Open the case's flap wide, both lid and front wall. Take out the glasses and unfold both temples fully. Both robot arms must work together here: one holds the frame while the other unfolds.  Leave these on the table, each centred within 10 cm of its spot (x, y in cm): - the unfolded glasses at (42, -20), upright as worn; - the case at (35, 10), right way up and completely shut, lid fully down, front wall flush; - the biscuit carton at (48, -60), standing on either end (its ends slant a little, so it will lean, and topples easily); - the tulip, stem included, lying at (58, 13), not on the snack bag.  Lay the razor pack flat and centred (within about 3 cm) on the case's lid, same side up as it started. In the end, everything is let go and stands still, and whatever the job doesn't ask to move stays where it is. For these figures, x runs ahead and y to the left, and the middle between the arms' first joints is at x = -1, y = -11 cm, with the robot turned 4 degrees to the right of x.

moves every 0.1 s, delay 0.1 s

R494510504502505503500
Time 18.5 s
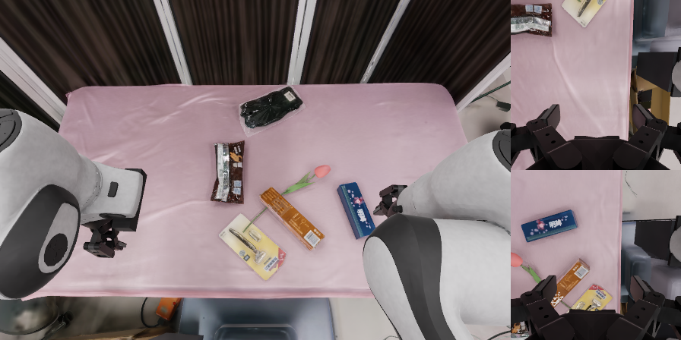C565 R563639281499600498496498400085e559553164 L439638288499600501497501400085e434554169

R488521507503510506500
R482533510504516510500
R478543511505520512500
R484535508503515509500
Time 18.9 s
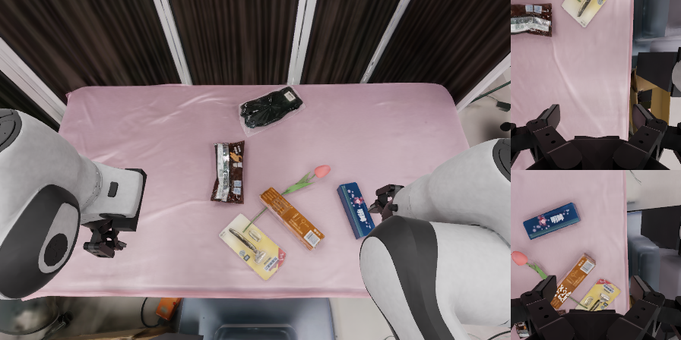C565 R558645284491600504484502401085e559552166 L439638288499600501497501400085e434554169

R483537508503516509500
R480537511504518510500
R484530509503514508500
R483534509503515509500
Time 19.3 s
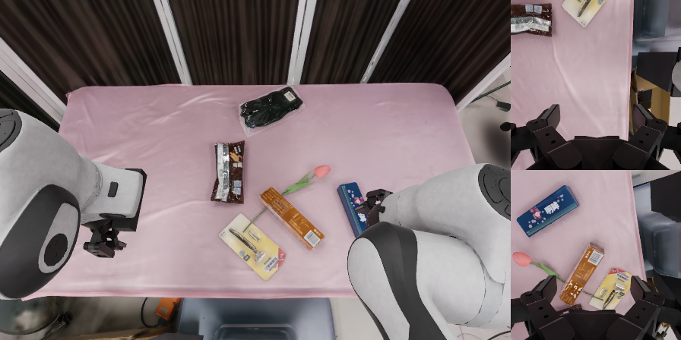C565 R554654287483598510469504405085e560551169 L439638288499600501497501400085e434554169

R481537511504517510500
R485530508503514508500
R484535507502515508500
R482538510503518510500
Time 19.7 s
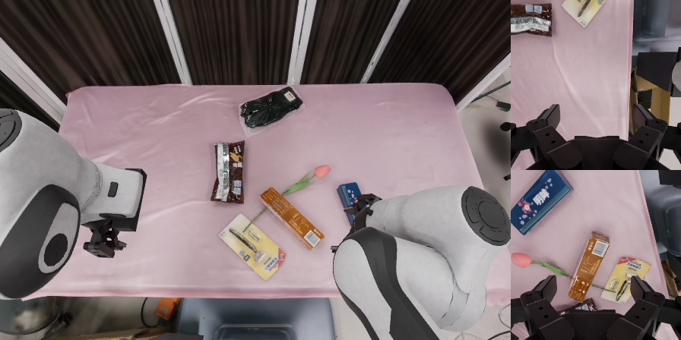C565 R549662290477596517456505411085e561549175 L439638288499600501497501400085e434554169

R486531508502514508500
R486536508502515508500
R485539511503517509500
R489532508503513507500
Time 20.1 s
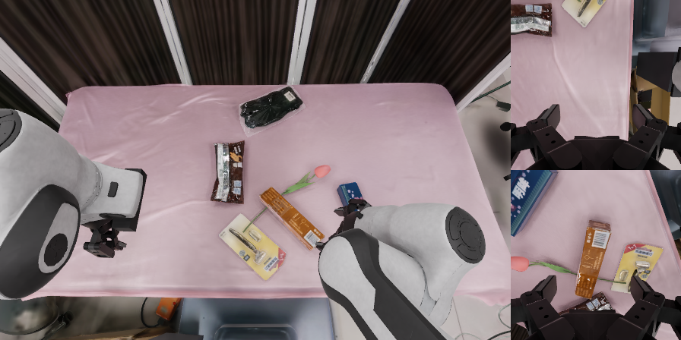C565 R543670293469591526440503420085e564547184 L439638288499600501497501400085e434554169

R491536507501511505500
R493535509501510504500
R493533511501509503500
R496527511501506501500
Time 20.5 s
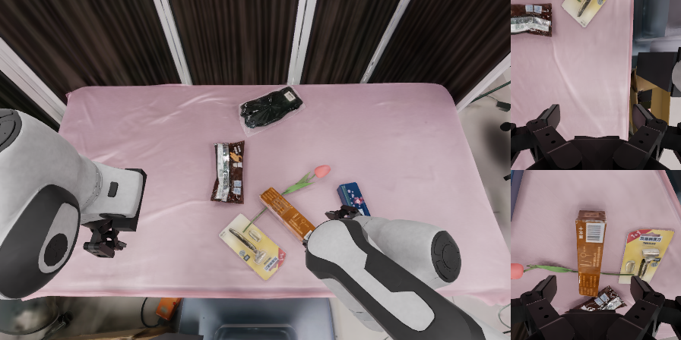C565 R538678294465588532431499428085e566545196 L439638288499600501497501400085e434554169

R498525513500503498500
R500522513
R500520512
R501518510
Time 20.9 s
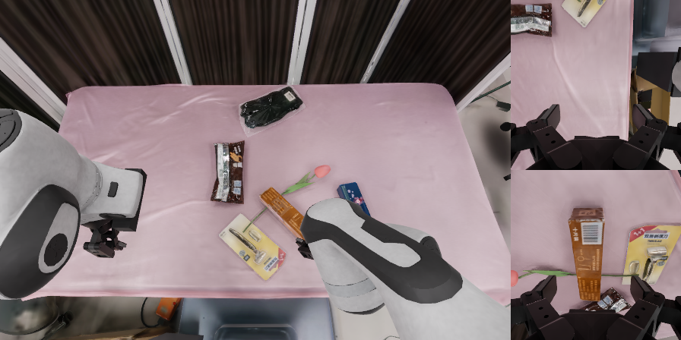C565 R536684296465588533429499430085e563545206 L439638288499600501497501400085e434554169

R500517509
R500516508
R500515507
R499515507
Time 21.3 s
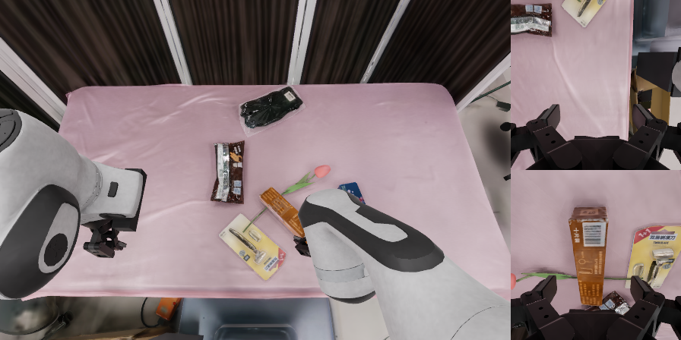C565 R536687298466588534429499430085e559546211 L439638288499600501497501400085e434554169

R500513505
R500510504
R500508503
R500506503
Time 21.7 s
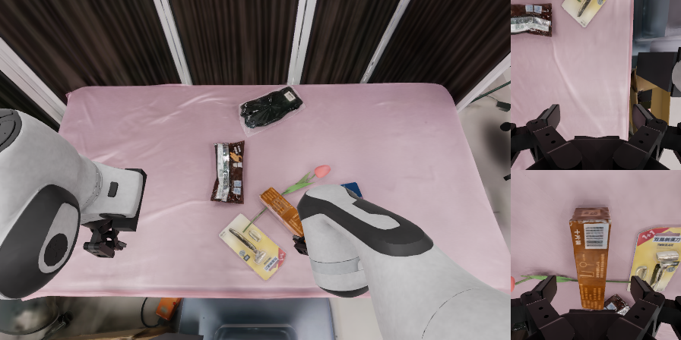C565 R536688299467588533429500430085e557546214 L439638288499600501497501400085e434554169

R500505502
R500505502
R500505501
R500504501
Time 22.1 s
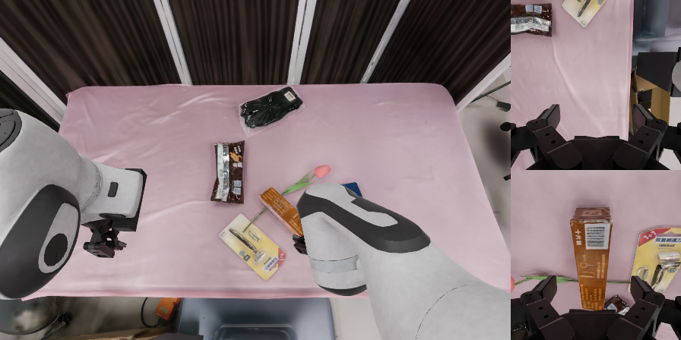C565 R536689299467588533429500430085e557547215 L439638288499600501497501400085e434554169

R500502501
hold
hold
hold
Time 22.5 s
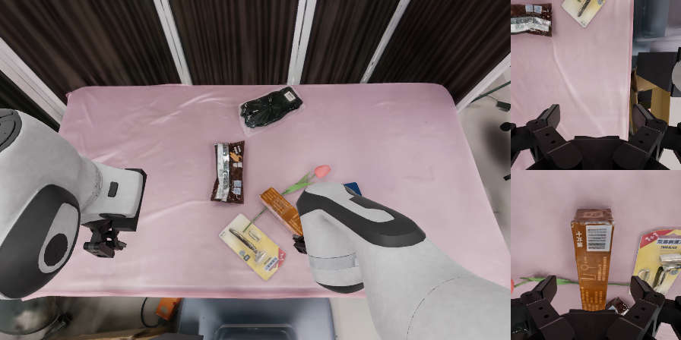C565 R536690299468589533429500430085e556547216 L439638288499600501497501400085e434554169

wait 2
R495507505
R490515510
R492515510
R492521511
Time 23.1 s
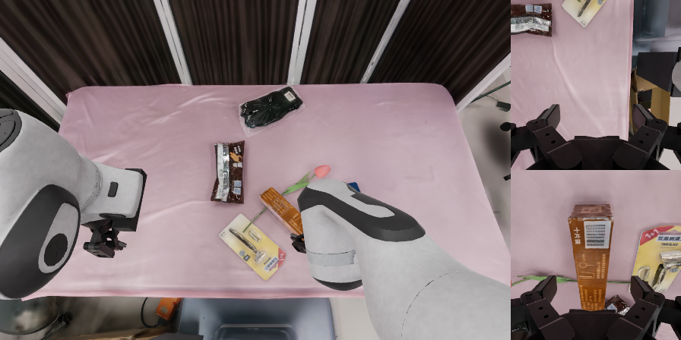C565 R534691301466588534429500429085e554548219 L439638288499600501497501400085e434554169

R493523511
R492523510499499499500
R493522509
R494519507
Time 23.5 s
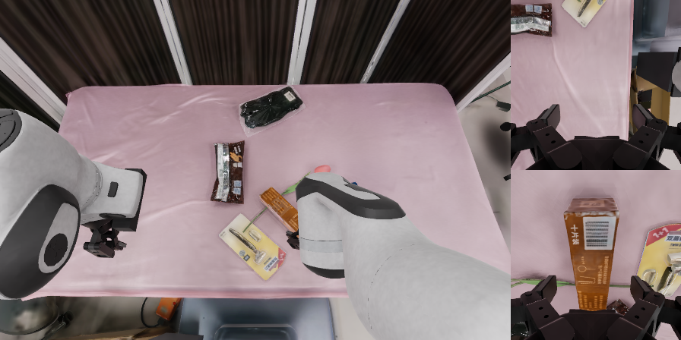C565 R532697303466588533430500429085e549550225 L439638288499600501497501400085e434554169

R495516506
R495514505
R496511503
R495511503
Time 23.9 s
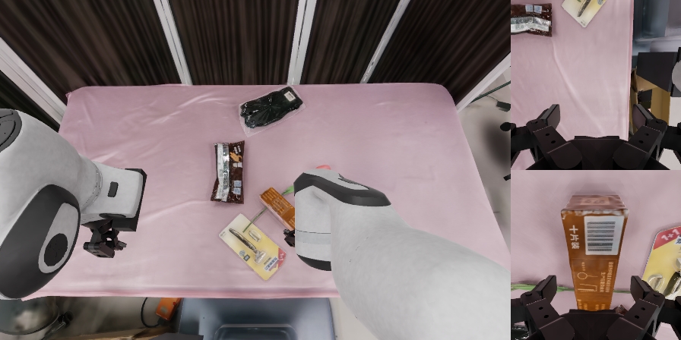C565 R531700305466588533430500429085e546552229 L439638288499600501497501400085e434554169

R495511502
R496509502
R497507501
R497505500
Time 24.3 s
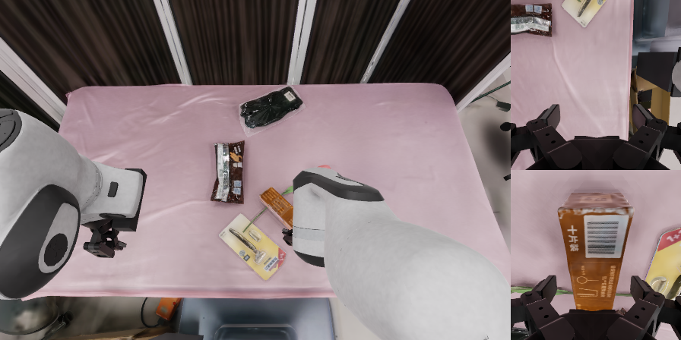C565 R530703306466588533430500429085e545553231 L439638288499600501497501400085e434554169

R497503499
R497502499
R498502498
hold
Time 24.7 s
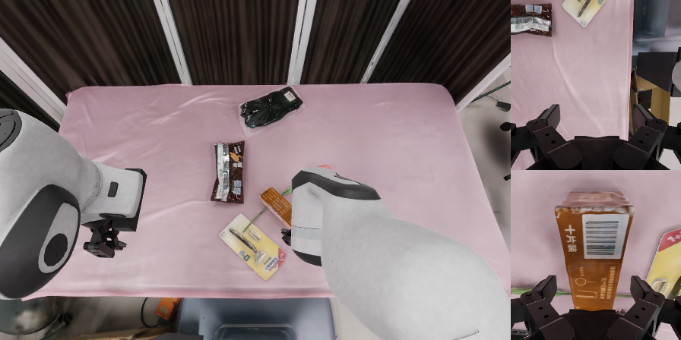C565 R529703306466588533430500429085e544554232 L439638288499600501497501400085e434554169

R501501500500500500460
R502500500500500499460
R502500501500500499460
R502499501500501500460
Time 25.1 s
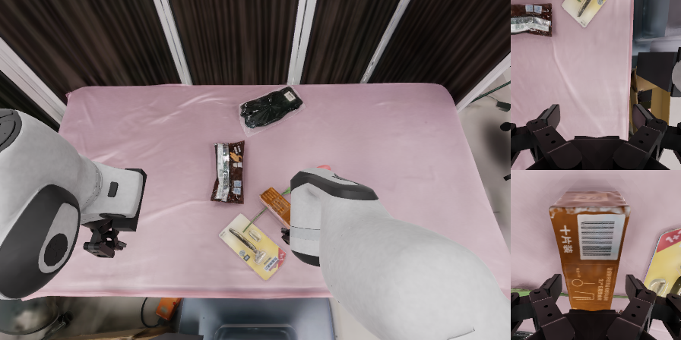C565 R529703305466588532430499429065e544554232 L439638288499600501497501400085e434554169

R502499501500501500460
R502500500500501500460
R501500499500500499460
R501500499500500499460
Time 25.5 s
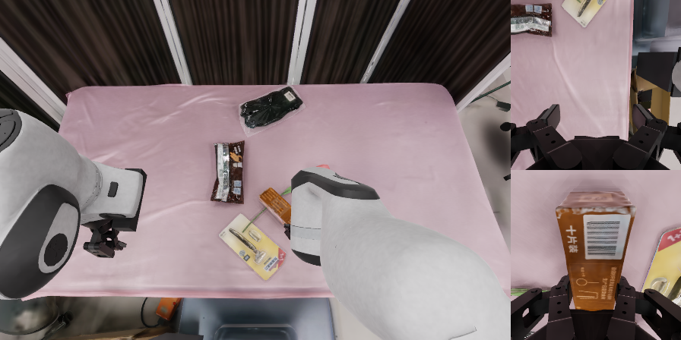C565 R529703306466588533430500429043e544554232 L439638288499600501497501400085e434554169

R501500499500500499460
R501501499500500499460
hold
hold
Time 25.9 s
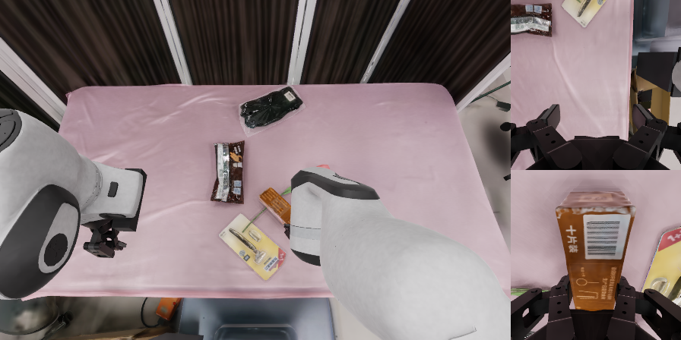C565 R529703306467588533430500429043e544554232 L439638288499600501497501400085e434554169

hold
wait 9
R501486499
R501471499
R500471499
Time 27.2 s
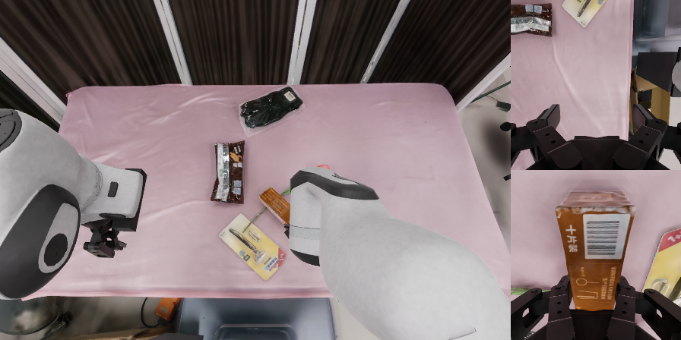C565 R530703306469589532430501428043e545553231 L439638288499600501497501400085e434554169

R501458499500500502490
R503449499501500502490
R504447499501500502490
R512451498500496497490
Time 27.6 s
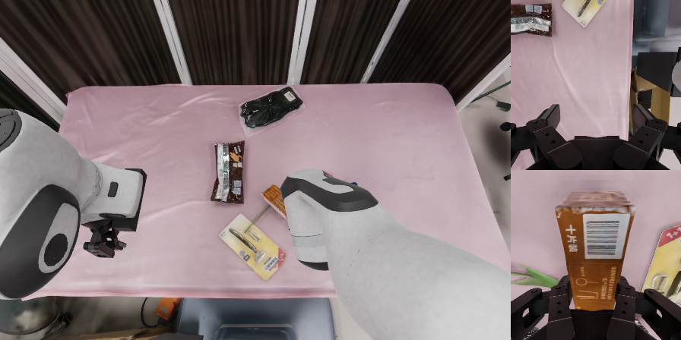C565 R533694307471591531432503427042e549550225 L439638288499600501497501400085e434554169

R519459497499492491490
R530468496498490486490 L510504504500498500500
R537474496497488483490 L519508508500496500500
R539478496497489482490 L532514513500493500500
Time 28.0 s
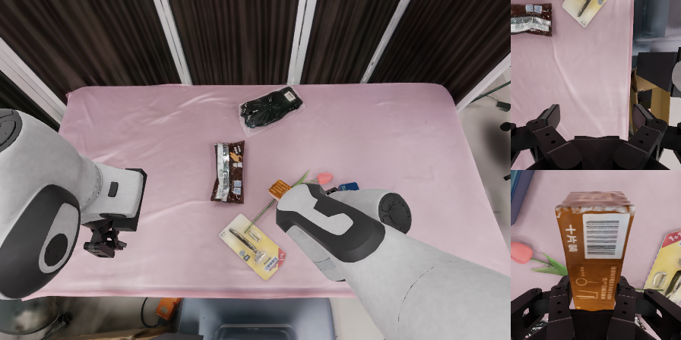C565 R540687309479594527440509421042e556547218 L440638288499600501498501400085e434553170

R538480496497489482490e520494471 L541520517499492500500
R536481495497490483490 L545523519499491499500
R534482494496491484490 L546524521498491499500
R533483495496492485490 L546523522498490499500
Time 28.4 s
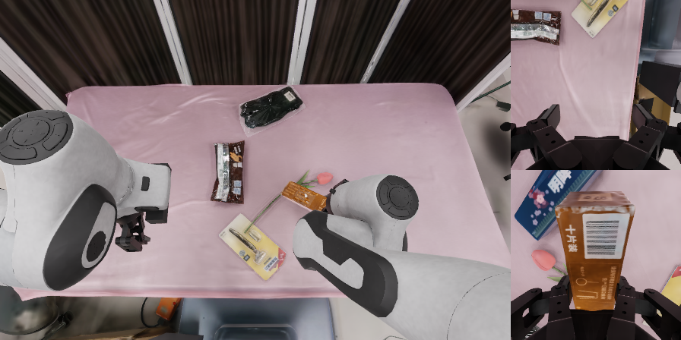C565 R551684310494597523453518413042e560546215 L451643292498600502506502400085e436551176

R530483496497493486490 L546522523498490499500
R529483499497493486490 L547522523498490499500
R529482500497494486490 L548523523498490499500
R530482501497494486490 L548523523498490499500
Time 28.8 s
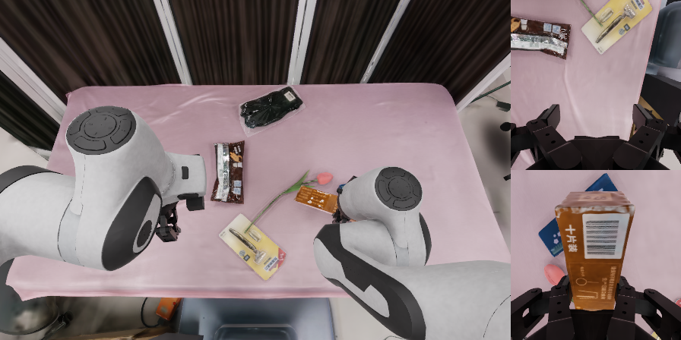C565 R560682310505598520465521408042e561546213 L463649298498600502515502401085e438548186

R531482501498494485490 L549523523498490498500
R532482502498494484490 L549523523498490498500
R533482501498494484490 L549523522498490498500
R533482502498494484490 L549524522498490498500
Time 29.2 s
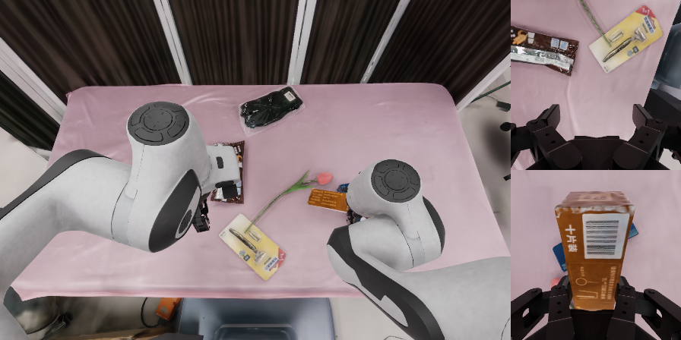C565 R568680311517597519478522405042e562546212 L476654303498600502524502403085e441546197

R534482502499494483490 L549524522498490498500
R535481503499494483490 L548525522498490499500
R535482503499494483490 L547525523498490499500
R536481503499494483490 L547525524499490500500
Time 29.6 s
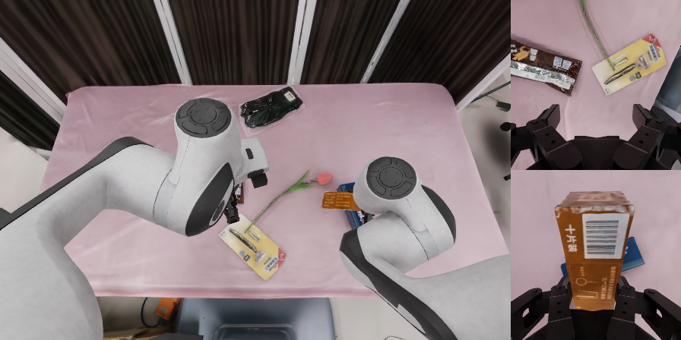C565 R577678312528594519491522403042e562546212 L489659308500600501534501406085e444546210

R536482504500494483490 L547525524499490500500
R536482504500494483490 L548525524499491500500
R536482505500494482490 L548526524499491500500
R536482505500494482490 L548526524499491500500
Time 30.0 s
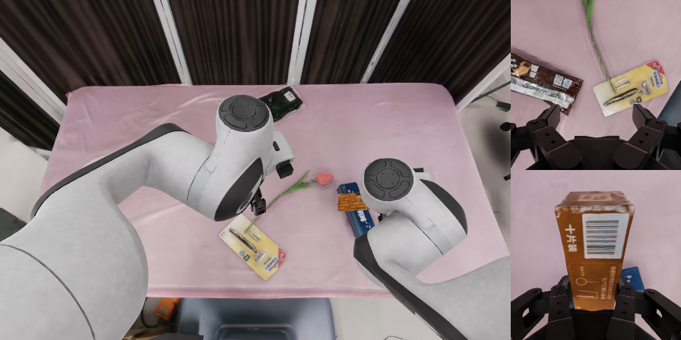C565 R586676313540589521505520402042e563546212 L501664314499600501542501409085e446547222

R537483506500495482490 L548526524499490500500
R538483506500495482490 L549526524498490499500
R539484506500494482490 L549526524499490499500
R540484507500494482490 L547530524499490499500
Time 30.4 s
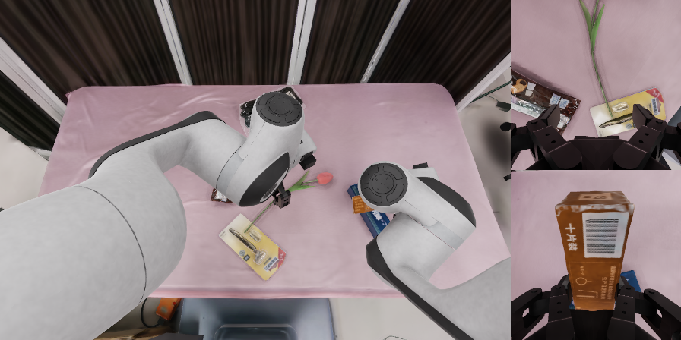C565 R594673314551583523517516403042e563546213 L513670319499600501551501414085e450552235

R540483507501494482490 L545535523499490500500
R538483508501494483490 L542537522499491500500
R542481509501492481490 L532544519499494500500
R547479509501491478490 L524550516500496500500
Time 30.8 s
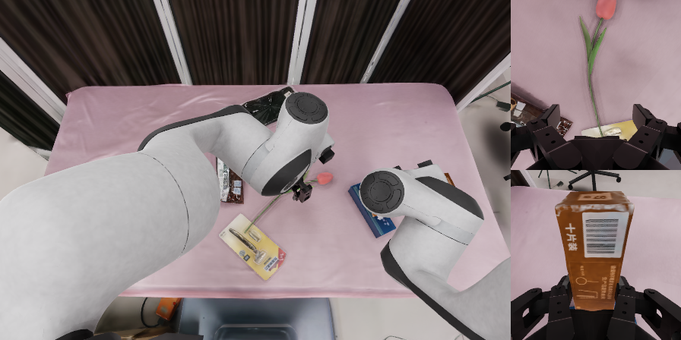C565 R603672315560575527530510405042e564546214 L524678323500600500558500418085e454558246

R551479510501490477490 L514539512
R552479510502489476490 L509526509
R549483511502489476490 L506513507
R545486511502489476490 L505505507
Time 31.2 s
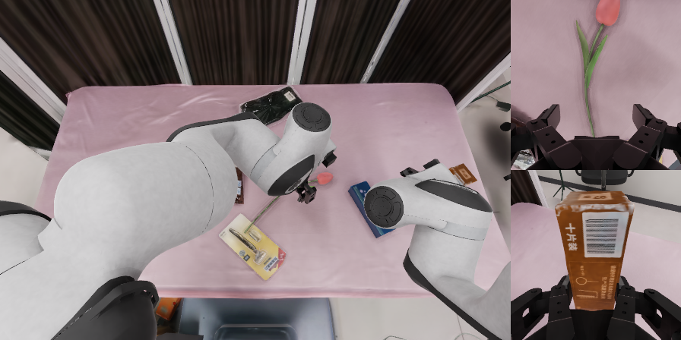C565 R617669316571562534544499410042e566547217 L527687325500600498559499419085e457562252

R539499511503491481490 L505502506
R532507511504494486490 L504503504
R527512511504497490490 L504504502
R522507511505498493490 L502505501
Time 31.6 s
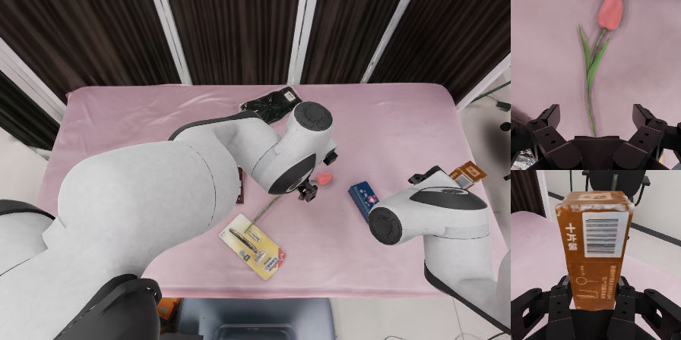C565 R625673317576552539551489415042e568549223 L528687326500600500559500419085e457563253

R516504511506499495490 L501505501
R513501511506500496490 L500503502
R511499510507501496490
R510497510507501496490
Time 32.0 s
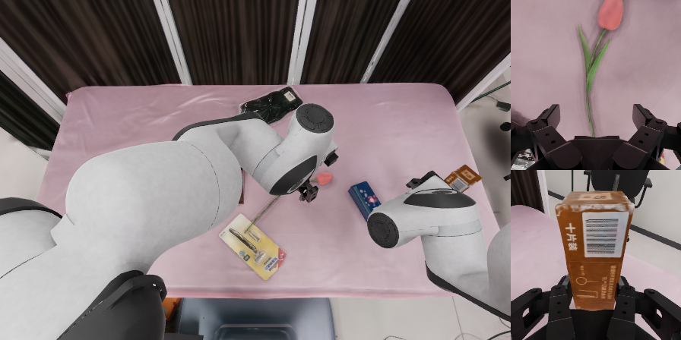C565 R627679317576552539552488415042e569551229 L528688326500600500559500420085e458564253

R509496510507500496490
R508495510507500496490
R508494510507500496490
R508494510507500496490
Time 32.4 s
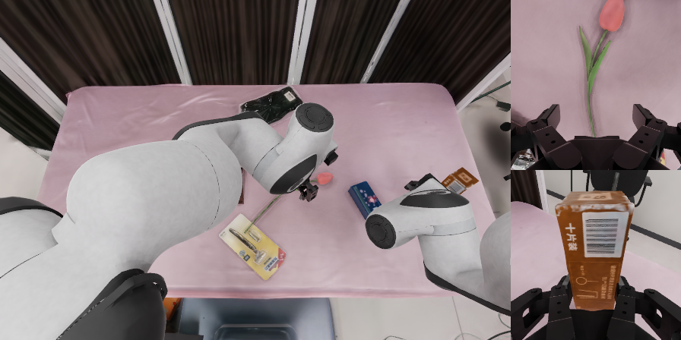C565 R627683317576551539552488415042e570552232 L528688327500600500560500420085e458564254

R507492510507500497490
R506492510507500497490
R506492509506500497490
R506492509506500497490
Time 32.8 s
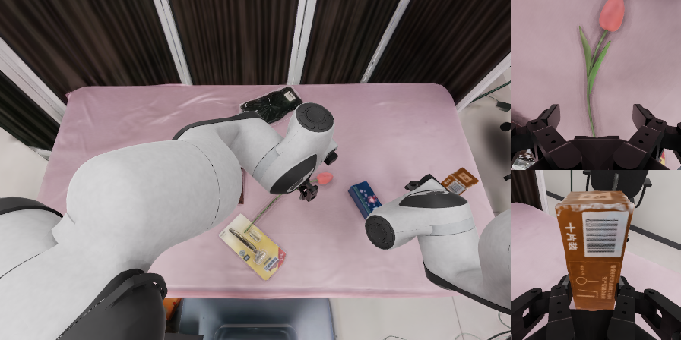C565 R628683317577551539552488415042e570553233 L528688327500600500560500420085e458564254

R505492509506500497490
R505492509506500497490
R505492508506500498490
R503492506504500498490
R502492504503500499490
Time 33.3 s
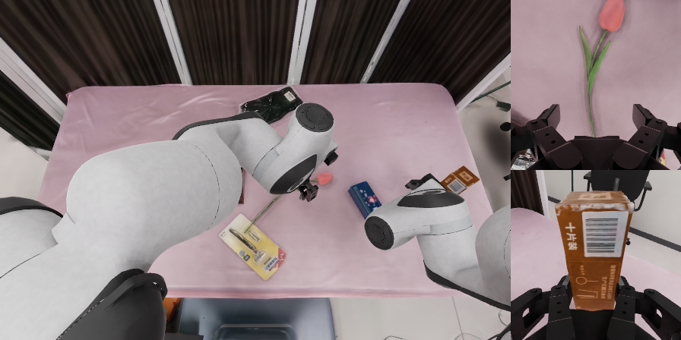C565 R629682319577548542552490415042e570553234 L528688327500600500560500420085e458564254

R501494501
R501495499
R501497498
R500497498
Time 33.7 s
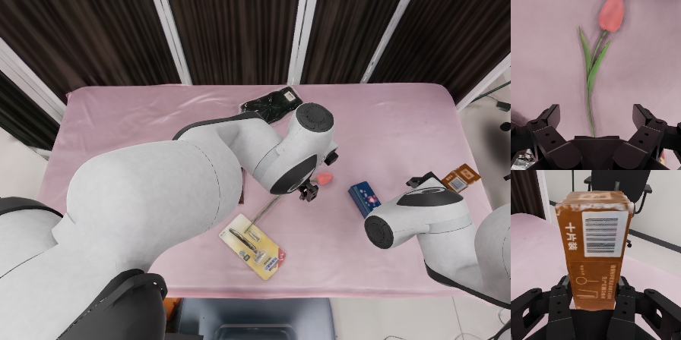C565 R629681320578547542552491415042e570553234 L528688327500600500559500420085e458564254

R499497498
R499497498
R499498498
R499498498
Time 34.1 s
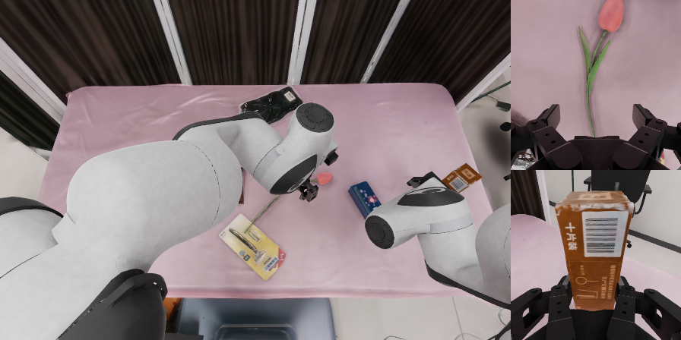C565 R629681320578546542551492415042e570553234 L528688327500600500559500420085e458564254

R499500497
R499500497
R499501498
hold
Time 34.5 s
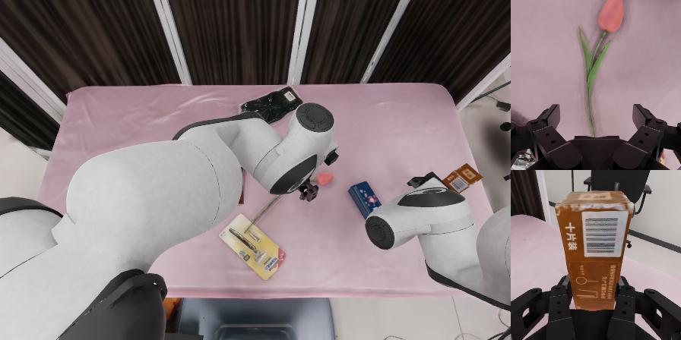C565 R629681320578547542551492415042e570553233 L528688327500600500559500420085e458564253

hold
hold
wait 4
R500502500 L496509501500501500460
R500505500 L492519503500502500460
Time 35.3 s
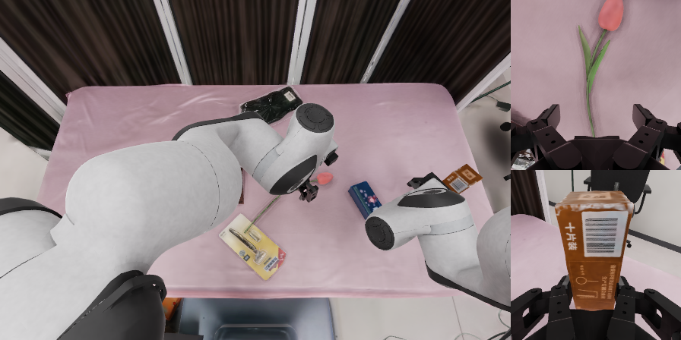C565 R629681320578547542552492415042e570553233 L528688326500600500559500419082e458564254

R500507500 L488528505500503500460
R500509500 L488535508500503499469
R500509500 L493530509500502499479
R501509501 L498531508500501499488
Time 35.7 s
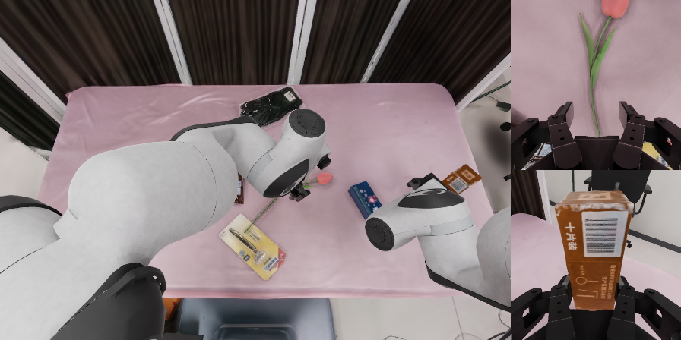C565 R629681319577547543552491415042e570553233 L523694326498600499557500418045e458565255

R501509501 L502529507
R501509502 L505527507
R501508502 L505522507
R501508502 L506520507
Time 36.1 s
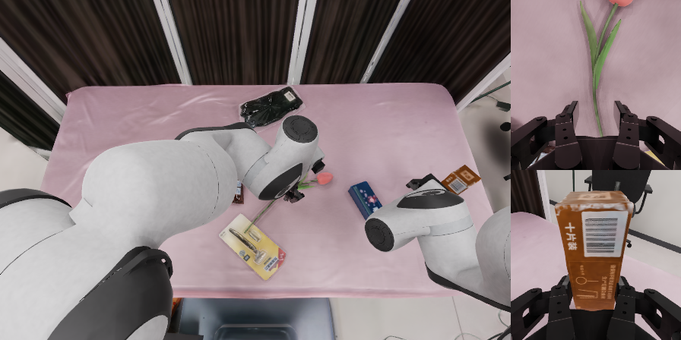C565 R629682319577547543552491415042e570553234 L522700326499600498557499418042e458567258

R501508502 L506518507
R501508502 L506518507
R501508503 L507518507
R501505503 L507516507
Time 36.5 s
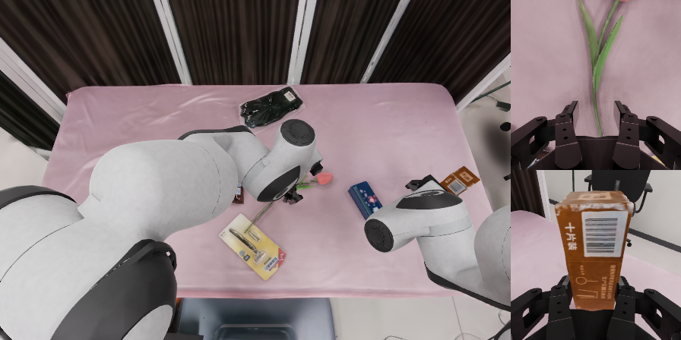C565 R629683319577547542552491415042e570554234 L522703326499600498556499417042e458569259

R501504503 L507517507
R501504503 L507517508
R501504503 L507515508
R501504502 L508513508
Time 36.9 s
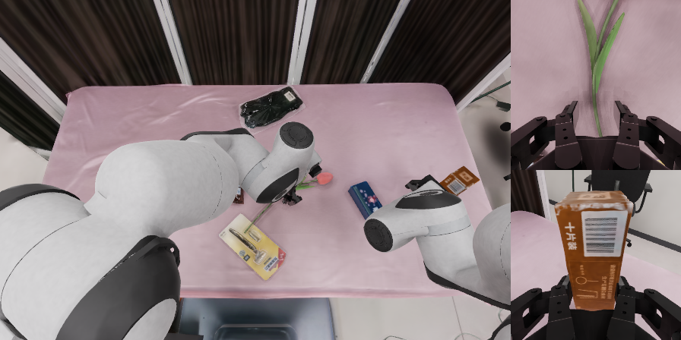C565 R629683319577547542552491415042e570554235 L522705326499600498556499417042e459570260

R500504502 L508511508
R500504501 L508509508
R500504500 L508509509
R499503500 L508508509
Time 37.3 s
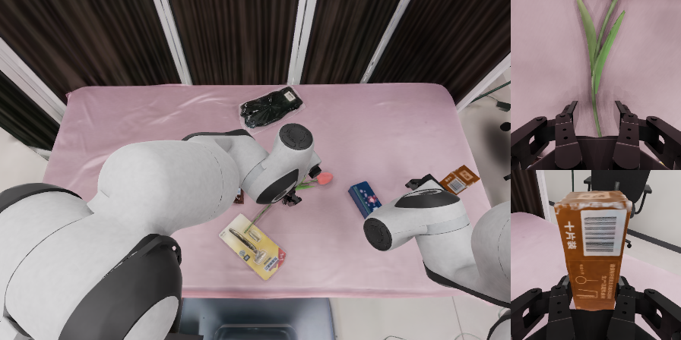C565 R629683320578546542552491415043e570554236 L522706326499600498556499417042e459571261

R499503500 L507508507
R499503500 L505506505501499499460
R499503499 L503504503501499499460
R499503499 L501501502500499500460
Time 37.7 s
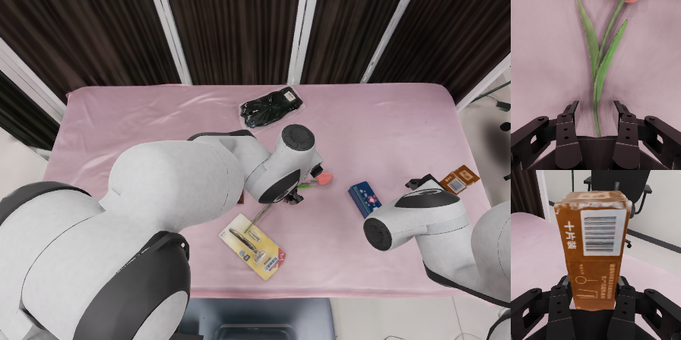C565 R629683320578546542552491415043e570554236 L524708328500600500556500417030e461572262

R499503499 L499499501500500500470
R499503499 L499498500500500500479
R499503499 L499498499500500500488
R499503499 L498498498
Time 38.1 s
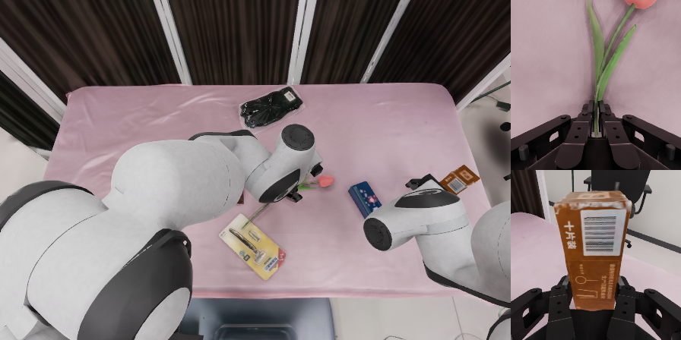C565 R629683320578546542552491415043e570554236 L524709328500600500557500418005e461573262

R499503499 L498498498
R499503499 L498498498
R499503499 L498498498
R499503499 L498498498
R499503499 L498498498
R499503499 L498498498
R499503499 L498498498
R499503499 L498498498
R499503499 L499498498
R499503499 L499498498
R499503499
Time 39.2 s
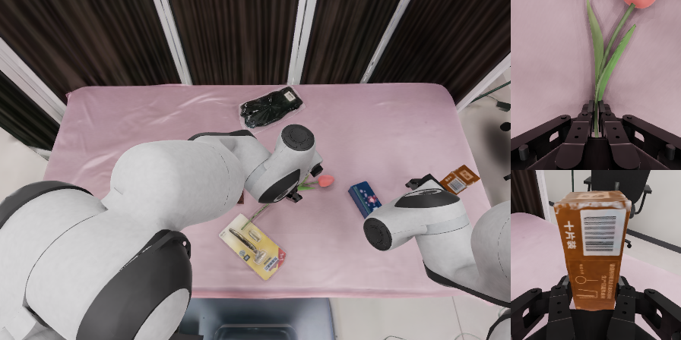C565 R629683320578546542552491415043e570554236 L524708328500600500557500418005e461572262

R499503499
R499503499
R499503499
R499503499
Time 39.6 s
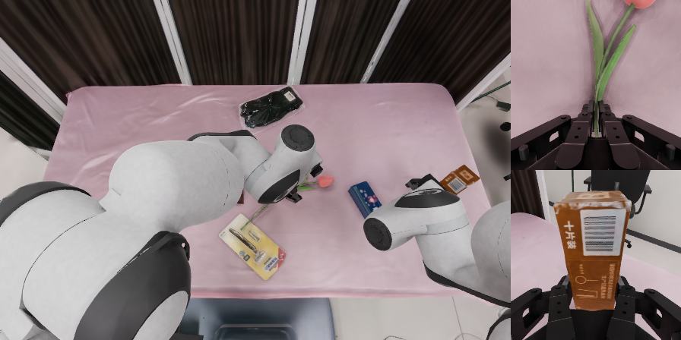C565 R629683320578546543552492415043e570554236 L524708328500600500557500418005e460571261

R499503499
R499503499
R499503499
R499503499
R499502500 L500486500
R500500500 L500471500
L500470500
R500500500500500500514 L496461499
R500500500500500500505 L493457498
R500500500500500500505 L490453497
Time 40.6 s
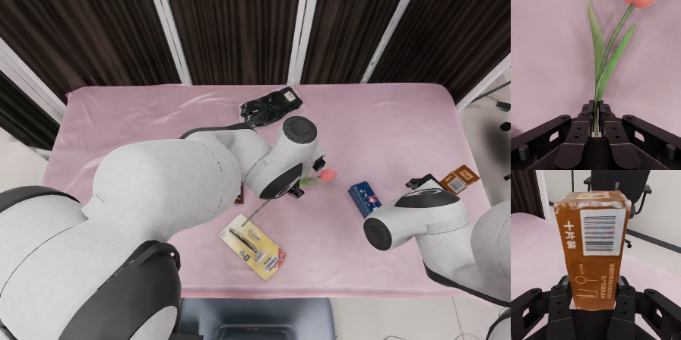C565 R629683320578546542551492415047e570554236 L524698329500600501558501419005e458567258

L490463497
R499497500499500500507 L480469500
R499497499499500500507 L470476503498500501496
R499497499499500500505 L462478506498499501496
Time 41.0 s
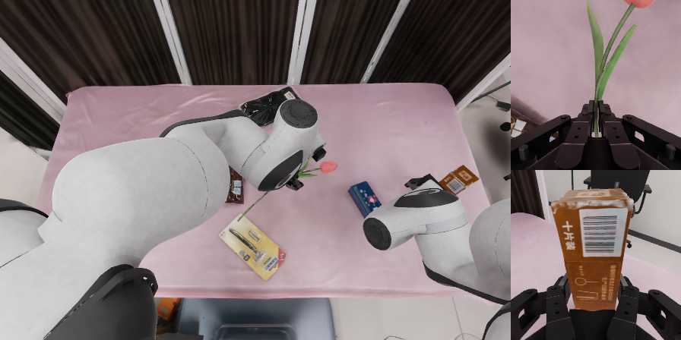C565 R629684320578546542551492415054e570555236 L520687331500600502559501419005e455562253

R499497499 L469484504
R500497499500500500509 L467489506498499500496
R500497499500500500509 L465494506
R500497499500500500508 L459497509498499500496
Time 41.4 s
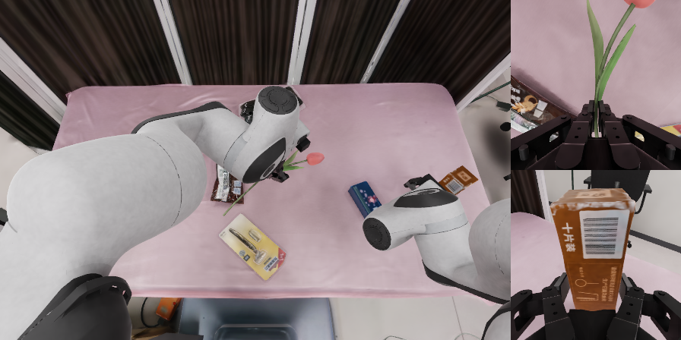C565 R629684320578546542551492415063e570555237 L509683334500600501561501421005e451560250

R500497499 L466499507
R494493496500500500522 L464499508499499500496
R487489492500500500521 L463498509
R482487489499500500521 L460498511499499499496
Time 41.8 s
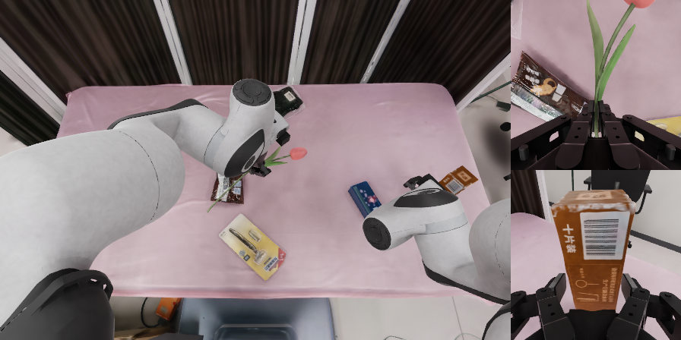C565 R629683320578546543552492415072e570554236 L497683337499600500563501422005e448558250

R483488487499500500513 L468498509
R481487485 L466498511500499499496
R480485482 L465498511
R478484480 L461498513500499499496
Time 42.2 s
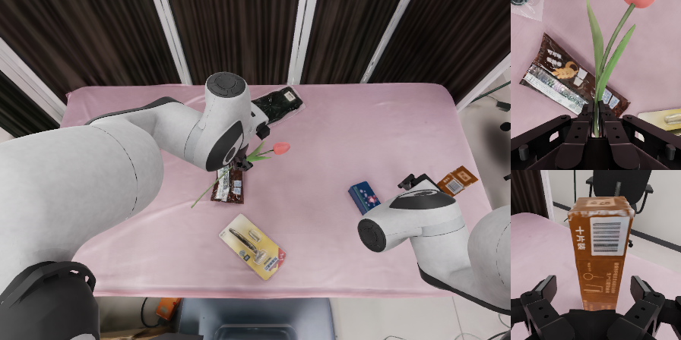C565 R623680319577547543552492415085e568552232 L486683341499600500565501424005e445558249

R482486482 L469498511
R482484482 L467498512500499499496
R481484481 L466499512
R479483480 L462499514500499499496
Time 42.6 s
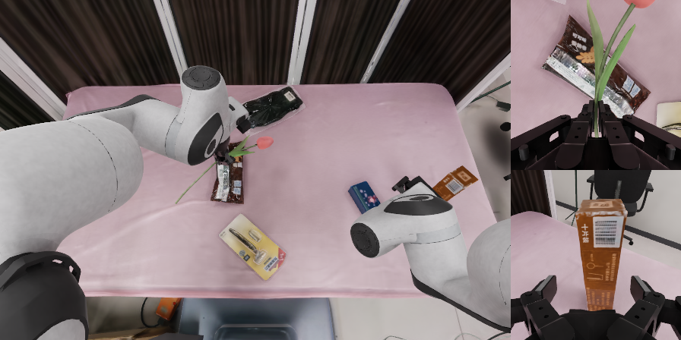C565 R617677316576548543553492415085e566550226 L474683345499600500567501426005e442558250

R483485483 L470499512
R485488485498499498500 L468498513500499499496
R487491486497497499500 L467498515500499499496
R487493487495496500500 L463497518500499499496
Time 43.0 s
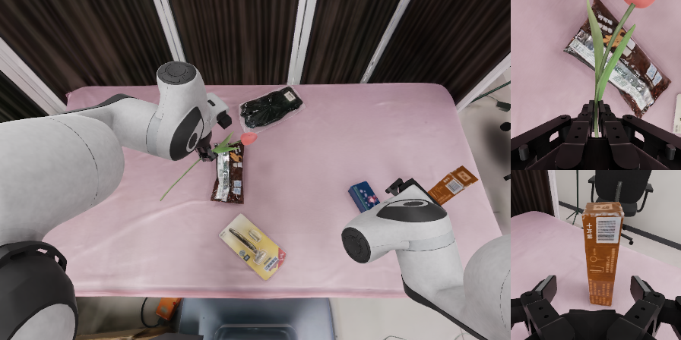C565 R612674313576548544554491416085e564548221 L463683347498600500569501428005e439558250

R489495488496496500500 L470498516
R490497491494494502500 L469498518500499498496
R490498492492492503500 L467500518
R491500493490490504500 L463501521499499498496
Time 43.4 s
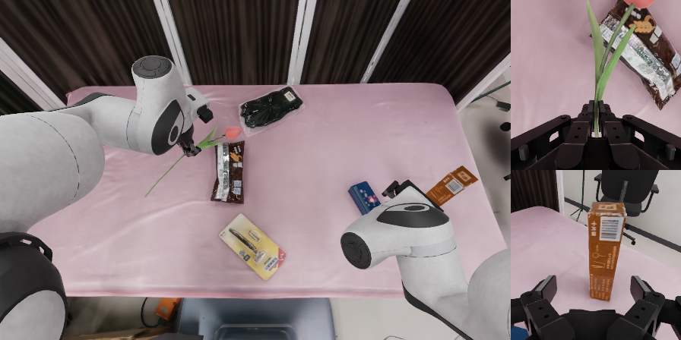C565 R608674312573551546559487420085e564547217 L452682351499600501571501430005e436558250

R496499492492492503500 L470502518
R498500492491492503500 L469504519499499499496
R497501493491490503500 L468506520
R496502494490489504500 L463507522498499499496
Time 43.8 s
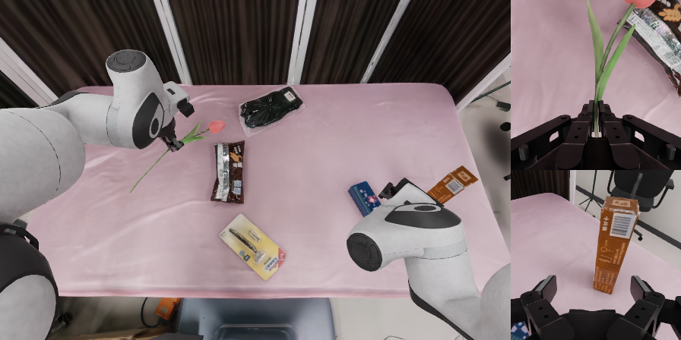C565 R606674312567558547566483427085e564546214 L440681354498600502573502432005e433559251

R498501494492491503500 L471506519
R498501496492490503500 L473517519
R497502497491489504500 L476528518498500498496
R496502498489488504500 L476537518
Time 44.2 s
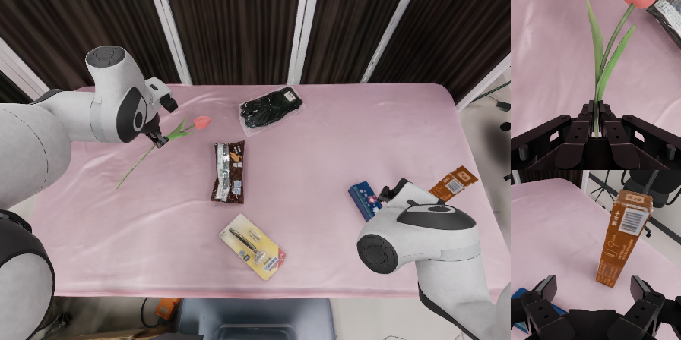C565 R604675312559564548574479436085e565546212 L430683357498600501575502434005e431561255

R496502499489487504500 L482547517
R496502499488487504500 L490552517
R495503499489488505500 L497553515
R493504499487486506500 L501546514
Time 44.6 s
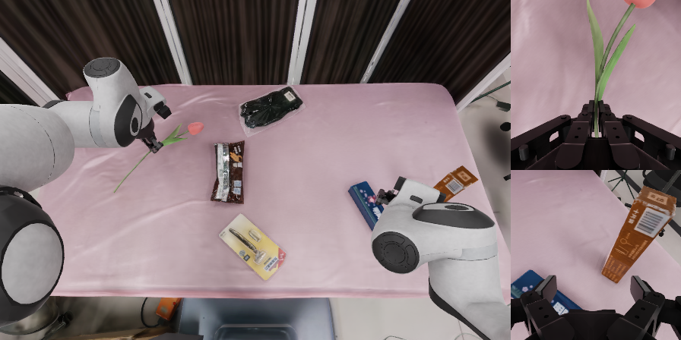C565 R601675312550572548583476450085e566546211 L425696358499600499576500435005e428566261

R492506499485484506500 L501538514
R492507500484483507500 L500528514
R491508500483482507500 L499521514
R491510500483482507500 L499514513
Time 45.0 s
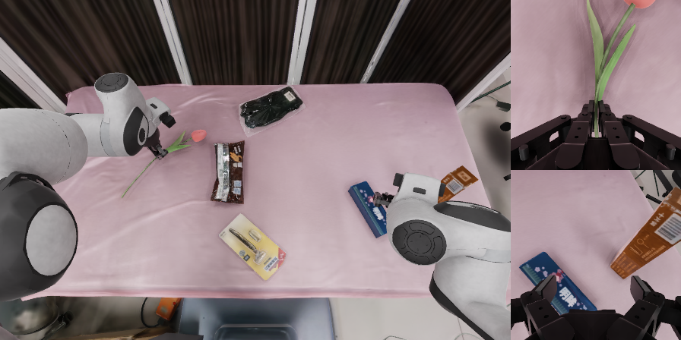C565 R597675312538582544591475468085e567546211 L426705358500600499576499435005e428571265

R490512499482481507500 L499509513
R489514497481480508500 L499507512
R487515495481479508500 L499506512
R485515494480477509500 L500506511
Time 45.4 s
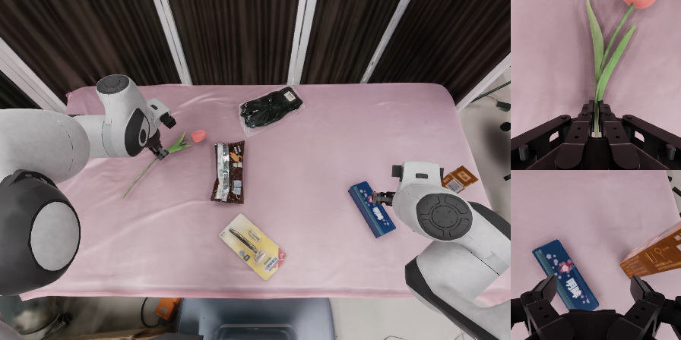C565 R596676314527589536596477486085e567546212 L426705359500600499576499435005e427572266

R484516493479475509500 L500507510
R485517492477474509500 L500507509
R485518491476474509500 L501505507
R485517493476473510500 L501503504
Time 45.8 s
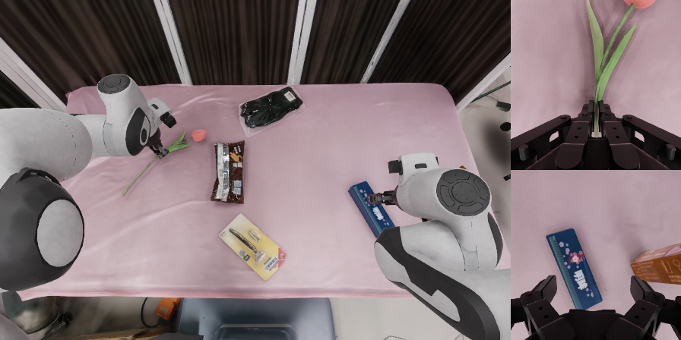C565 R593678313515596525598483507085e567546214 L426707361500600500574500433005e428573267

R487516497477474510500 L500500502
R490518501480477508500 L500499500
R494521503482480506500 L500498499
R499525502486487504500 L500498498
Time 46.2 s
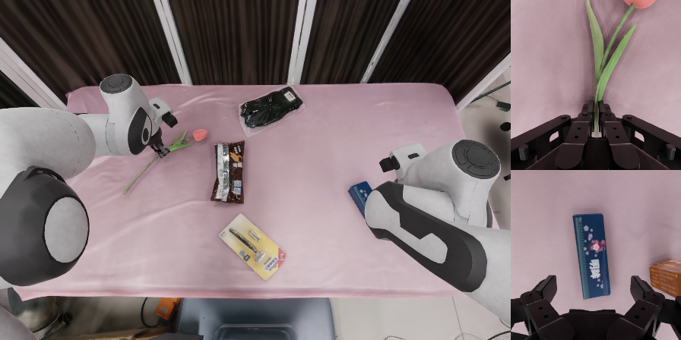C565 R588681313502600508594495534085e566547218 L426708362500600500574500433005e428574268

R503526502491493503500 L500498498
R504525501494497502500 L500498498
R504522500495499501500 L500498498
R505518500496500501500 L500498498
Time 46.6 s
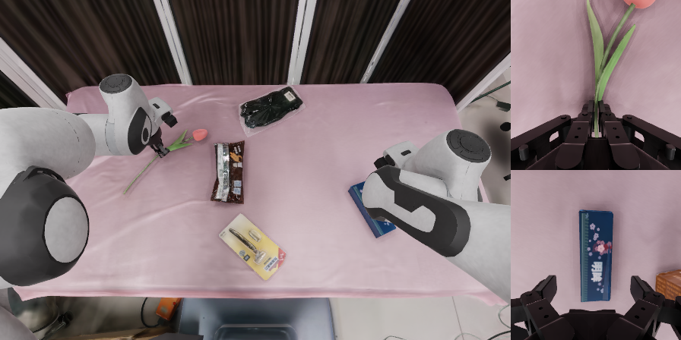C565 R589686314500600502592499540085e565549225 L426708362500600500574500433005e428574268

R505516501 L500498498
R505515501 L500498498
R506515501 L500498498
R505513500 L500498498
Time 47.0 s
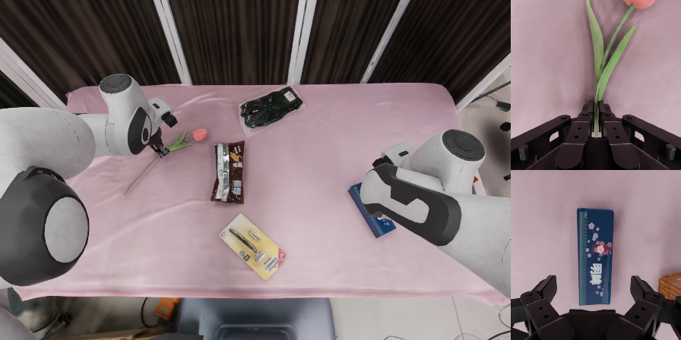C565 R589689314500600501592500540085e565551229 L426708362500600500574500433005e428574268

R505511500 L500499498
R504509500 L500499498
R504507500 L500499498
R504506499 L500500498
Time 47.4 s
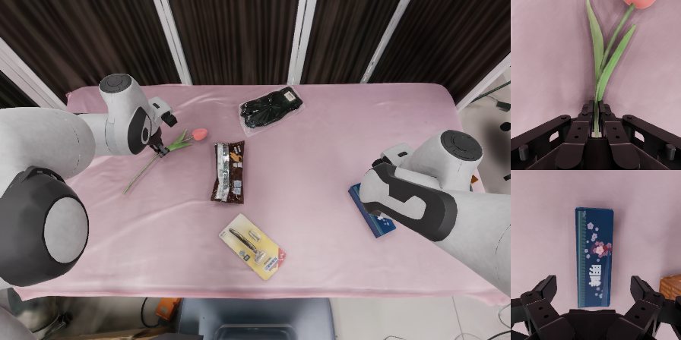C565 R590690314500600500592500540085e565551230 L426707362500600500574500433005e428574268

R504506499 L500500498
R503506499 L500500498
R502505500
R501503500
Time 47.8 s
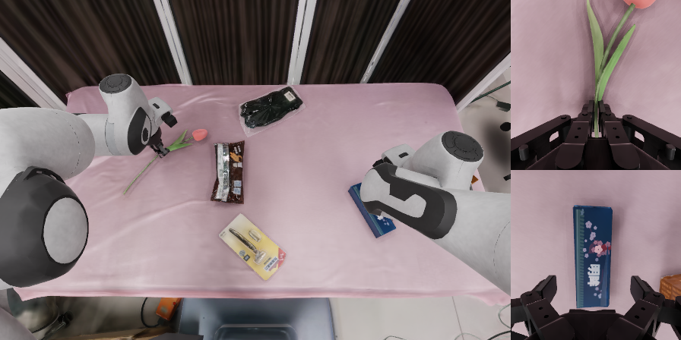C565 R591692314500600500592500539085e565552231 L426707362500600500574500433005e428574268

hold
hold
hold
hold
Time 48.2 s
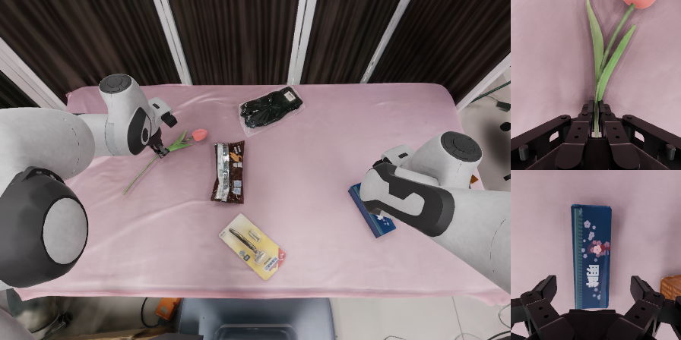C565 R591692314500600500592500539085e565552232 L426707362500600500574500433005e428574268

hold
R498509502501500500493 L500500500500499500540
R496518505501499500493 L500500500500499500540
R495528506500499500495 L500486500500499500540
R495535505 L500471500500499500532
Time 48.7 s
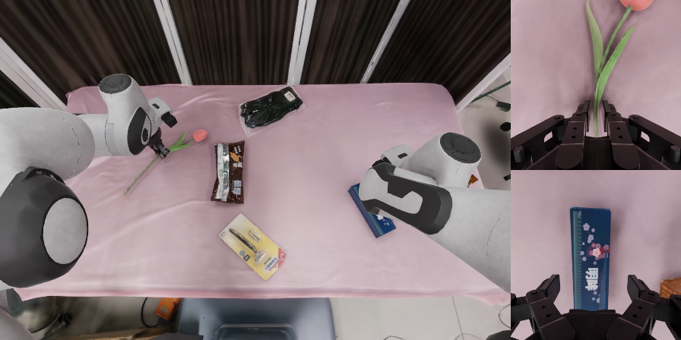C565 R590695315499600501592500540078e565553234 L426707362500600500575500433024e428573267

R497533505 L498458497500500501523
R499527504 L496450492499500501514
R500521504 L495449488499500500506
R500515504 L487457478499506499538
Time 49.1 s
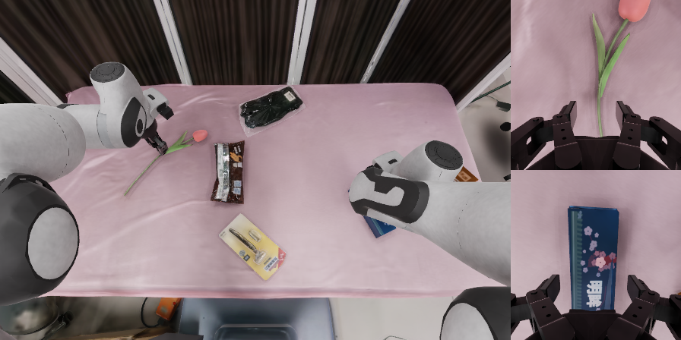C565 R589704315500600500592500540078e564557241 L425694362500600501575501434047e428568262

R500511503 L479467470499511498538
R499508503 L477477467499513497535
R499505502 L474485462499514497527
R499503502 L474488460500516496518
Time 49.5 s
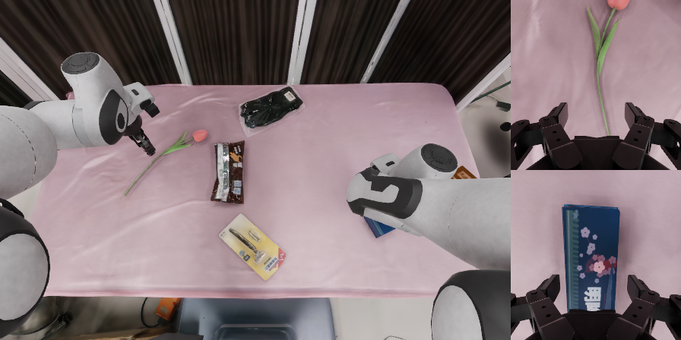C565 R590706316500600500592500540078e564558243 L418685355502600502567500426076e427561254

R499502502 L474489459500516496509
R499501502 L474489460501517497500
R498501502 L473488461502517497500
R498501502 L474488462502517497500
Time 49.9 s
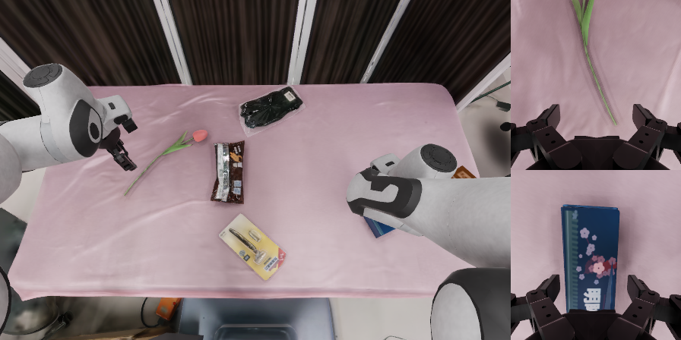C565 R590706316500600500592500540078e564558244 L409682343506600501553498415085e425556245

R499501501 L474487462502516497500
L474488462502516497500
L474488462502517497500
R500500500500500500460 L474488462502517497500
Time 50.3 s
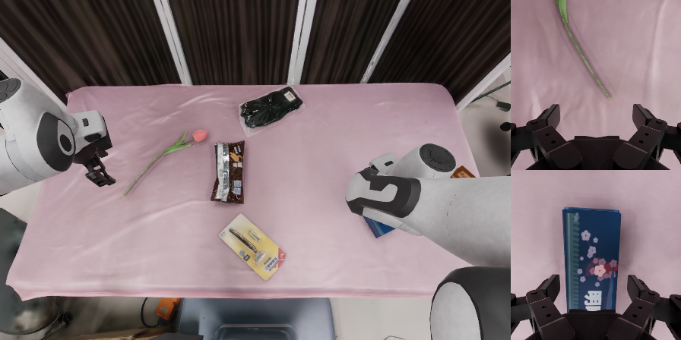C565 R589707316500600500592500540078e564559244 L400679333509600502538498408085e424552237

R500500500500500500460 L473487461501517497500
R500500500500500500460 L473487461501517497500
R500500500500500500460 L473487462500516497500
R500500500500500500460 L476488465500515497500
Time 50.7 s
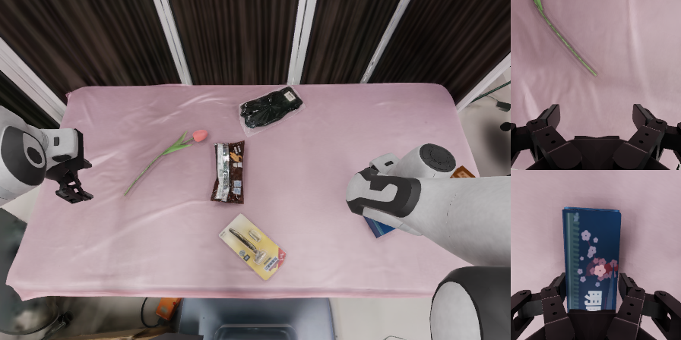C565 R589707316500600500592500540053e564559244 L390676321512599502522499402085e425549230

R500500500500500500460 L480489469500513497500
R500500500500500500460 L484491475500511497500
R500500500500500500460 L489493481500509498500
L491494485500507498500
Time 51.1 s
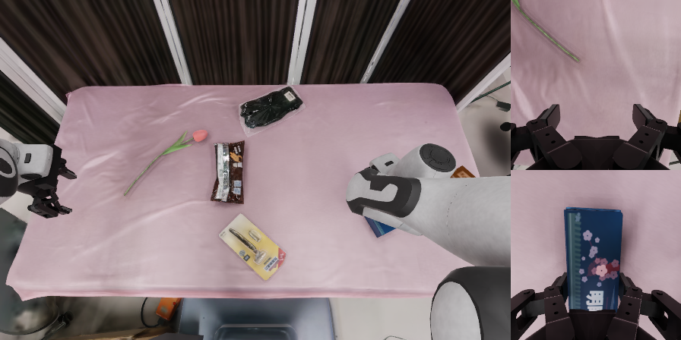C565 R589707316500600500592500540053e564559244 L384673313515599502511500401085e425548226

L493495487500506498500
L494496489499505498500
L494496490499505499500
L494496491499504499500
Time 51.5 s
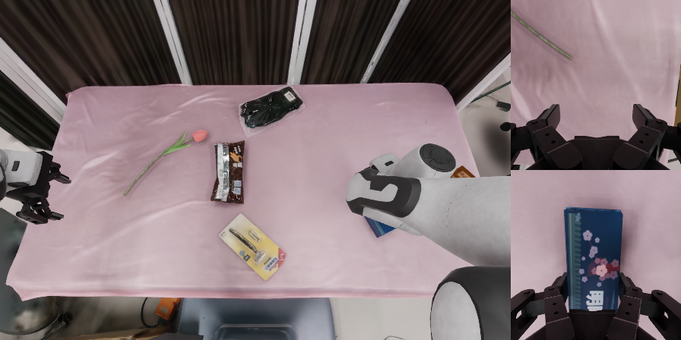C565 R589707316500600500592500540053e564559244 L382672310516599501505501400085e425547224

L494496491499504499500
L493496490499504499500
L494497491499503499500
L496498493
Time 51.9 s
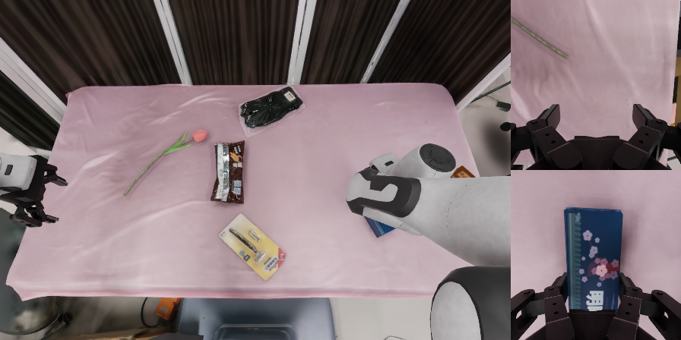C565 R589707316500600500592500540053e564559244 L380672308516599501502501400085e425547223

L498498495
L499498497
L500498498
L499499498
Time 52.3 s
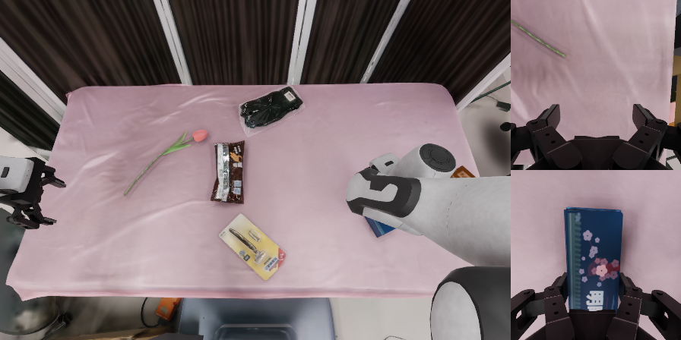C565 R589707316500600500592500540053e564559244 L380672307517599501501501400085e426547222

L498499499
hold
hold
hold
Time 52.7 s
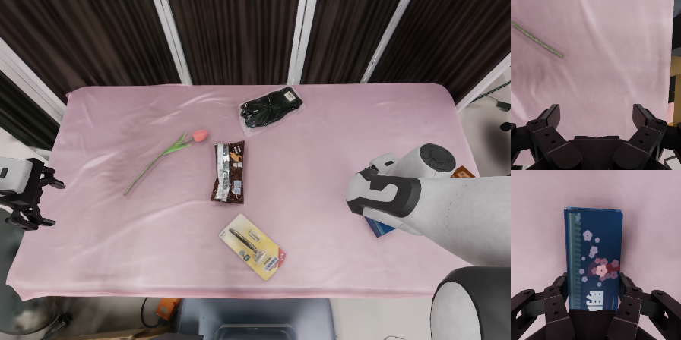C565 R589707316500600500592500540053e564558244 L380671307517599500501500400085e426547222

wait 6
R500484500
R500469500
R493447499
R486430495499501500490
R471438491499503500490
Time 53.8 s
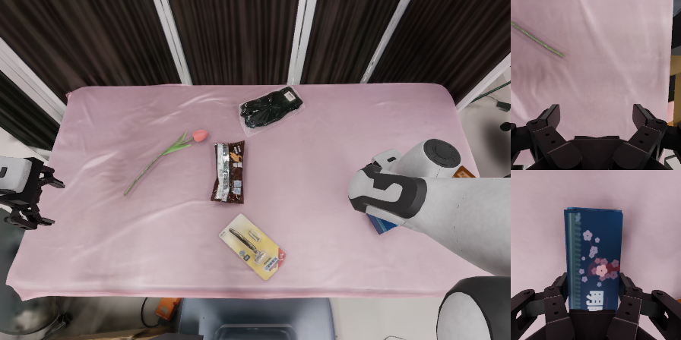C565 R589699318500600501591500541053e564556239 L380671307517599500500500400085e426547222

R458454486499504500490
R450473481498505500490
R461487479497504499490
R461493480497504499490
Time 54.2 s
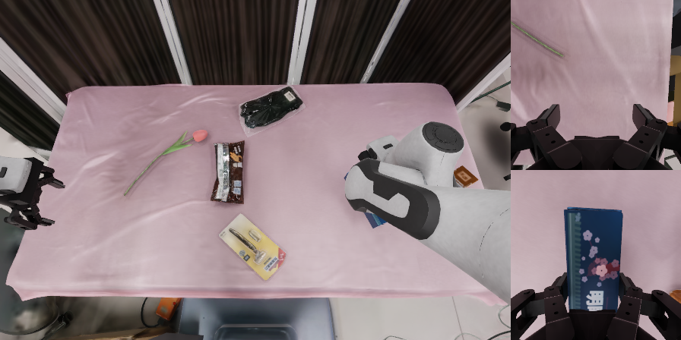C565 R577688318499600502593500538053e562551229 L380671307517599500500500400085e426547222

R461495481498505499490
R456494482498505499490
R464493484499504499490
R463492485499504499490
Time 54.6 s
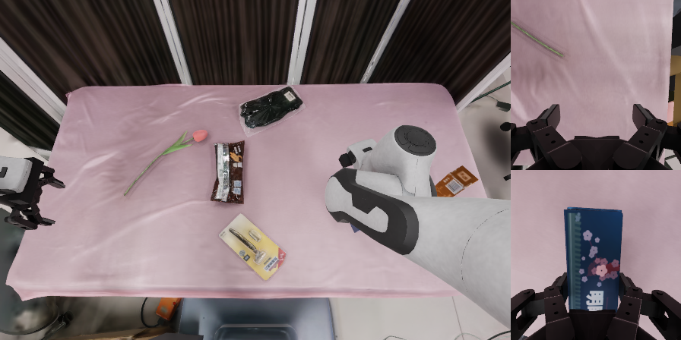C565 R565689316499600501594501534053e560550227 L380671307517599500500500400085e425547223

R462492485499504498490
R457492484499505498490
R466493485500504498490
R464493485500504499490
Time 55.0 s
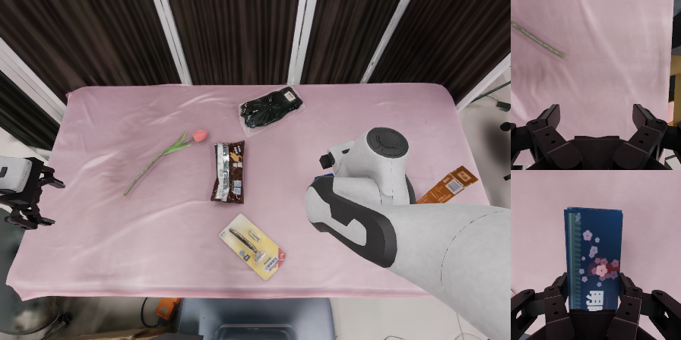C565 R553689314499600500595501531053e558550226 L380671307517599500501500400085e425547223

R464493485500504499490
R459493485500505498490
R467493487500504498490
R465494486500504498490
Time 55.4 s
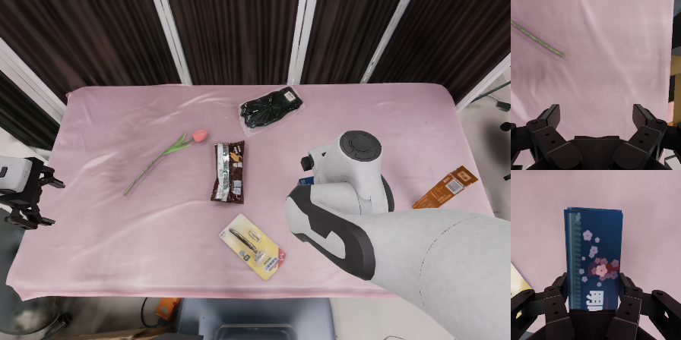C565 R541688312498600500596501528053e555549225 L380671307517599500501500400085e425547223

R464494487500504498490
R460494487500505498490
R468494489500504498490
R467493490500504498490
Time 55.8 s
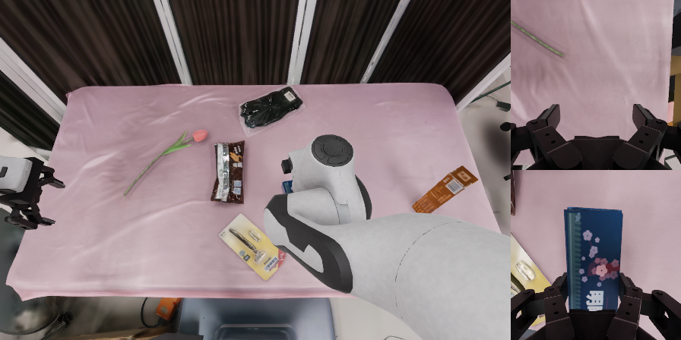C565 R529688310498600500597502525053e553549225 L380671307517599500501500400085e425547223

R465494491500504498490
R460494492500505498490
R468495493500504498490
R466496493500504497490
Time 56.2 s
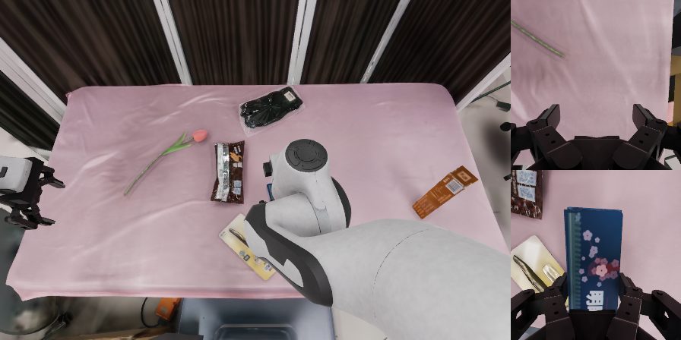C565 R517687308497600501598502522053e551550224 L380671307517599500501500400085e425547223

R465498493499504497490
R460499493499505497490
R468499494499504497490
R467499494499504497490
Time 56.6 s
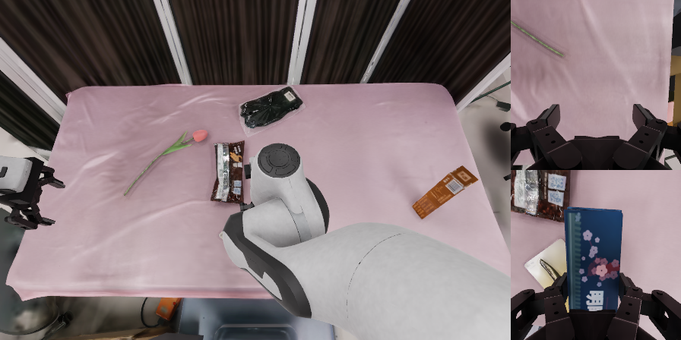C565 R506687306497600501598503518053e548550225 L380671307517599500501500400085e425547223

R465499494499504497490
R460498494499504496490
R468498495498504496490
R467498495498504496490
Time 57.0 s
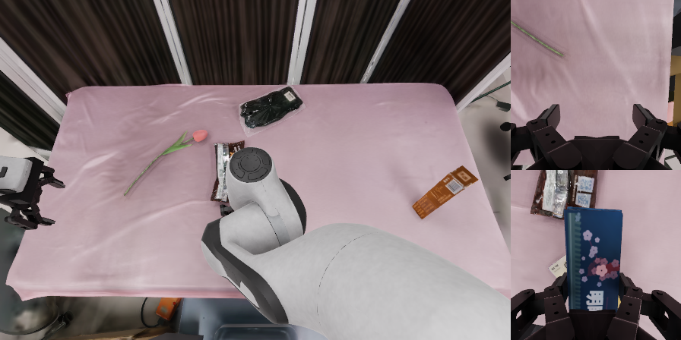C565 R494687304497600501599503515053e544551226 L380671307517599500501500400085e425547223

R465499495499504496490
R461499495499505496490
R469499495499504496490
R467499495499504496490
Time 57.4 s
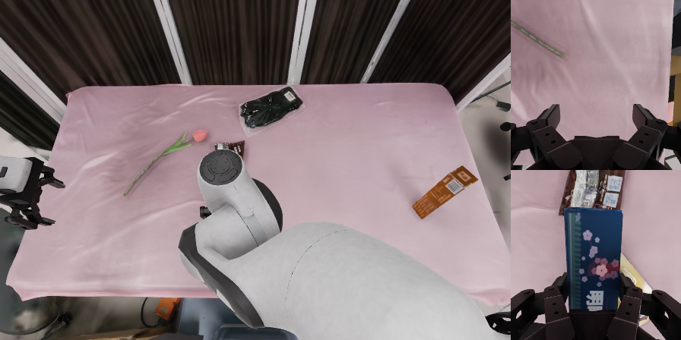C565 R482687302497600500599503512053e540553228 L380671307517599500501500400085e425547223

R466498496499504496490
R461498496500505496490
R469498497500504496490
R467498496500504496490
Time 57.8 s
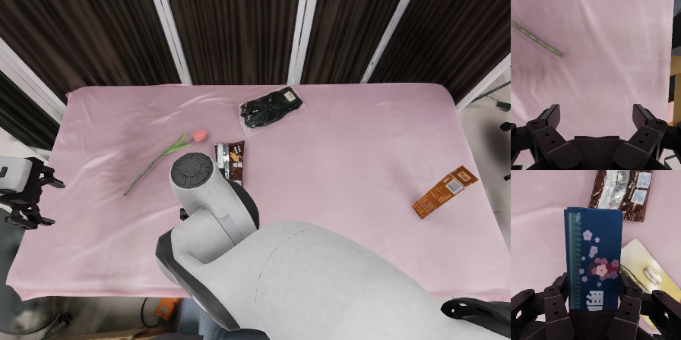C565 R471687301497600500600503509053e536555230 L380671307517599500501500400085e425547223

R465498496500504496490
R460498496500505496490
R468498497500504496490
R468505498500504496490
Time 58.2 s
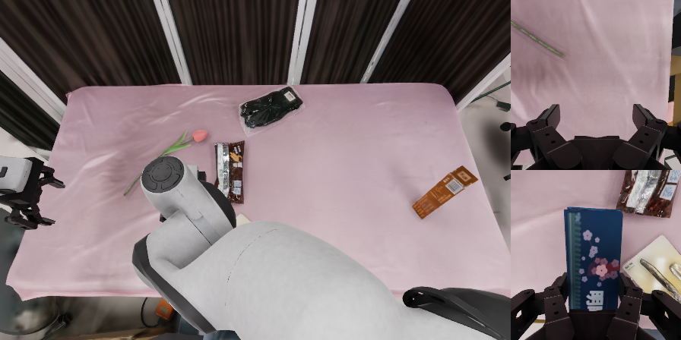C565 R459687299496600500600504505053e531558232 L380671307517599500501500400085e425547223

R468512498500504496490
R465517498500504495490
R473525499500503495490
R483529501501503495490
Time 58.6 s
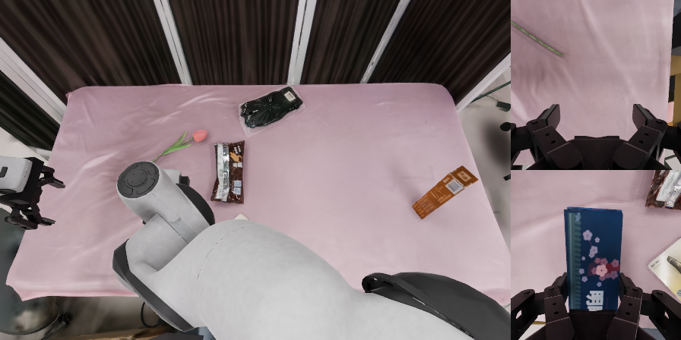C565 R449692297497600499600504502053e526562235 L380671307517599500501500400085e425547223

R493528503501502496490
R498524505502502497490e490515513
R499519506503501498490
R499511506503501498490
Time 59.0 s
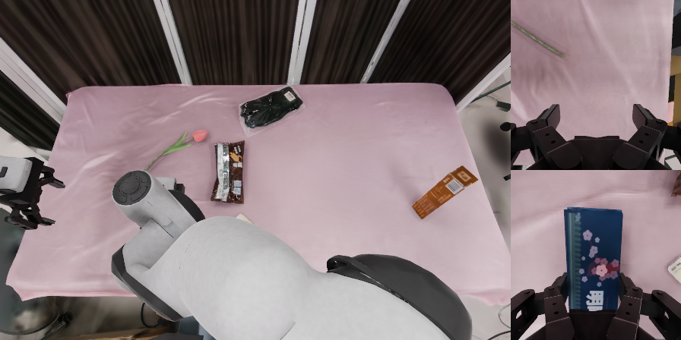C565 R447701296499600498600501501053e521567239 L380671307517599500501500400085e425547223

R499508505
R498505505
R499505504
R499506504
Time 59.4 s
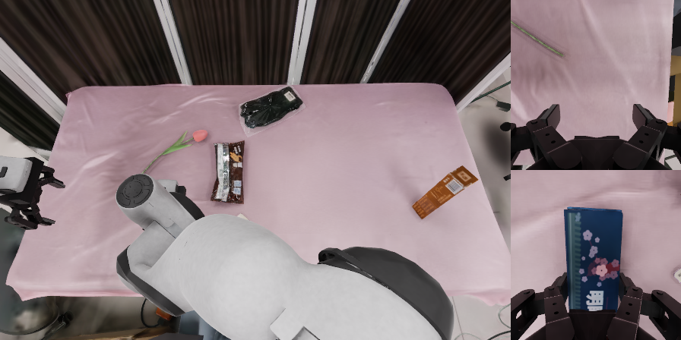C565 R447704297499600498600501501053e520569241 L380671307517599500501500400085e425547223

R499504504
R499504504
R500504504
R500502504
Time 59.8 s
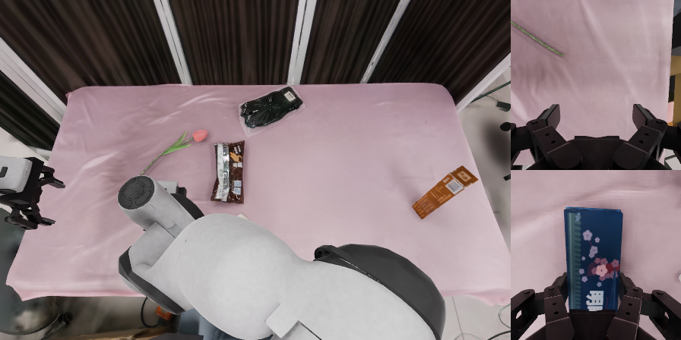C565 R447706297499600498600501501053e519570241 L380671307517599500501500400085e425547223

R500502504
R500502504
R500502504
R500502504
R500502503
R500501502
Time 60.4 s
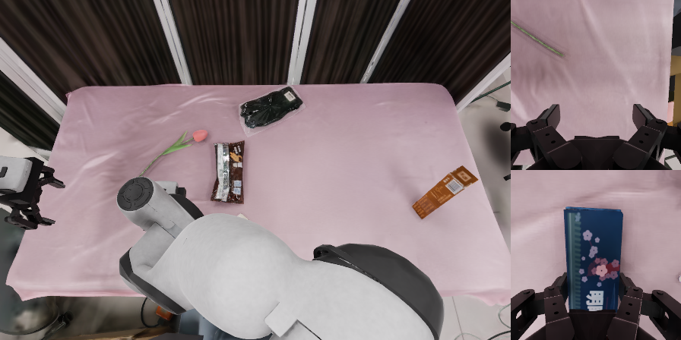C565 R447706297500600500600500501053e519570241 L380671307517599500501500400085e425547223

R500501502
R500501502
hold
hold
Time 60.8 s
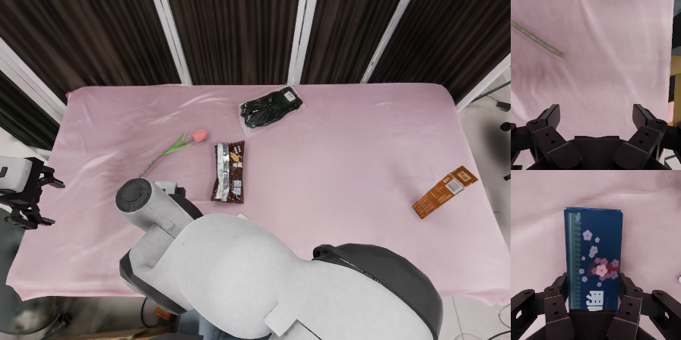C565 R447706297500600500600500501053e519570242 L380671307517599500501500400085e425547223

hold
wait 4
R501501501500500500532
R501501501500500500532
R501501501500500500532
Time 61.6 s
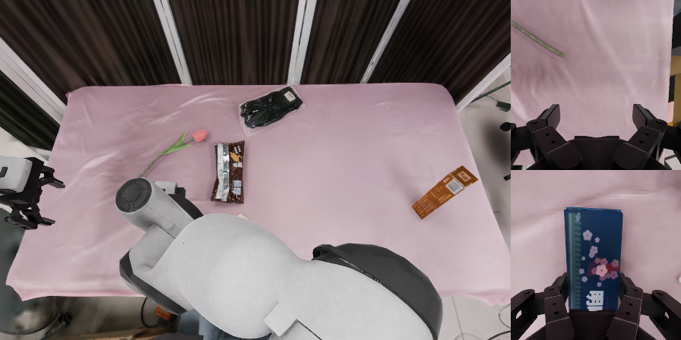C565 R447707298500600500600500500059e519571242 L380671307517599500501500400085e425547223

R500500500500500500525
R499497498500499500517
R499494497500499500509
R499494497
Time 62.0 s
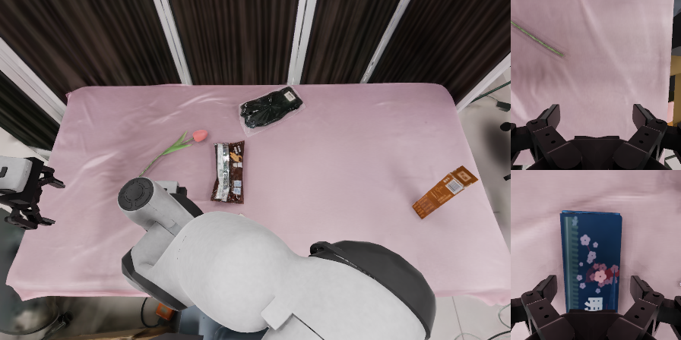C565 R447708298500600500600500500085e519572242 L380671307517599500501500400085e425547223

R500495497
R501495497
R502496497
R503496497
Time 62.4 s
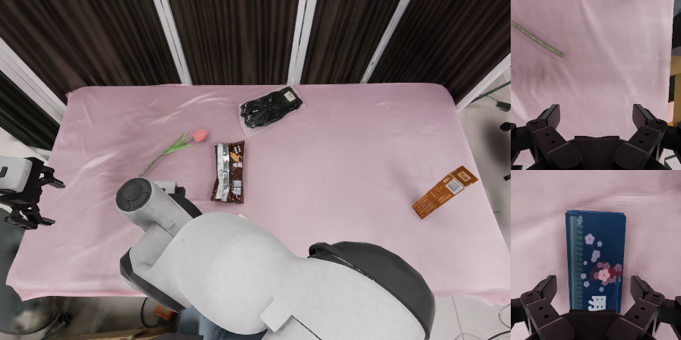C565 R446707298500600501600500500085e518571242 L380671307517599500501500400085e425547223

R503497497
R504499497
R504497496494499505500
R503495495490498510500
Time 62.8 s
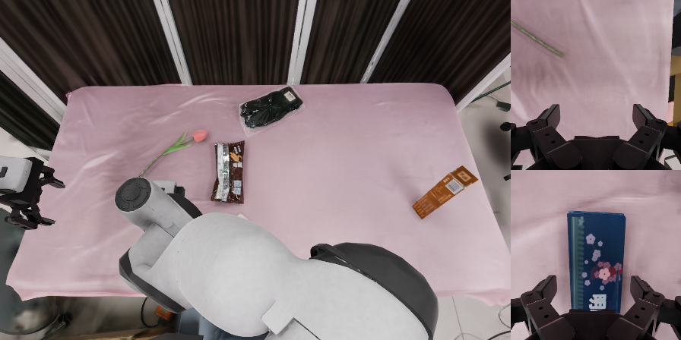C565 R446707298499600500600501501085e520571243 L380671307517599500501500400085e425547223

R503492496486498515500
R503490499485498517500
R503490500484498518500
R501490499484498518500
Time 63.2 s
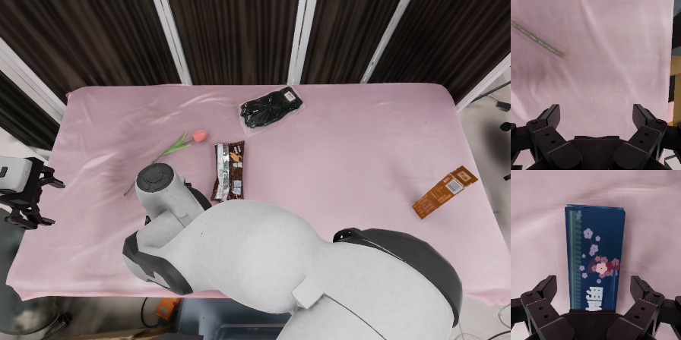C565 R447704297485598486599515502085e527570247 L380671307517599500501500400085e425547223

R499492497484498519500
R496495497485498520500
R495500498489498522500
R494503499493499524500
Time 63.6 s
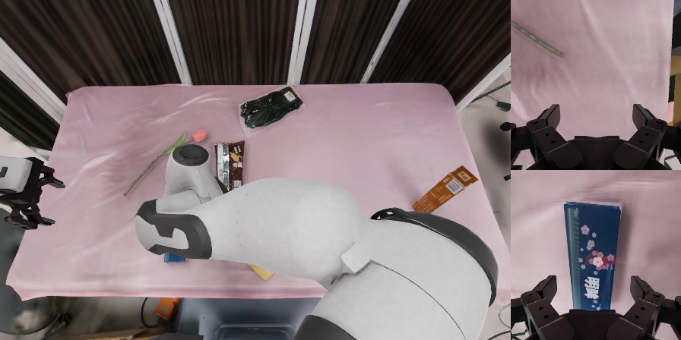C565 R448701296469591472594533502085e536570253 L380671307517599500501500400085e425547223

R494505500496500525500
R494506502499501525500
R494506503500502519500
R494506504500502512500
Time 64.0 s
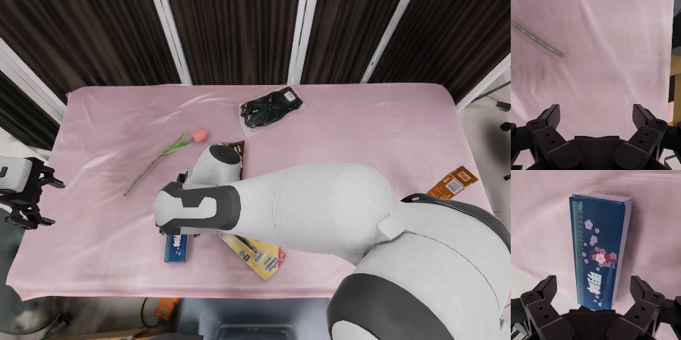C565 R448701295451581468585552502085e544572258 L380671307517599500501500400085e425547223

R493505504500502507500
R491503504500502505500
R491502505500503504500
R492502506500503504500
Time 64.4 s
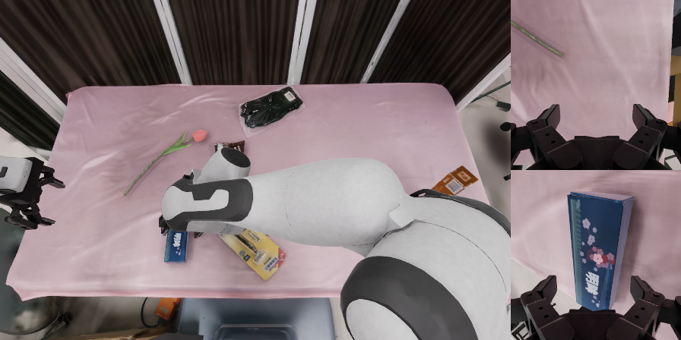C565 R448701295448579468583555502085e547574260 L380671307517599500501500400085e425547223

R492501506500503503500
R491499505
R489496504
R488493503
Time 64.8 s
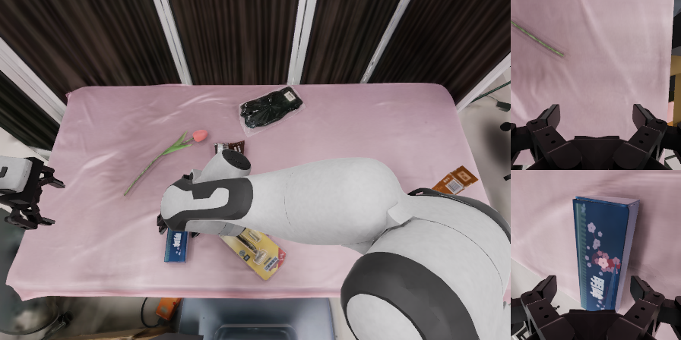C565 R446701295446578469582557501085e547575261 L380671307517599500501500400085e425547223

R487492503
R487492503
R488492502
R487491501
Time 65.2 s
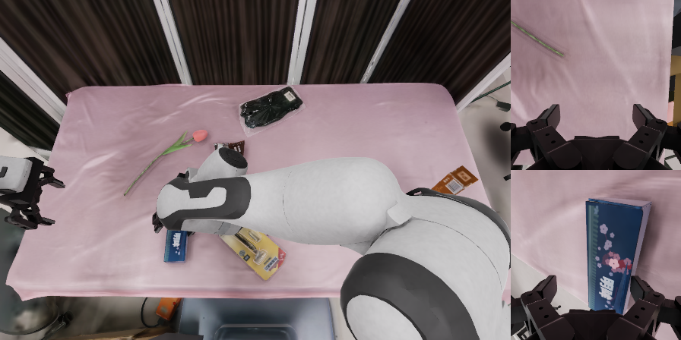C565 R443699296445578469581558502085e546575261 L380671307517599500501500400085e425547223

R487490500
R487490500
R483489500
R478489500
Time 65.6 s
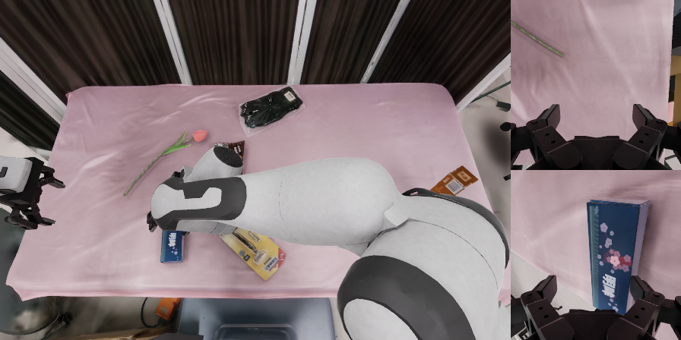C565 R440697296444577470581559501085e545575260 L380671307517599500501500400085e425547223

R474489500
R472489499
R471493500498500497500
R472497501498499497500
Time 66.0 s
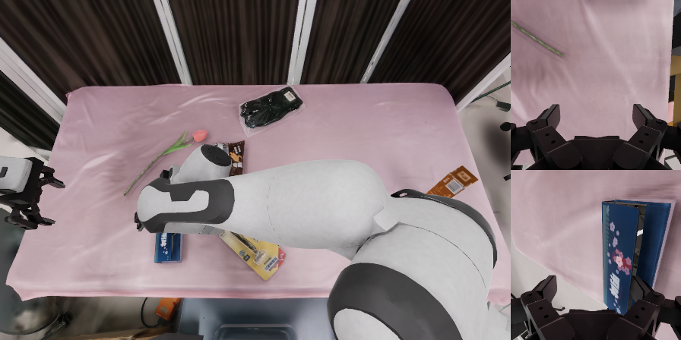C565 R432693296443577470580559501085e542575260 L380671307517599500501500400085e425547223

R473503502498499497500
R473508502498499497500
R473510503498499496500
R473511503498499495500
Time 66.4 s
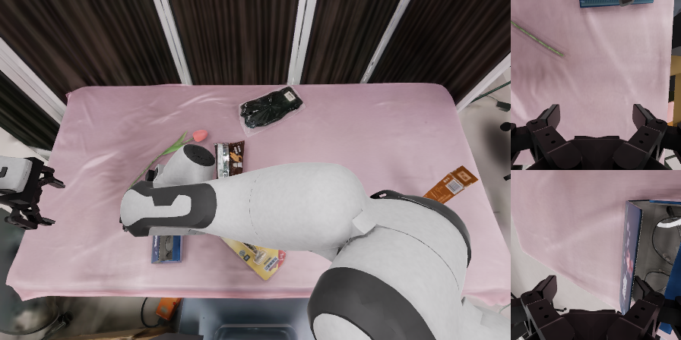C565 R424693295444577470581559501085e537578260 L380671307517599500501500400085e425547223

R472511503498499494500
R471510503499500494500
R472512503499500493500
R474514503499499493500
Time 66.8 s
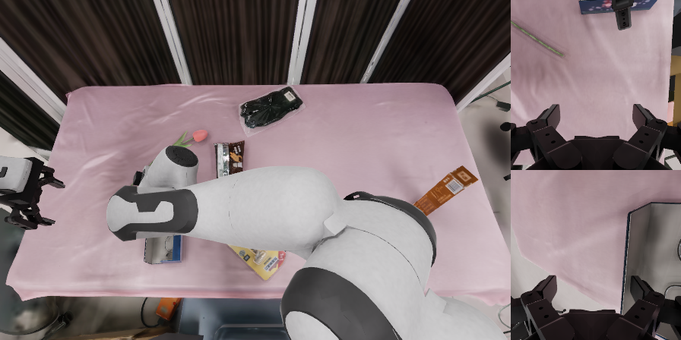C565 R416696295446579470582557500085e530582261 L380671307517599500501500400085e425547223

R477516503499499493500
R480518504499499493500
R484518504499500494500
R487518505499500494500
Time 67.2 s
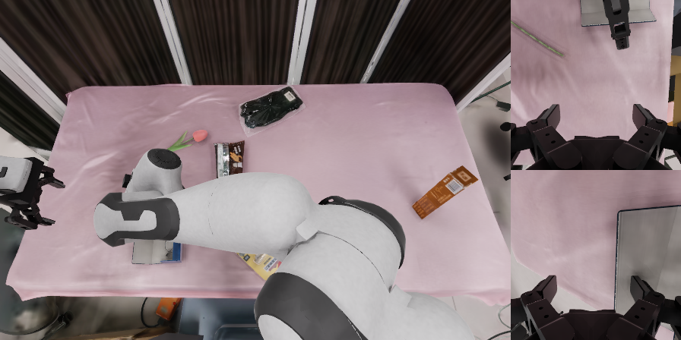C565 R410701295449580470584554500085e525587261 L380671307517599500501500400085e425547223

R494499504499499496500
R500480504499499497500
R510464505500499498500
R519454505500500499500
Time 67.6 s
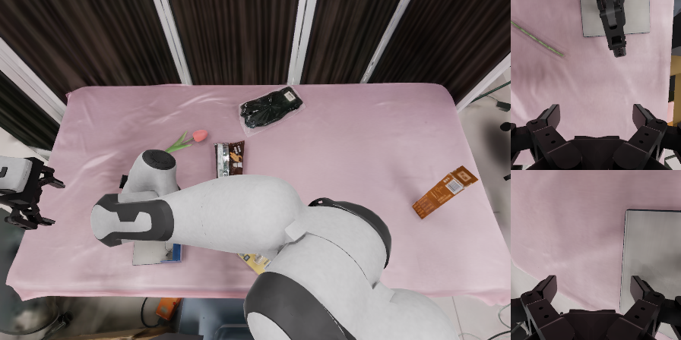C565 R408700296449580470584554500085e524588261 L380671307517599500501500400085e425547223

R526452503500500500500
R539462501 L508503498
R549473500500500499500 L515506495
R554483499501500500500 L521508493
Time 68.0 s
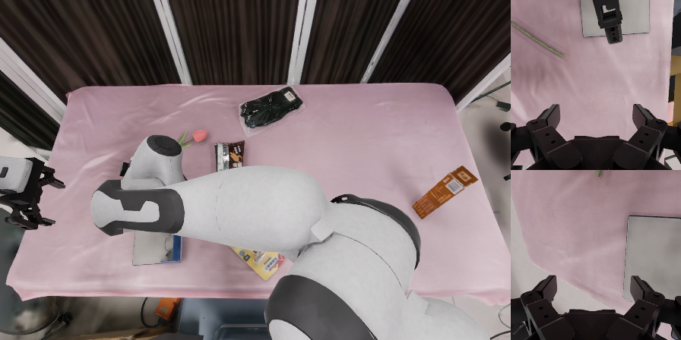C565 R415689300446579471583556499085e530581259 L381672307517599500500500400085e426547222

R557488499 L531511490
R557489499502500500500 L537513488
R554490500503501500500 L541514487
R553489501504501501500 L544514486
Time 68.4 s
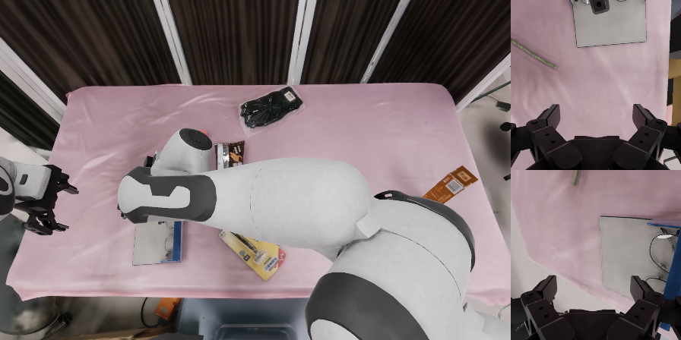C565 R430687303444578472581558499085e540574258 L390676304516599499499499400085e429546220

R553489501504501501500 L545514485
R552489502504501500500 L544514485
R553490502504501500500 L543514485
R553490502504501500500 L543514485
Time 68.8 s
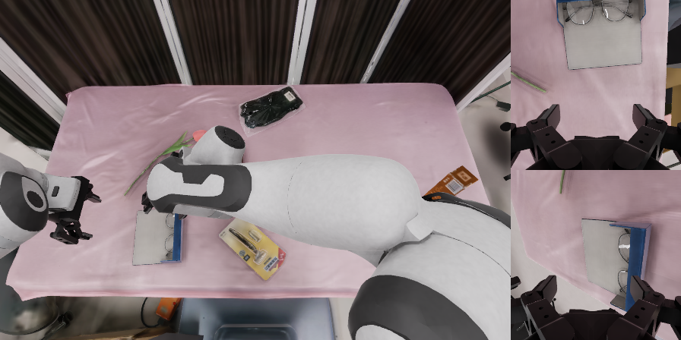C565 R444685306441577475579561499085e549569256 L403681299516599499499499400085e432546217

R552490502503501500500 L542514486
R552490502503501500500 L543514486
R552490501503501500500 L543514486
R551490500502501501500 L543514486
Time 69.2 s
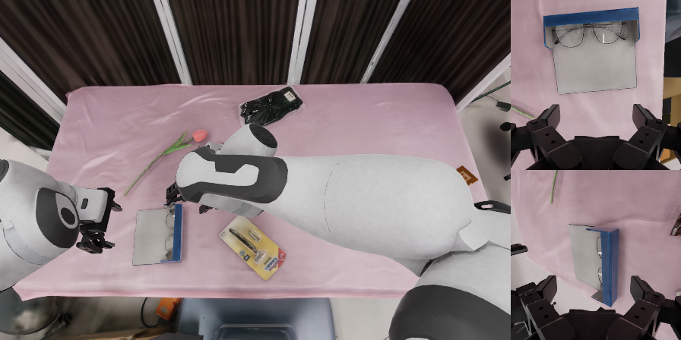C565 R458684310438576480578563499085e556565252 L415686295516599499499499400085e435545215

R551490499 L542517488
R551489499501500501500 L542519490
R550489500501500501500 L540521492
R548489499501500501500 L535521495
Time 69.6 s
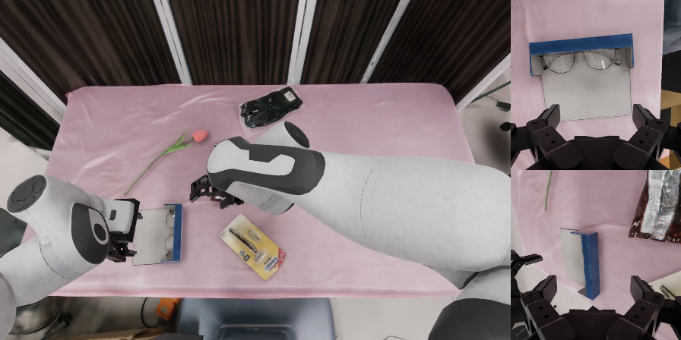C565 R472682313436575483576565499085e561561248 L427691291516599500499500400085e437545215

R544489498501500501500 L528521498
R538490497 L522520501
R531491496501499500500 L517518502
R524491494 L514516503
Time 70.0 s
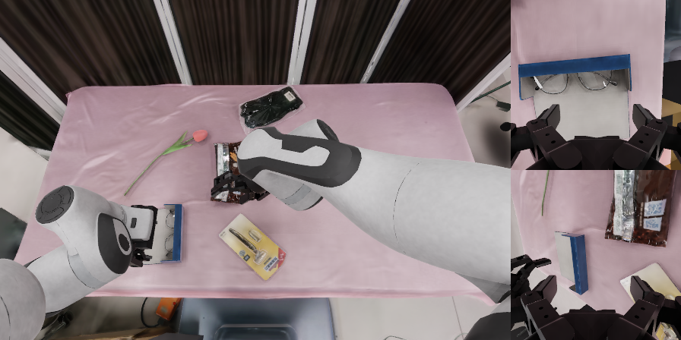C565 R484681315434574485575566500085e565559245 L434696289516599501499501400085e438546217

R519492494 L510512504
R516493493499499500500e503492487 L507509504
R515493494e502493489 L506506504
R514494494 L505505505
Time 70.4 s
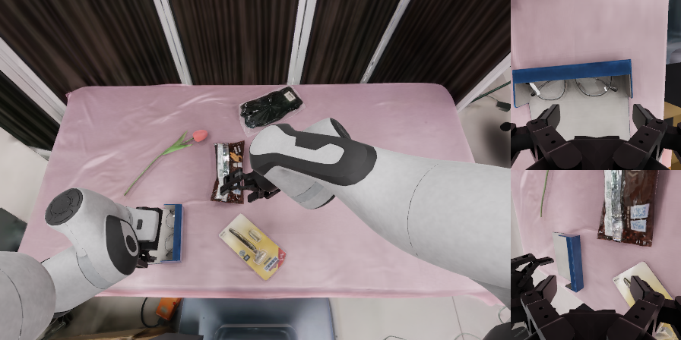C565 R489680316434574486574567501085e567558243 L435698289515599500499500400085e438546220

R514494494499499500500 L505505505
R513494494 L505505505
R513494493 L505504505
R510494493 L504503505
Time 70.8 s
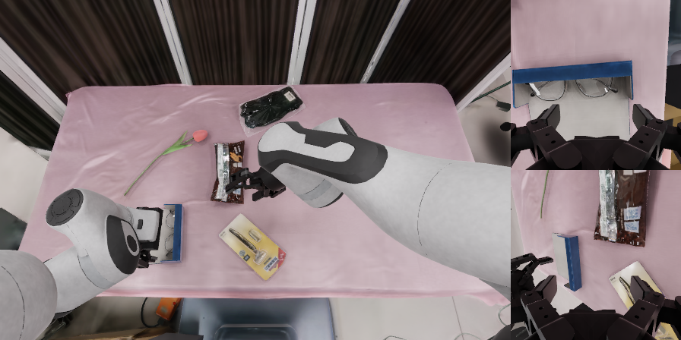C565 R492680317433573487574567501085e568558242 L436698289516599500501500400085e437546221

R507494492 L503502504
R505495492 L501501502
R504495492
R504495492
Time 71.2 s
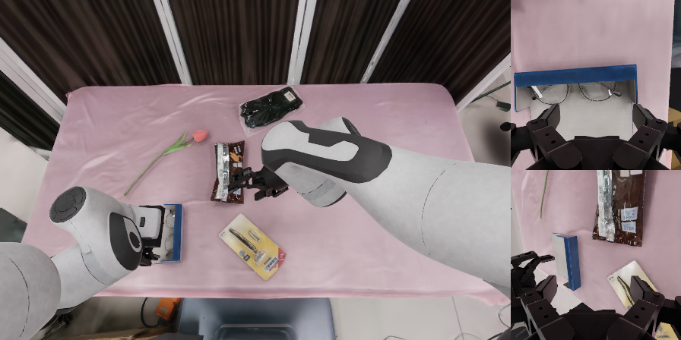C565 R493680317433573487574567501085e568557242 L437699290517599500501500400085e437547223

R504495492
R504496493
R503497495
R502499498
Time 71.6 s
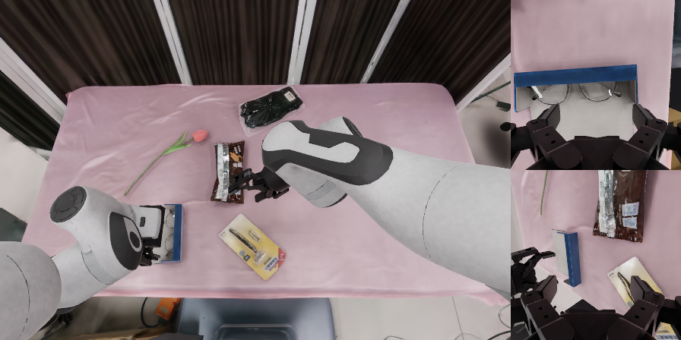C565 R493678315434574485574567501085e567557240 L437699291517599500501500400085e437547223

hold
hold
hold
hold
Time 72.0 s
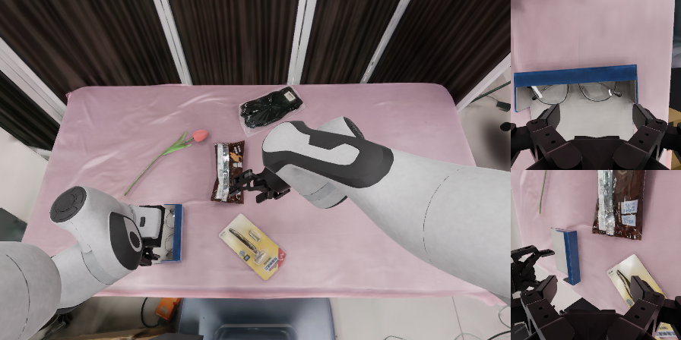C565 R494678315434574485575567501085e567556239 L437699291517599500501500400085e437547223

hold
hold
R498500501
R498500501
R498500501
R498500501
R498500501
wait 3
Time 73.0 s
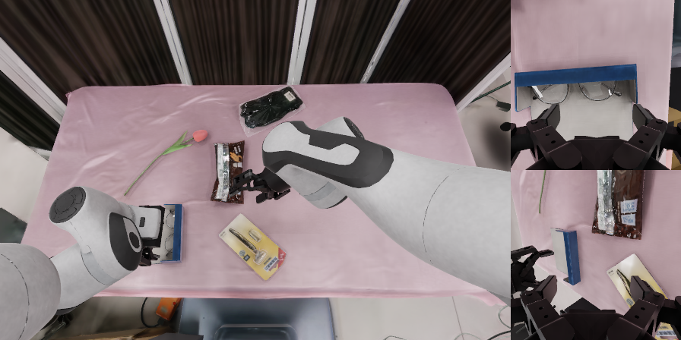C565 R494678315434574485575567501085e567556240 L437699290517599500501500400085e437547222

hold
hold
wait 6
L503505500500495500475
L506510499500491500475
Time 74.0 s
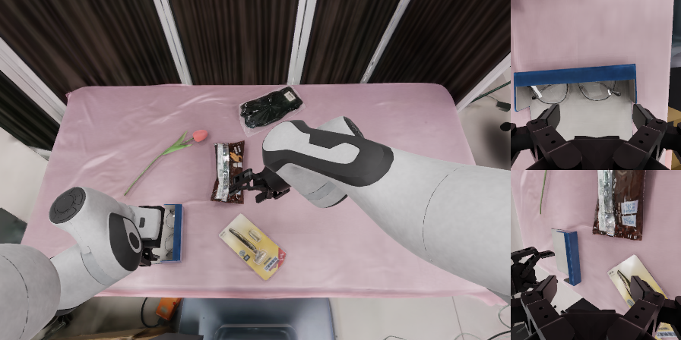C565 R493678315434574485574567501085e567556240 L437699290517599500502500400082e437547223

L507514498500492500478
L508519498499494500487
L507521500499497500500
L506521502
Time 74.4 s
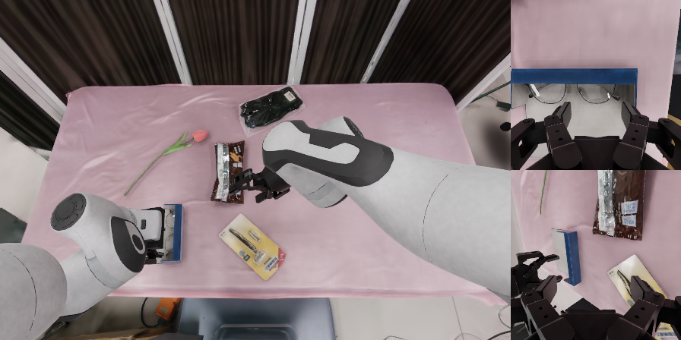C565 R493678315434574485574567501085e567556240 L438701289517598502509501400060e437547225

L505518503
L507516504
L509514506
L509511507
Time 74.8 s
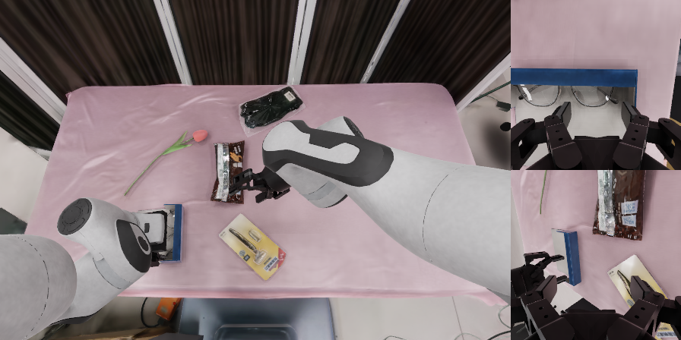C565 R493678315434574485574567501085e567556240 L438705288517598502509500400060e437548229

L510509507
L511508507
L510508507
L508507506
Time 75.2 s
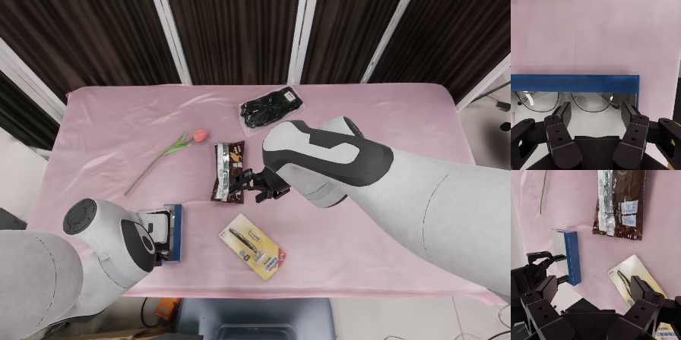C565 R493678315434574485574567501085e567556240 L440705289517598502509500400060e437548230

L506507506
L505506506
L505506506
L505506506
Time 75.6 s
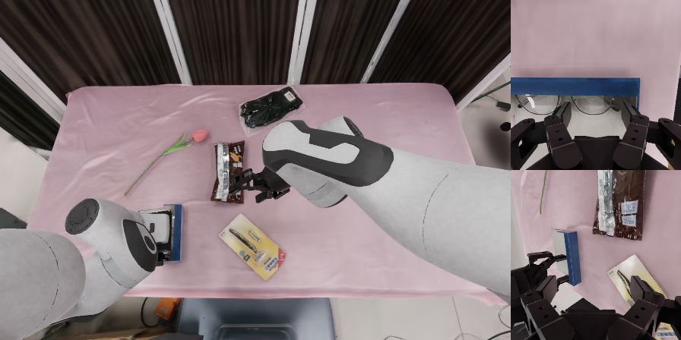C565 R493678315434574485574567501085e567556240 L440706289517598502509500400060e437549231

L504506505
L503505504
L502503502
hold
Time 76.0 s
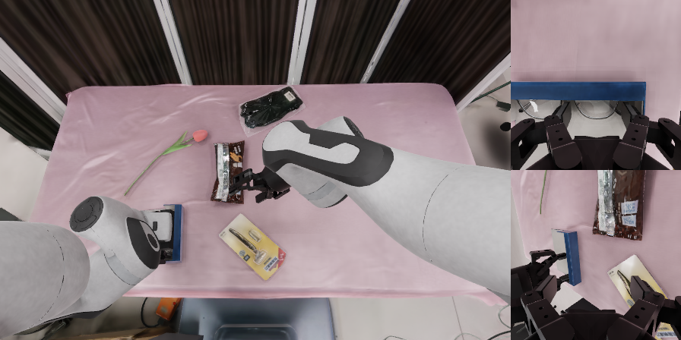C565 R493678315434574485574567501085e567556240 L441707290518598501508500400060e436550233

hold
L500498500
L500498499
L500498499
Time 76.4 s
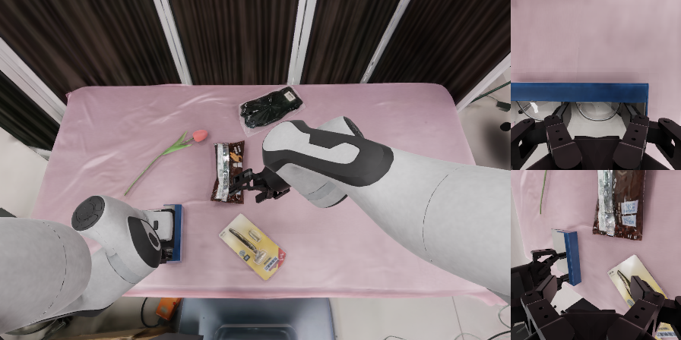C565 R493678315434574485574567501085e567556240 L442708290518598501509500400060e436550234

L500498499
L499498499
L499498499
L499498499
L499498499
L499498499500500501460
L499498499500500501460
L499499498500500501460
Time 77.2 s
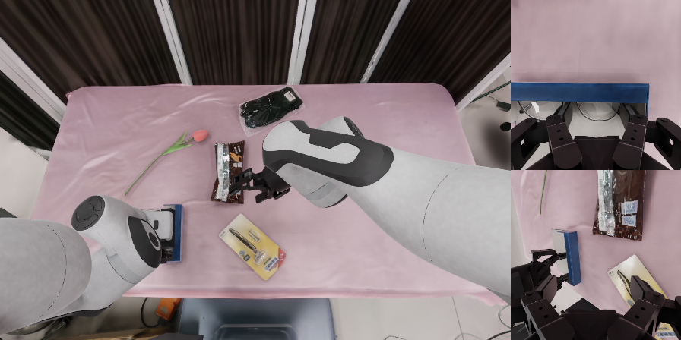C565 R493678315434574485574567501085e567556240 L442707291517598502510500400050e436550234

L499499498500501500460
L499500498500501500460
L499500499500501500460
hold
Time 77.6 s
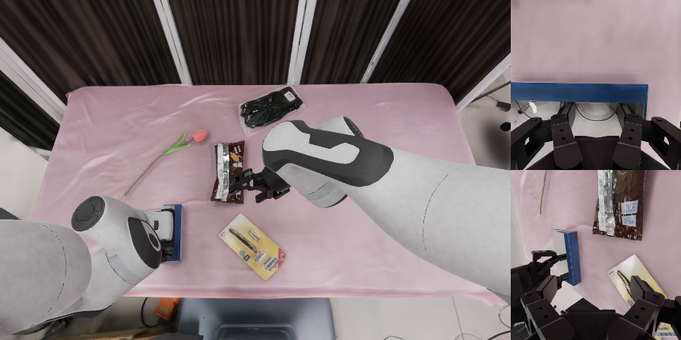C565 R493678315434574485574567501085e567556240 L442707290517598502510500400050e436550233

hold
hold
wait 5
L493499499
L486497499
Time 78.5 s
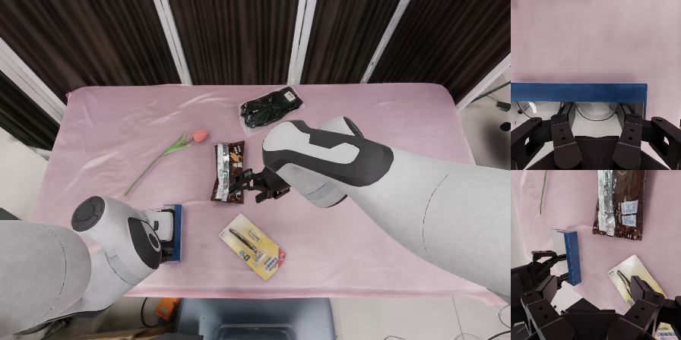C565 R493678315434574485574567501085e567556240 L442707290517599502509500400050e436549233

L480496499
L477494498
L479483497
L482473496
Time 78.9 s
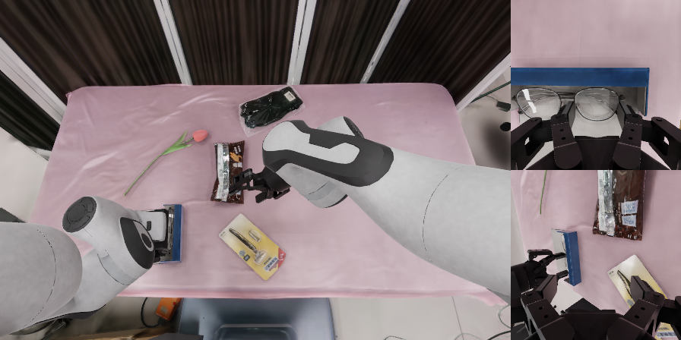C565 R493678315434574485574567501085e567556240 L436706290516599502508501400050e436549230

L488463497499500495490
L493458498500499491490
L498465498500499484490
L500474498500500478490
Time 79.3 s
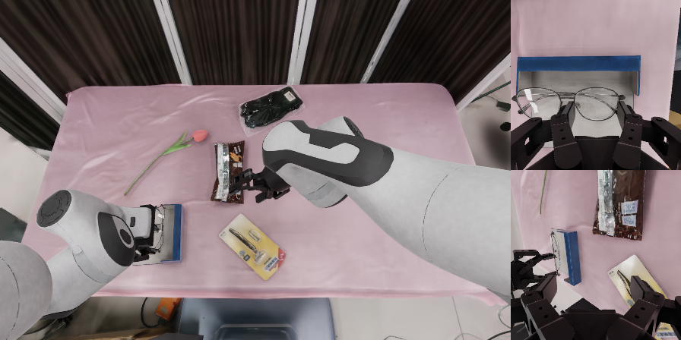C565 R493678315434574485574567501085e567556240 L433696290522597502507500400050e435546222

L502482500501500474490
L503487504501500472490
L504490507501500471490
L505491509501501471490
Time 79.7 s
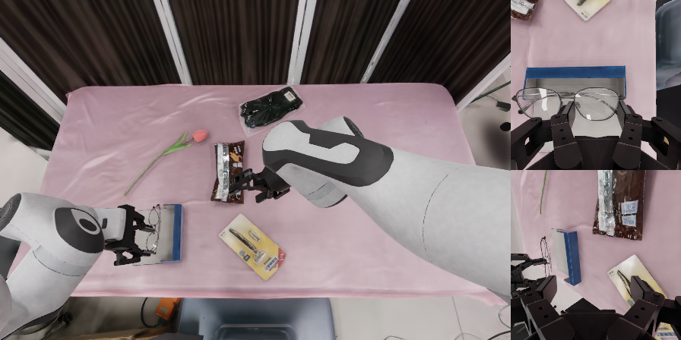C565 R493678315434574485574567501085e567556240 L433691288546589502506500400050e433546218

R487501499501501500500 L504493511501501471490
R474502498502502499500 L504495513501501471490
R460502496503503499500 L503496513501500473490
R450502494502504499500 L502498513501500475490
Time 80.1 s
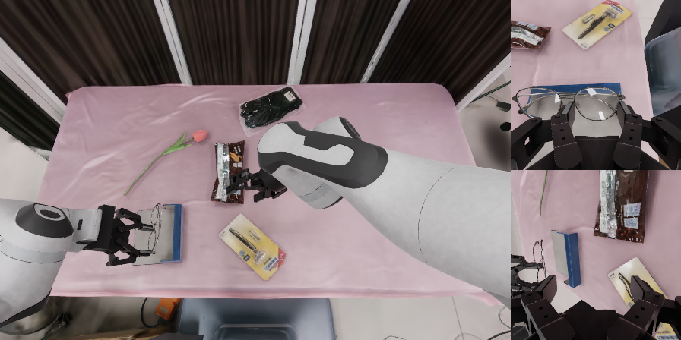C565 R489678315435575487576565503085e565556240 L434688288567574502504499400050e428547223

R448503493502505499500 L502498513501500477490
R449504494501505500500 L502498513501500478490
R450505496501505500500 L502497513501500478490
R451506497501505501500 L501497513501499478490
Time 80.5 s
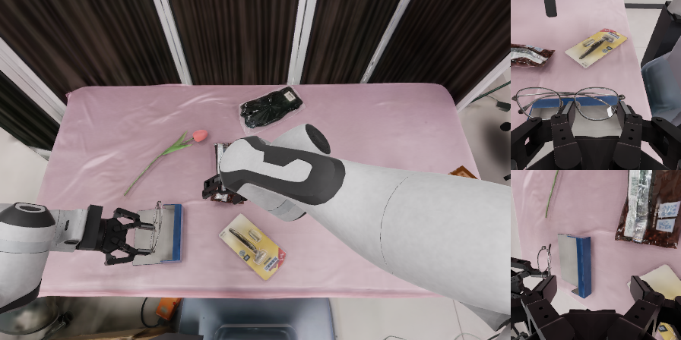C565 R474678313438578492578563504085e560557241 L435686289580560502503499400050e422550231

R451505499500506501500 L500497513501499479490
R453504500500505502500 L499497513501499480490
R458504501500505502500 L499498512501499482490
R464504503499504501500 L499498512501499484490
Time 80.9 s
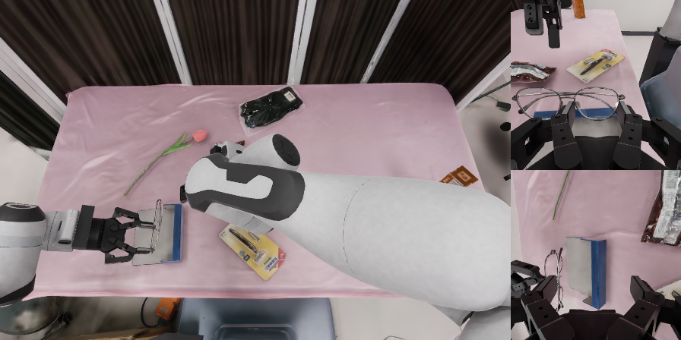C565 R461679311439579497579561504085e555558244 L436685289589546501502499400050e417554238

R475505504499504501500 L499499512501499487490
R480505505499503501500 L499498512501499487490
R483506505499503501500 L499497511502499487490
R485506504499503501500 L499497511502498488490
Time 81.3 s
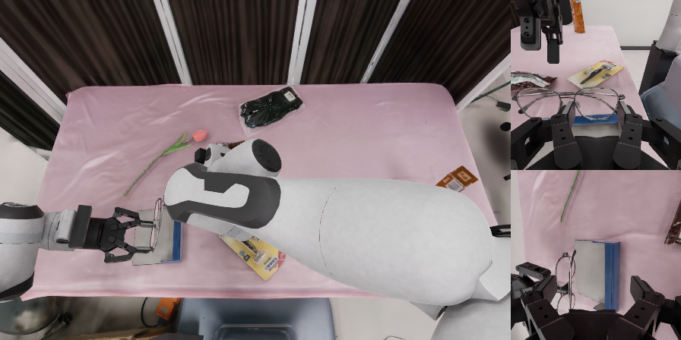C565 R454679311439579499579561503085e552560245 L436684290593537500500499400050e413557242

R485506504498503501500 L498498511501498488490
R486505503 L498498510501498489490
R486505503 L498498510501498489490
R486505503499502501500 L498498511501498489490
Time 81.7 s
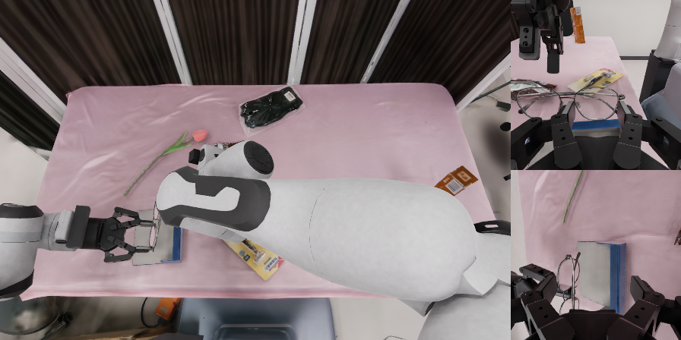C565 R451679311439579499579561502085e551561246 L436683290595530500500499400050e411559245

R488505503 L499498511501498490490
R491506503 L498499510501498492490
R494506504 L498499510502498494490
R496505504 L499499510502498495490
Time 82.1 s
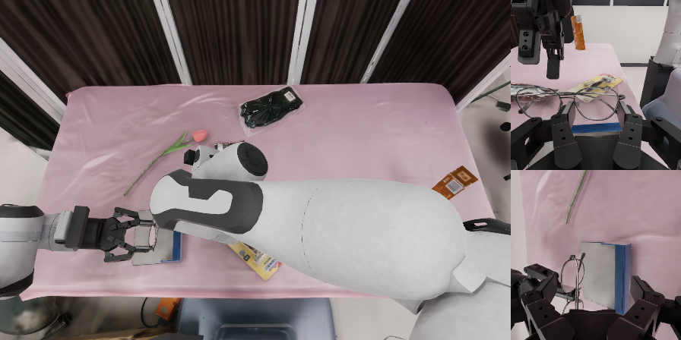C565 R449679310439579500579561503085e550561247 L436683290597526500500499400050e409561247

R496505504 L499498510501498495490
R496505504 L499499508501499496490
R496504503 L499501505
R497503502 L500501503
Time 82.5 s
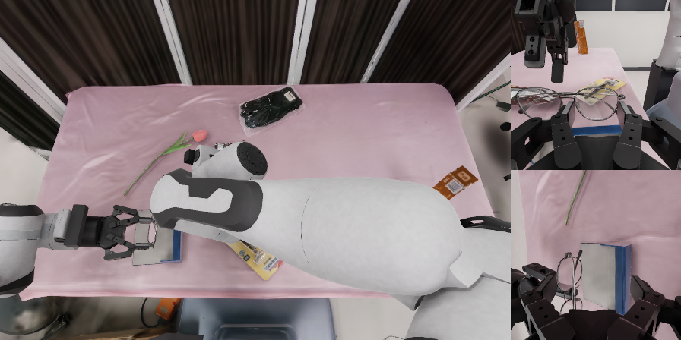C565 R449680311439579500579561501085e550562248 L436683292597522502502501400050e408562248

R498502501
hold
hold
hold
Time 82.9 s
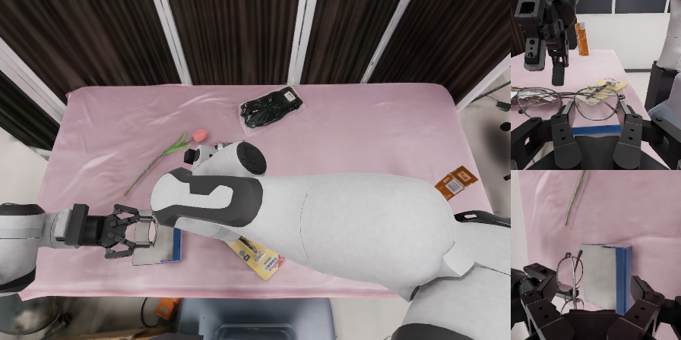C565 R448681312438578499578562500085e550563249 L436683293598521502502501400050e407563249

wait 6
R500503501500500498500
R499507502
R498510504501500497500
R496512505501500497500
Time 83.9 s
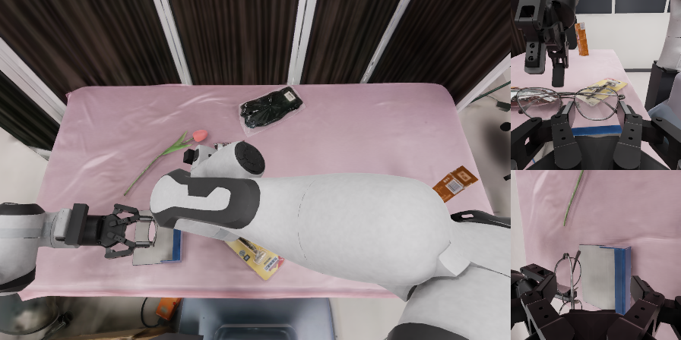C565 R448682312440580500580560501085e549563249 L436683293598522502502501400050e407563249

R494513505
R491513505500500498500 L500500498
R490512505 L500501498
R490511505
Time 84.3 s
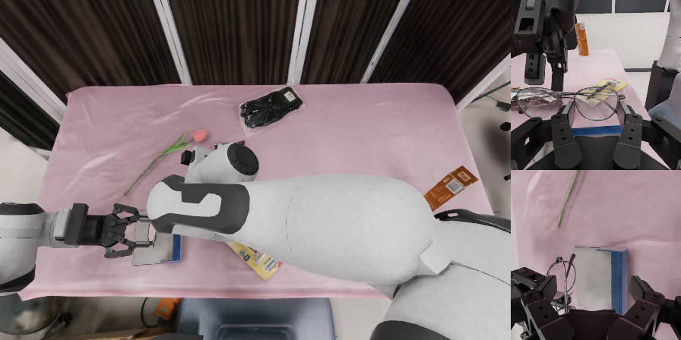C565 R447685313442582500582558502085e546565250 L436683293598522502502501400050e407563249

R492511504
R494512504
R497513503
R497513503
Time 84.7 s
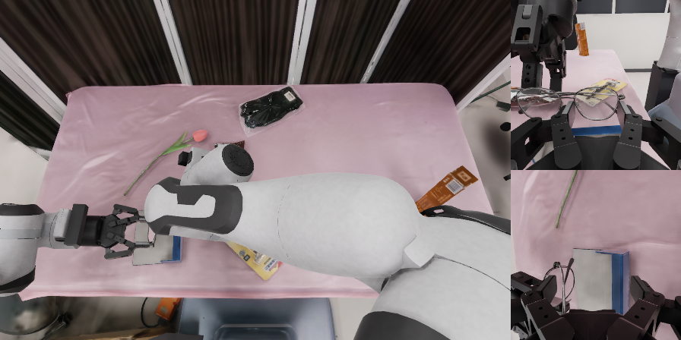C565 R446687313443582501582557501085e545566252 L436683293598521502502501400050e407563249

R497510502
R497507502
R497505502
R497504502
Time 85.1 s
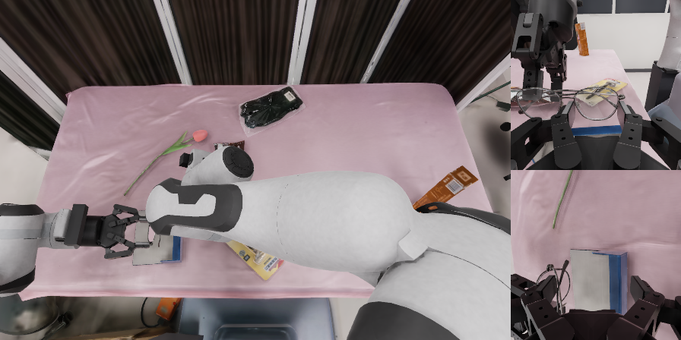C565 R446688313443582500582557501085e545567253 L436683293598522502502501400050e407563249

R497504502
R498504502
R498503502
R498502502
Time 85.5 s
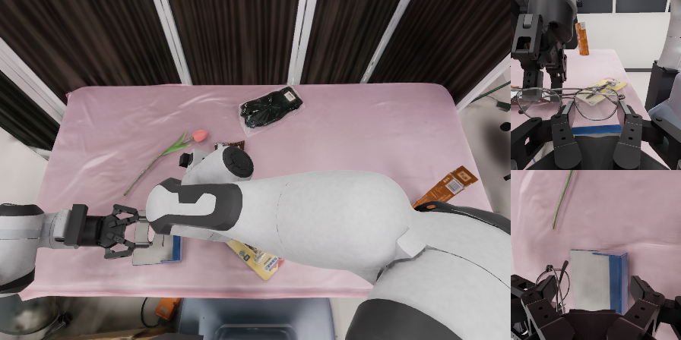C565 R445689313442582500582558501085e545568253 L436683293598522502502501400050e407563249

R499501501
L502499499
L502499499
L502499499
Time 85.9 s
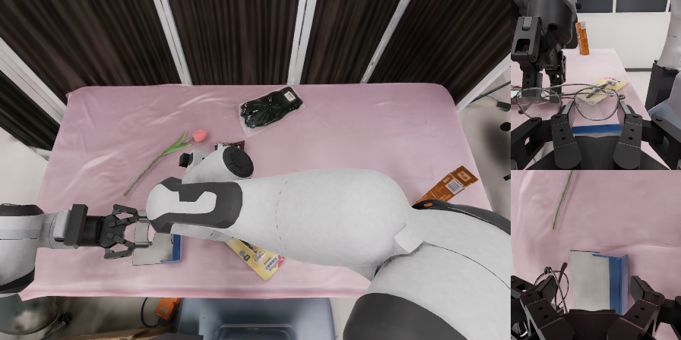C565 R445690313442582500582558501085e545568254 L435683293598522502502501400050e407563249

L502499499
R503499499 L502499499
R507500499500500501500 L502499499
R510500498 L502499499
R514501496 L502499499
R517501494
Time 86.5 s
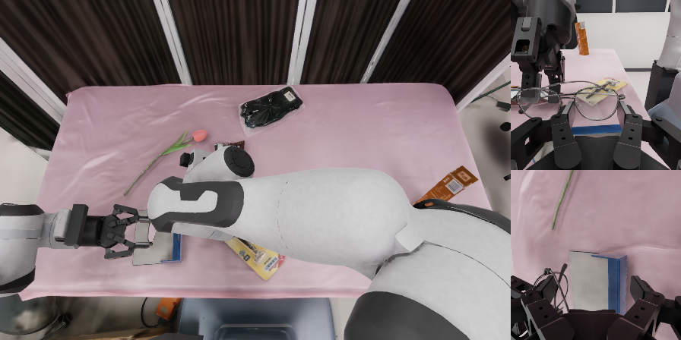C565 R446690314442581500581558502085e545568254 L436683292598522502502501400050e407563249

R520502491
R525502490 L497500501
R528502490 L496500501
R531501491 L496500501
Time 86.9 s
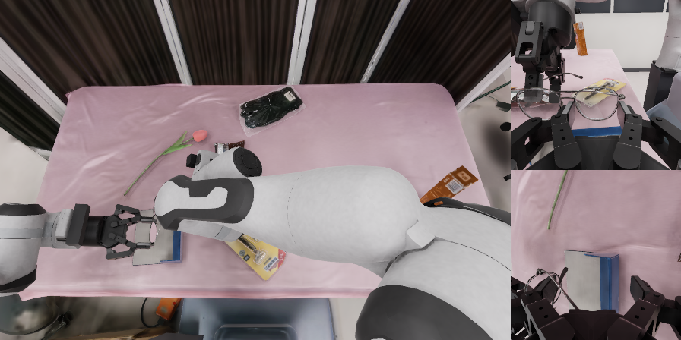C565 R450691314441581500581559502085e549568255 L437683292598522501501501400050e408563249

R533499492 L497500501
R532497495 L497501501
R532496497 L497500501
R526495500 L498500501
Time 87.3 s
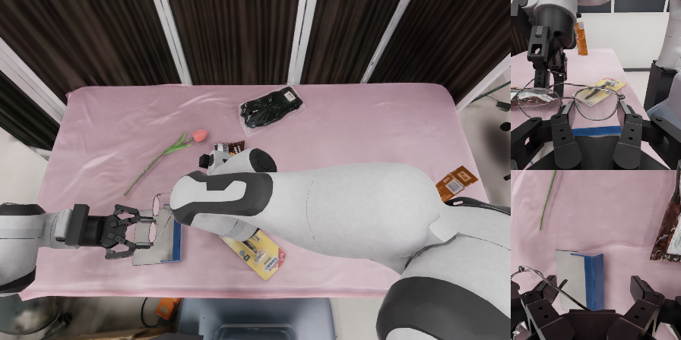C565 R458692315441581501581559502085e553568255 L436683292598522501501501400050e408563248

R520494502
R514493502
R512493505
R512493505
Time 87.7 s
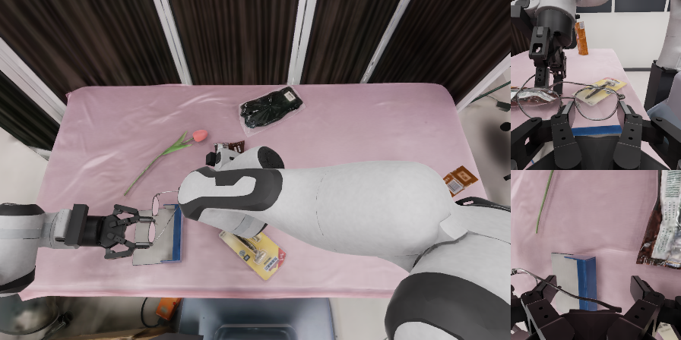C565 R460693316441581501581559502085e554568255 L436683292597522502501501400050e408563248

R512493505
R512493504
R512494504
R510492497
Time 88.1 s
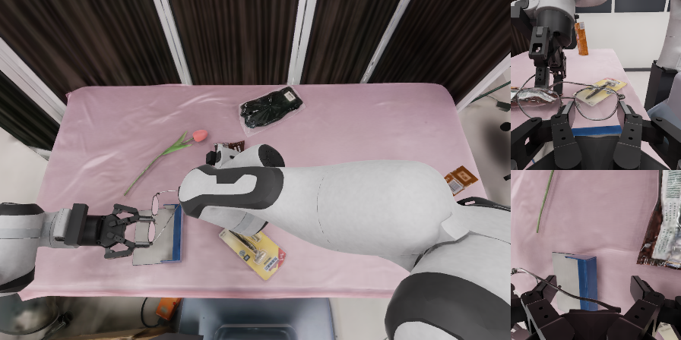C565 R460692316441580500580559502085e554567255 L436683293598522502502501400050e408563248

R507490489
R500482479 L499502499
R493473470 L500503499
R482475459 L501503499
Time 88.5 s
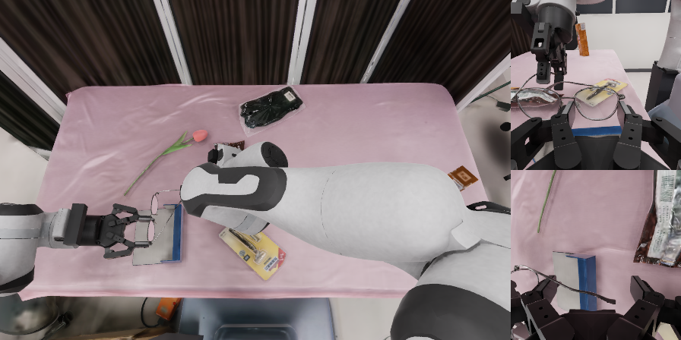C565 R461688316441581501581559502085e554565252 L435682293598522502502501400050e407563248

R475481449 L502502500
R481491455 L502502501
R483497458 L502502501
R485501463 L502502501
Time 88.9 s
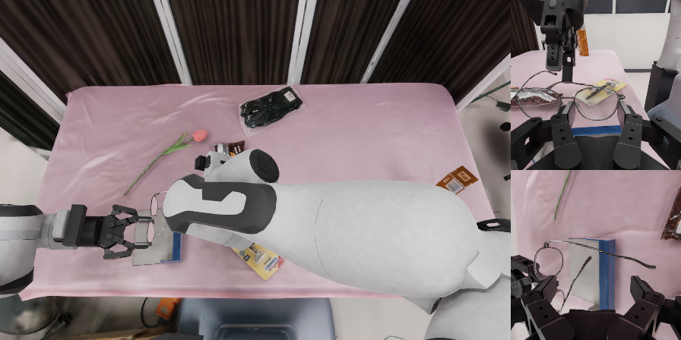C565 R455682307440580500580560503085e552560246 L436683292598521502502501400050e407563248

R485501465 L502502501
R487502469 L501502501
R488503471 L500502501
R489504474 L500501501
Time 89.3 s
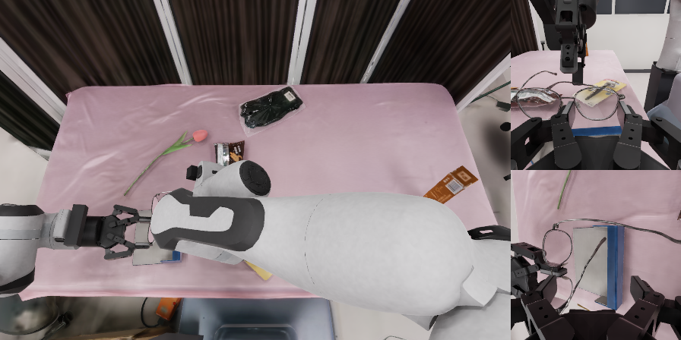C565 R451682301441580500580559503085e551559245 L436683292598521502502500400050e407563248

R490504475 L500501501
R491504477 L500501501
R493504479
R494507481
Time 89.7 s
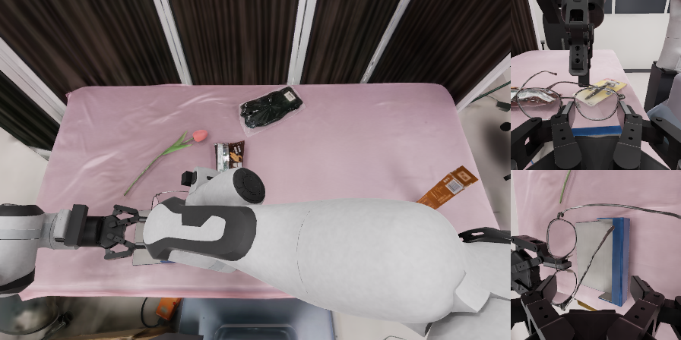C565 R449682298441581500580559503085e550559244 L436683292598522502502500400050e407563248

R495510482
R495512483
R494512483
R494511485
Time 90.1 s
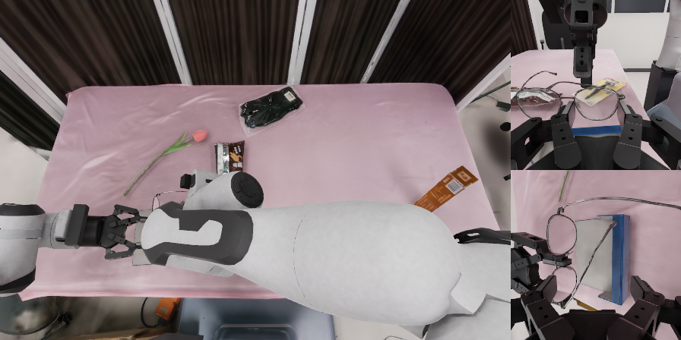C565 R449683297441581501581559503085e550559244 L436683292598522501501501400050e407563249

R494510486
R495508486
R495508487
R495507487
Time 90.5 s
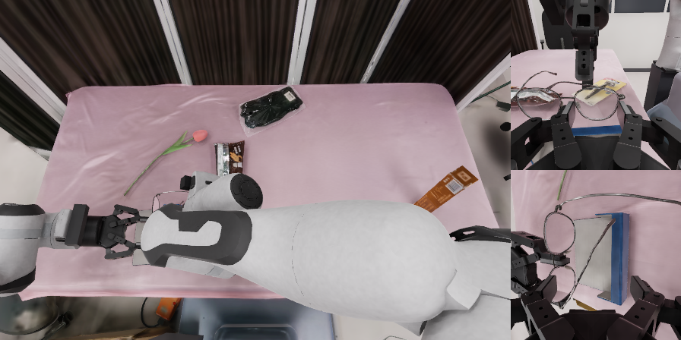C565 R449683297441581500581559503085e549560245 L436683292598522501501501400050e407563249

R495507487
R495506488
R496504491
R498502496
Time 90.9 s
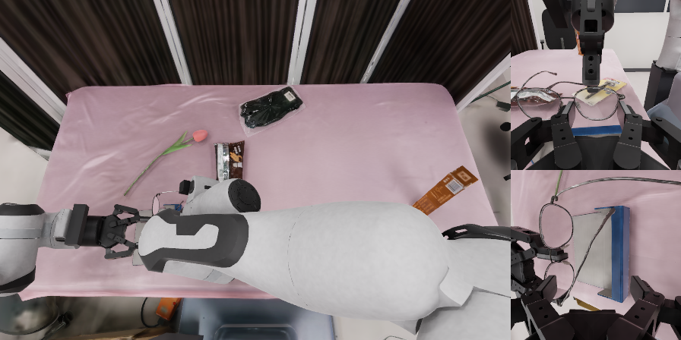C565 R448685293442581500581558502085e549560245 L436683292598522501501501400050e407563249

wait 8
R498500501
R495500500
R492501499
R489503499
R490505499
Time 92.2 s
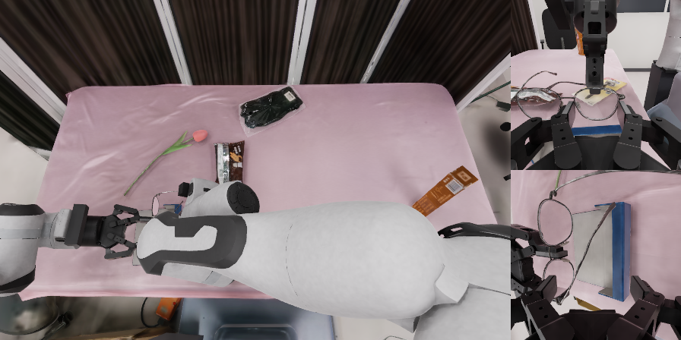C565 R447685293441581500581559501085e549561246 L436683292598522502501501400050e407563249

R492508500
R495510502
R496511503
R496512503
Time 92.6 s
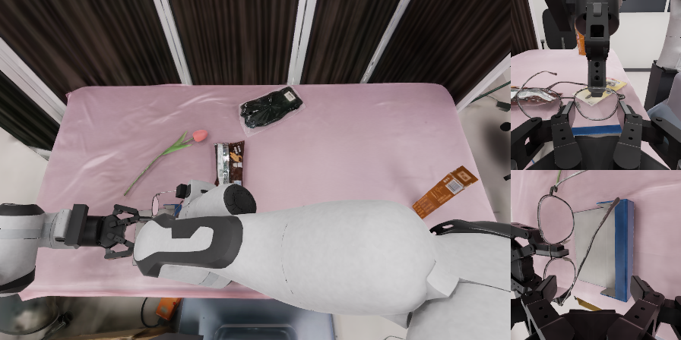C565 R446687293441581500581559500085e548562247 L436683292598522502502501400050e407563249

R496512503
R496510503
R496507502
R496505502
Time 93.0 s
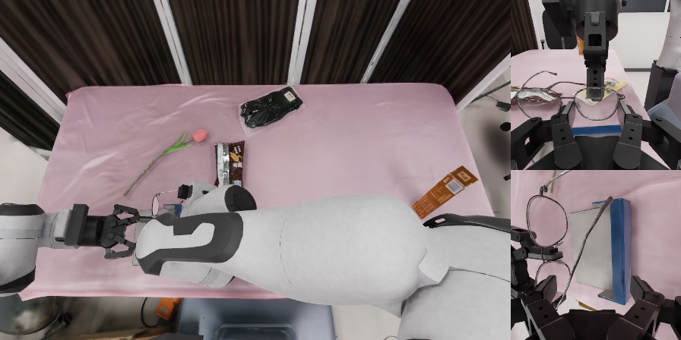C565 R446689293441581500581559499085e548563249 L436683292598522502502501400050e407563249

R496504502
R496503502
R496503502
R500503502
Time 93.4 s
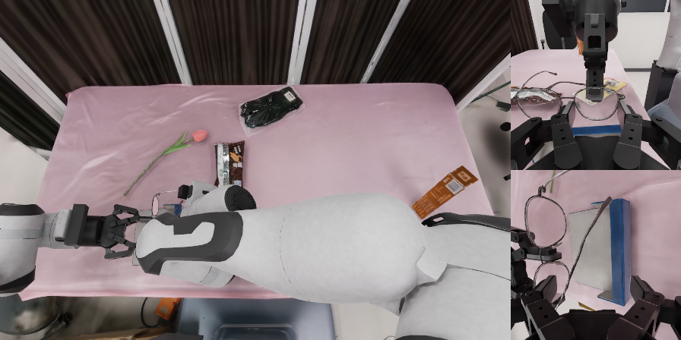C565 R446689293441581500581559500085e548564250 L436683292598522502502501400050e407563249

R504503502
R508503502
R512502502
R518502503
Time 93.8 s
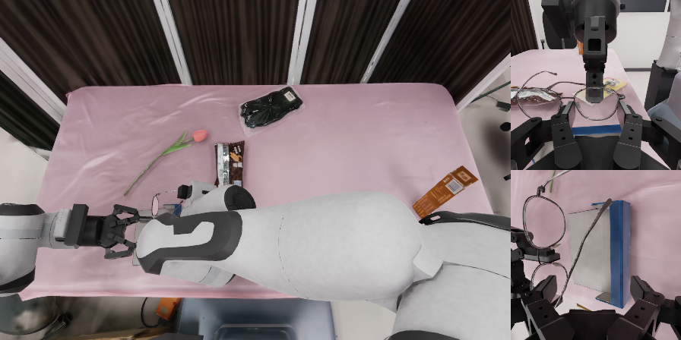C565 R446690294441581500581559501085e548564250 L436683293598522502502501400050e407563249

R523502502
R527502499
R529501495
R530501493
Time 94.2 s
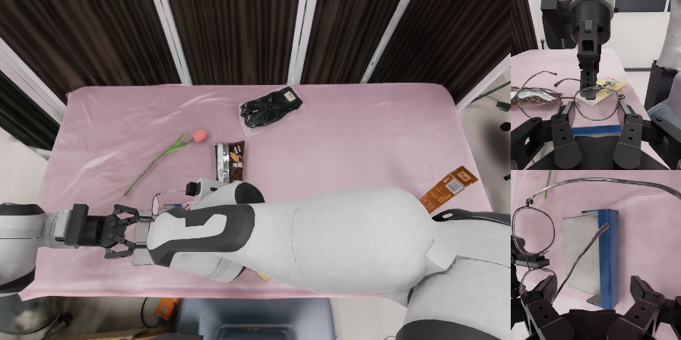C565 R452691296442581501581558502085e552564251 L436683293598522502502501400050e408563249

R531500491
R528499486
R525499482
R520498481
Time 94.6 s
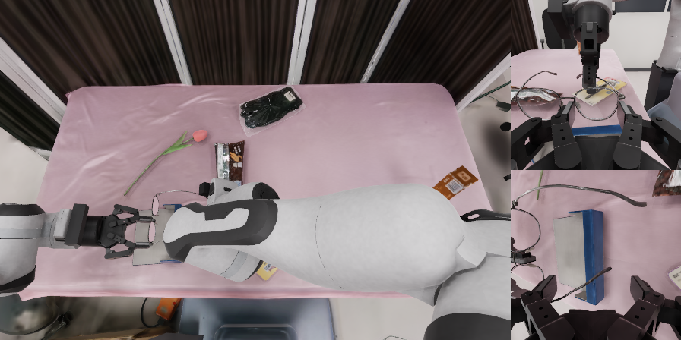C565 R459691295441581501581559502085e557563251 L436683293598522502502501400050e408563249

R516498481
R513499482
R512499483
R511499485
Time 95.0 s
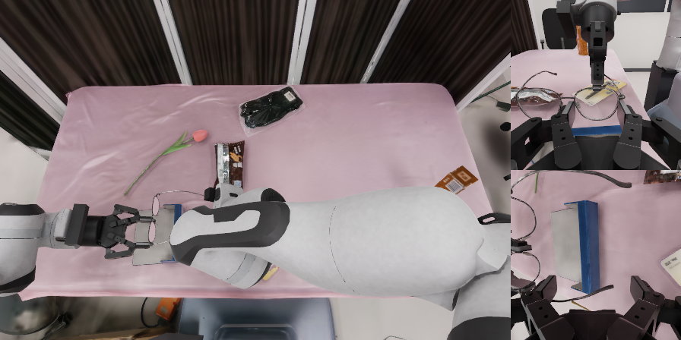C565 R461691292441581500581559502085e560563250 L436683292598522502501501400050e408563249

R510500486
R509500486
R509500487
R508500489
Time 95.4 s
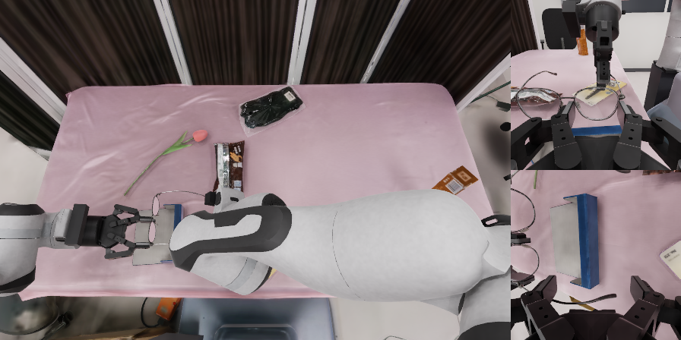C565 R461691289441581500581559502085e561562250 L436683292598522502501501400050e408563249

R508501491
R508501492
R508501493
R508501493
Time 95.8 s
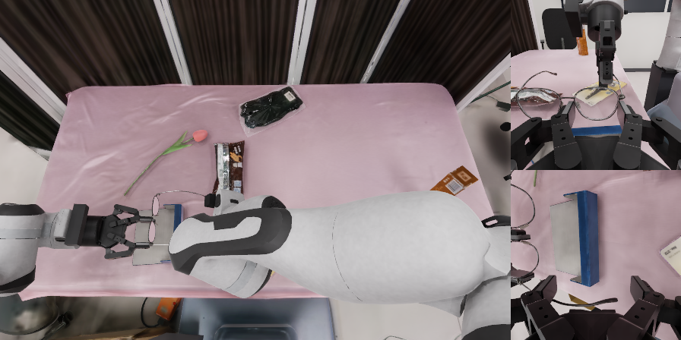C565 R461690288441581500581559502085e561562249 L436683292598522502502501400050e408563249

R507501495
R506500497
R503500497
R502500498
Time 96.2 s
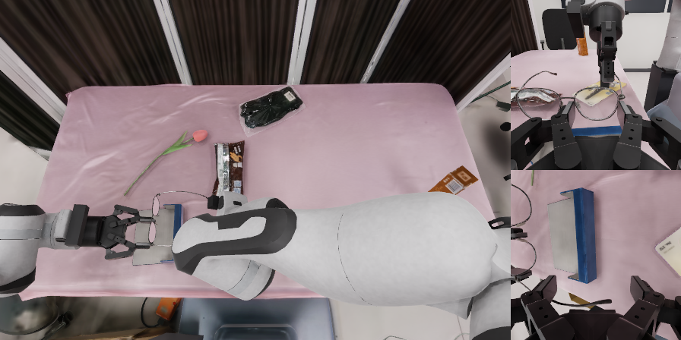C565 R463691288441581500581559501085e562562249 L436683292598522502502501400050e407563248

R501500498 L498500502
L498500502
L498500502
L498500502
L498500502
L498501502
R500501498 L498501502
R500501498 L498501502
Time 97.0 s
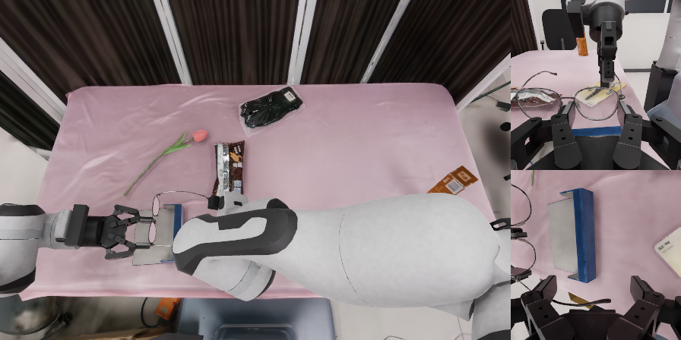C565 R463690288441581501581559501085e562561248 L436683292598522502501501400050e407563248

R500501498 L498501502
R500501498 L498501502
R504496505 L498501502
R507490511499500499500 L498501502
R514479513 L498501501
R520469514
R530454513
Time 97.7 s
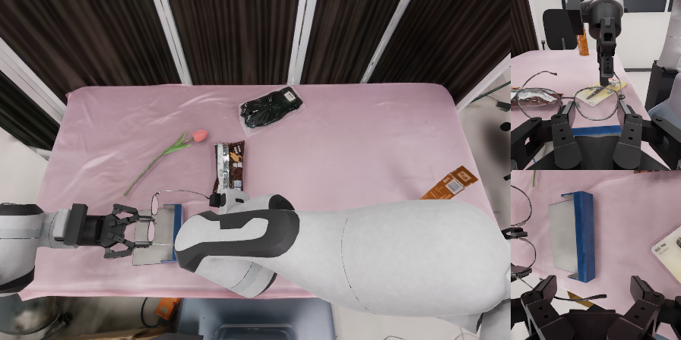C565 R466687289441581499581559502085e561557241 L435683293597522502502502400050e407563248

R528452510 L504502497
R527459508 L505502496
R525474505501500495500e496483455 L506502496
R527480503499502495500e522493475 L505502496
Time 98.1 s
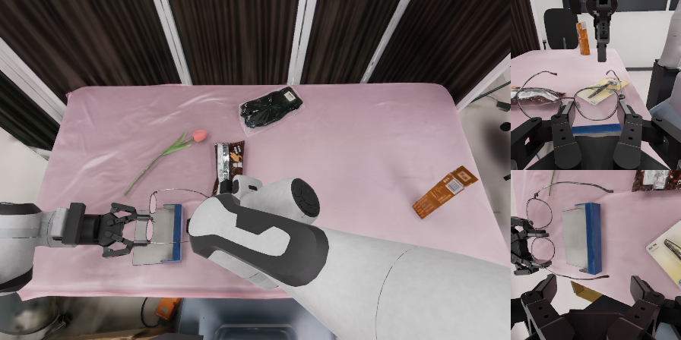C565 R473675291441581500581559502085e561549225 L435682293597522503502502400050e407563248

R521481504498503498500 L505502496
R525470506498505502500 L504502498
R518471508496512503500 L502501499
R512473508495518504500
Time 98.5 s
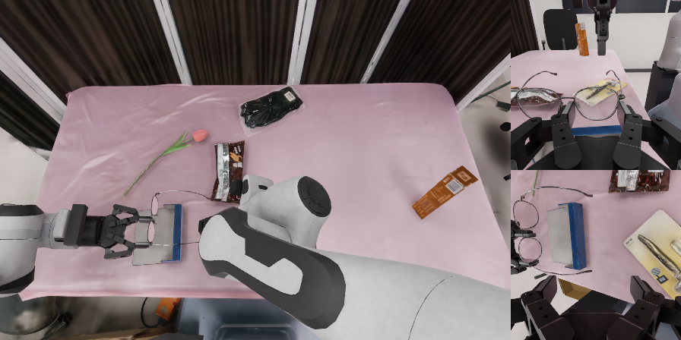C565 R482673290447585500585553497085e564547219 L436683292598521502502501400050e407563248

R506478508494523503500
R504483507495525501500
R503487507495526499500
R504489508495526499500
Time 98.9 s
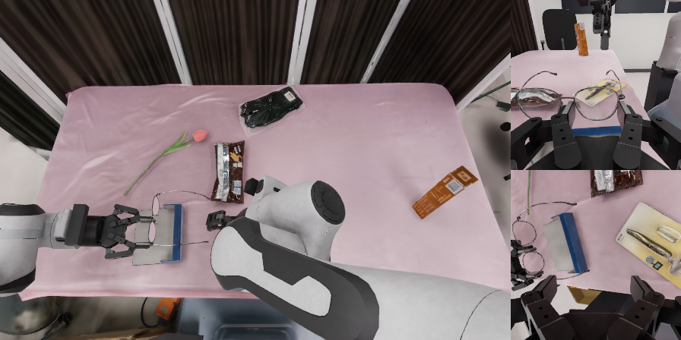C565 R484671290448585506582551474085e568547216 L436683292598521502502501400050e407563249

R505490510494527499500
R506491512494527498500
R506492513495527498500
R506494514495527497500
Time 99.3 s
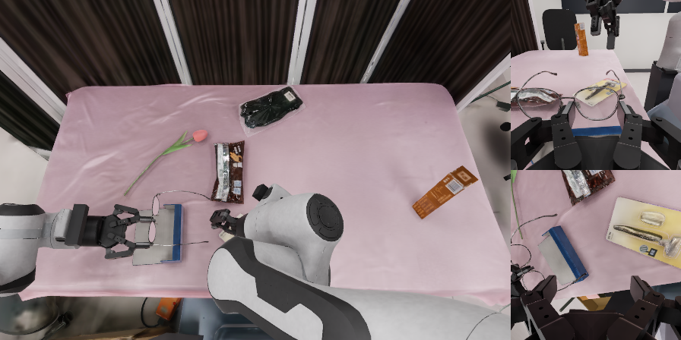C565 R486672289453588511574546450085e567546213 L436683292598521502502501400050e407563249

R506495513495527497500
R506496513495527497500
R506497514495527497500
R505497514496528498500
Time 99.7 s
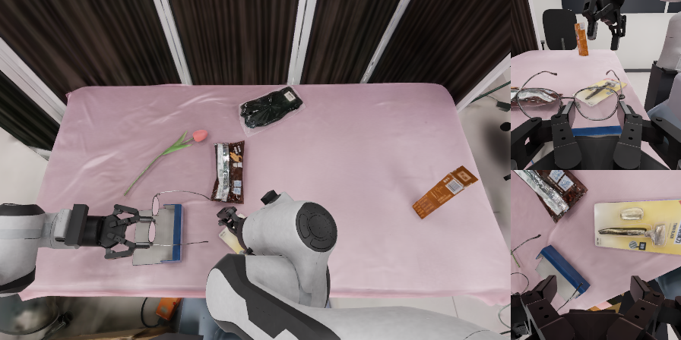C565 R489675288461591514560537429085e563546210 L436683292598522502502501400050e407563249

R505496515496528498500
R504496514496527498500
R504496514496527498500e498500500
R504495514496527498500e500500502
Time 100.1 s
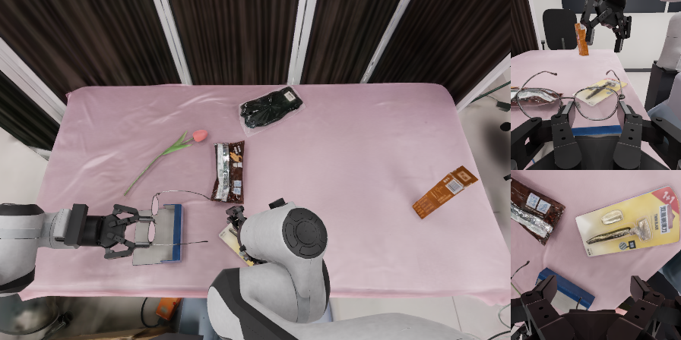C565 R492678289469594516541528413085e560546210 L436683293598522502502501400050e407563249

R504495514496527498500
R504495514496528498500
R504496513495528498500
R504496513495527498500
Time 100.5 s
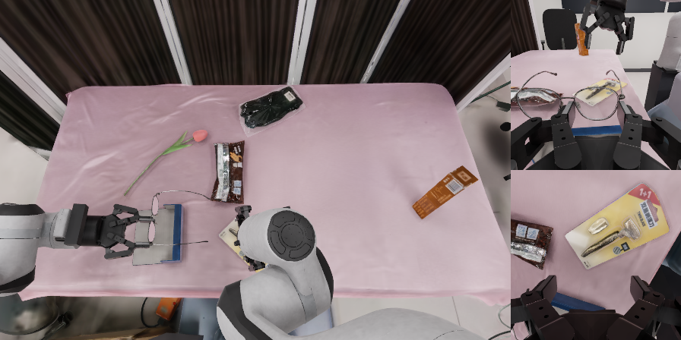C565 R495680288478596517517521404085e558546210 L436683293598522502502501400050e407563249

R503495514494527498500e500501506
R502495516495527497500e500501508
R501494517495527497500
R500494516495527497500
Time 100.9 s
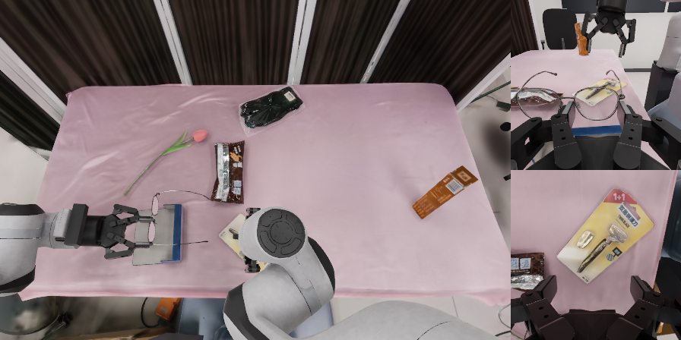C565 R498683288486598514492513401085e557546211 L436683293598522502502501400050e407563249

R499495516495527497500
R499495517495527497500
R499496517495526496500
R499496518495526496500
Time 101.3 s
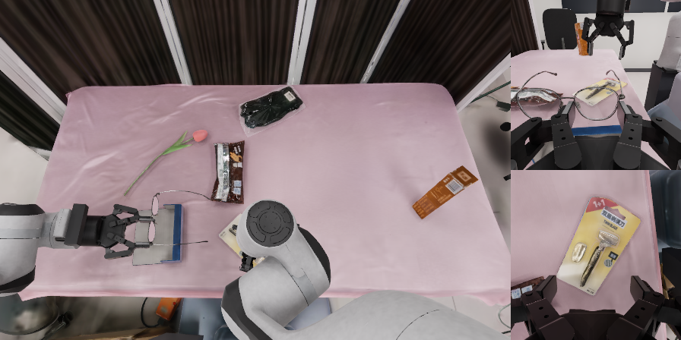C565 R500685287493599508467505406085e555546213 L436683293598522502502501400050e407563249

R498496518495527496500
R497496518495527497500
R498500517496526497500
R499504517496525497500
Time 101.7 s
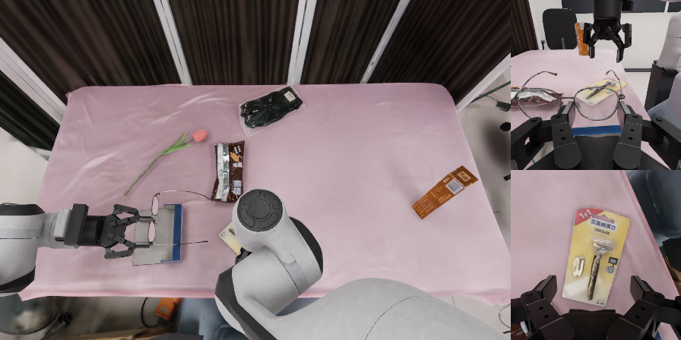C565 R502688287499600501445500417085e550547215 L436683293598522502502501400050e407563249

R498507517498518498500
R497507518500511499500
R495506518502506500500
R494503519503504501500e481505504
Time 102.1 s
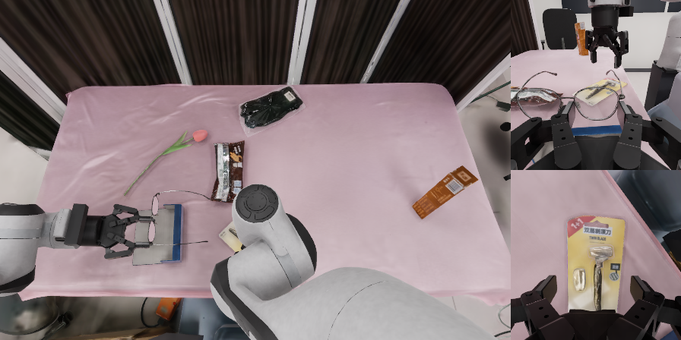C565 R504693287502600497434499425085e545549218 L436683293598522502502501400050e407563249

R492501519504503502500e483504502
R491499520504501502500
R490499520505500502500
R491499521505500502500
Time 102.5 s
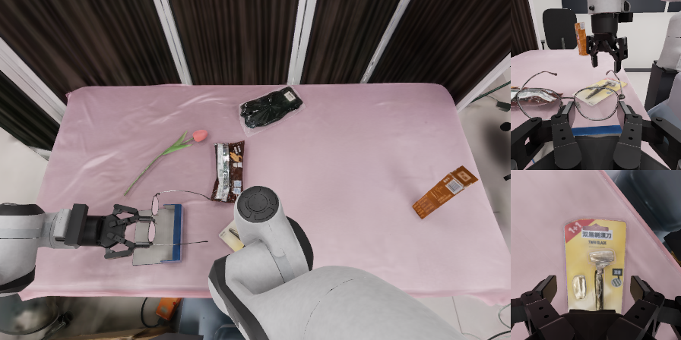C565 R504697286502600496433498426085e541550219 L436683293598522502502501400050e407563249

R492497521505500502500
R492494521504500502500
R490491520504500502500
R489489520504500502500
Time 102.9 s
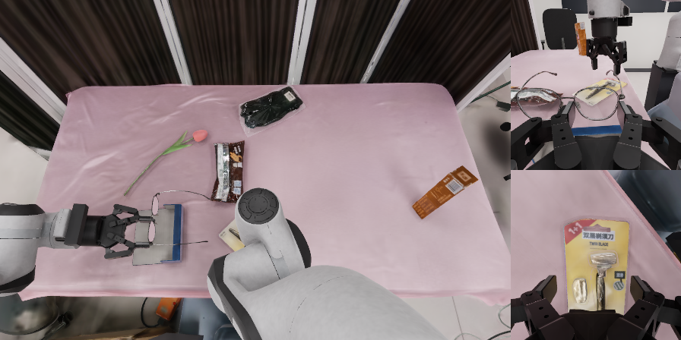C565 R505699287502600496433498426085e539551220 L436683293598522502502501400050e407563249

R489489520504500502500
R489489519504500502500
R491490516504500502500
R495494511
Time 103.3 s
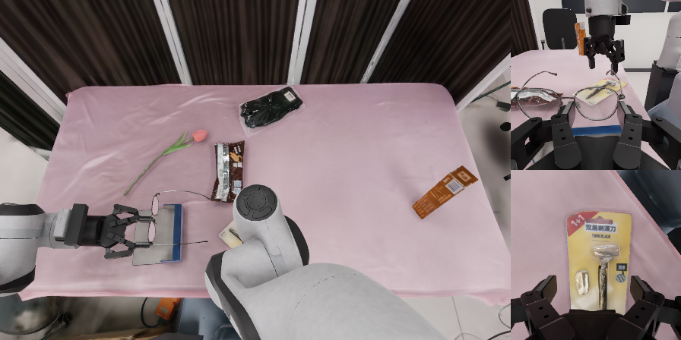C565 R503697290500600499433499426085e539551220 L436683293598522502502501400050e407563249

R498497505
hold
hold
hold
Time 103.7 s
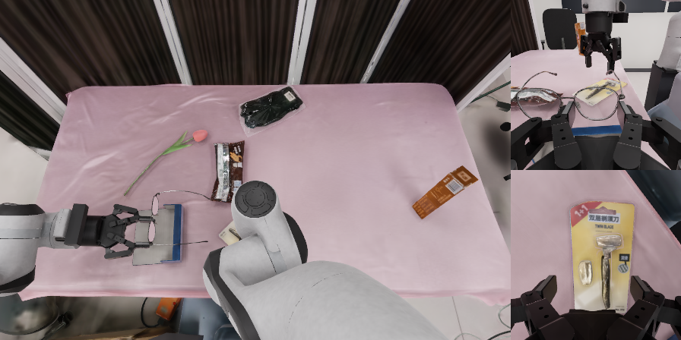C565 R502696292500600500433500426085e538551220 L436683293598522502502501400050e407563249

R501501499
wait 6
R498509501500499500490
R495517503500499500490
R495517503500499500492
R495521504
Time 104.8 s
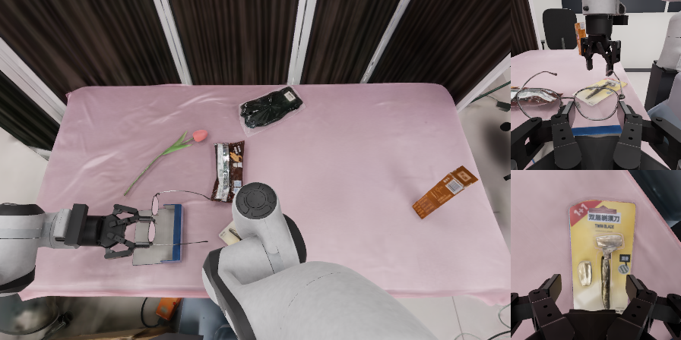C565 R501698291499600500433500426074e536552220 L436683293598522502502501400050e407563249

R495520506
R495519507
R496515508e476512506
R496513507e478511504
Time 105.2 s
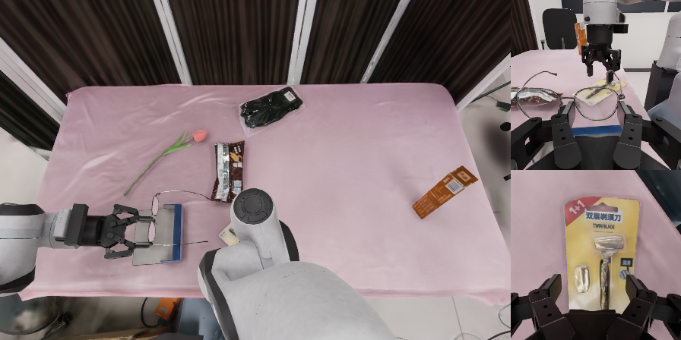C565 R501704291500600500433500426074e530554222 L436683293598522502502501400050e407563249

R496511506
R496511505
R496509505
R495510504
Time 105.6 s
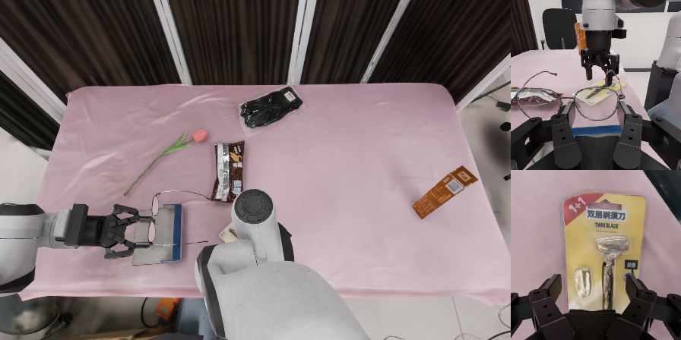C565 R502707292500600500433500426074e526557223 L436683293598522502502501400050e407563249

R494510503
R494508503e486508502
R495506503e489506501
R495503504
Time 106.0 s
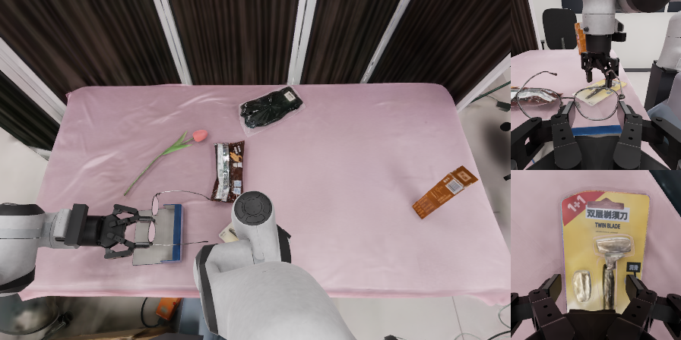C565 R501709292500600500433500426074e524558223 L436683293598522502502501400050e407563249

R495501504
R495500503
R496500503
R496501502499500500460
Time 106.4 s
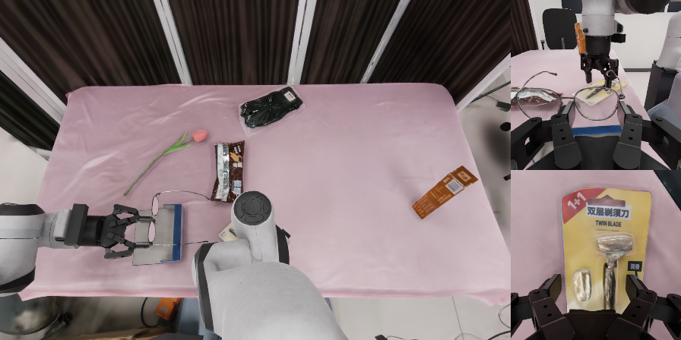C565 R501709293500600501433501425074e522559223 L436683293598522502502501400050e407563249

R498501501499500500460
R499501499499500500460
R500501498498500500460
R500500498498500500460
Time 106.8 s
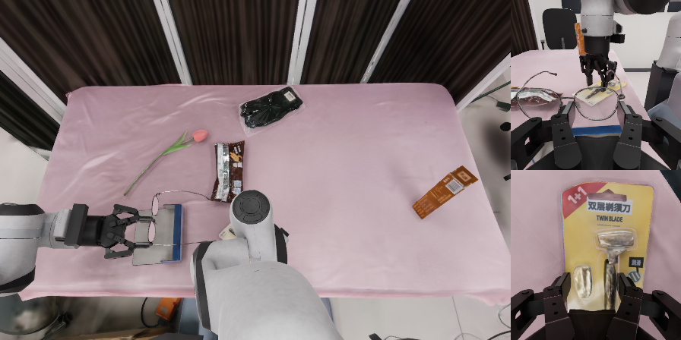C565 R500709293500600501434501425048e522559224 L436683293598522502502501400050e407563249

R500500498499500500460
R500500498499500500460
R500500498499500500460
R500500498
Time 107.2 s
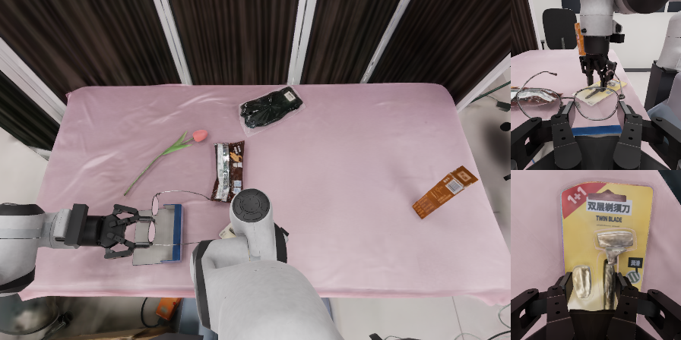C565 R500709293500600500433500425047e522559224 L436683293598522502502501400050e407563249

R500500498
hold
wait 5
R503485500
R505471501
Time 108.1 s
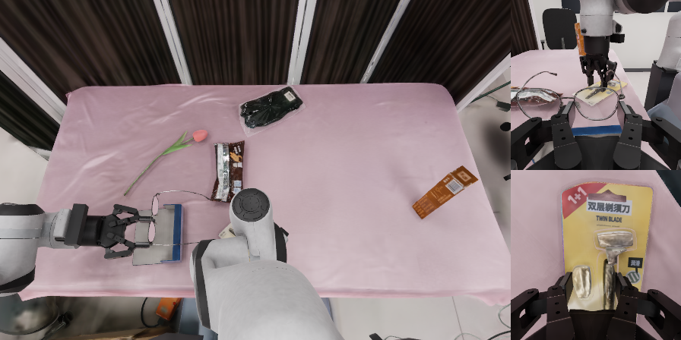C565 R500709293500600499434500425047e523558223 L436683293598522502502501400050e407563249

R504471501
R503461501
R505455499
R507449498
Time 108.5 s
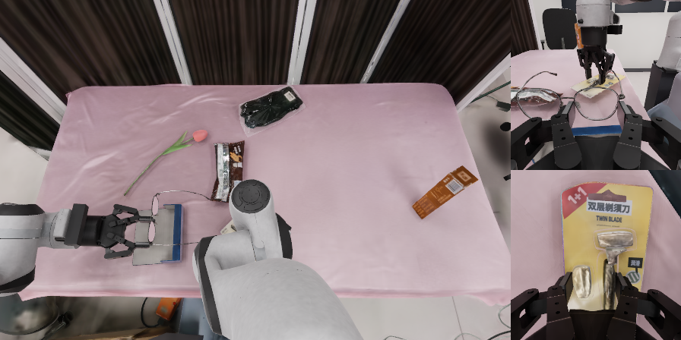C565 R502701295503600499435501424047e528555221 L436683293598522502502501400050e407563249

R504460496501502503490
R510462498500498504490
R517465501500494504490
R519468503500493503490
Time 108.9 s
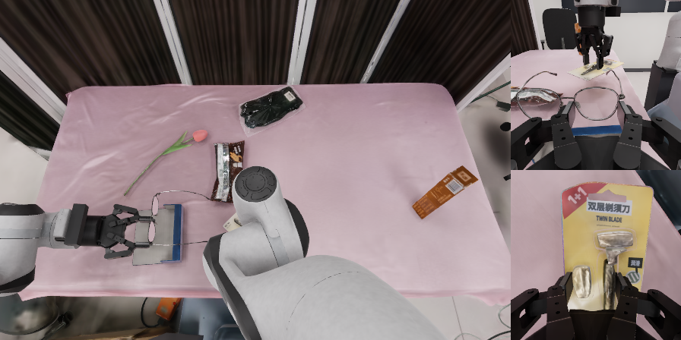C565 R507690297504600499437502422047e541550218 L436683293598522502502501400050e407563249

R524472508500490504490 L511501500
R528476511500486504490 L522502501
R527482512501485504490 L526503501
R531484515501483504490 L536503503500499501490
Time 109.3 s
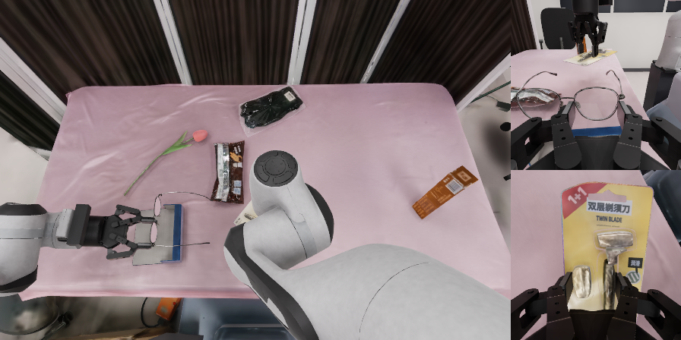C565 R515683301503600499447501415047e551548218 L439684292598522500500500400050e409562249

R533485518501482503490 L543503504
R531487518501482503490 L543502504
R533486520501482503490e526499501 L545501504
R535485523501481502490e523500501 L546502504501498501490
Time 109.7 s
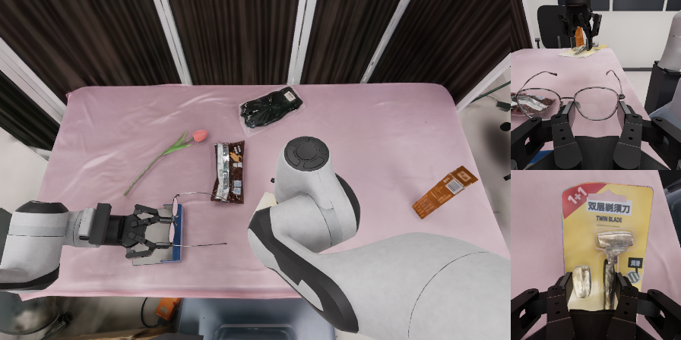C565 R526681306502600499462500408047e557547218 L451685293597523499499499400050e413561250

R531485521501482502490 L542502504501498501490
R530485522501481502490 L544502504502498501490
R530486522501480502490 L545502504502498501490
R528487522501481502490 L542502504502498501490
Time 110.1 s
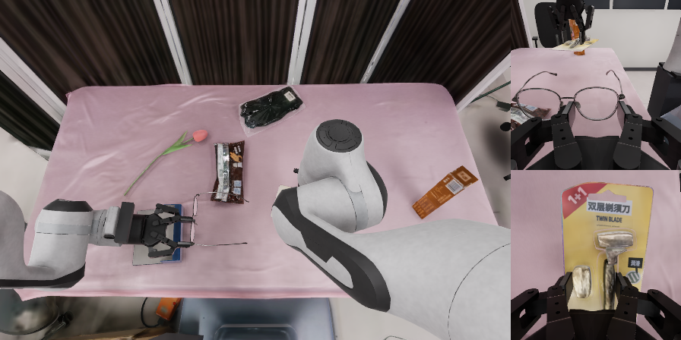C565 R538677312502600499480499402047e560547219 L465686293597524499499499400050e418560250

R526488521501483502490 L543503503502498501490
R524489521501484502490 L545503503502498501490
R520491519501486500490 L541503504502498501490
R513494514502491499490 L543503503503498501490
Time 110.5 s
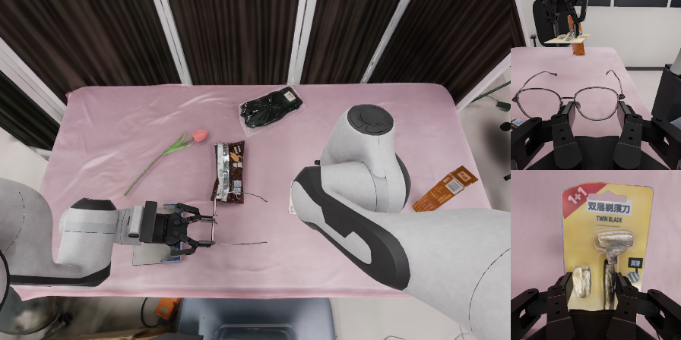C565 R547675317499600498496498400047e560547219 L478687294597525499499498400050e423559251

R506496510502495498490 L544503504503498501490
R500498507501498499490e488501501 L541503504503498501490
R498498505 L543504504502498501490
R498498505 L544504504
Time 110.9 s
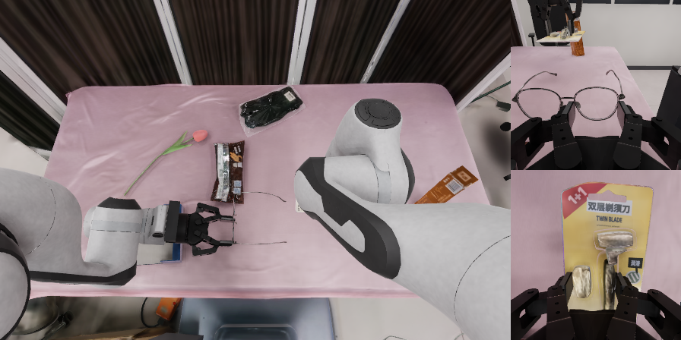C565 R549674318500600499500499400047e557548220 L490688294596527499499499400050e428559252

R499498505 L541504504
R500498504 L542509504502499500490
R500498503 L543513505
R500499502 L536514506
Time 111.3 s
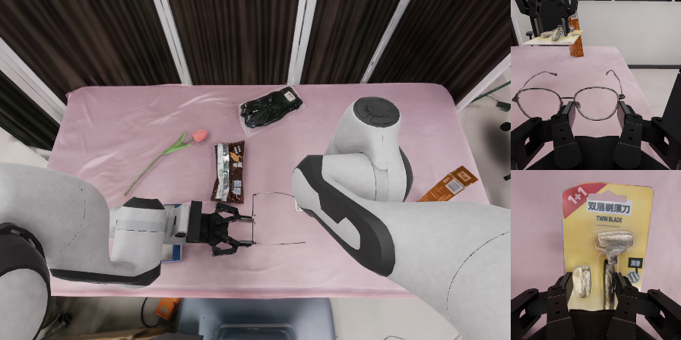C565 R548674319500600499500499400047e556548220 L503688294596528499499499400050e433560253

L529523508
L522530509
L515529510502498499490
L511530510502497499490
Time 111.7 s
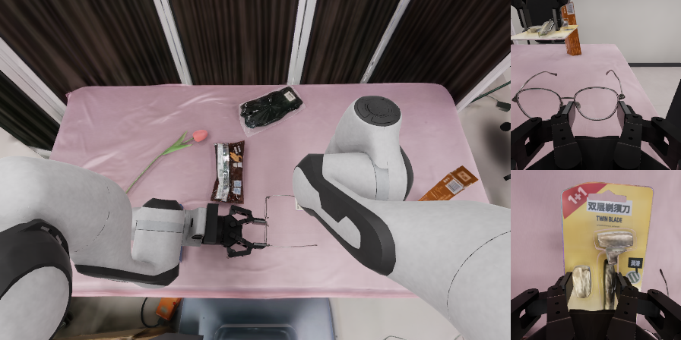C565 R548674320500600499500499400047e556548220 L509693293596529498499499400050e435562257

L510528510502498498490
L509526509502498498490
L508523509502498498490
L507520509501498498490
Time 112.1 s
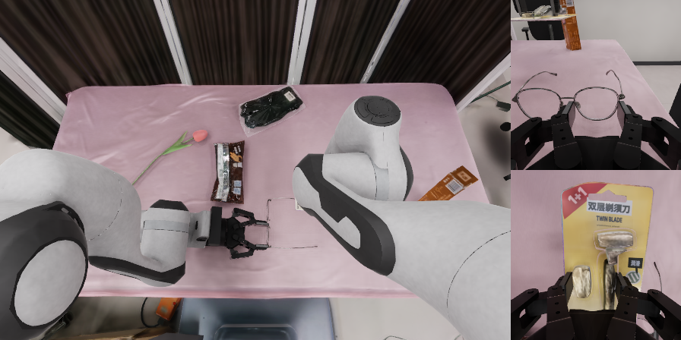C565 R548674320500600499500499400047e556548220 L510699293596529499499500400050e435567262

L507518509501498499490
L506517510502498499490
L506516509502498499490
L505516509502497499490
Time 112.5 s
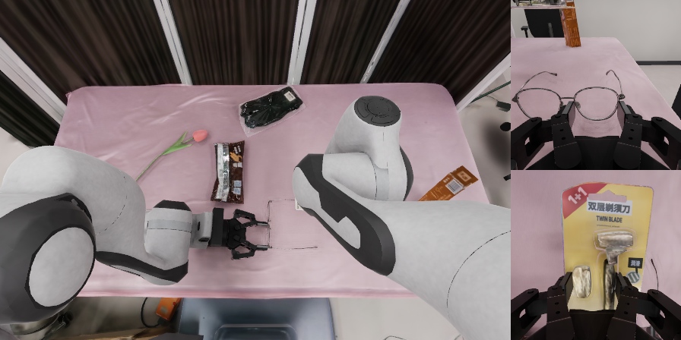C565 R548674320500600499500499400047e556548220 L511702294596529498498499400050e435569265

L505516508502497498490
L504514508502498498490
L504512508502498499490
L504509509502498499490
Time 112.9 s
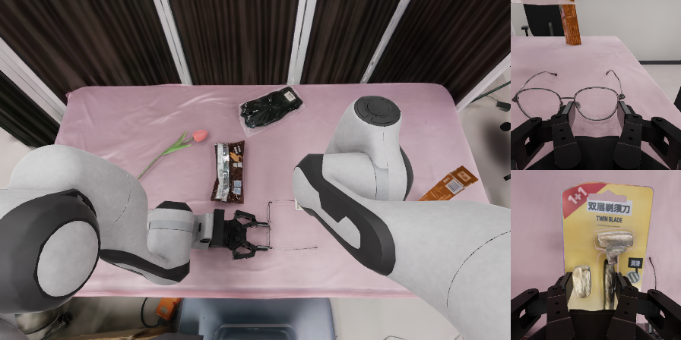C565 R548674320500600499500499400047e556548220 L511704294596529499499499400050e435571266

L504508508
L504507508
L504507507
L503507506
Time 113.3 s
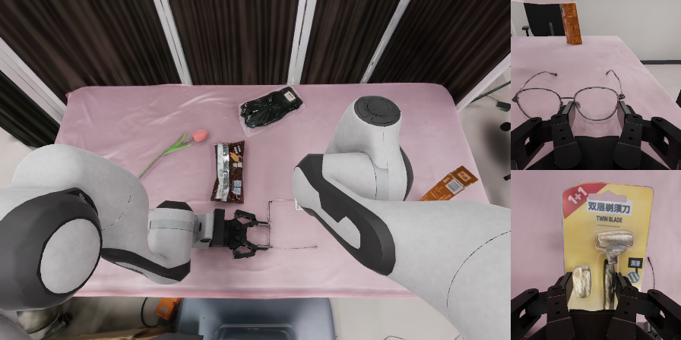C565 R548674320500600499500499400047e556548220 L511704295596529500499500400050e435572267

L502506504
L501503503
hold
hold
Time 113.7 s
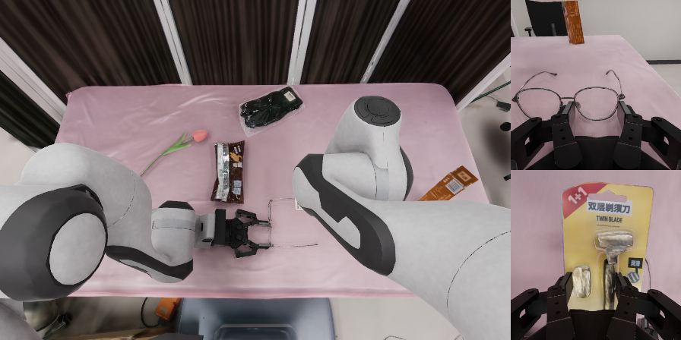C565 R548674320500600499500499400047e556548220 L512706296596528501500502400050e435574268

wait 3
L500499500
L500500500
L500500500499500500514
L500500500499500500510
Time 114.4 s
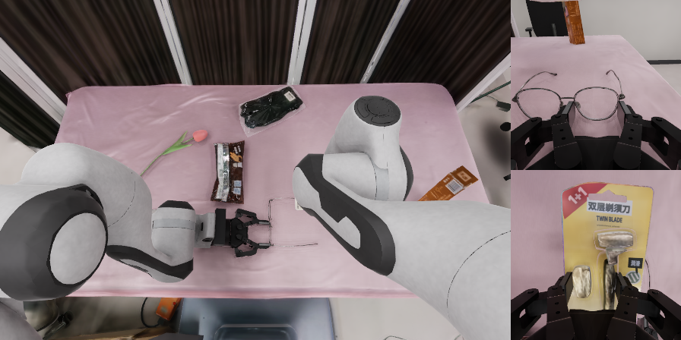C565 R548674320500600500500500400047e556548220 L512706296596528501500502400050e435574268

L500500500499500500510
hold
hold
hold
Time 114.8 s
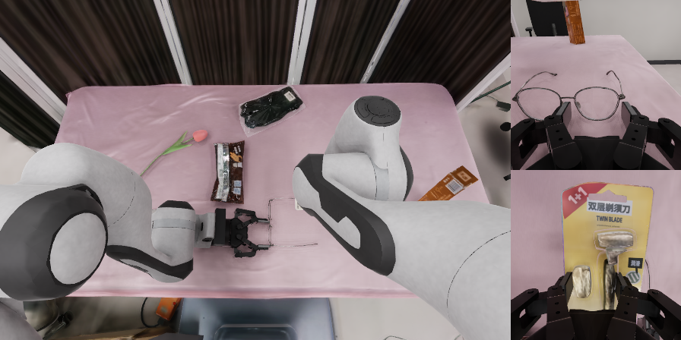C565 R548674320500600500500500400047e556548220 L512706296596528501501501400060e435574268

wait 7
L497499499
L493497499
L488496499
L483494499
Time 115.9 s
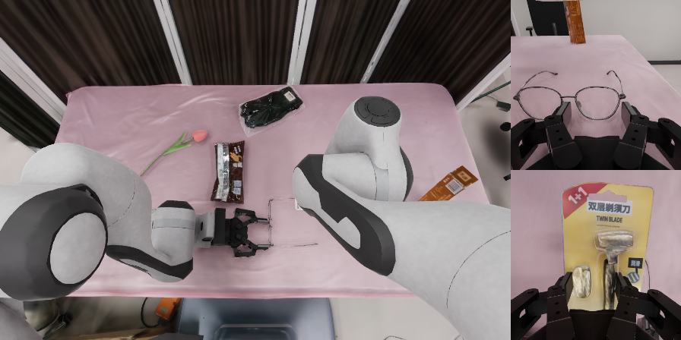C565 R548674320500600500500500400047e556548220 L511706296596529501501501400060e435574268

L478491498
L474487498
L472480499
L470475499
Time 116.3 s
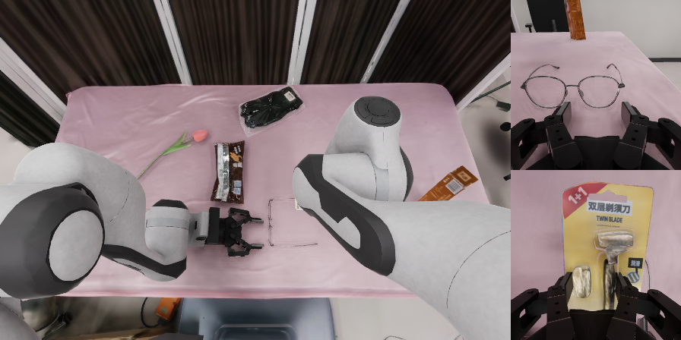C565 R548674320500600500500500400047e556548220 L506707297595530501500500400060e433573267

L469465500
L468456502
L469451502
L463454502500500503500
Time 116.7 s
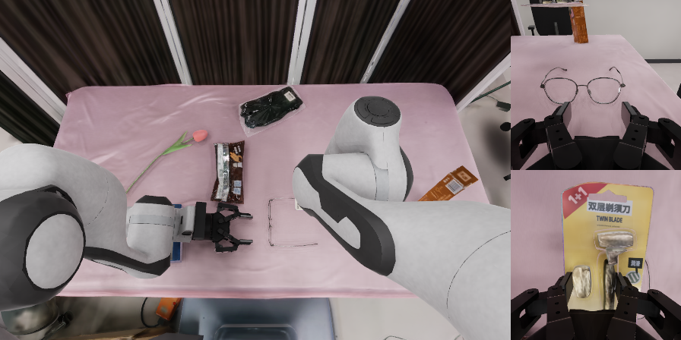C565 R548674320500600500500500400047e556548220 L497700300596529501501500400060e430568262

L458460500500499508500
L464469497500499508500
L460479494500499514500
L456489493499499519500
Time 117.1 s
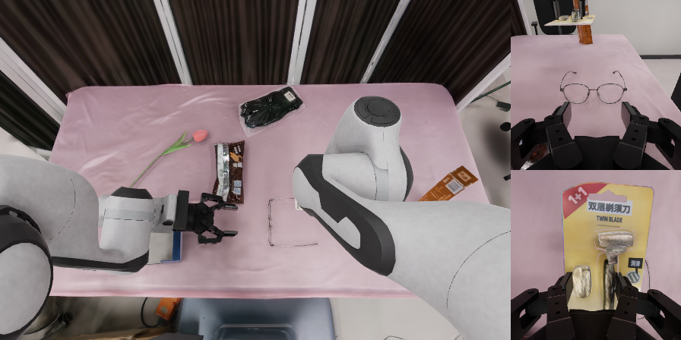C565 R548674320500600500500500400047e556548220 L487692303593536502501500400060e430560253

L464493492499500517500
L462494493500499519500
L458496493500499521500
L466497492499500517500
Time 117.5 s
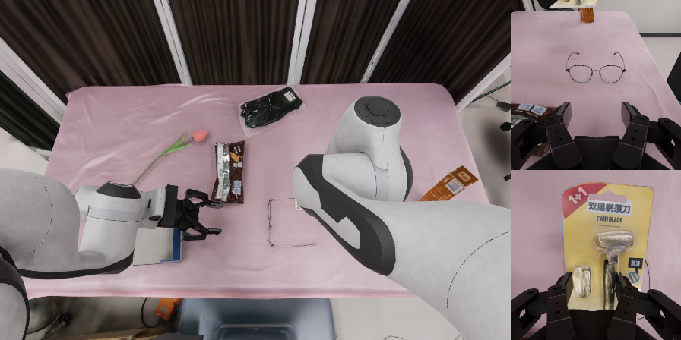C565 R548674320500600500500500400047e556548220 L475692304584554502502500400060e431555245

L462496493499500519460
L459497493499499521460
L466497493499499518460
R488501497500499500490 L464497493500499519469
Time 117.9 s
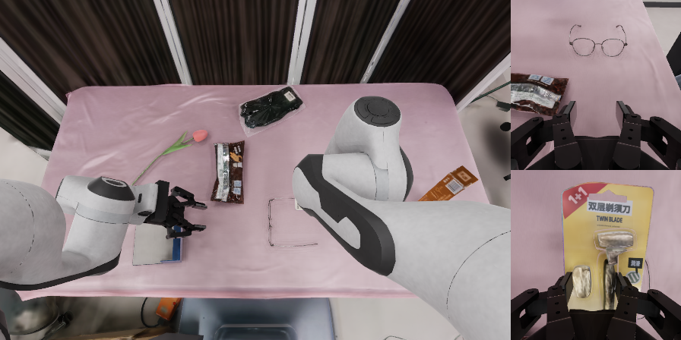C565 R548674320500600500500500400047e556548220 L464692305573568502503499400038e432552239

R476503495 L459498492499499522479
R476503495500498500490 L466498491499500518488
R467504493 L468497492499499516500
R462505492500498500490 L468498492500499516500
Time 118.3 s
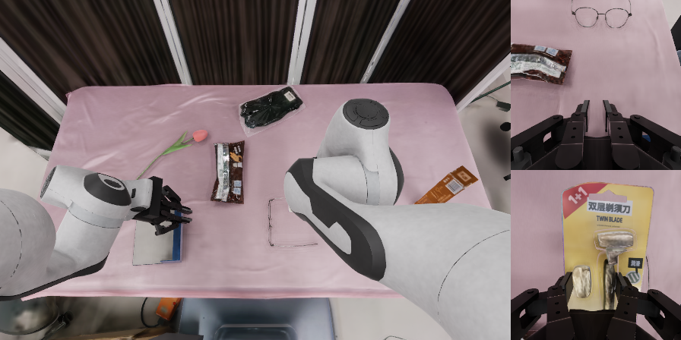C565 R542674318500600500502500400047e555548220 L454692306559580501504499400017e433550234

R456506490500498500490 L465500492499499518500
R467505493 L474499491500500514500
R468505493500499499490 L474498492500500514500
R467506493501499498490 L472499492499500515500
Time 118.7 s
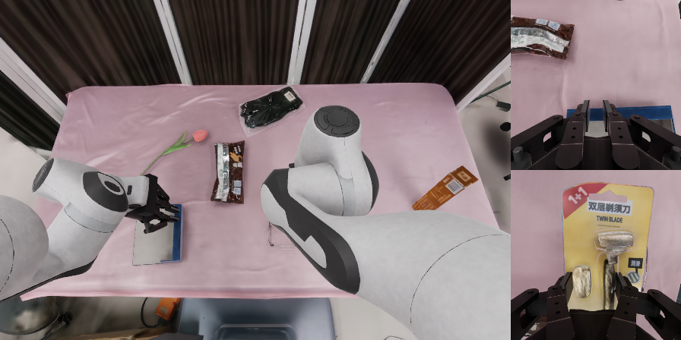C565 R530675315499600499505499400047e552548219 L446692307547588501505499400017e433549231

R461507492501498498490 L467499492499499517500
R469506494e474503497 L474499492500499513500
R468507494e469505497 L474499492500499513500
R467507494500499498490 L471499491499499515500
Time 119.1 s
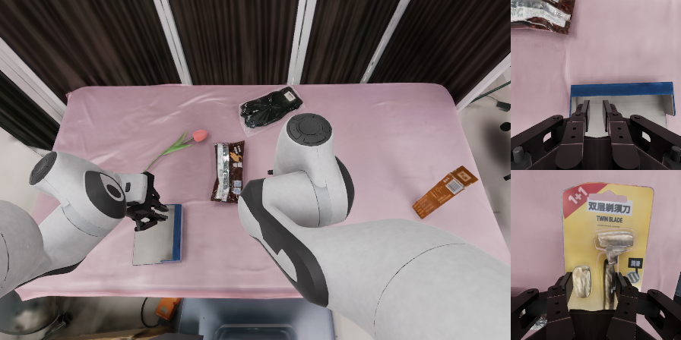C565 R518677312498600500507500400047e547548218 L438693308534594501505499400017e433548230

R462507495500498498490 L466500492499499517500
R471504498500498497490 L474499492500499513500
R469504498501497497490 L473499492500499513500
R465505498500498497490 L470499492500499515500
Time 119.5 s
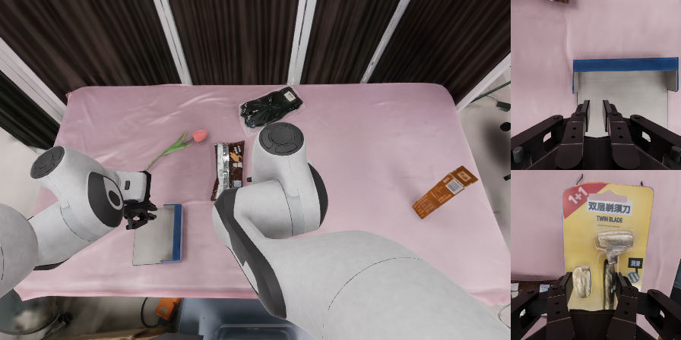C565 R508678310498600500509500400047e540550217 L430693308520598500506499400017e433548229

R459505496500498498490 L465499492500499517500
R468505497 L473499492500499512500
R467506496500498497490 L474501490500498512500
R465507496500498497490 L473503489500498514500
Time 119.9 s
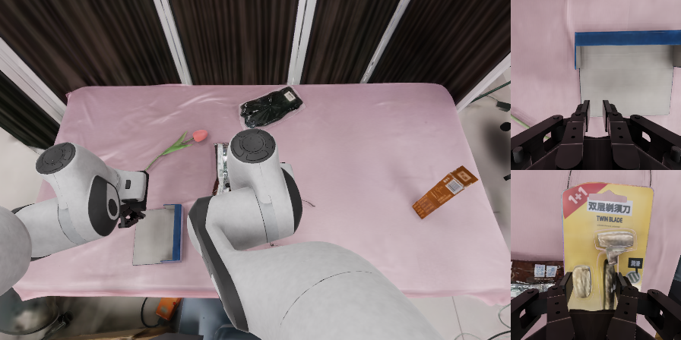C565 R497680307498600500512501401047e534551216 L422693309506600500506499400017e432548229

R458507495499498497490e463514493 L469505488499499517500
R467506496499499497490e468513494 L477504489500499512500
R468513496499499497490 L480512483500499508500
R470519496498499497490 L482519478500499506500
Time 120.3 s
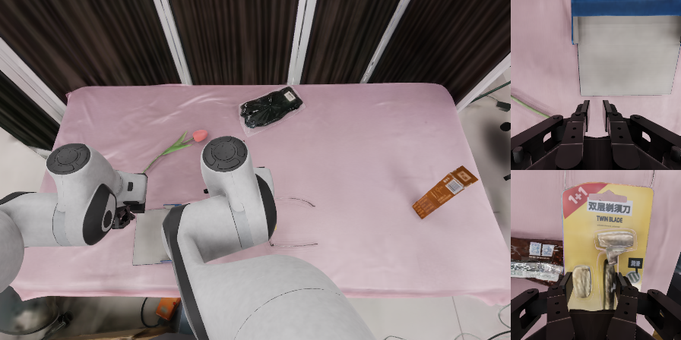C565 R486681305498600501514502401047e527554214 L415693308491600499507500400017e431548229

R471522497498499497490 L482524473500499505500
R474522498498498497490 L484525474499499504500
R481522501498498497490 L490523476
R487521503498499497490 L494520479
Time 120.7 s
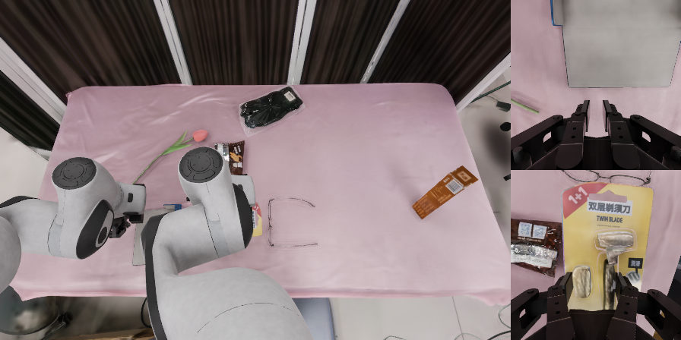C565 R478686303499600501514501401047e520557213 L411699302486599499508500400017e430549231

R491519504 L497517481
R493517504 L498514483
R493515504 L498512484
R493513503 L498511485
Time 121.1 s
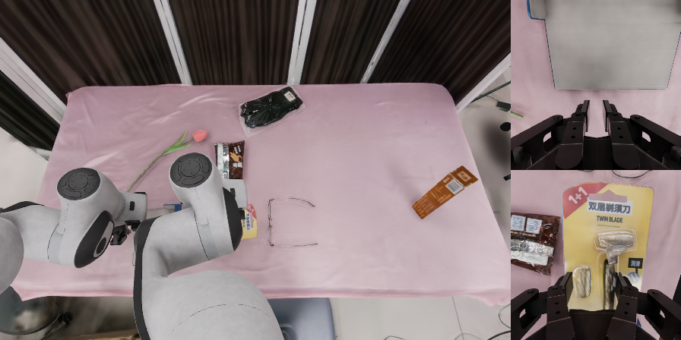C565 R476690303500600501513501401047e515560214 L411703299486599498508500400017e429550234

R493513503 L498511485
R493513503 L499511485
R494512503 L499510486
R496510503 L499507488
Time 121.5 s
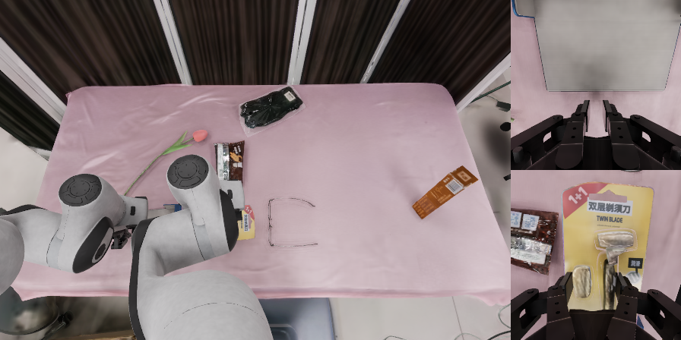C565 R474692303500600501513501401047e513562214 L411705297485599499508500400017e428550235

R497508503 L499505490
R497506503 L499504491
R497505503 L499503492
R497505503 L500503492
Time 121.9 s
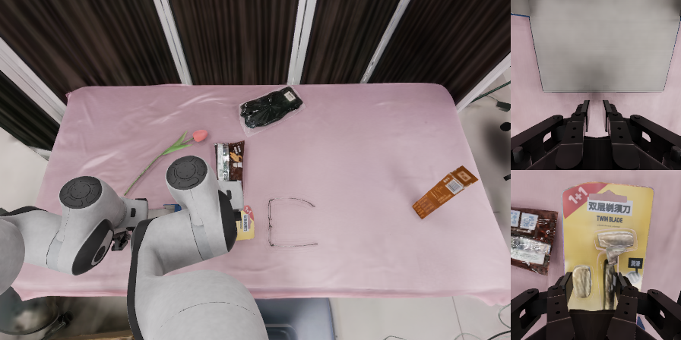C565 R474693303501600501513500401047e512563215 L411706297485599499508500400017e428551235

R498505503 L500503492
R499504502 L499502494
R500502500 L498501497
hold
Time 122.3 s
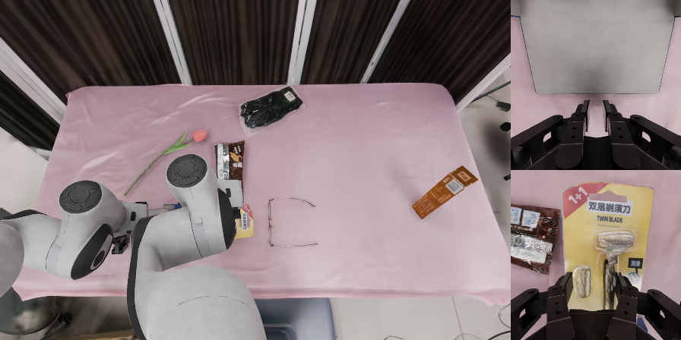C565 R473694304501600500515500401047e511564216 L411707295486599498508499400017e428551235

R500499498
R500499497
R500499498
R500499498
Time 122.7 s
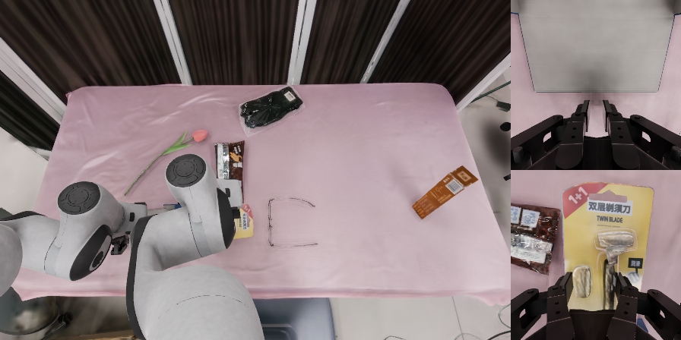C565 R473694304501600500515500401047e511564216 L411706295486599498508500400017e427551235

hold
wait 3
R500510500 L500502500
R499521500500499501490 L499504499500499500500
R499531500 L499505499
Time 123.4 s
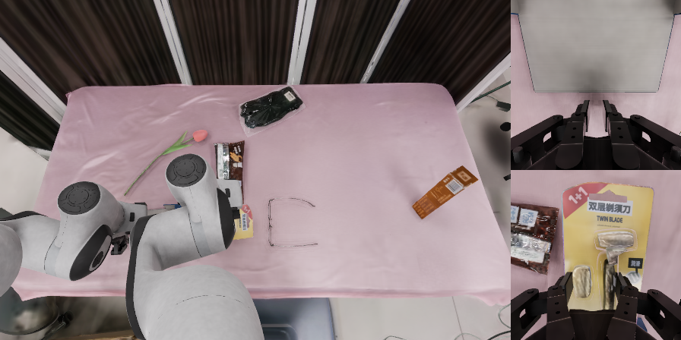C565 R473696303500600498515498401047e510565216 L411706295486599499508500400017e427551235

R500536503 L499506499
R500532507503499499490 L499505499
R497524508503499498490 L499505499
R493517508504499499490 L499505500
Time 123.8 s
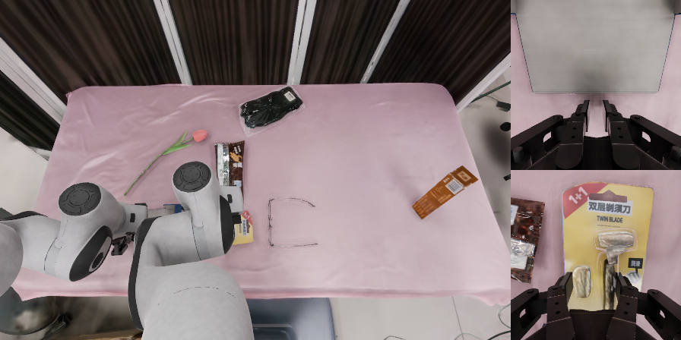C565 R473704302500600497515497401047e507568218 L411707294486599499508500400017e427551236

R490511508504499500490 L499506500
R489507507503499500490 L499506500
R493505507503500500490 L499505501
R496504507 L499503502
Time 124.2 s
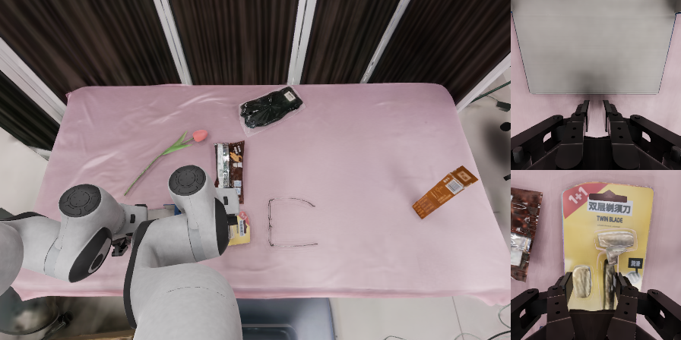C565 R470706302500600497517497401047e505570219 L410708294486599498509500400017e427551237

R496504506 L500502502
R495504505 L500502502
R492504505 L500502502
R491504504 L500502502
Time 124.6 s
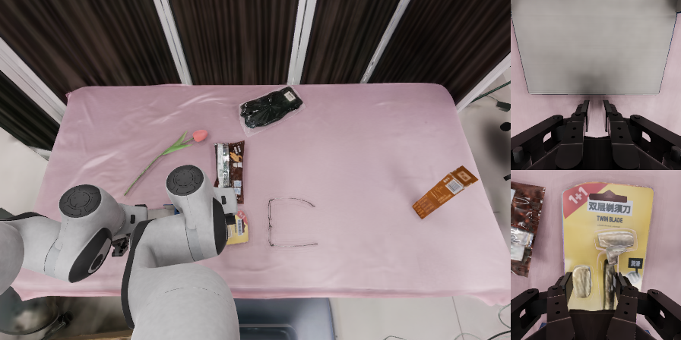C565 R469706302500600498517498401047e504571219 L410709294486599499509500400017e427552237

R490504504 L500501502
R490504503 L500501502
R492504503
R494504502
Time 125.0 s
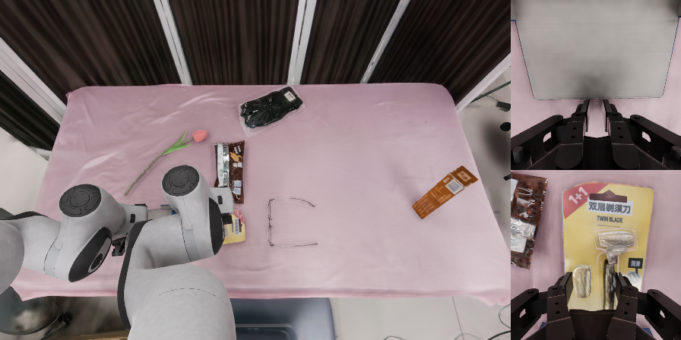C565 R467706303500600498517498402047e504571219 L410709294486599499509500400017e427552238

R495504502 L501501500
R495504502 L502501499
R495504502 L502501499
R495503502 L502501499
R495503502 L502501499
R495502502 L502501499
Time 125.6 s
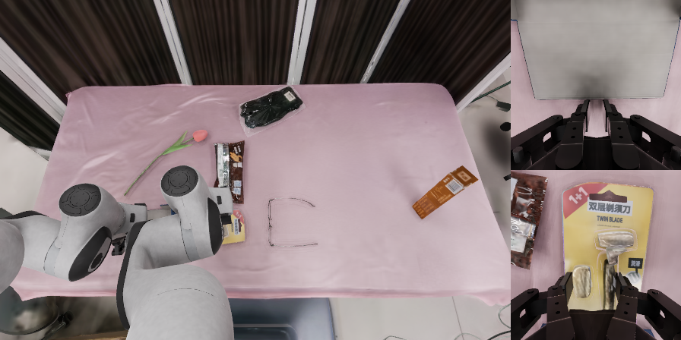C565 R467707303500600499517499401047e503572219 L410709295486599499509500400017e427552238

R496501502 L502501498
R496500501 L502501498
R496499501 L502501498
R496499501 L502501498
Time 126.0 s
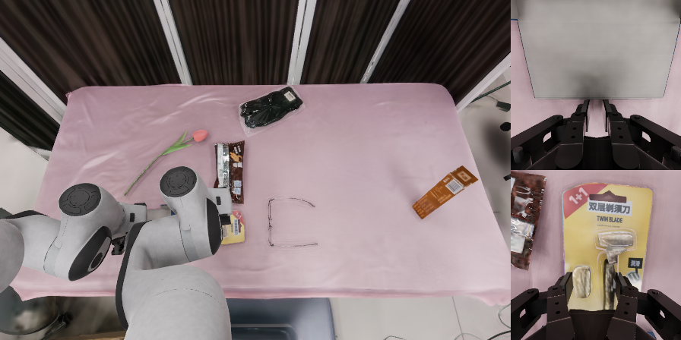C565 R467707303501600499516499401047e502573219 L410709295486599499509500400017e427552238

R496498501 L502501498
R497498501 L502501498
R497498501 L502501498
R497498501 L502501498
R497498501 L502501498
R497498501 L502501498
R497498501 L503501499
R498498500 L503500500
R497498500 L504498500
R497498500 L505496500
R497498500 L505493500
R497498500 L506491500
R497498500 L507488501
R497498500 L509484501
R497498500 L510480501501501499500
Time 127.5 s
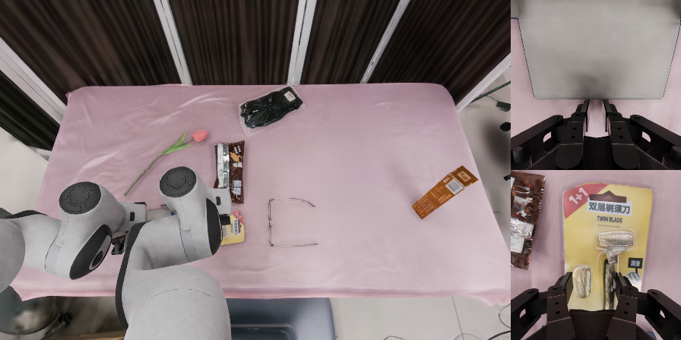C565 R467707303501600499516499401047e502573219 L410708295486599497510499401017e427552237

R497498500 L512476501501501497500
R497498500 L514473501502501494500
R497498500 L516471500503502492500
R496498499 L518470499504502490500
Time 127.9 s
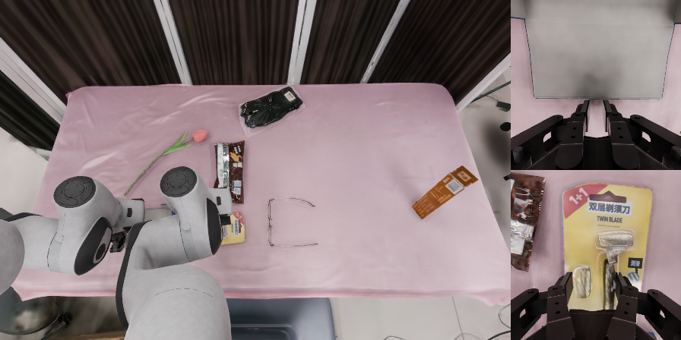C565 R467708303501600499515499401047e502573219 L410705296491599497511498401017e428550234

R495497498 L519470497504502489500
R495497498 L521470497503502488500
R495497498 L523471497503502487500
R495497498 L524473497503503486500
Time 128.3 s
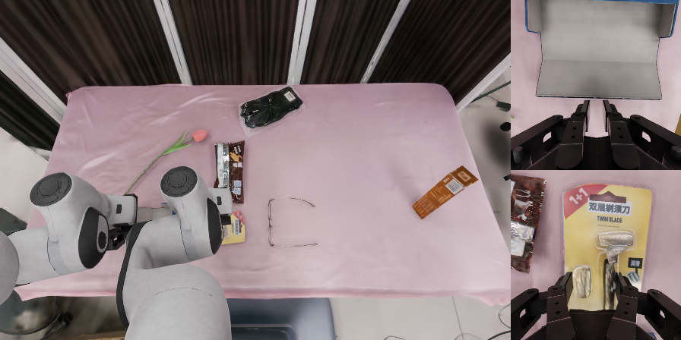C565 R467708303501600499515499401047e502573219 L414699297502600499512499401017e430548228

R495497498 L524475497503503485500
R495497498 L518480496502502489500
R497498498 L515482496502502490500
R502498499 L512483497502502491500
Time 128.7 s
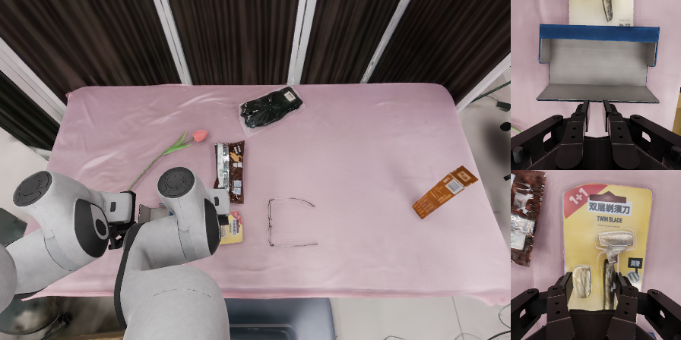C565 R464707303500600500515500401047e502573219 L420695297514599500511499401017e432547223

R506499499 L509483498502502491500
R508500499 L506483499502502492500
R508500499 L501481500503501491500
R508500499 L498479501503501490500
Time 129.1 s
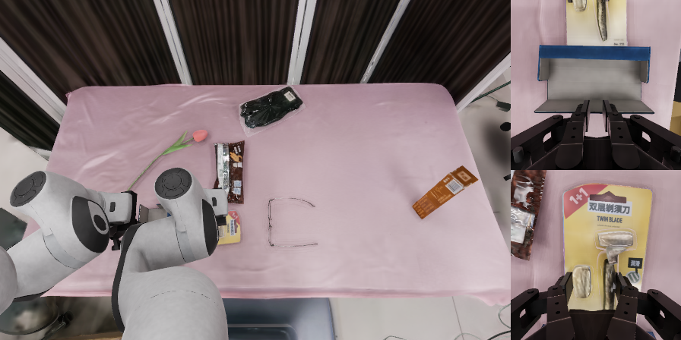C565 R464707303500600500515500401047e502573219 L423694296521598500510497401017e432547222

R508499499 L496477501504501489500
R506499499 L495478501504501491500
R504498499 L496480501504501493500
R501498499 L497483501504501495500
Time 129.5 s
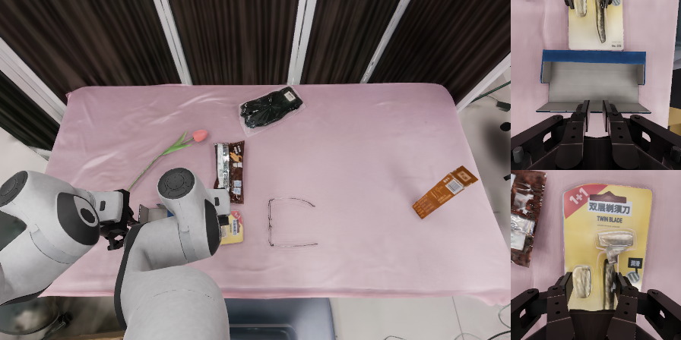C565 R466708303501600500515500401047e502573219 L423692296528596500510497401017e432546221

R499498498 L498485501504501497500
R499498498 L498486501504501497500
R499498499 L498486501503501497500
L497487500503501498500
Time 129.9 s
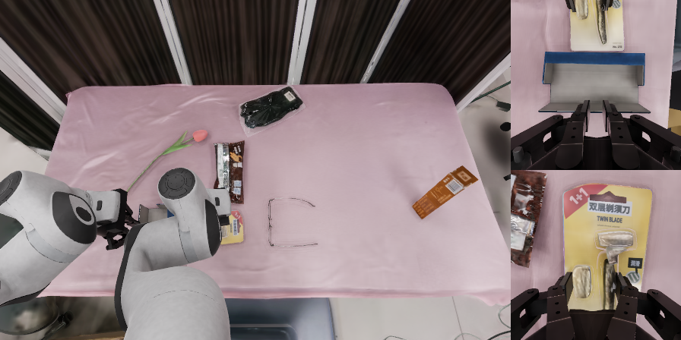C565 R466707303500600500516500401047e502573218 L423691296530596501510498400017e432546220

L497490500
L497495499
L499499497
L500503496
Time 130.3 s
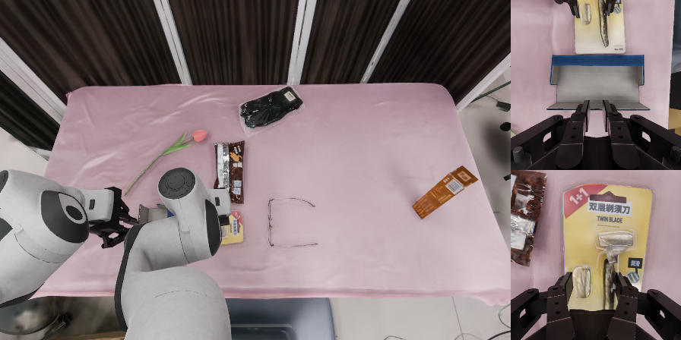C565 R466707303500600500516500401047e503572218 L422687297531595503509501400017e432546217

L501504497
L500503498
hold
hold
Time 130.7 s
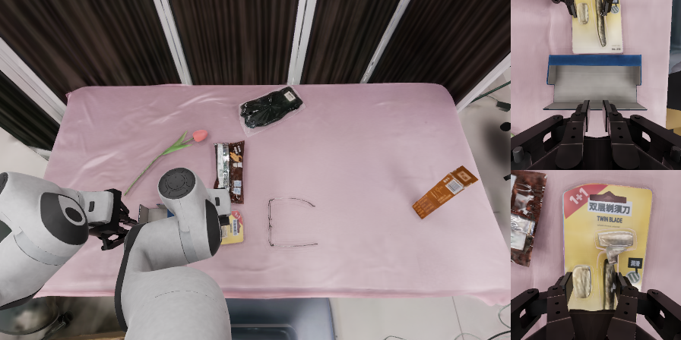C565 R466707303500600500516500401047e503572218 L422688296531595503509500400017e432546217

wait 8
R498501500 L490508501500500499500
R497501500 L480514500500500497500
R495501500 L474519499500500491500
R494501499 L470522500501500487500
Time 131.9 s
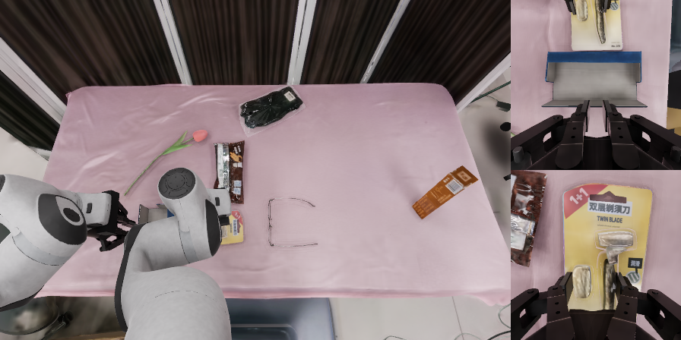C565 R466707303500600500516500401047e503572218 L419690295533594504509501400017e430546220

R492501499 L480526502500500484500
R491501499 L490529504500501482500
R491501500 L503528506500501484500
R493501500 L511525507500502485500
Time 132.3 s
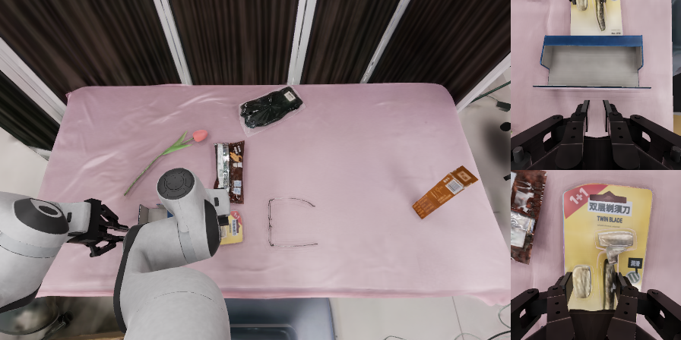C565 R465707303500600500516500401047e503572218 L414697294546589506510501401017e426549229

R494502500 L517514508499502489500
R495502500 L520503508499501493500
R495502500 L522494509500501495500
R496502500 L524489508501501496500
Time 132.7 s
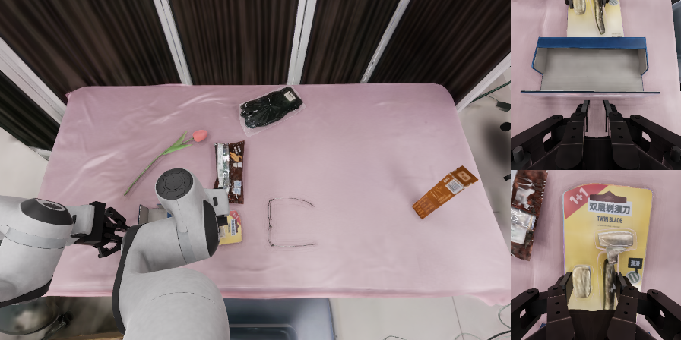C565 R464706303500600500517500401047e503572218 L418702294552585505509500400017e424551236

R498502500 L526486507501500495500
R499503500 L527484505500500495500
R499502500 L529484504500500495500
L531485502500500495500
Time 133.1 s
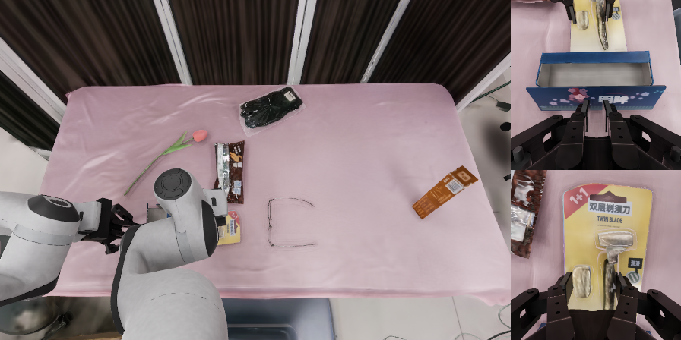C565 R464707303500600500516500401047e502573218 L423700297554584505508501400017e425551236

L532488501500499495500
L532491500499499495500
L530493499499499496500
L527494499499499497500
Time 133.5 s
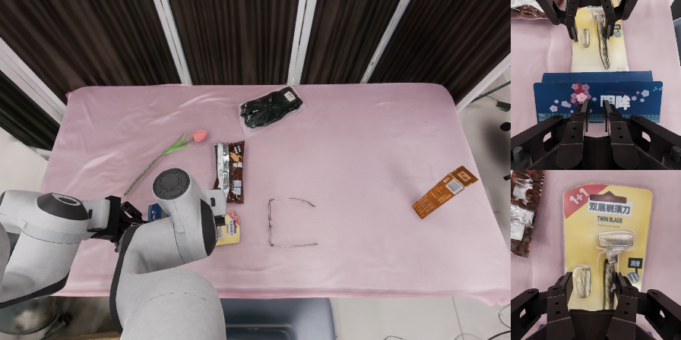C565 R463707303500600500516500401047e502573218 L430699298557582506508501400017e427551235

L526497499
L523499499
L516499499
L512499500
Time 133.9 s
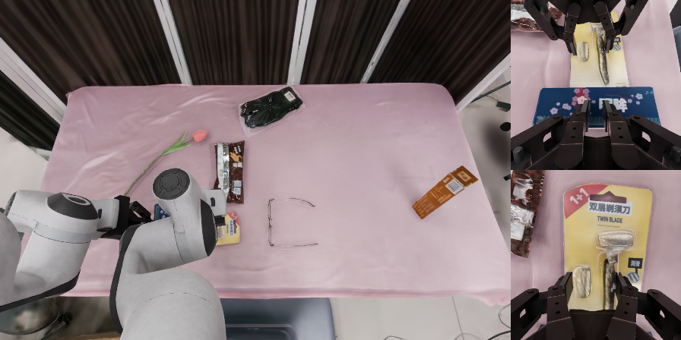C565 R463707303500600500516500401047e502573218 L436699297559581505508501400017e428550235

L511500500
L510501500
L509502500
L508502500
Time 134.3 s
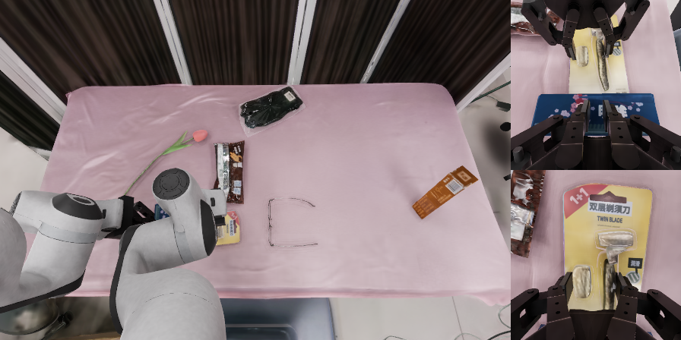C565 R463707303500600500516500401047e502573218 L438699297559581506508501400017e429550235

L507503501
L506503501
L506504501
L505504500
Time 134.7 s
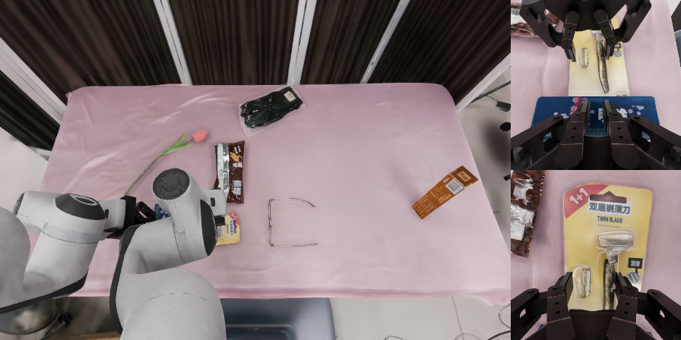C565 R463707303500600500516500401047e502573218 L439699298559581506509501400017e429551235

L505503500
L505503500
L505503500
L505503500
L504503500
L504503500
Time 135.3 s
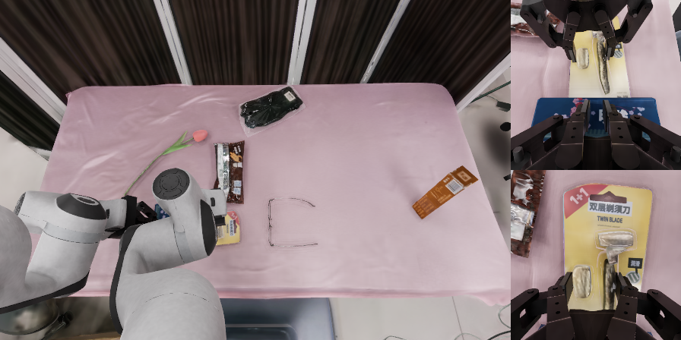C565 R463707303500600500516500401047e502573218 L439699298558581506509501400017e429551235

L503503499
L503503499
L503503499
L502503499
L502503499
L502503499
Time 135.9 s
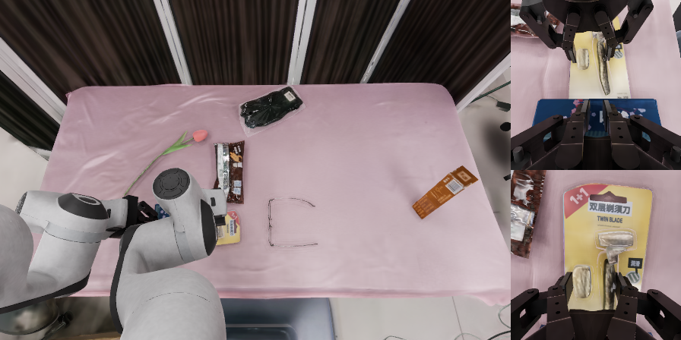C565 R463707303500600500516500401047e502573218 L440699298558581506509501400017e429551235

L501503499
L501503498
L501503498
L501503498
L501503498
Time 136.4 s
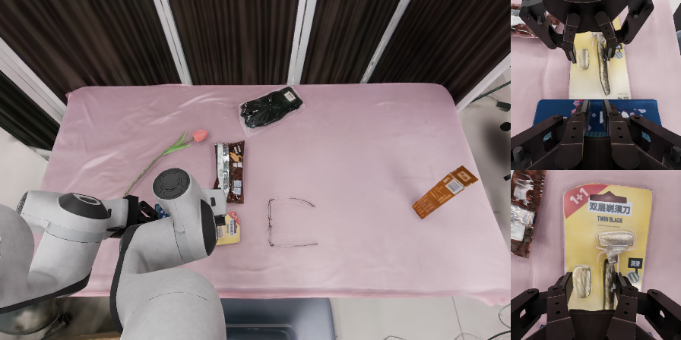C565 R463707303500600500516500401047e502573218 L440699298558581506509501400017e430550235

R508489500 L501488499
R516478501 L500473499
R514460500500499500490 L488456499499500500540
R508447497500497501490 L475440499500500499540
R498456492500492501490 L463439498501500498540
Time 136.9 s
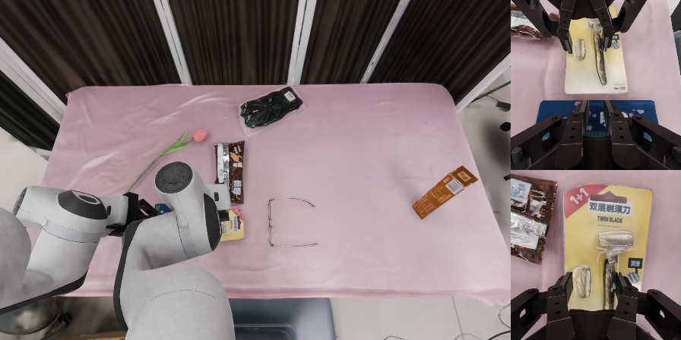C565 R467699305502600500517500402047e506569217 L438694299557582504508499400028e430549231

R491471488500488502490 L456446496501499498540
R490487487500485501490 L453455494500499498540
R491498489500483500490 L453463493499500498539
R490502491500481500490 L453466494499500498531
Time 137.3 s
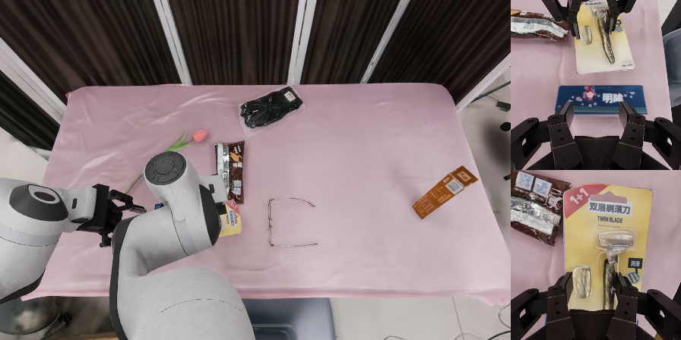C565 R464691303500600500529500404047e511564216 L425682299557582506509501400063e429547221

R488503493500481500490 L453467494499500498522
R486501494501480501490e495503496 L452467494499500499513
R485500496501480501490e495503497 L452466494
R483499498501480501490 L452466493
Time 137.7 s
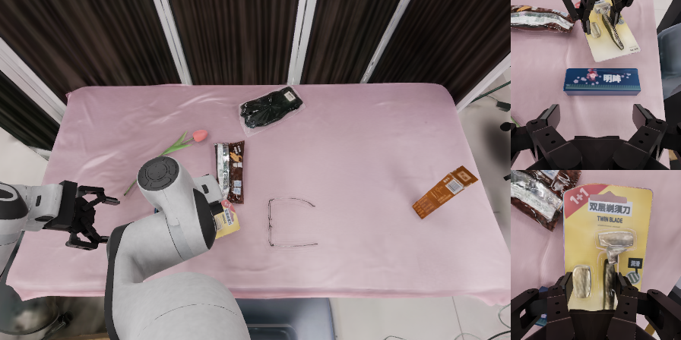C565 R462691301500600500545500411047e510564215 L412676299557582507510502400085e427546219

R482500498501481502490 L451466492
R482500498501481501490 L451467492
R483501498501480501490 L450468491
R481501498501478501490 L451470491498502498500
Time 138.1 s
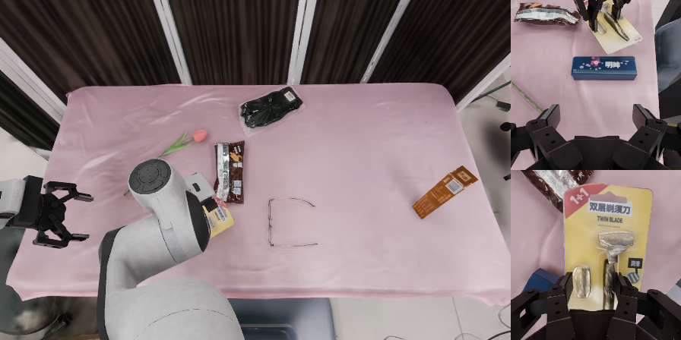C565 R457691299499600500560501420047e510564215 L400669298557582508511502401085e425547218

R480502499501475501490 L452473491497502498500
R478502499501473501490 L464480491497502498500
R477502499501472501490 L476487491497503499500
R477502499501472501490 L487492491498503499500
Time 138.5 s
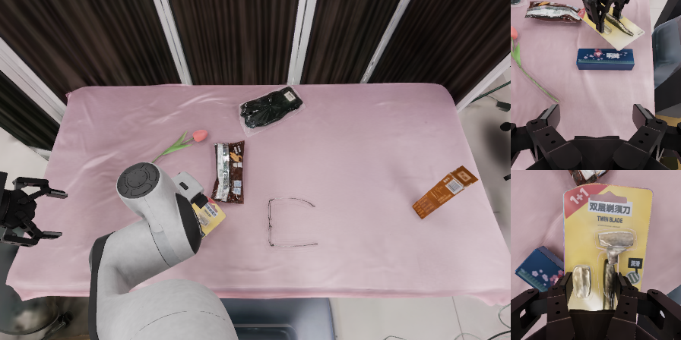C565 R452690298498600500578501437047e510565215 L390663299557582508512502401085e423547220

R477502499501472501490 L492493490498503499500
R477503498501472501490 L493492489498503499500
R477503498501472501490e490509500 L493491490498503499500
R477504498501472501490e488510500 L493492492
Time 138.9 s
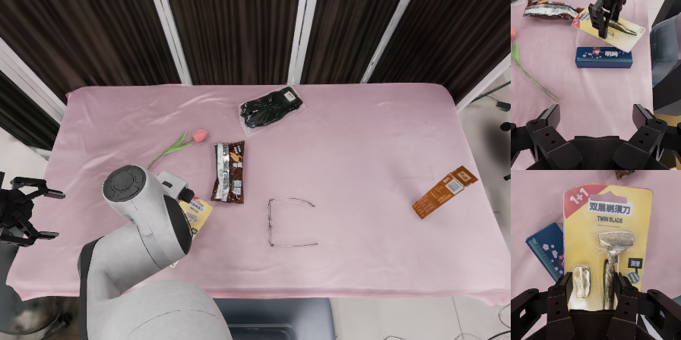C565 R446689296497600500592503461047e510565216 L389663298558581506510500400085e422547220

R477505499501472501490 L494494494
R476507498501472501490 L497497496
R476509497501472500490 L500499498
R479512498501472500490 L502500500
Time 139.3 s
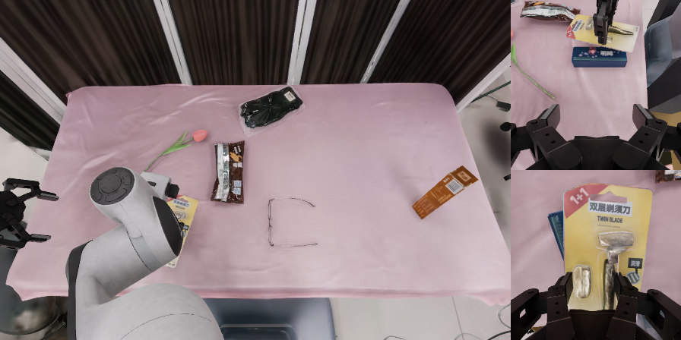C565 R440688294495600500599505487047e509566216 L387662296558581505509500400085e422547220

R481514500501472500490 L502500501
R485520502501479500490e480518500 L502500501
R488524503501487500490e478521498
R489526503501493500490
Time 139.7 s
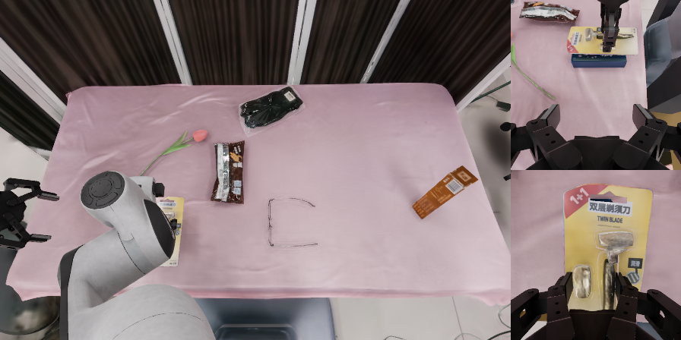C565 R437691293495600499600505508047e507568217 L387662296558581504508500400085e422547220

R489525503501496500490
R489521503501497500490
R489516503501497501490
R490515503
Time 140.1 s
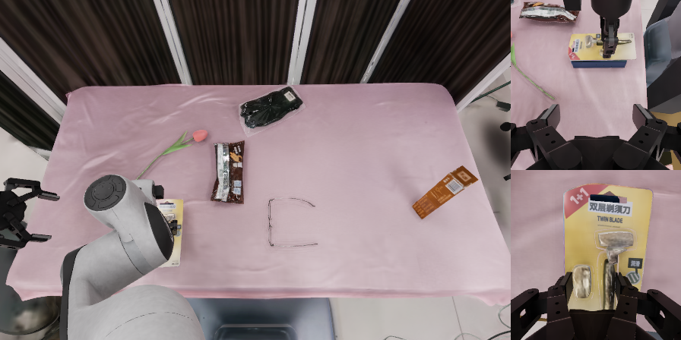C565 R437695293496600499599504510047e504571217 L387662296558581504508500400085e422547220

R491515503e484515494
R492514502e484515493
R492515503
R493515503
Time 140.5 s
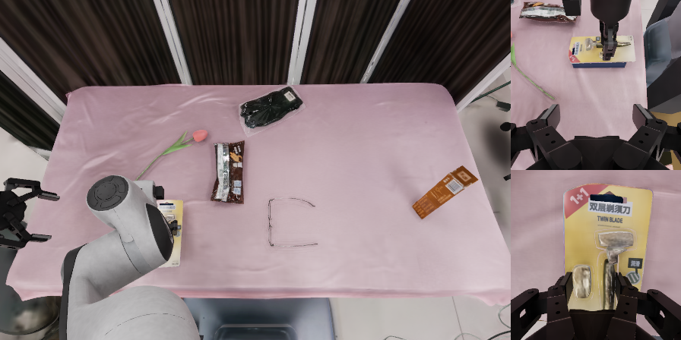C565 R436697293495600498599505510047e502572216 L387662296558581504508500400085e422547220

R493513503
R493511504
R493509504
R493508504
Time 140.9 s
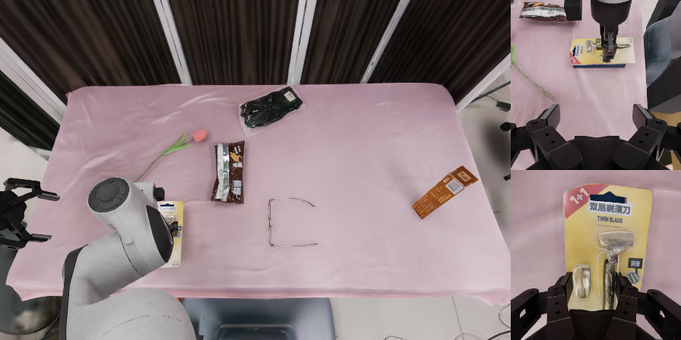C565 R436699293496600498599504511047e501573216 L387662296558581504508500400085e422547220

R493507504
R494507504
R495507503
R496506502
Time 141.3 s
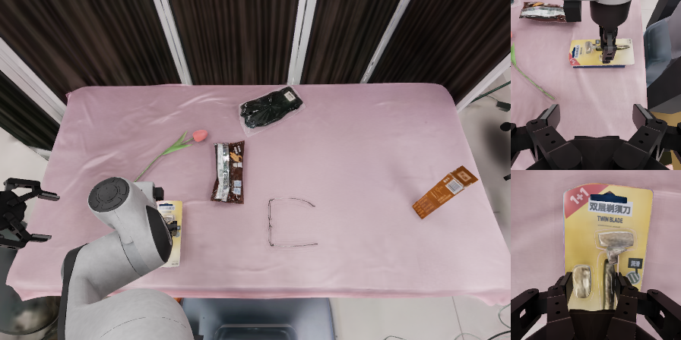C565 R435699293495600498599505511047e500574216 L387662296558581504508500400085e422547220

R498505502
R498503502
R500502501
R501501501
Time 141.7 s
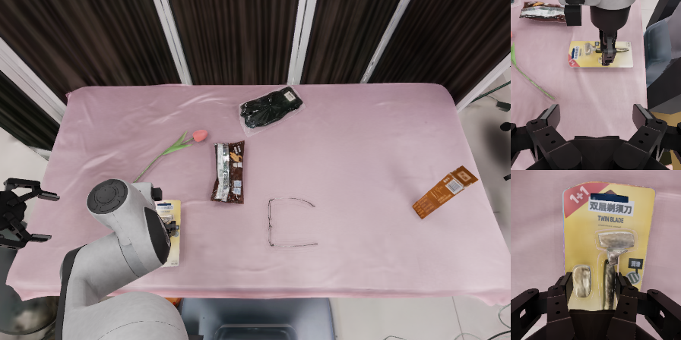C565 R434700294495600499599505512047e499575215 L387662296558581504508499400085e422547220

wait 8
R501501500
R500500500
R500500500500501499521
R500500500500501499521
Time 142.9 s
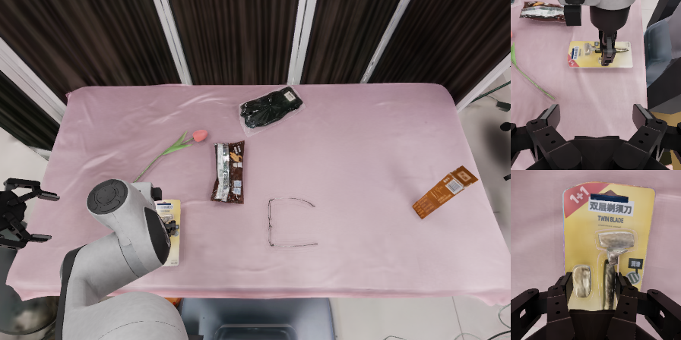C565 R434700294495600499599505512047e499576215 L388662296558581505509500400085e422547220

R500500500500501499521
R499499499500501500515
R498496498499500500507
R497494497
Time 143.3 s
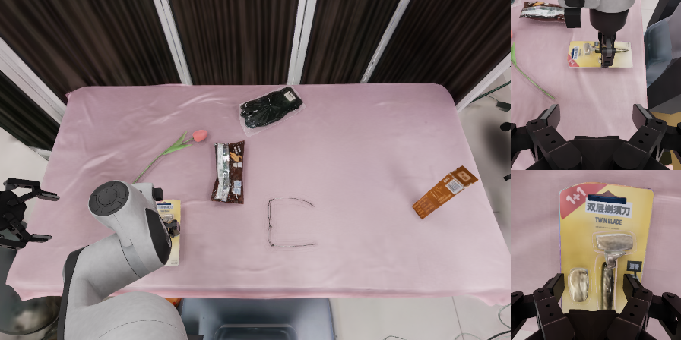C565 R435702295495600500599504512068e498576215 L388662296558581505509500400085e422547220

R497494497
R498495497
R499496497
R500496496
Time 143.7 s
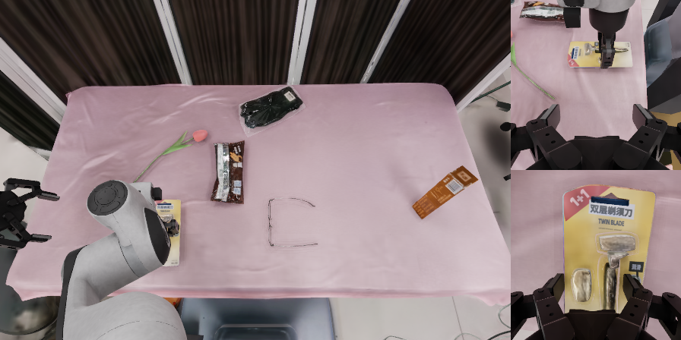C565 R434701295495600501599505512068e498576215 L388662296558581505509500400085e422547220

R501497496
R501498497
R502483498
R502468499
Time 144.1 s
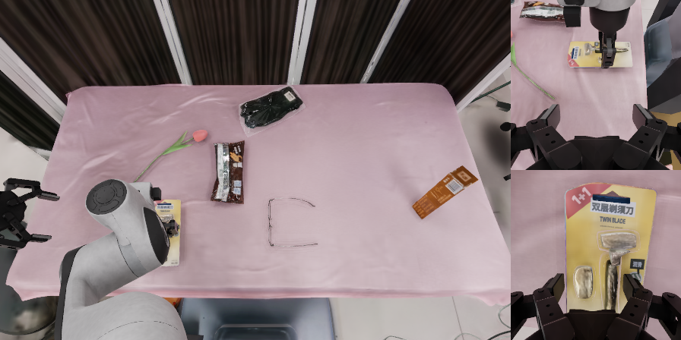C565 R433700294495600499599505512068e500575215 L388662296558581505509500400085e422547220

R507447501
R511432501
R520425501
R528425500e542461485
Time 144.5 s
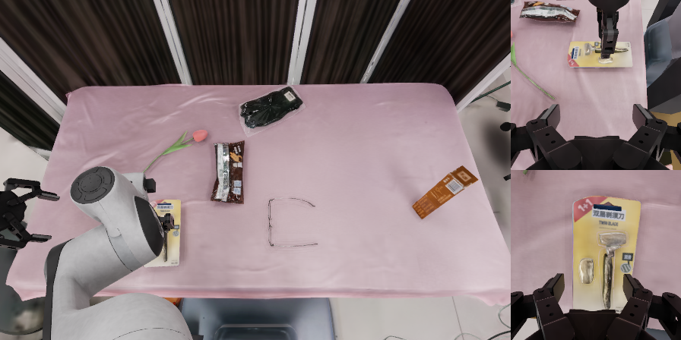C565 R435683296495600500599505512068e506568213 L388662296558581505509500400085e422547220

R535429498e546462486
R538433497
R534443495
R529451494
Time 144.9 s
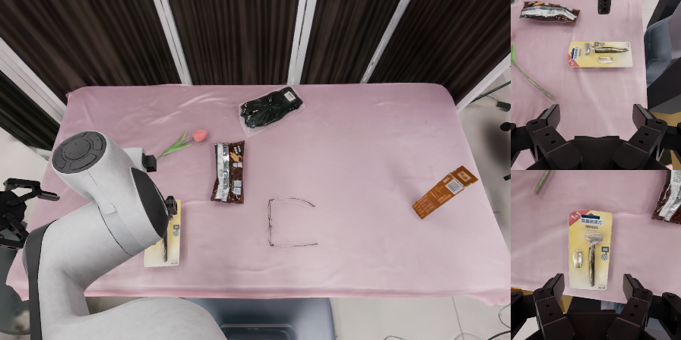C565 R444660298496600500599504512068e517558211 L388662296558581505509500400085e422547220

R519470493
R511486493
R505499493
R503505495
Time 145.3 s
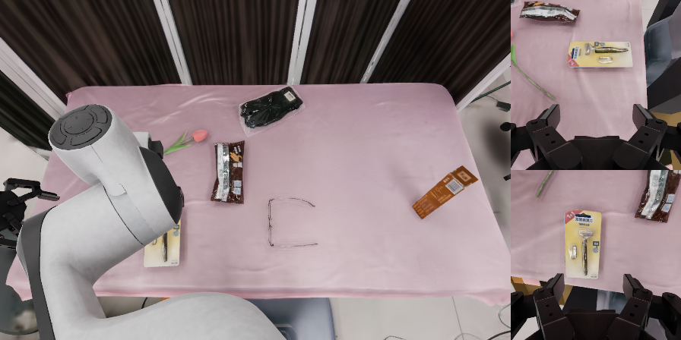C565 R449651297494600499599506512068e526554210 L388662296558581505509500400085e422547220

R501505497
hold
R499499504
R499498505
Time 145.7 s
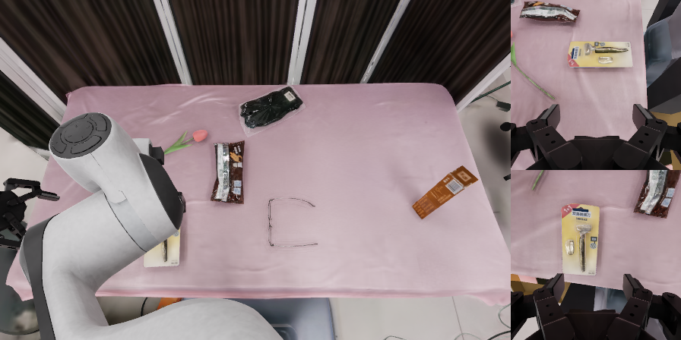C565 R449653295496600498599504512068e526553210 L388662296558581505509500400085e422547220

R499498504
R498499503
hold
hold
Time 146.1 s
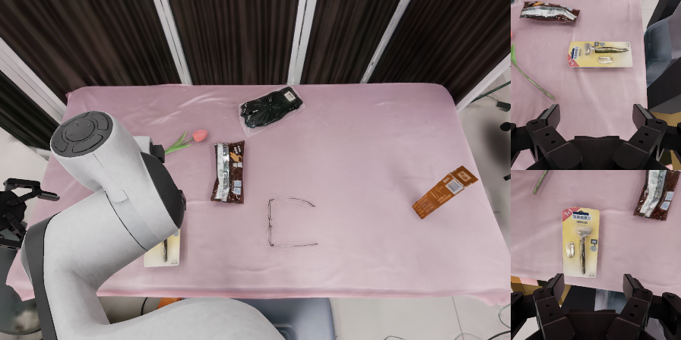C565 R449653297495600499599505512068e526553210 L388662296558581505509500400085e422547220

hold
hold
hold
hold
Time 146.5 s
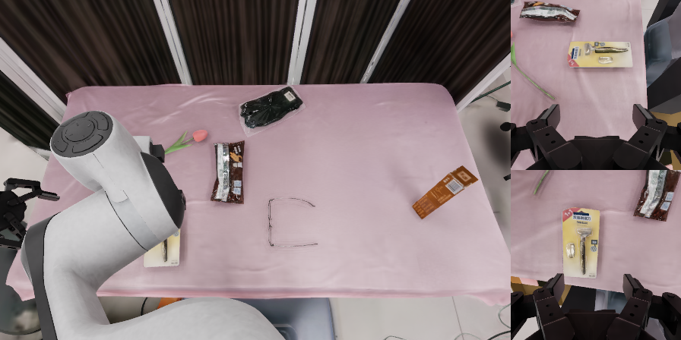C565 R449653297495600499599505512068e526553210 L388662296558581505508500400085e422547220

hold
hold
hold
hold
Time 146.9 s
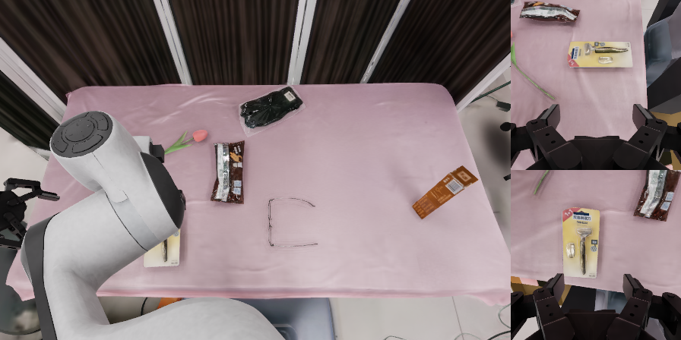C565 R449653297495600499599505512068e526553210 L388662296558581505508500400085e422547220

hold
hold
hold
hold
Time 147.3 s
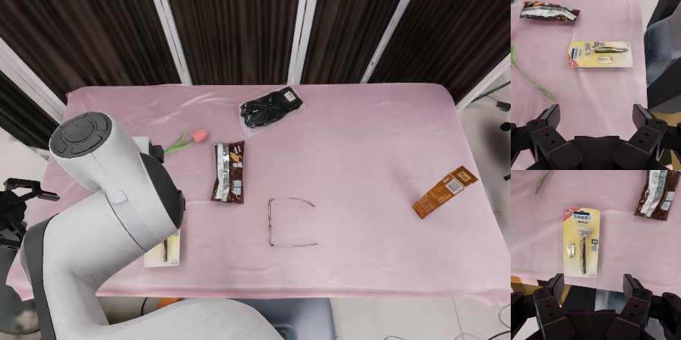C565 R449653296495600499599505512068e526553210 L388662296558581505508500400085e422547220

done
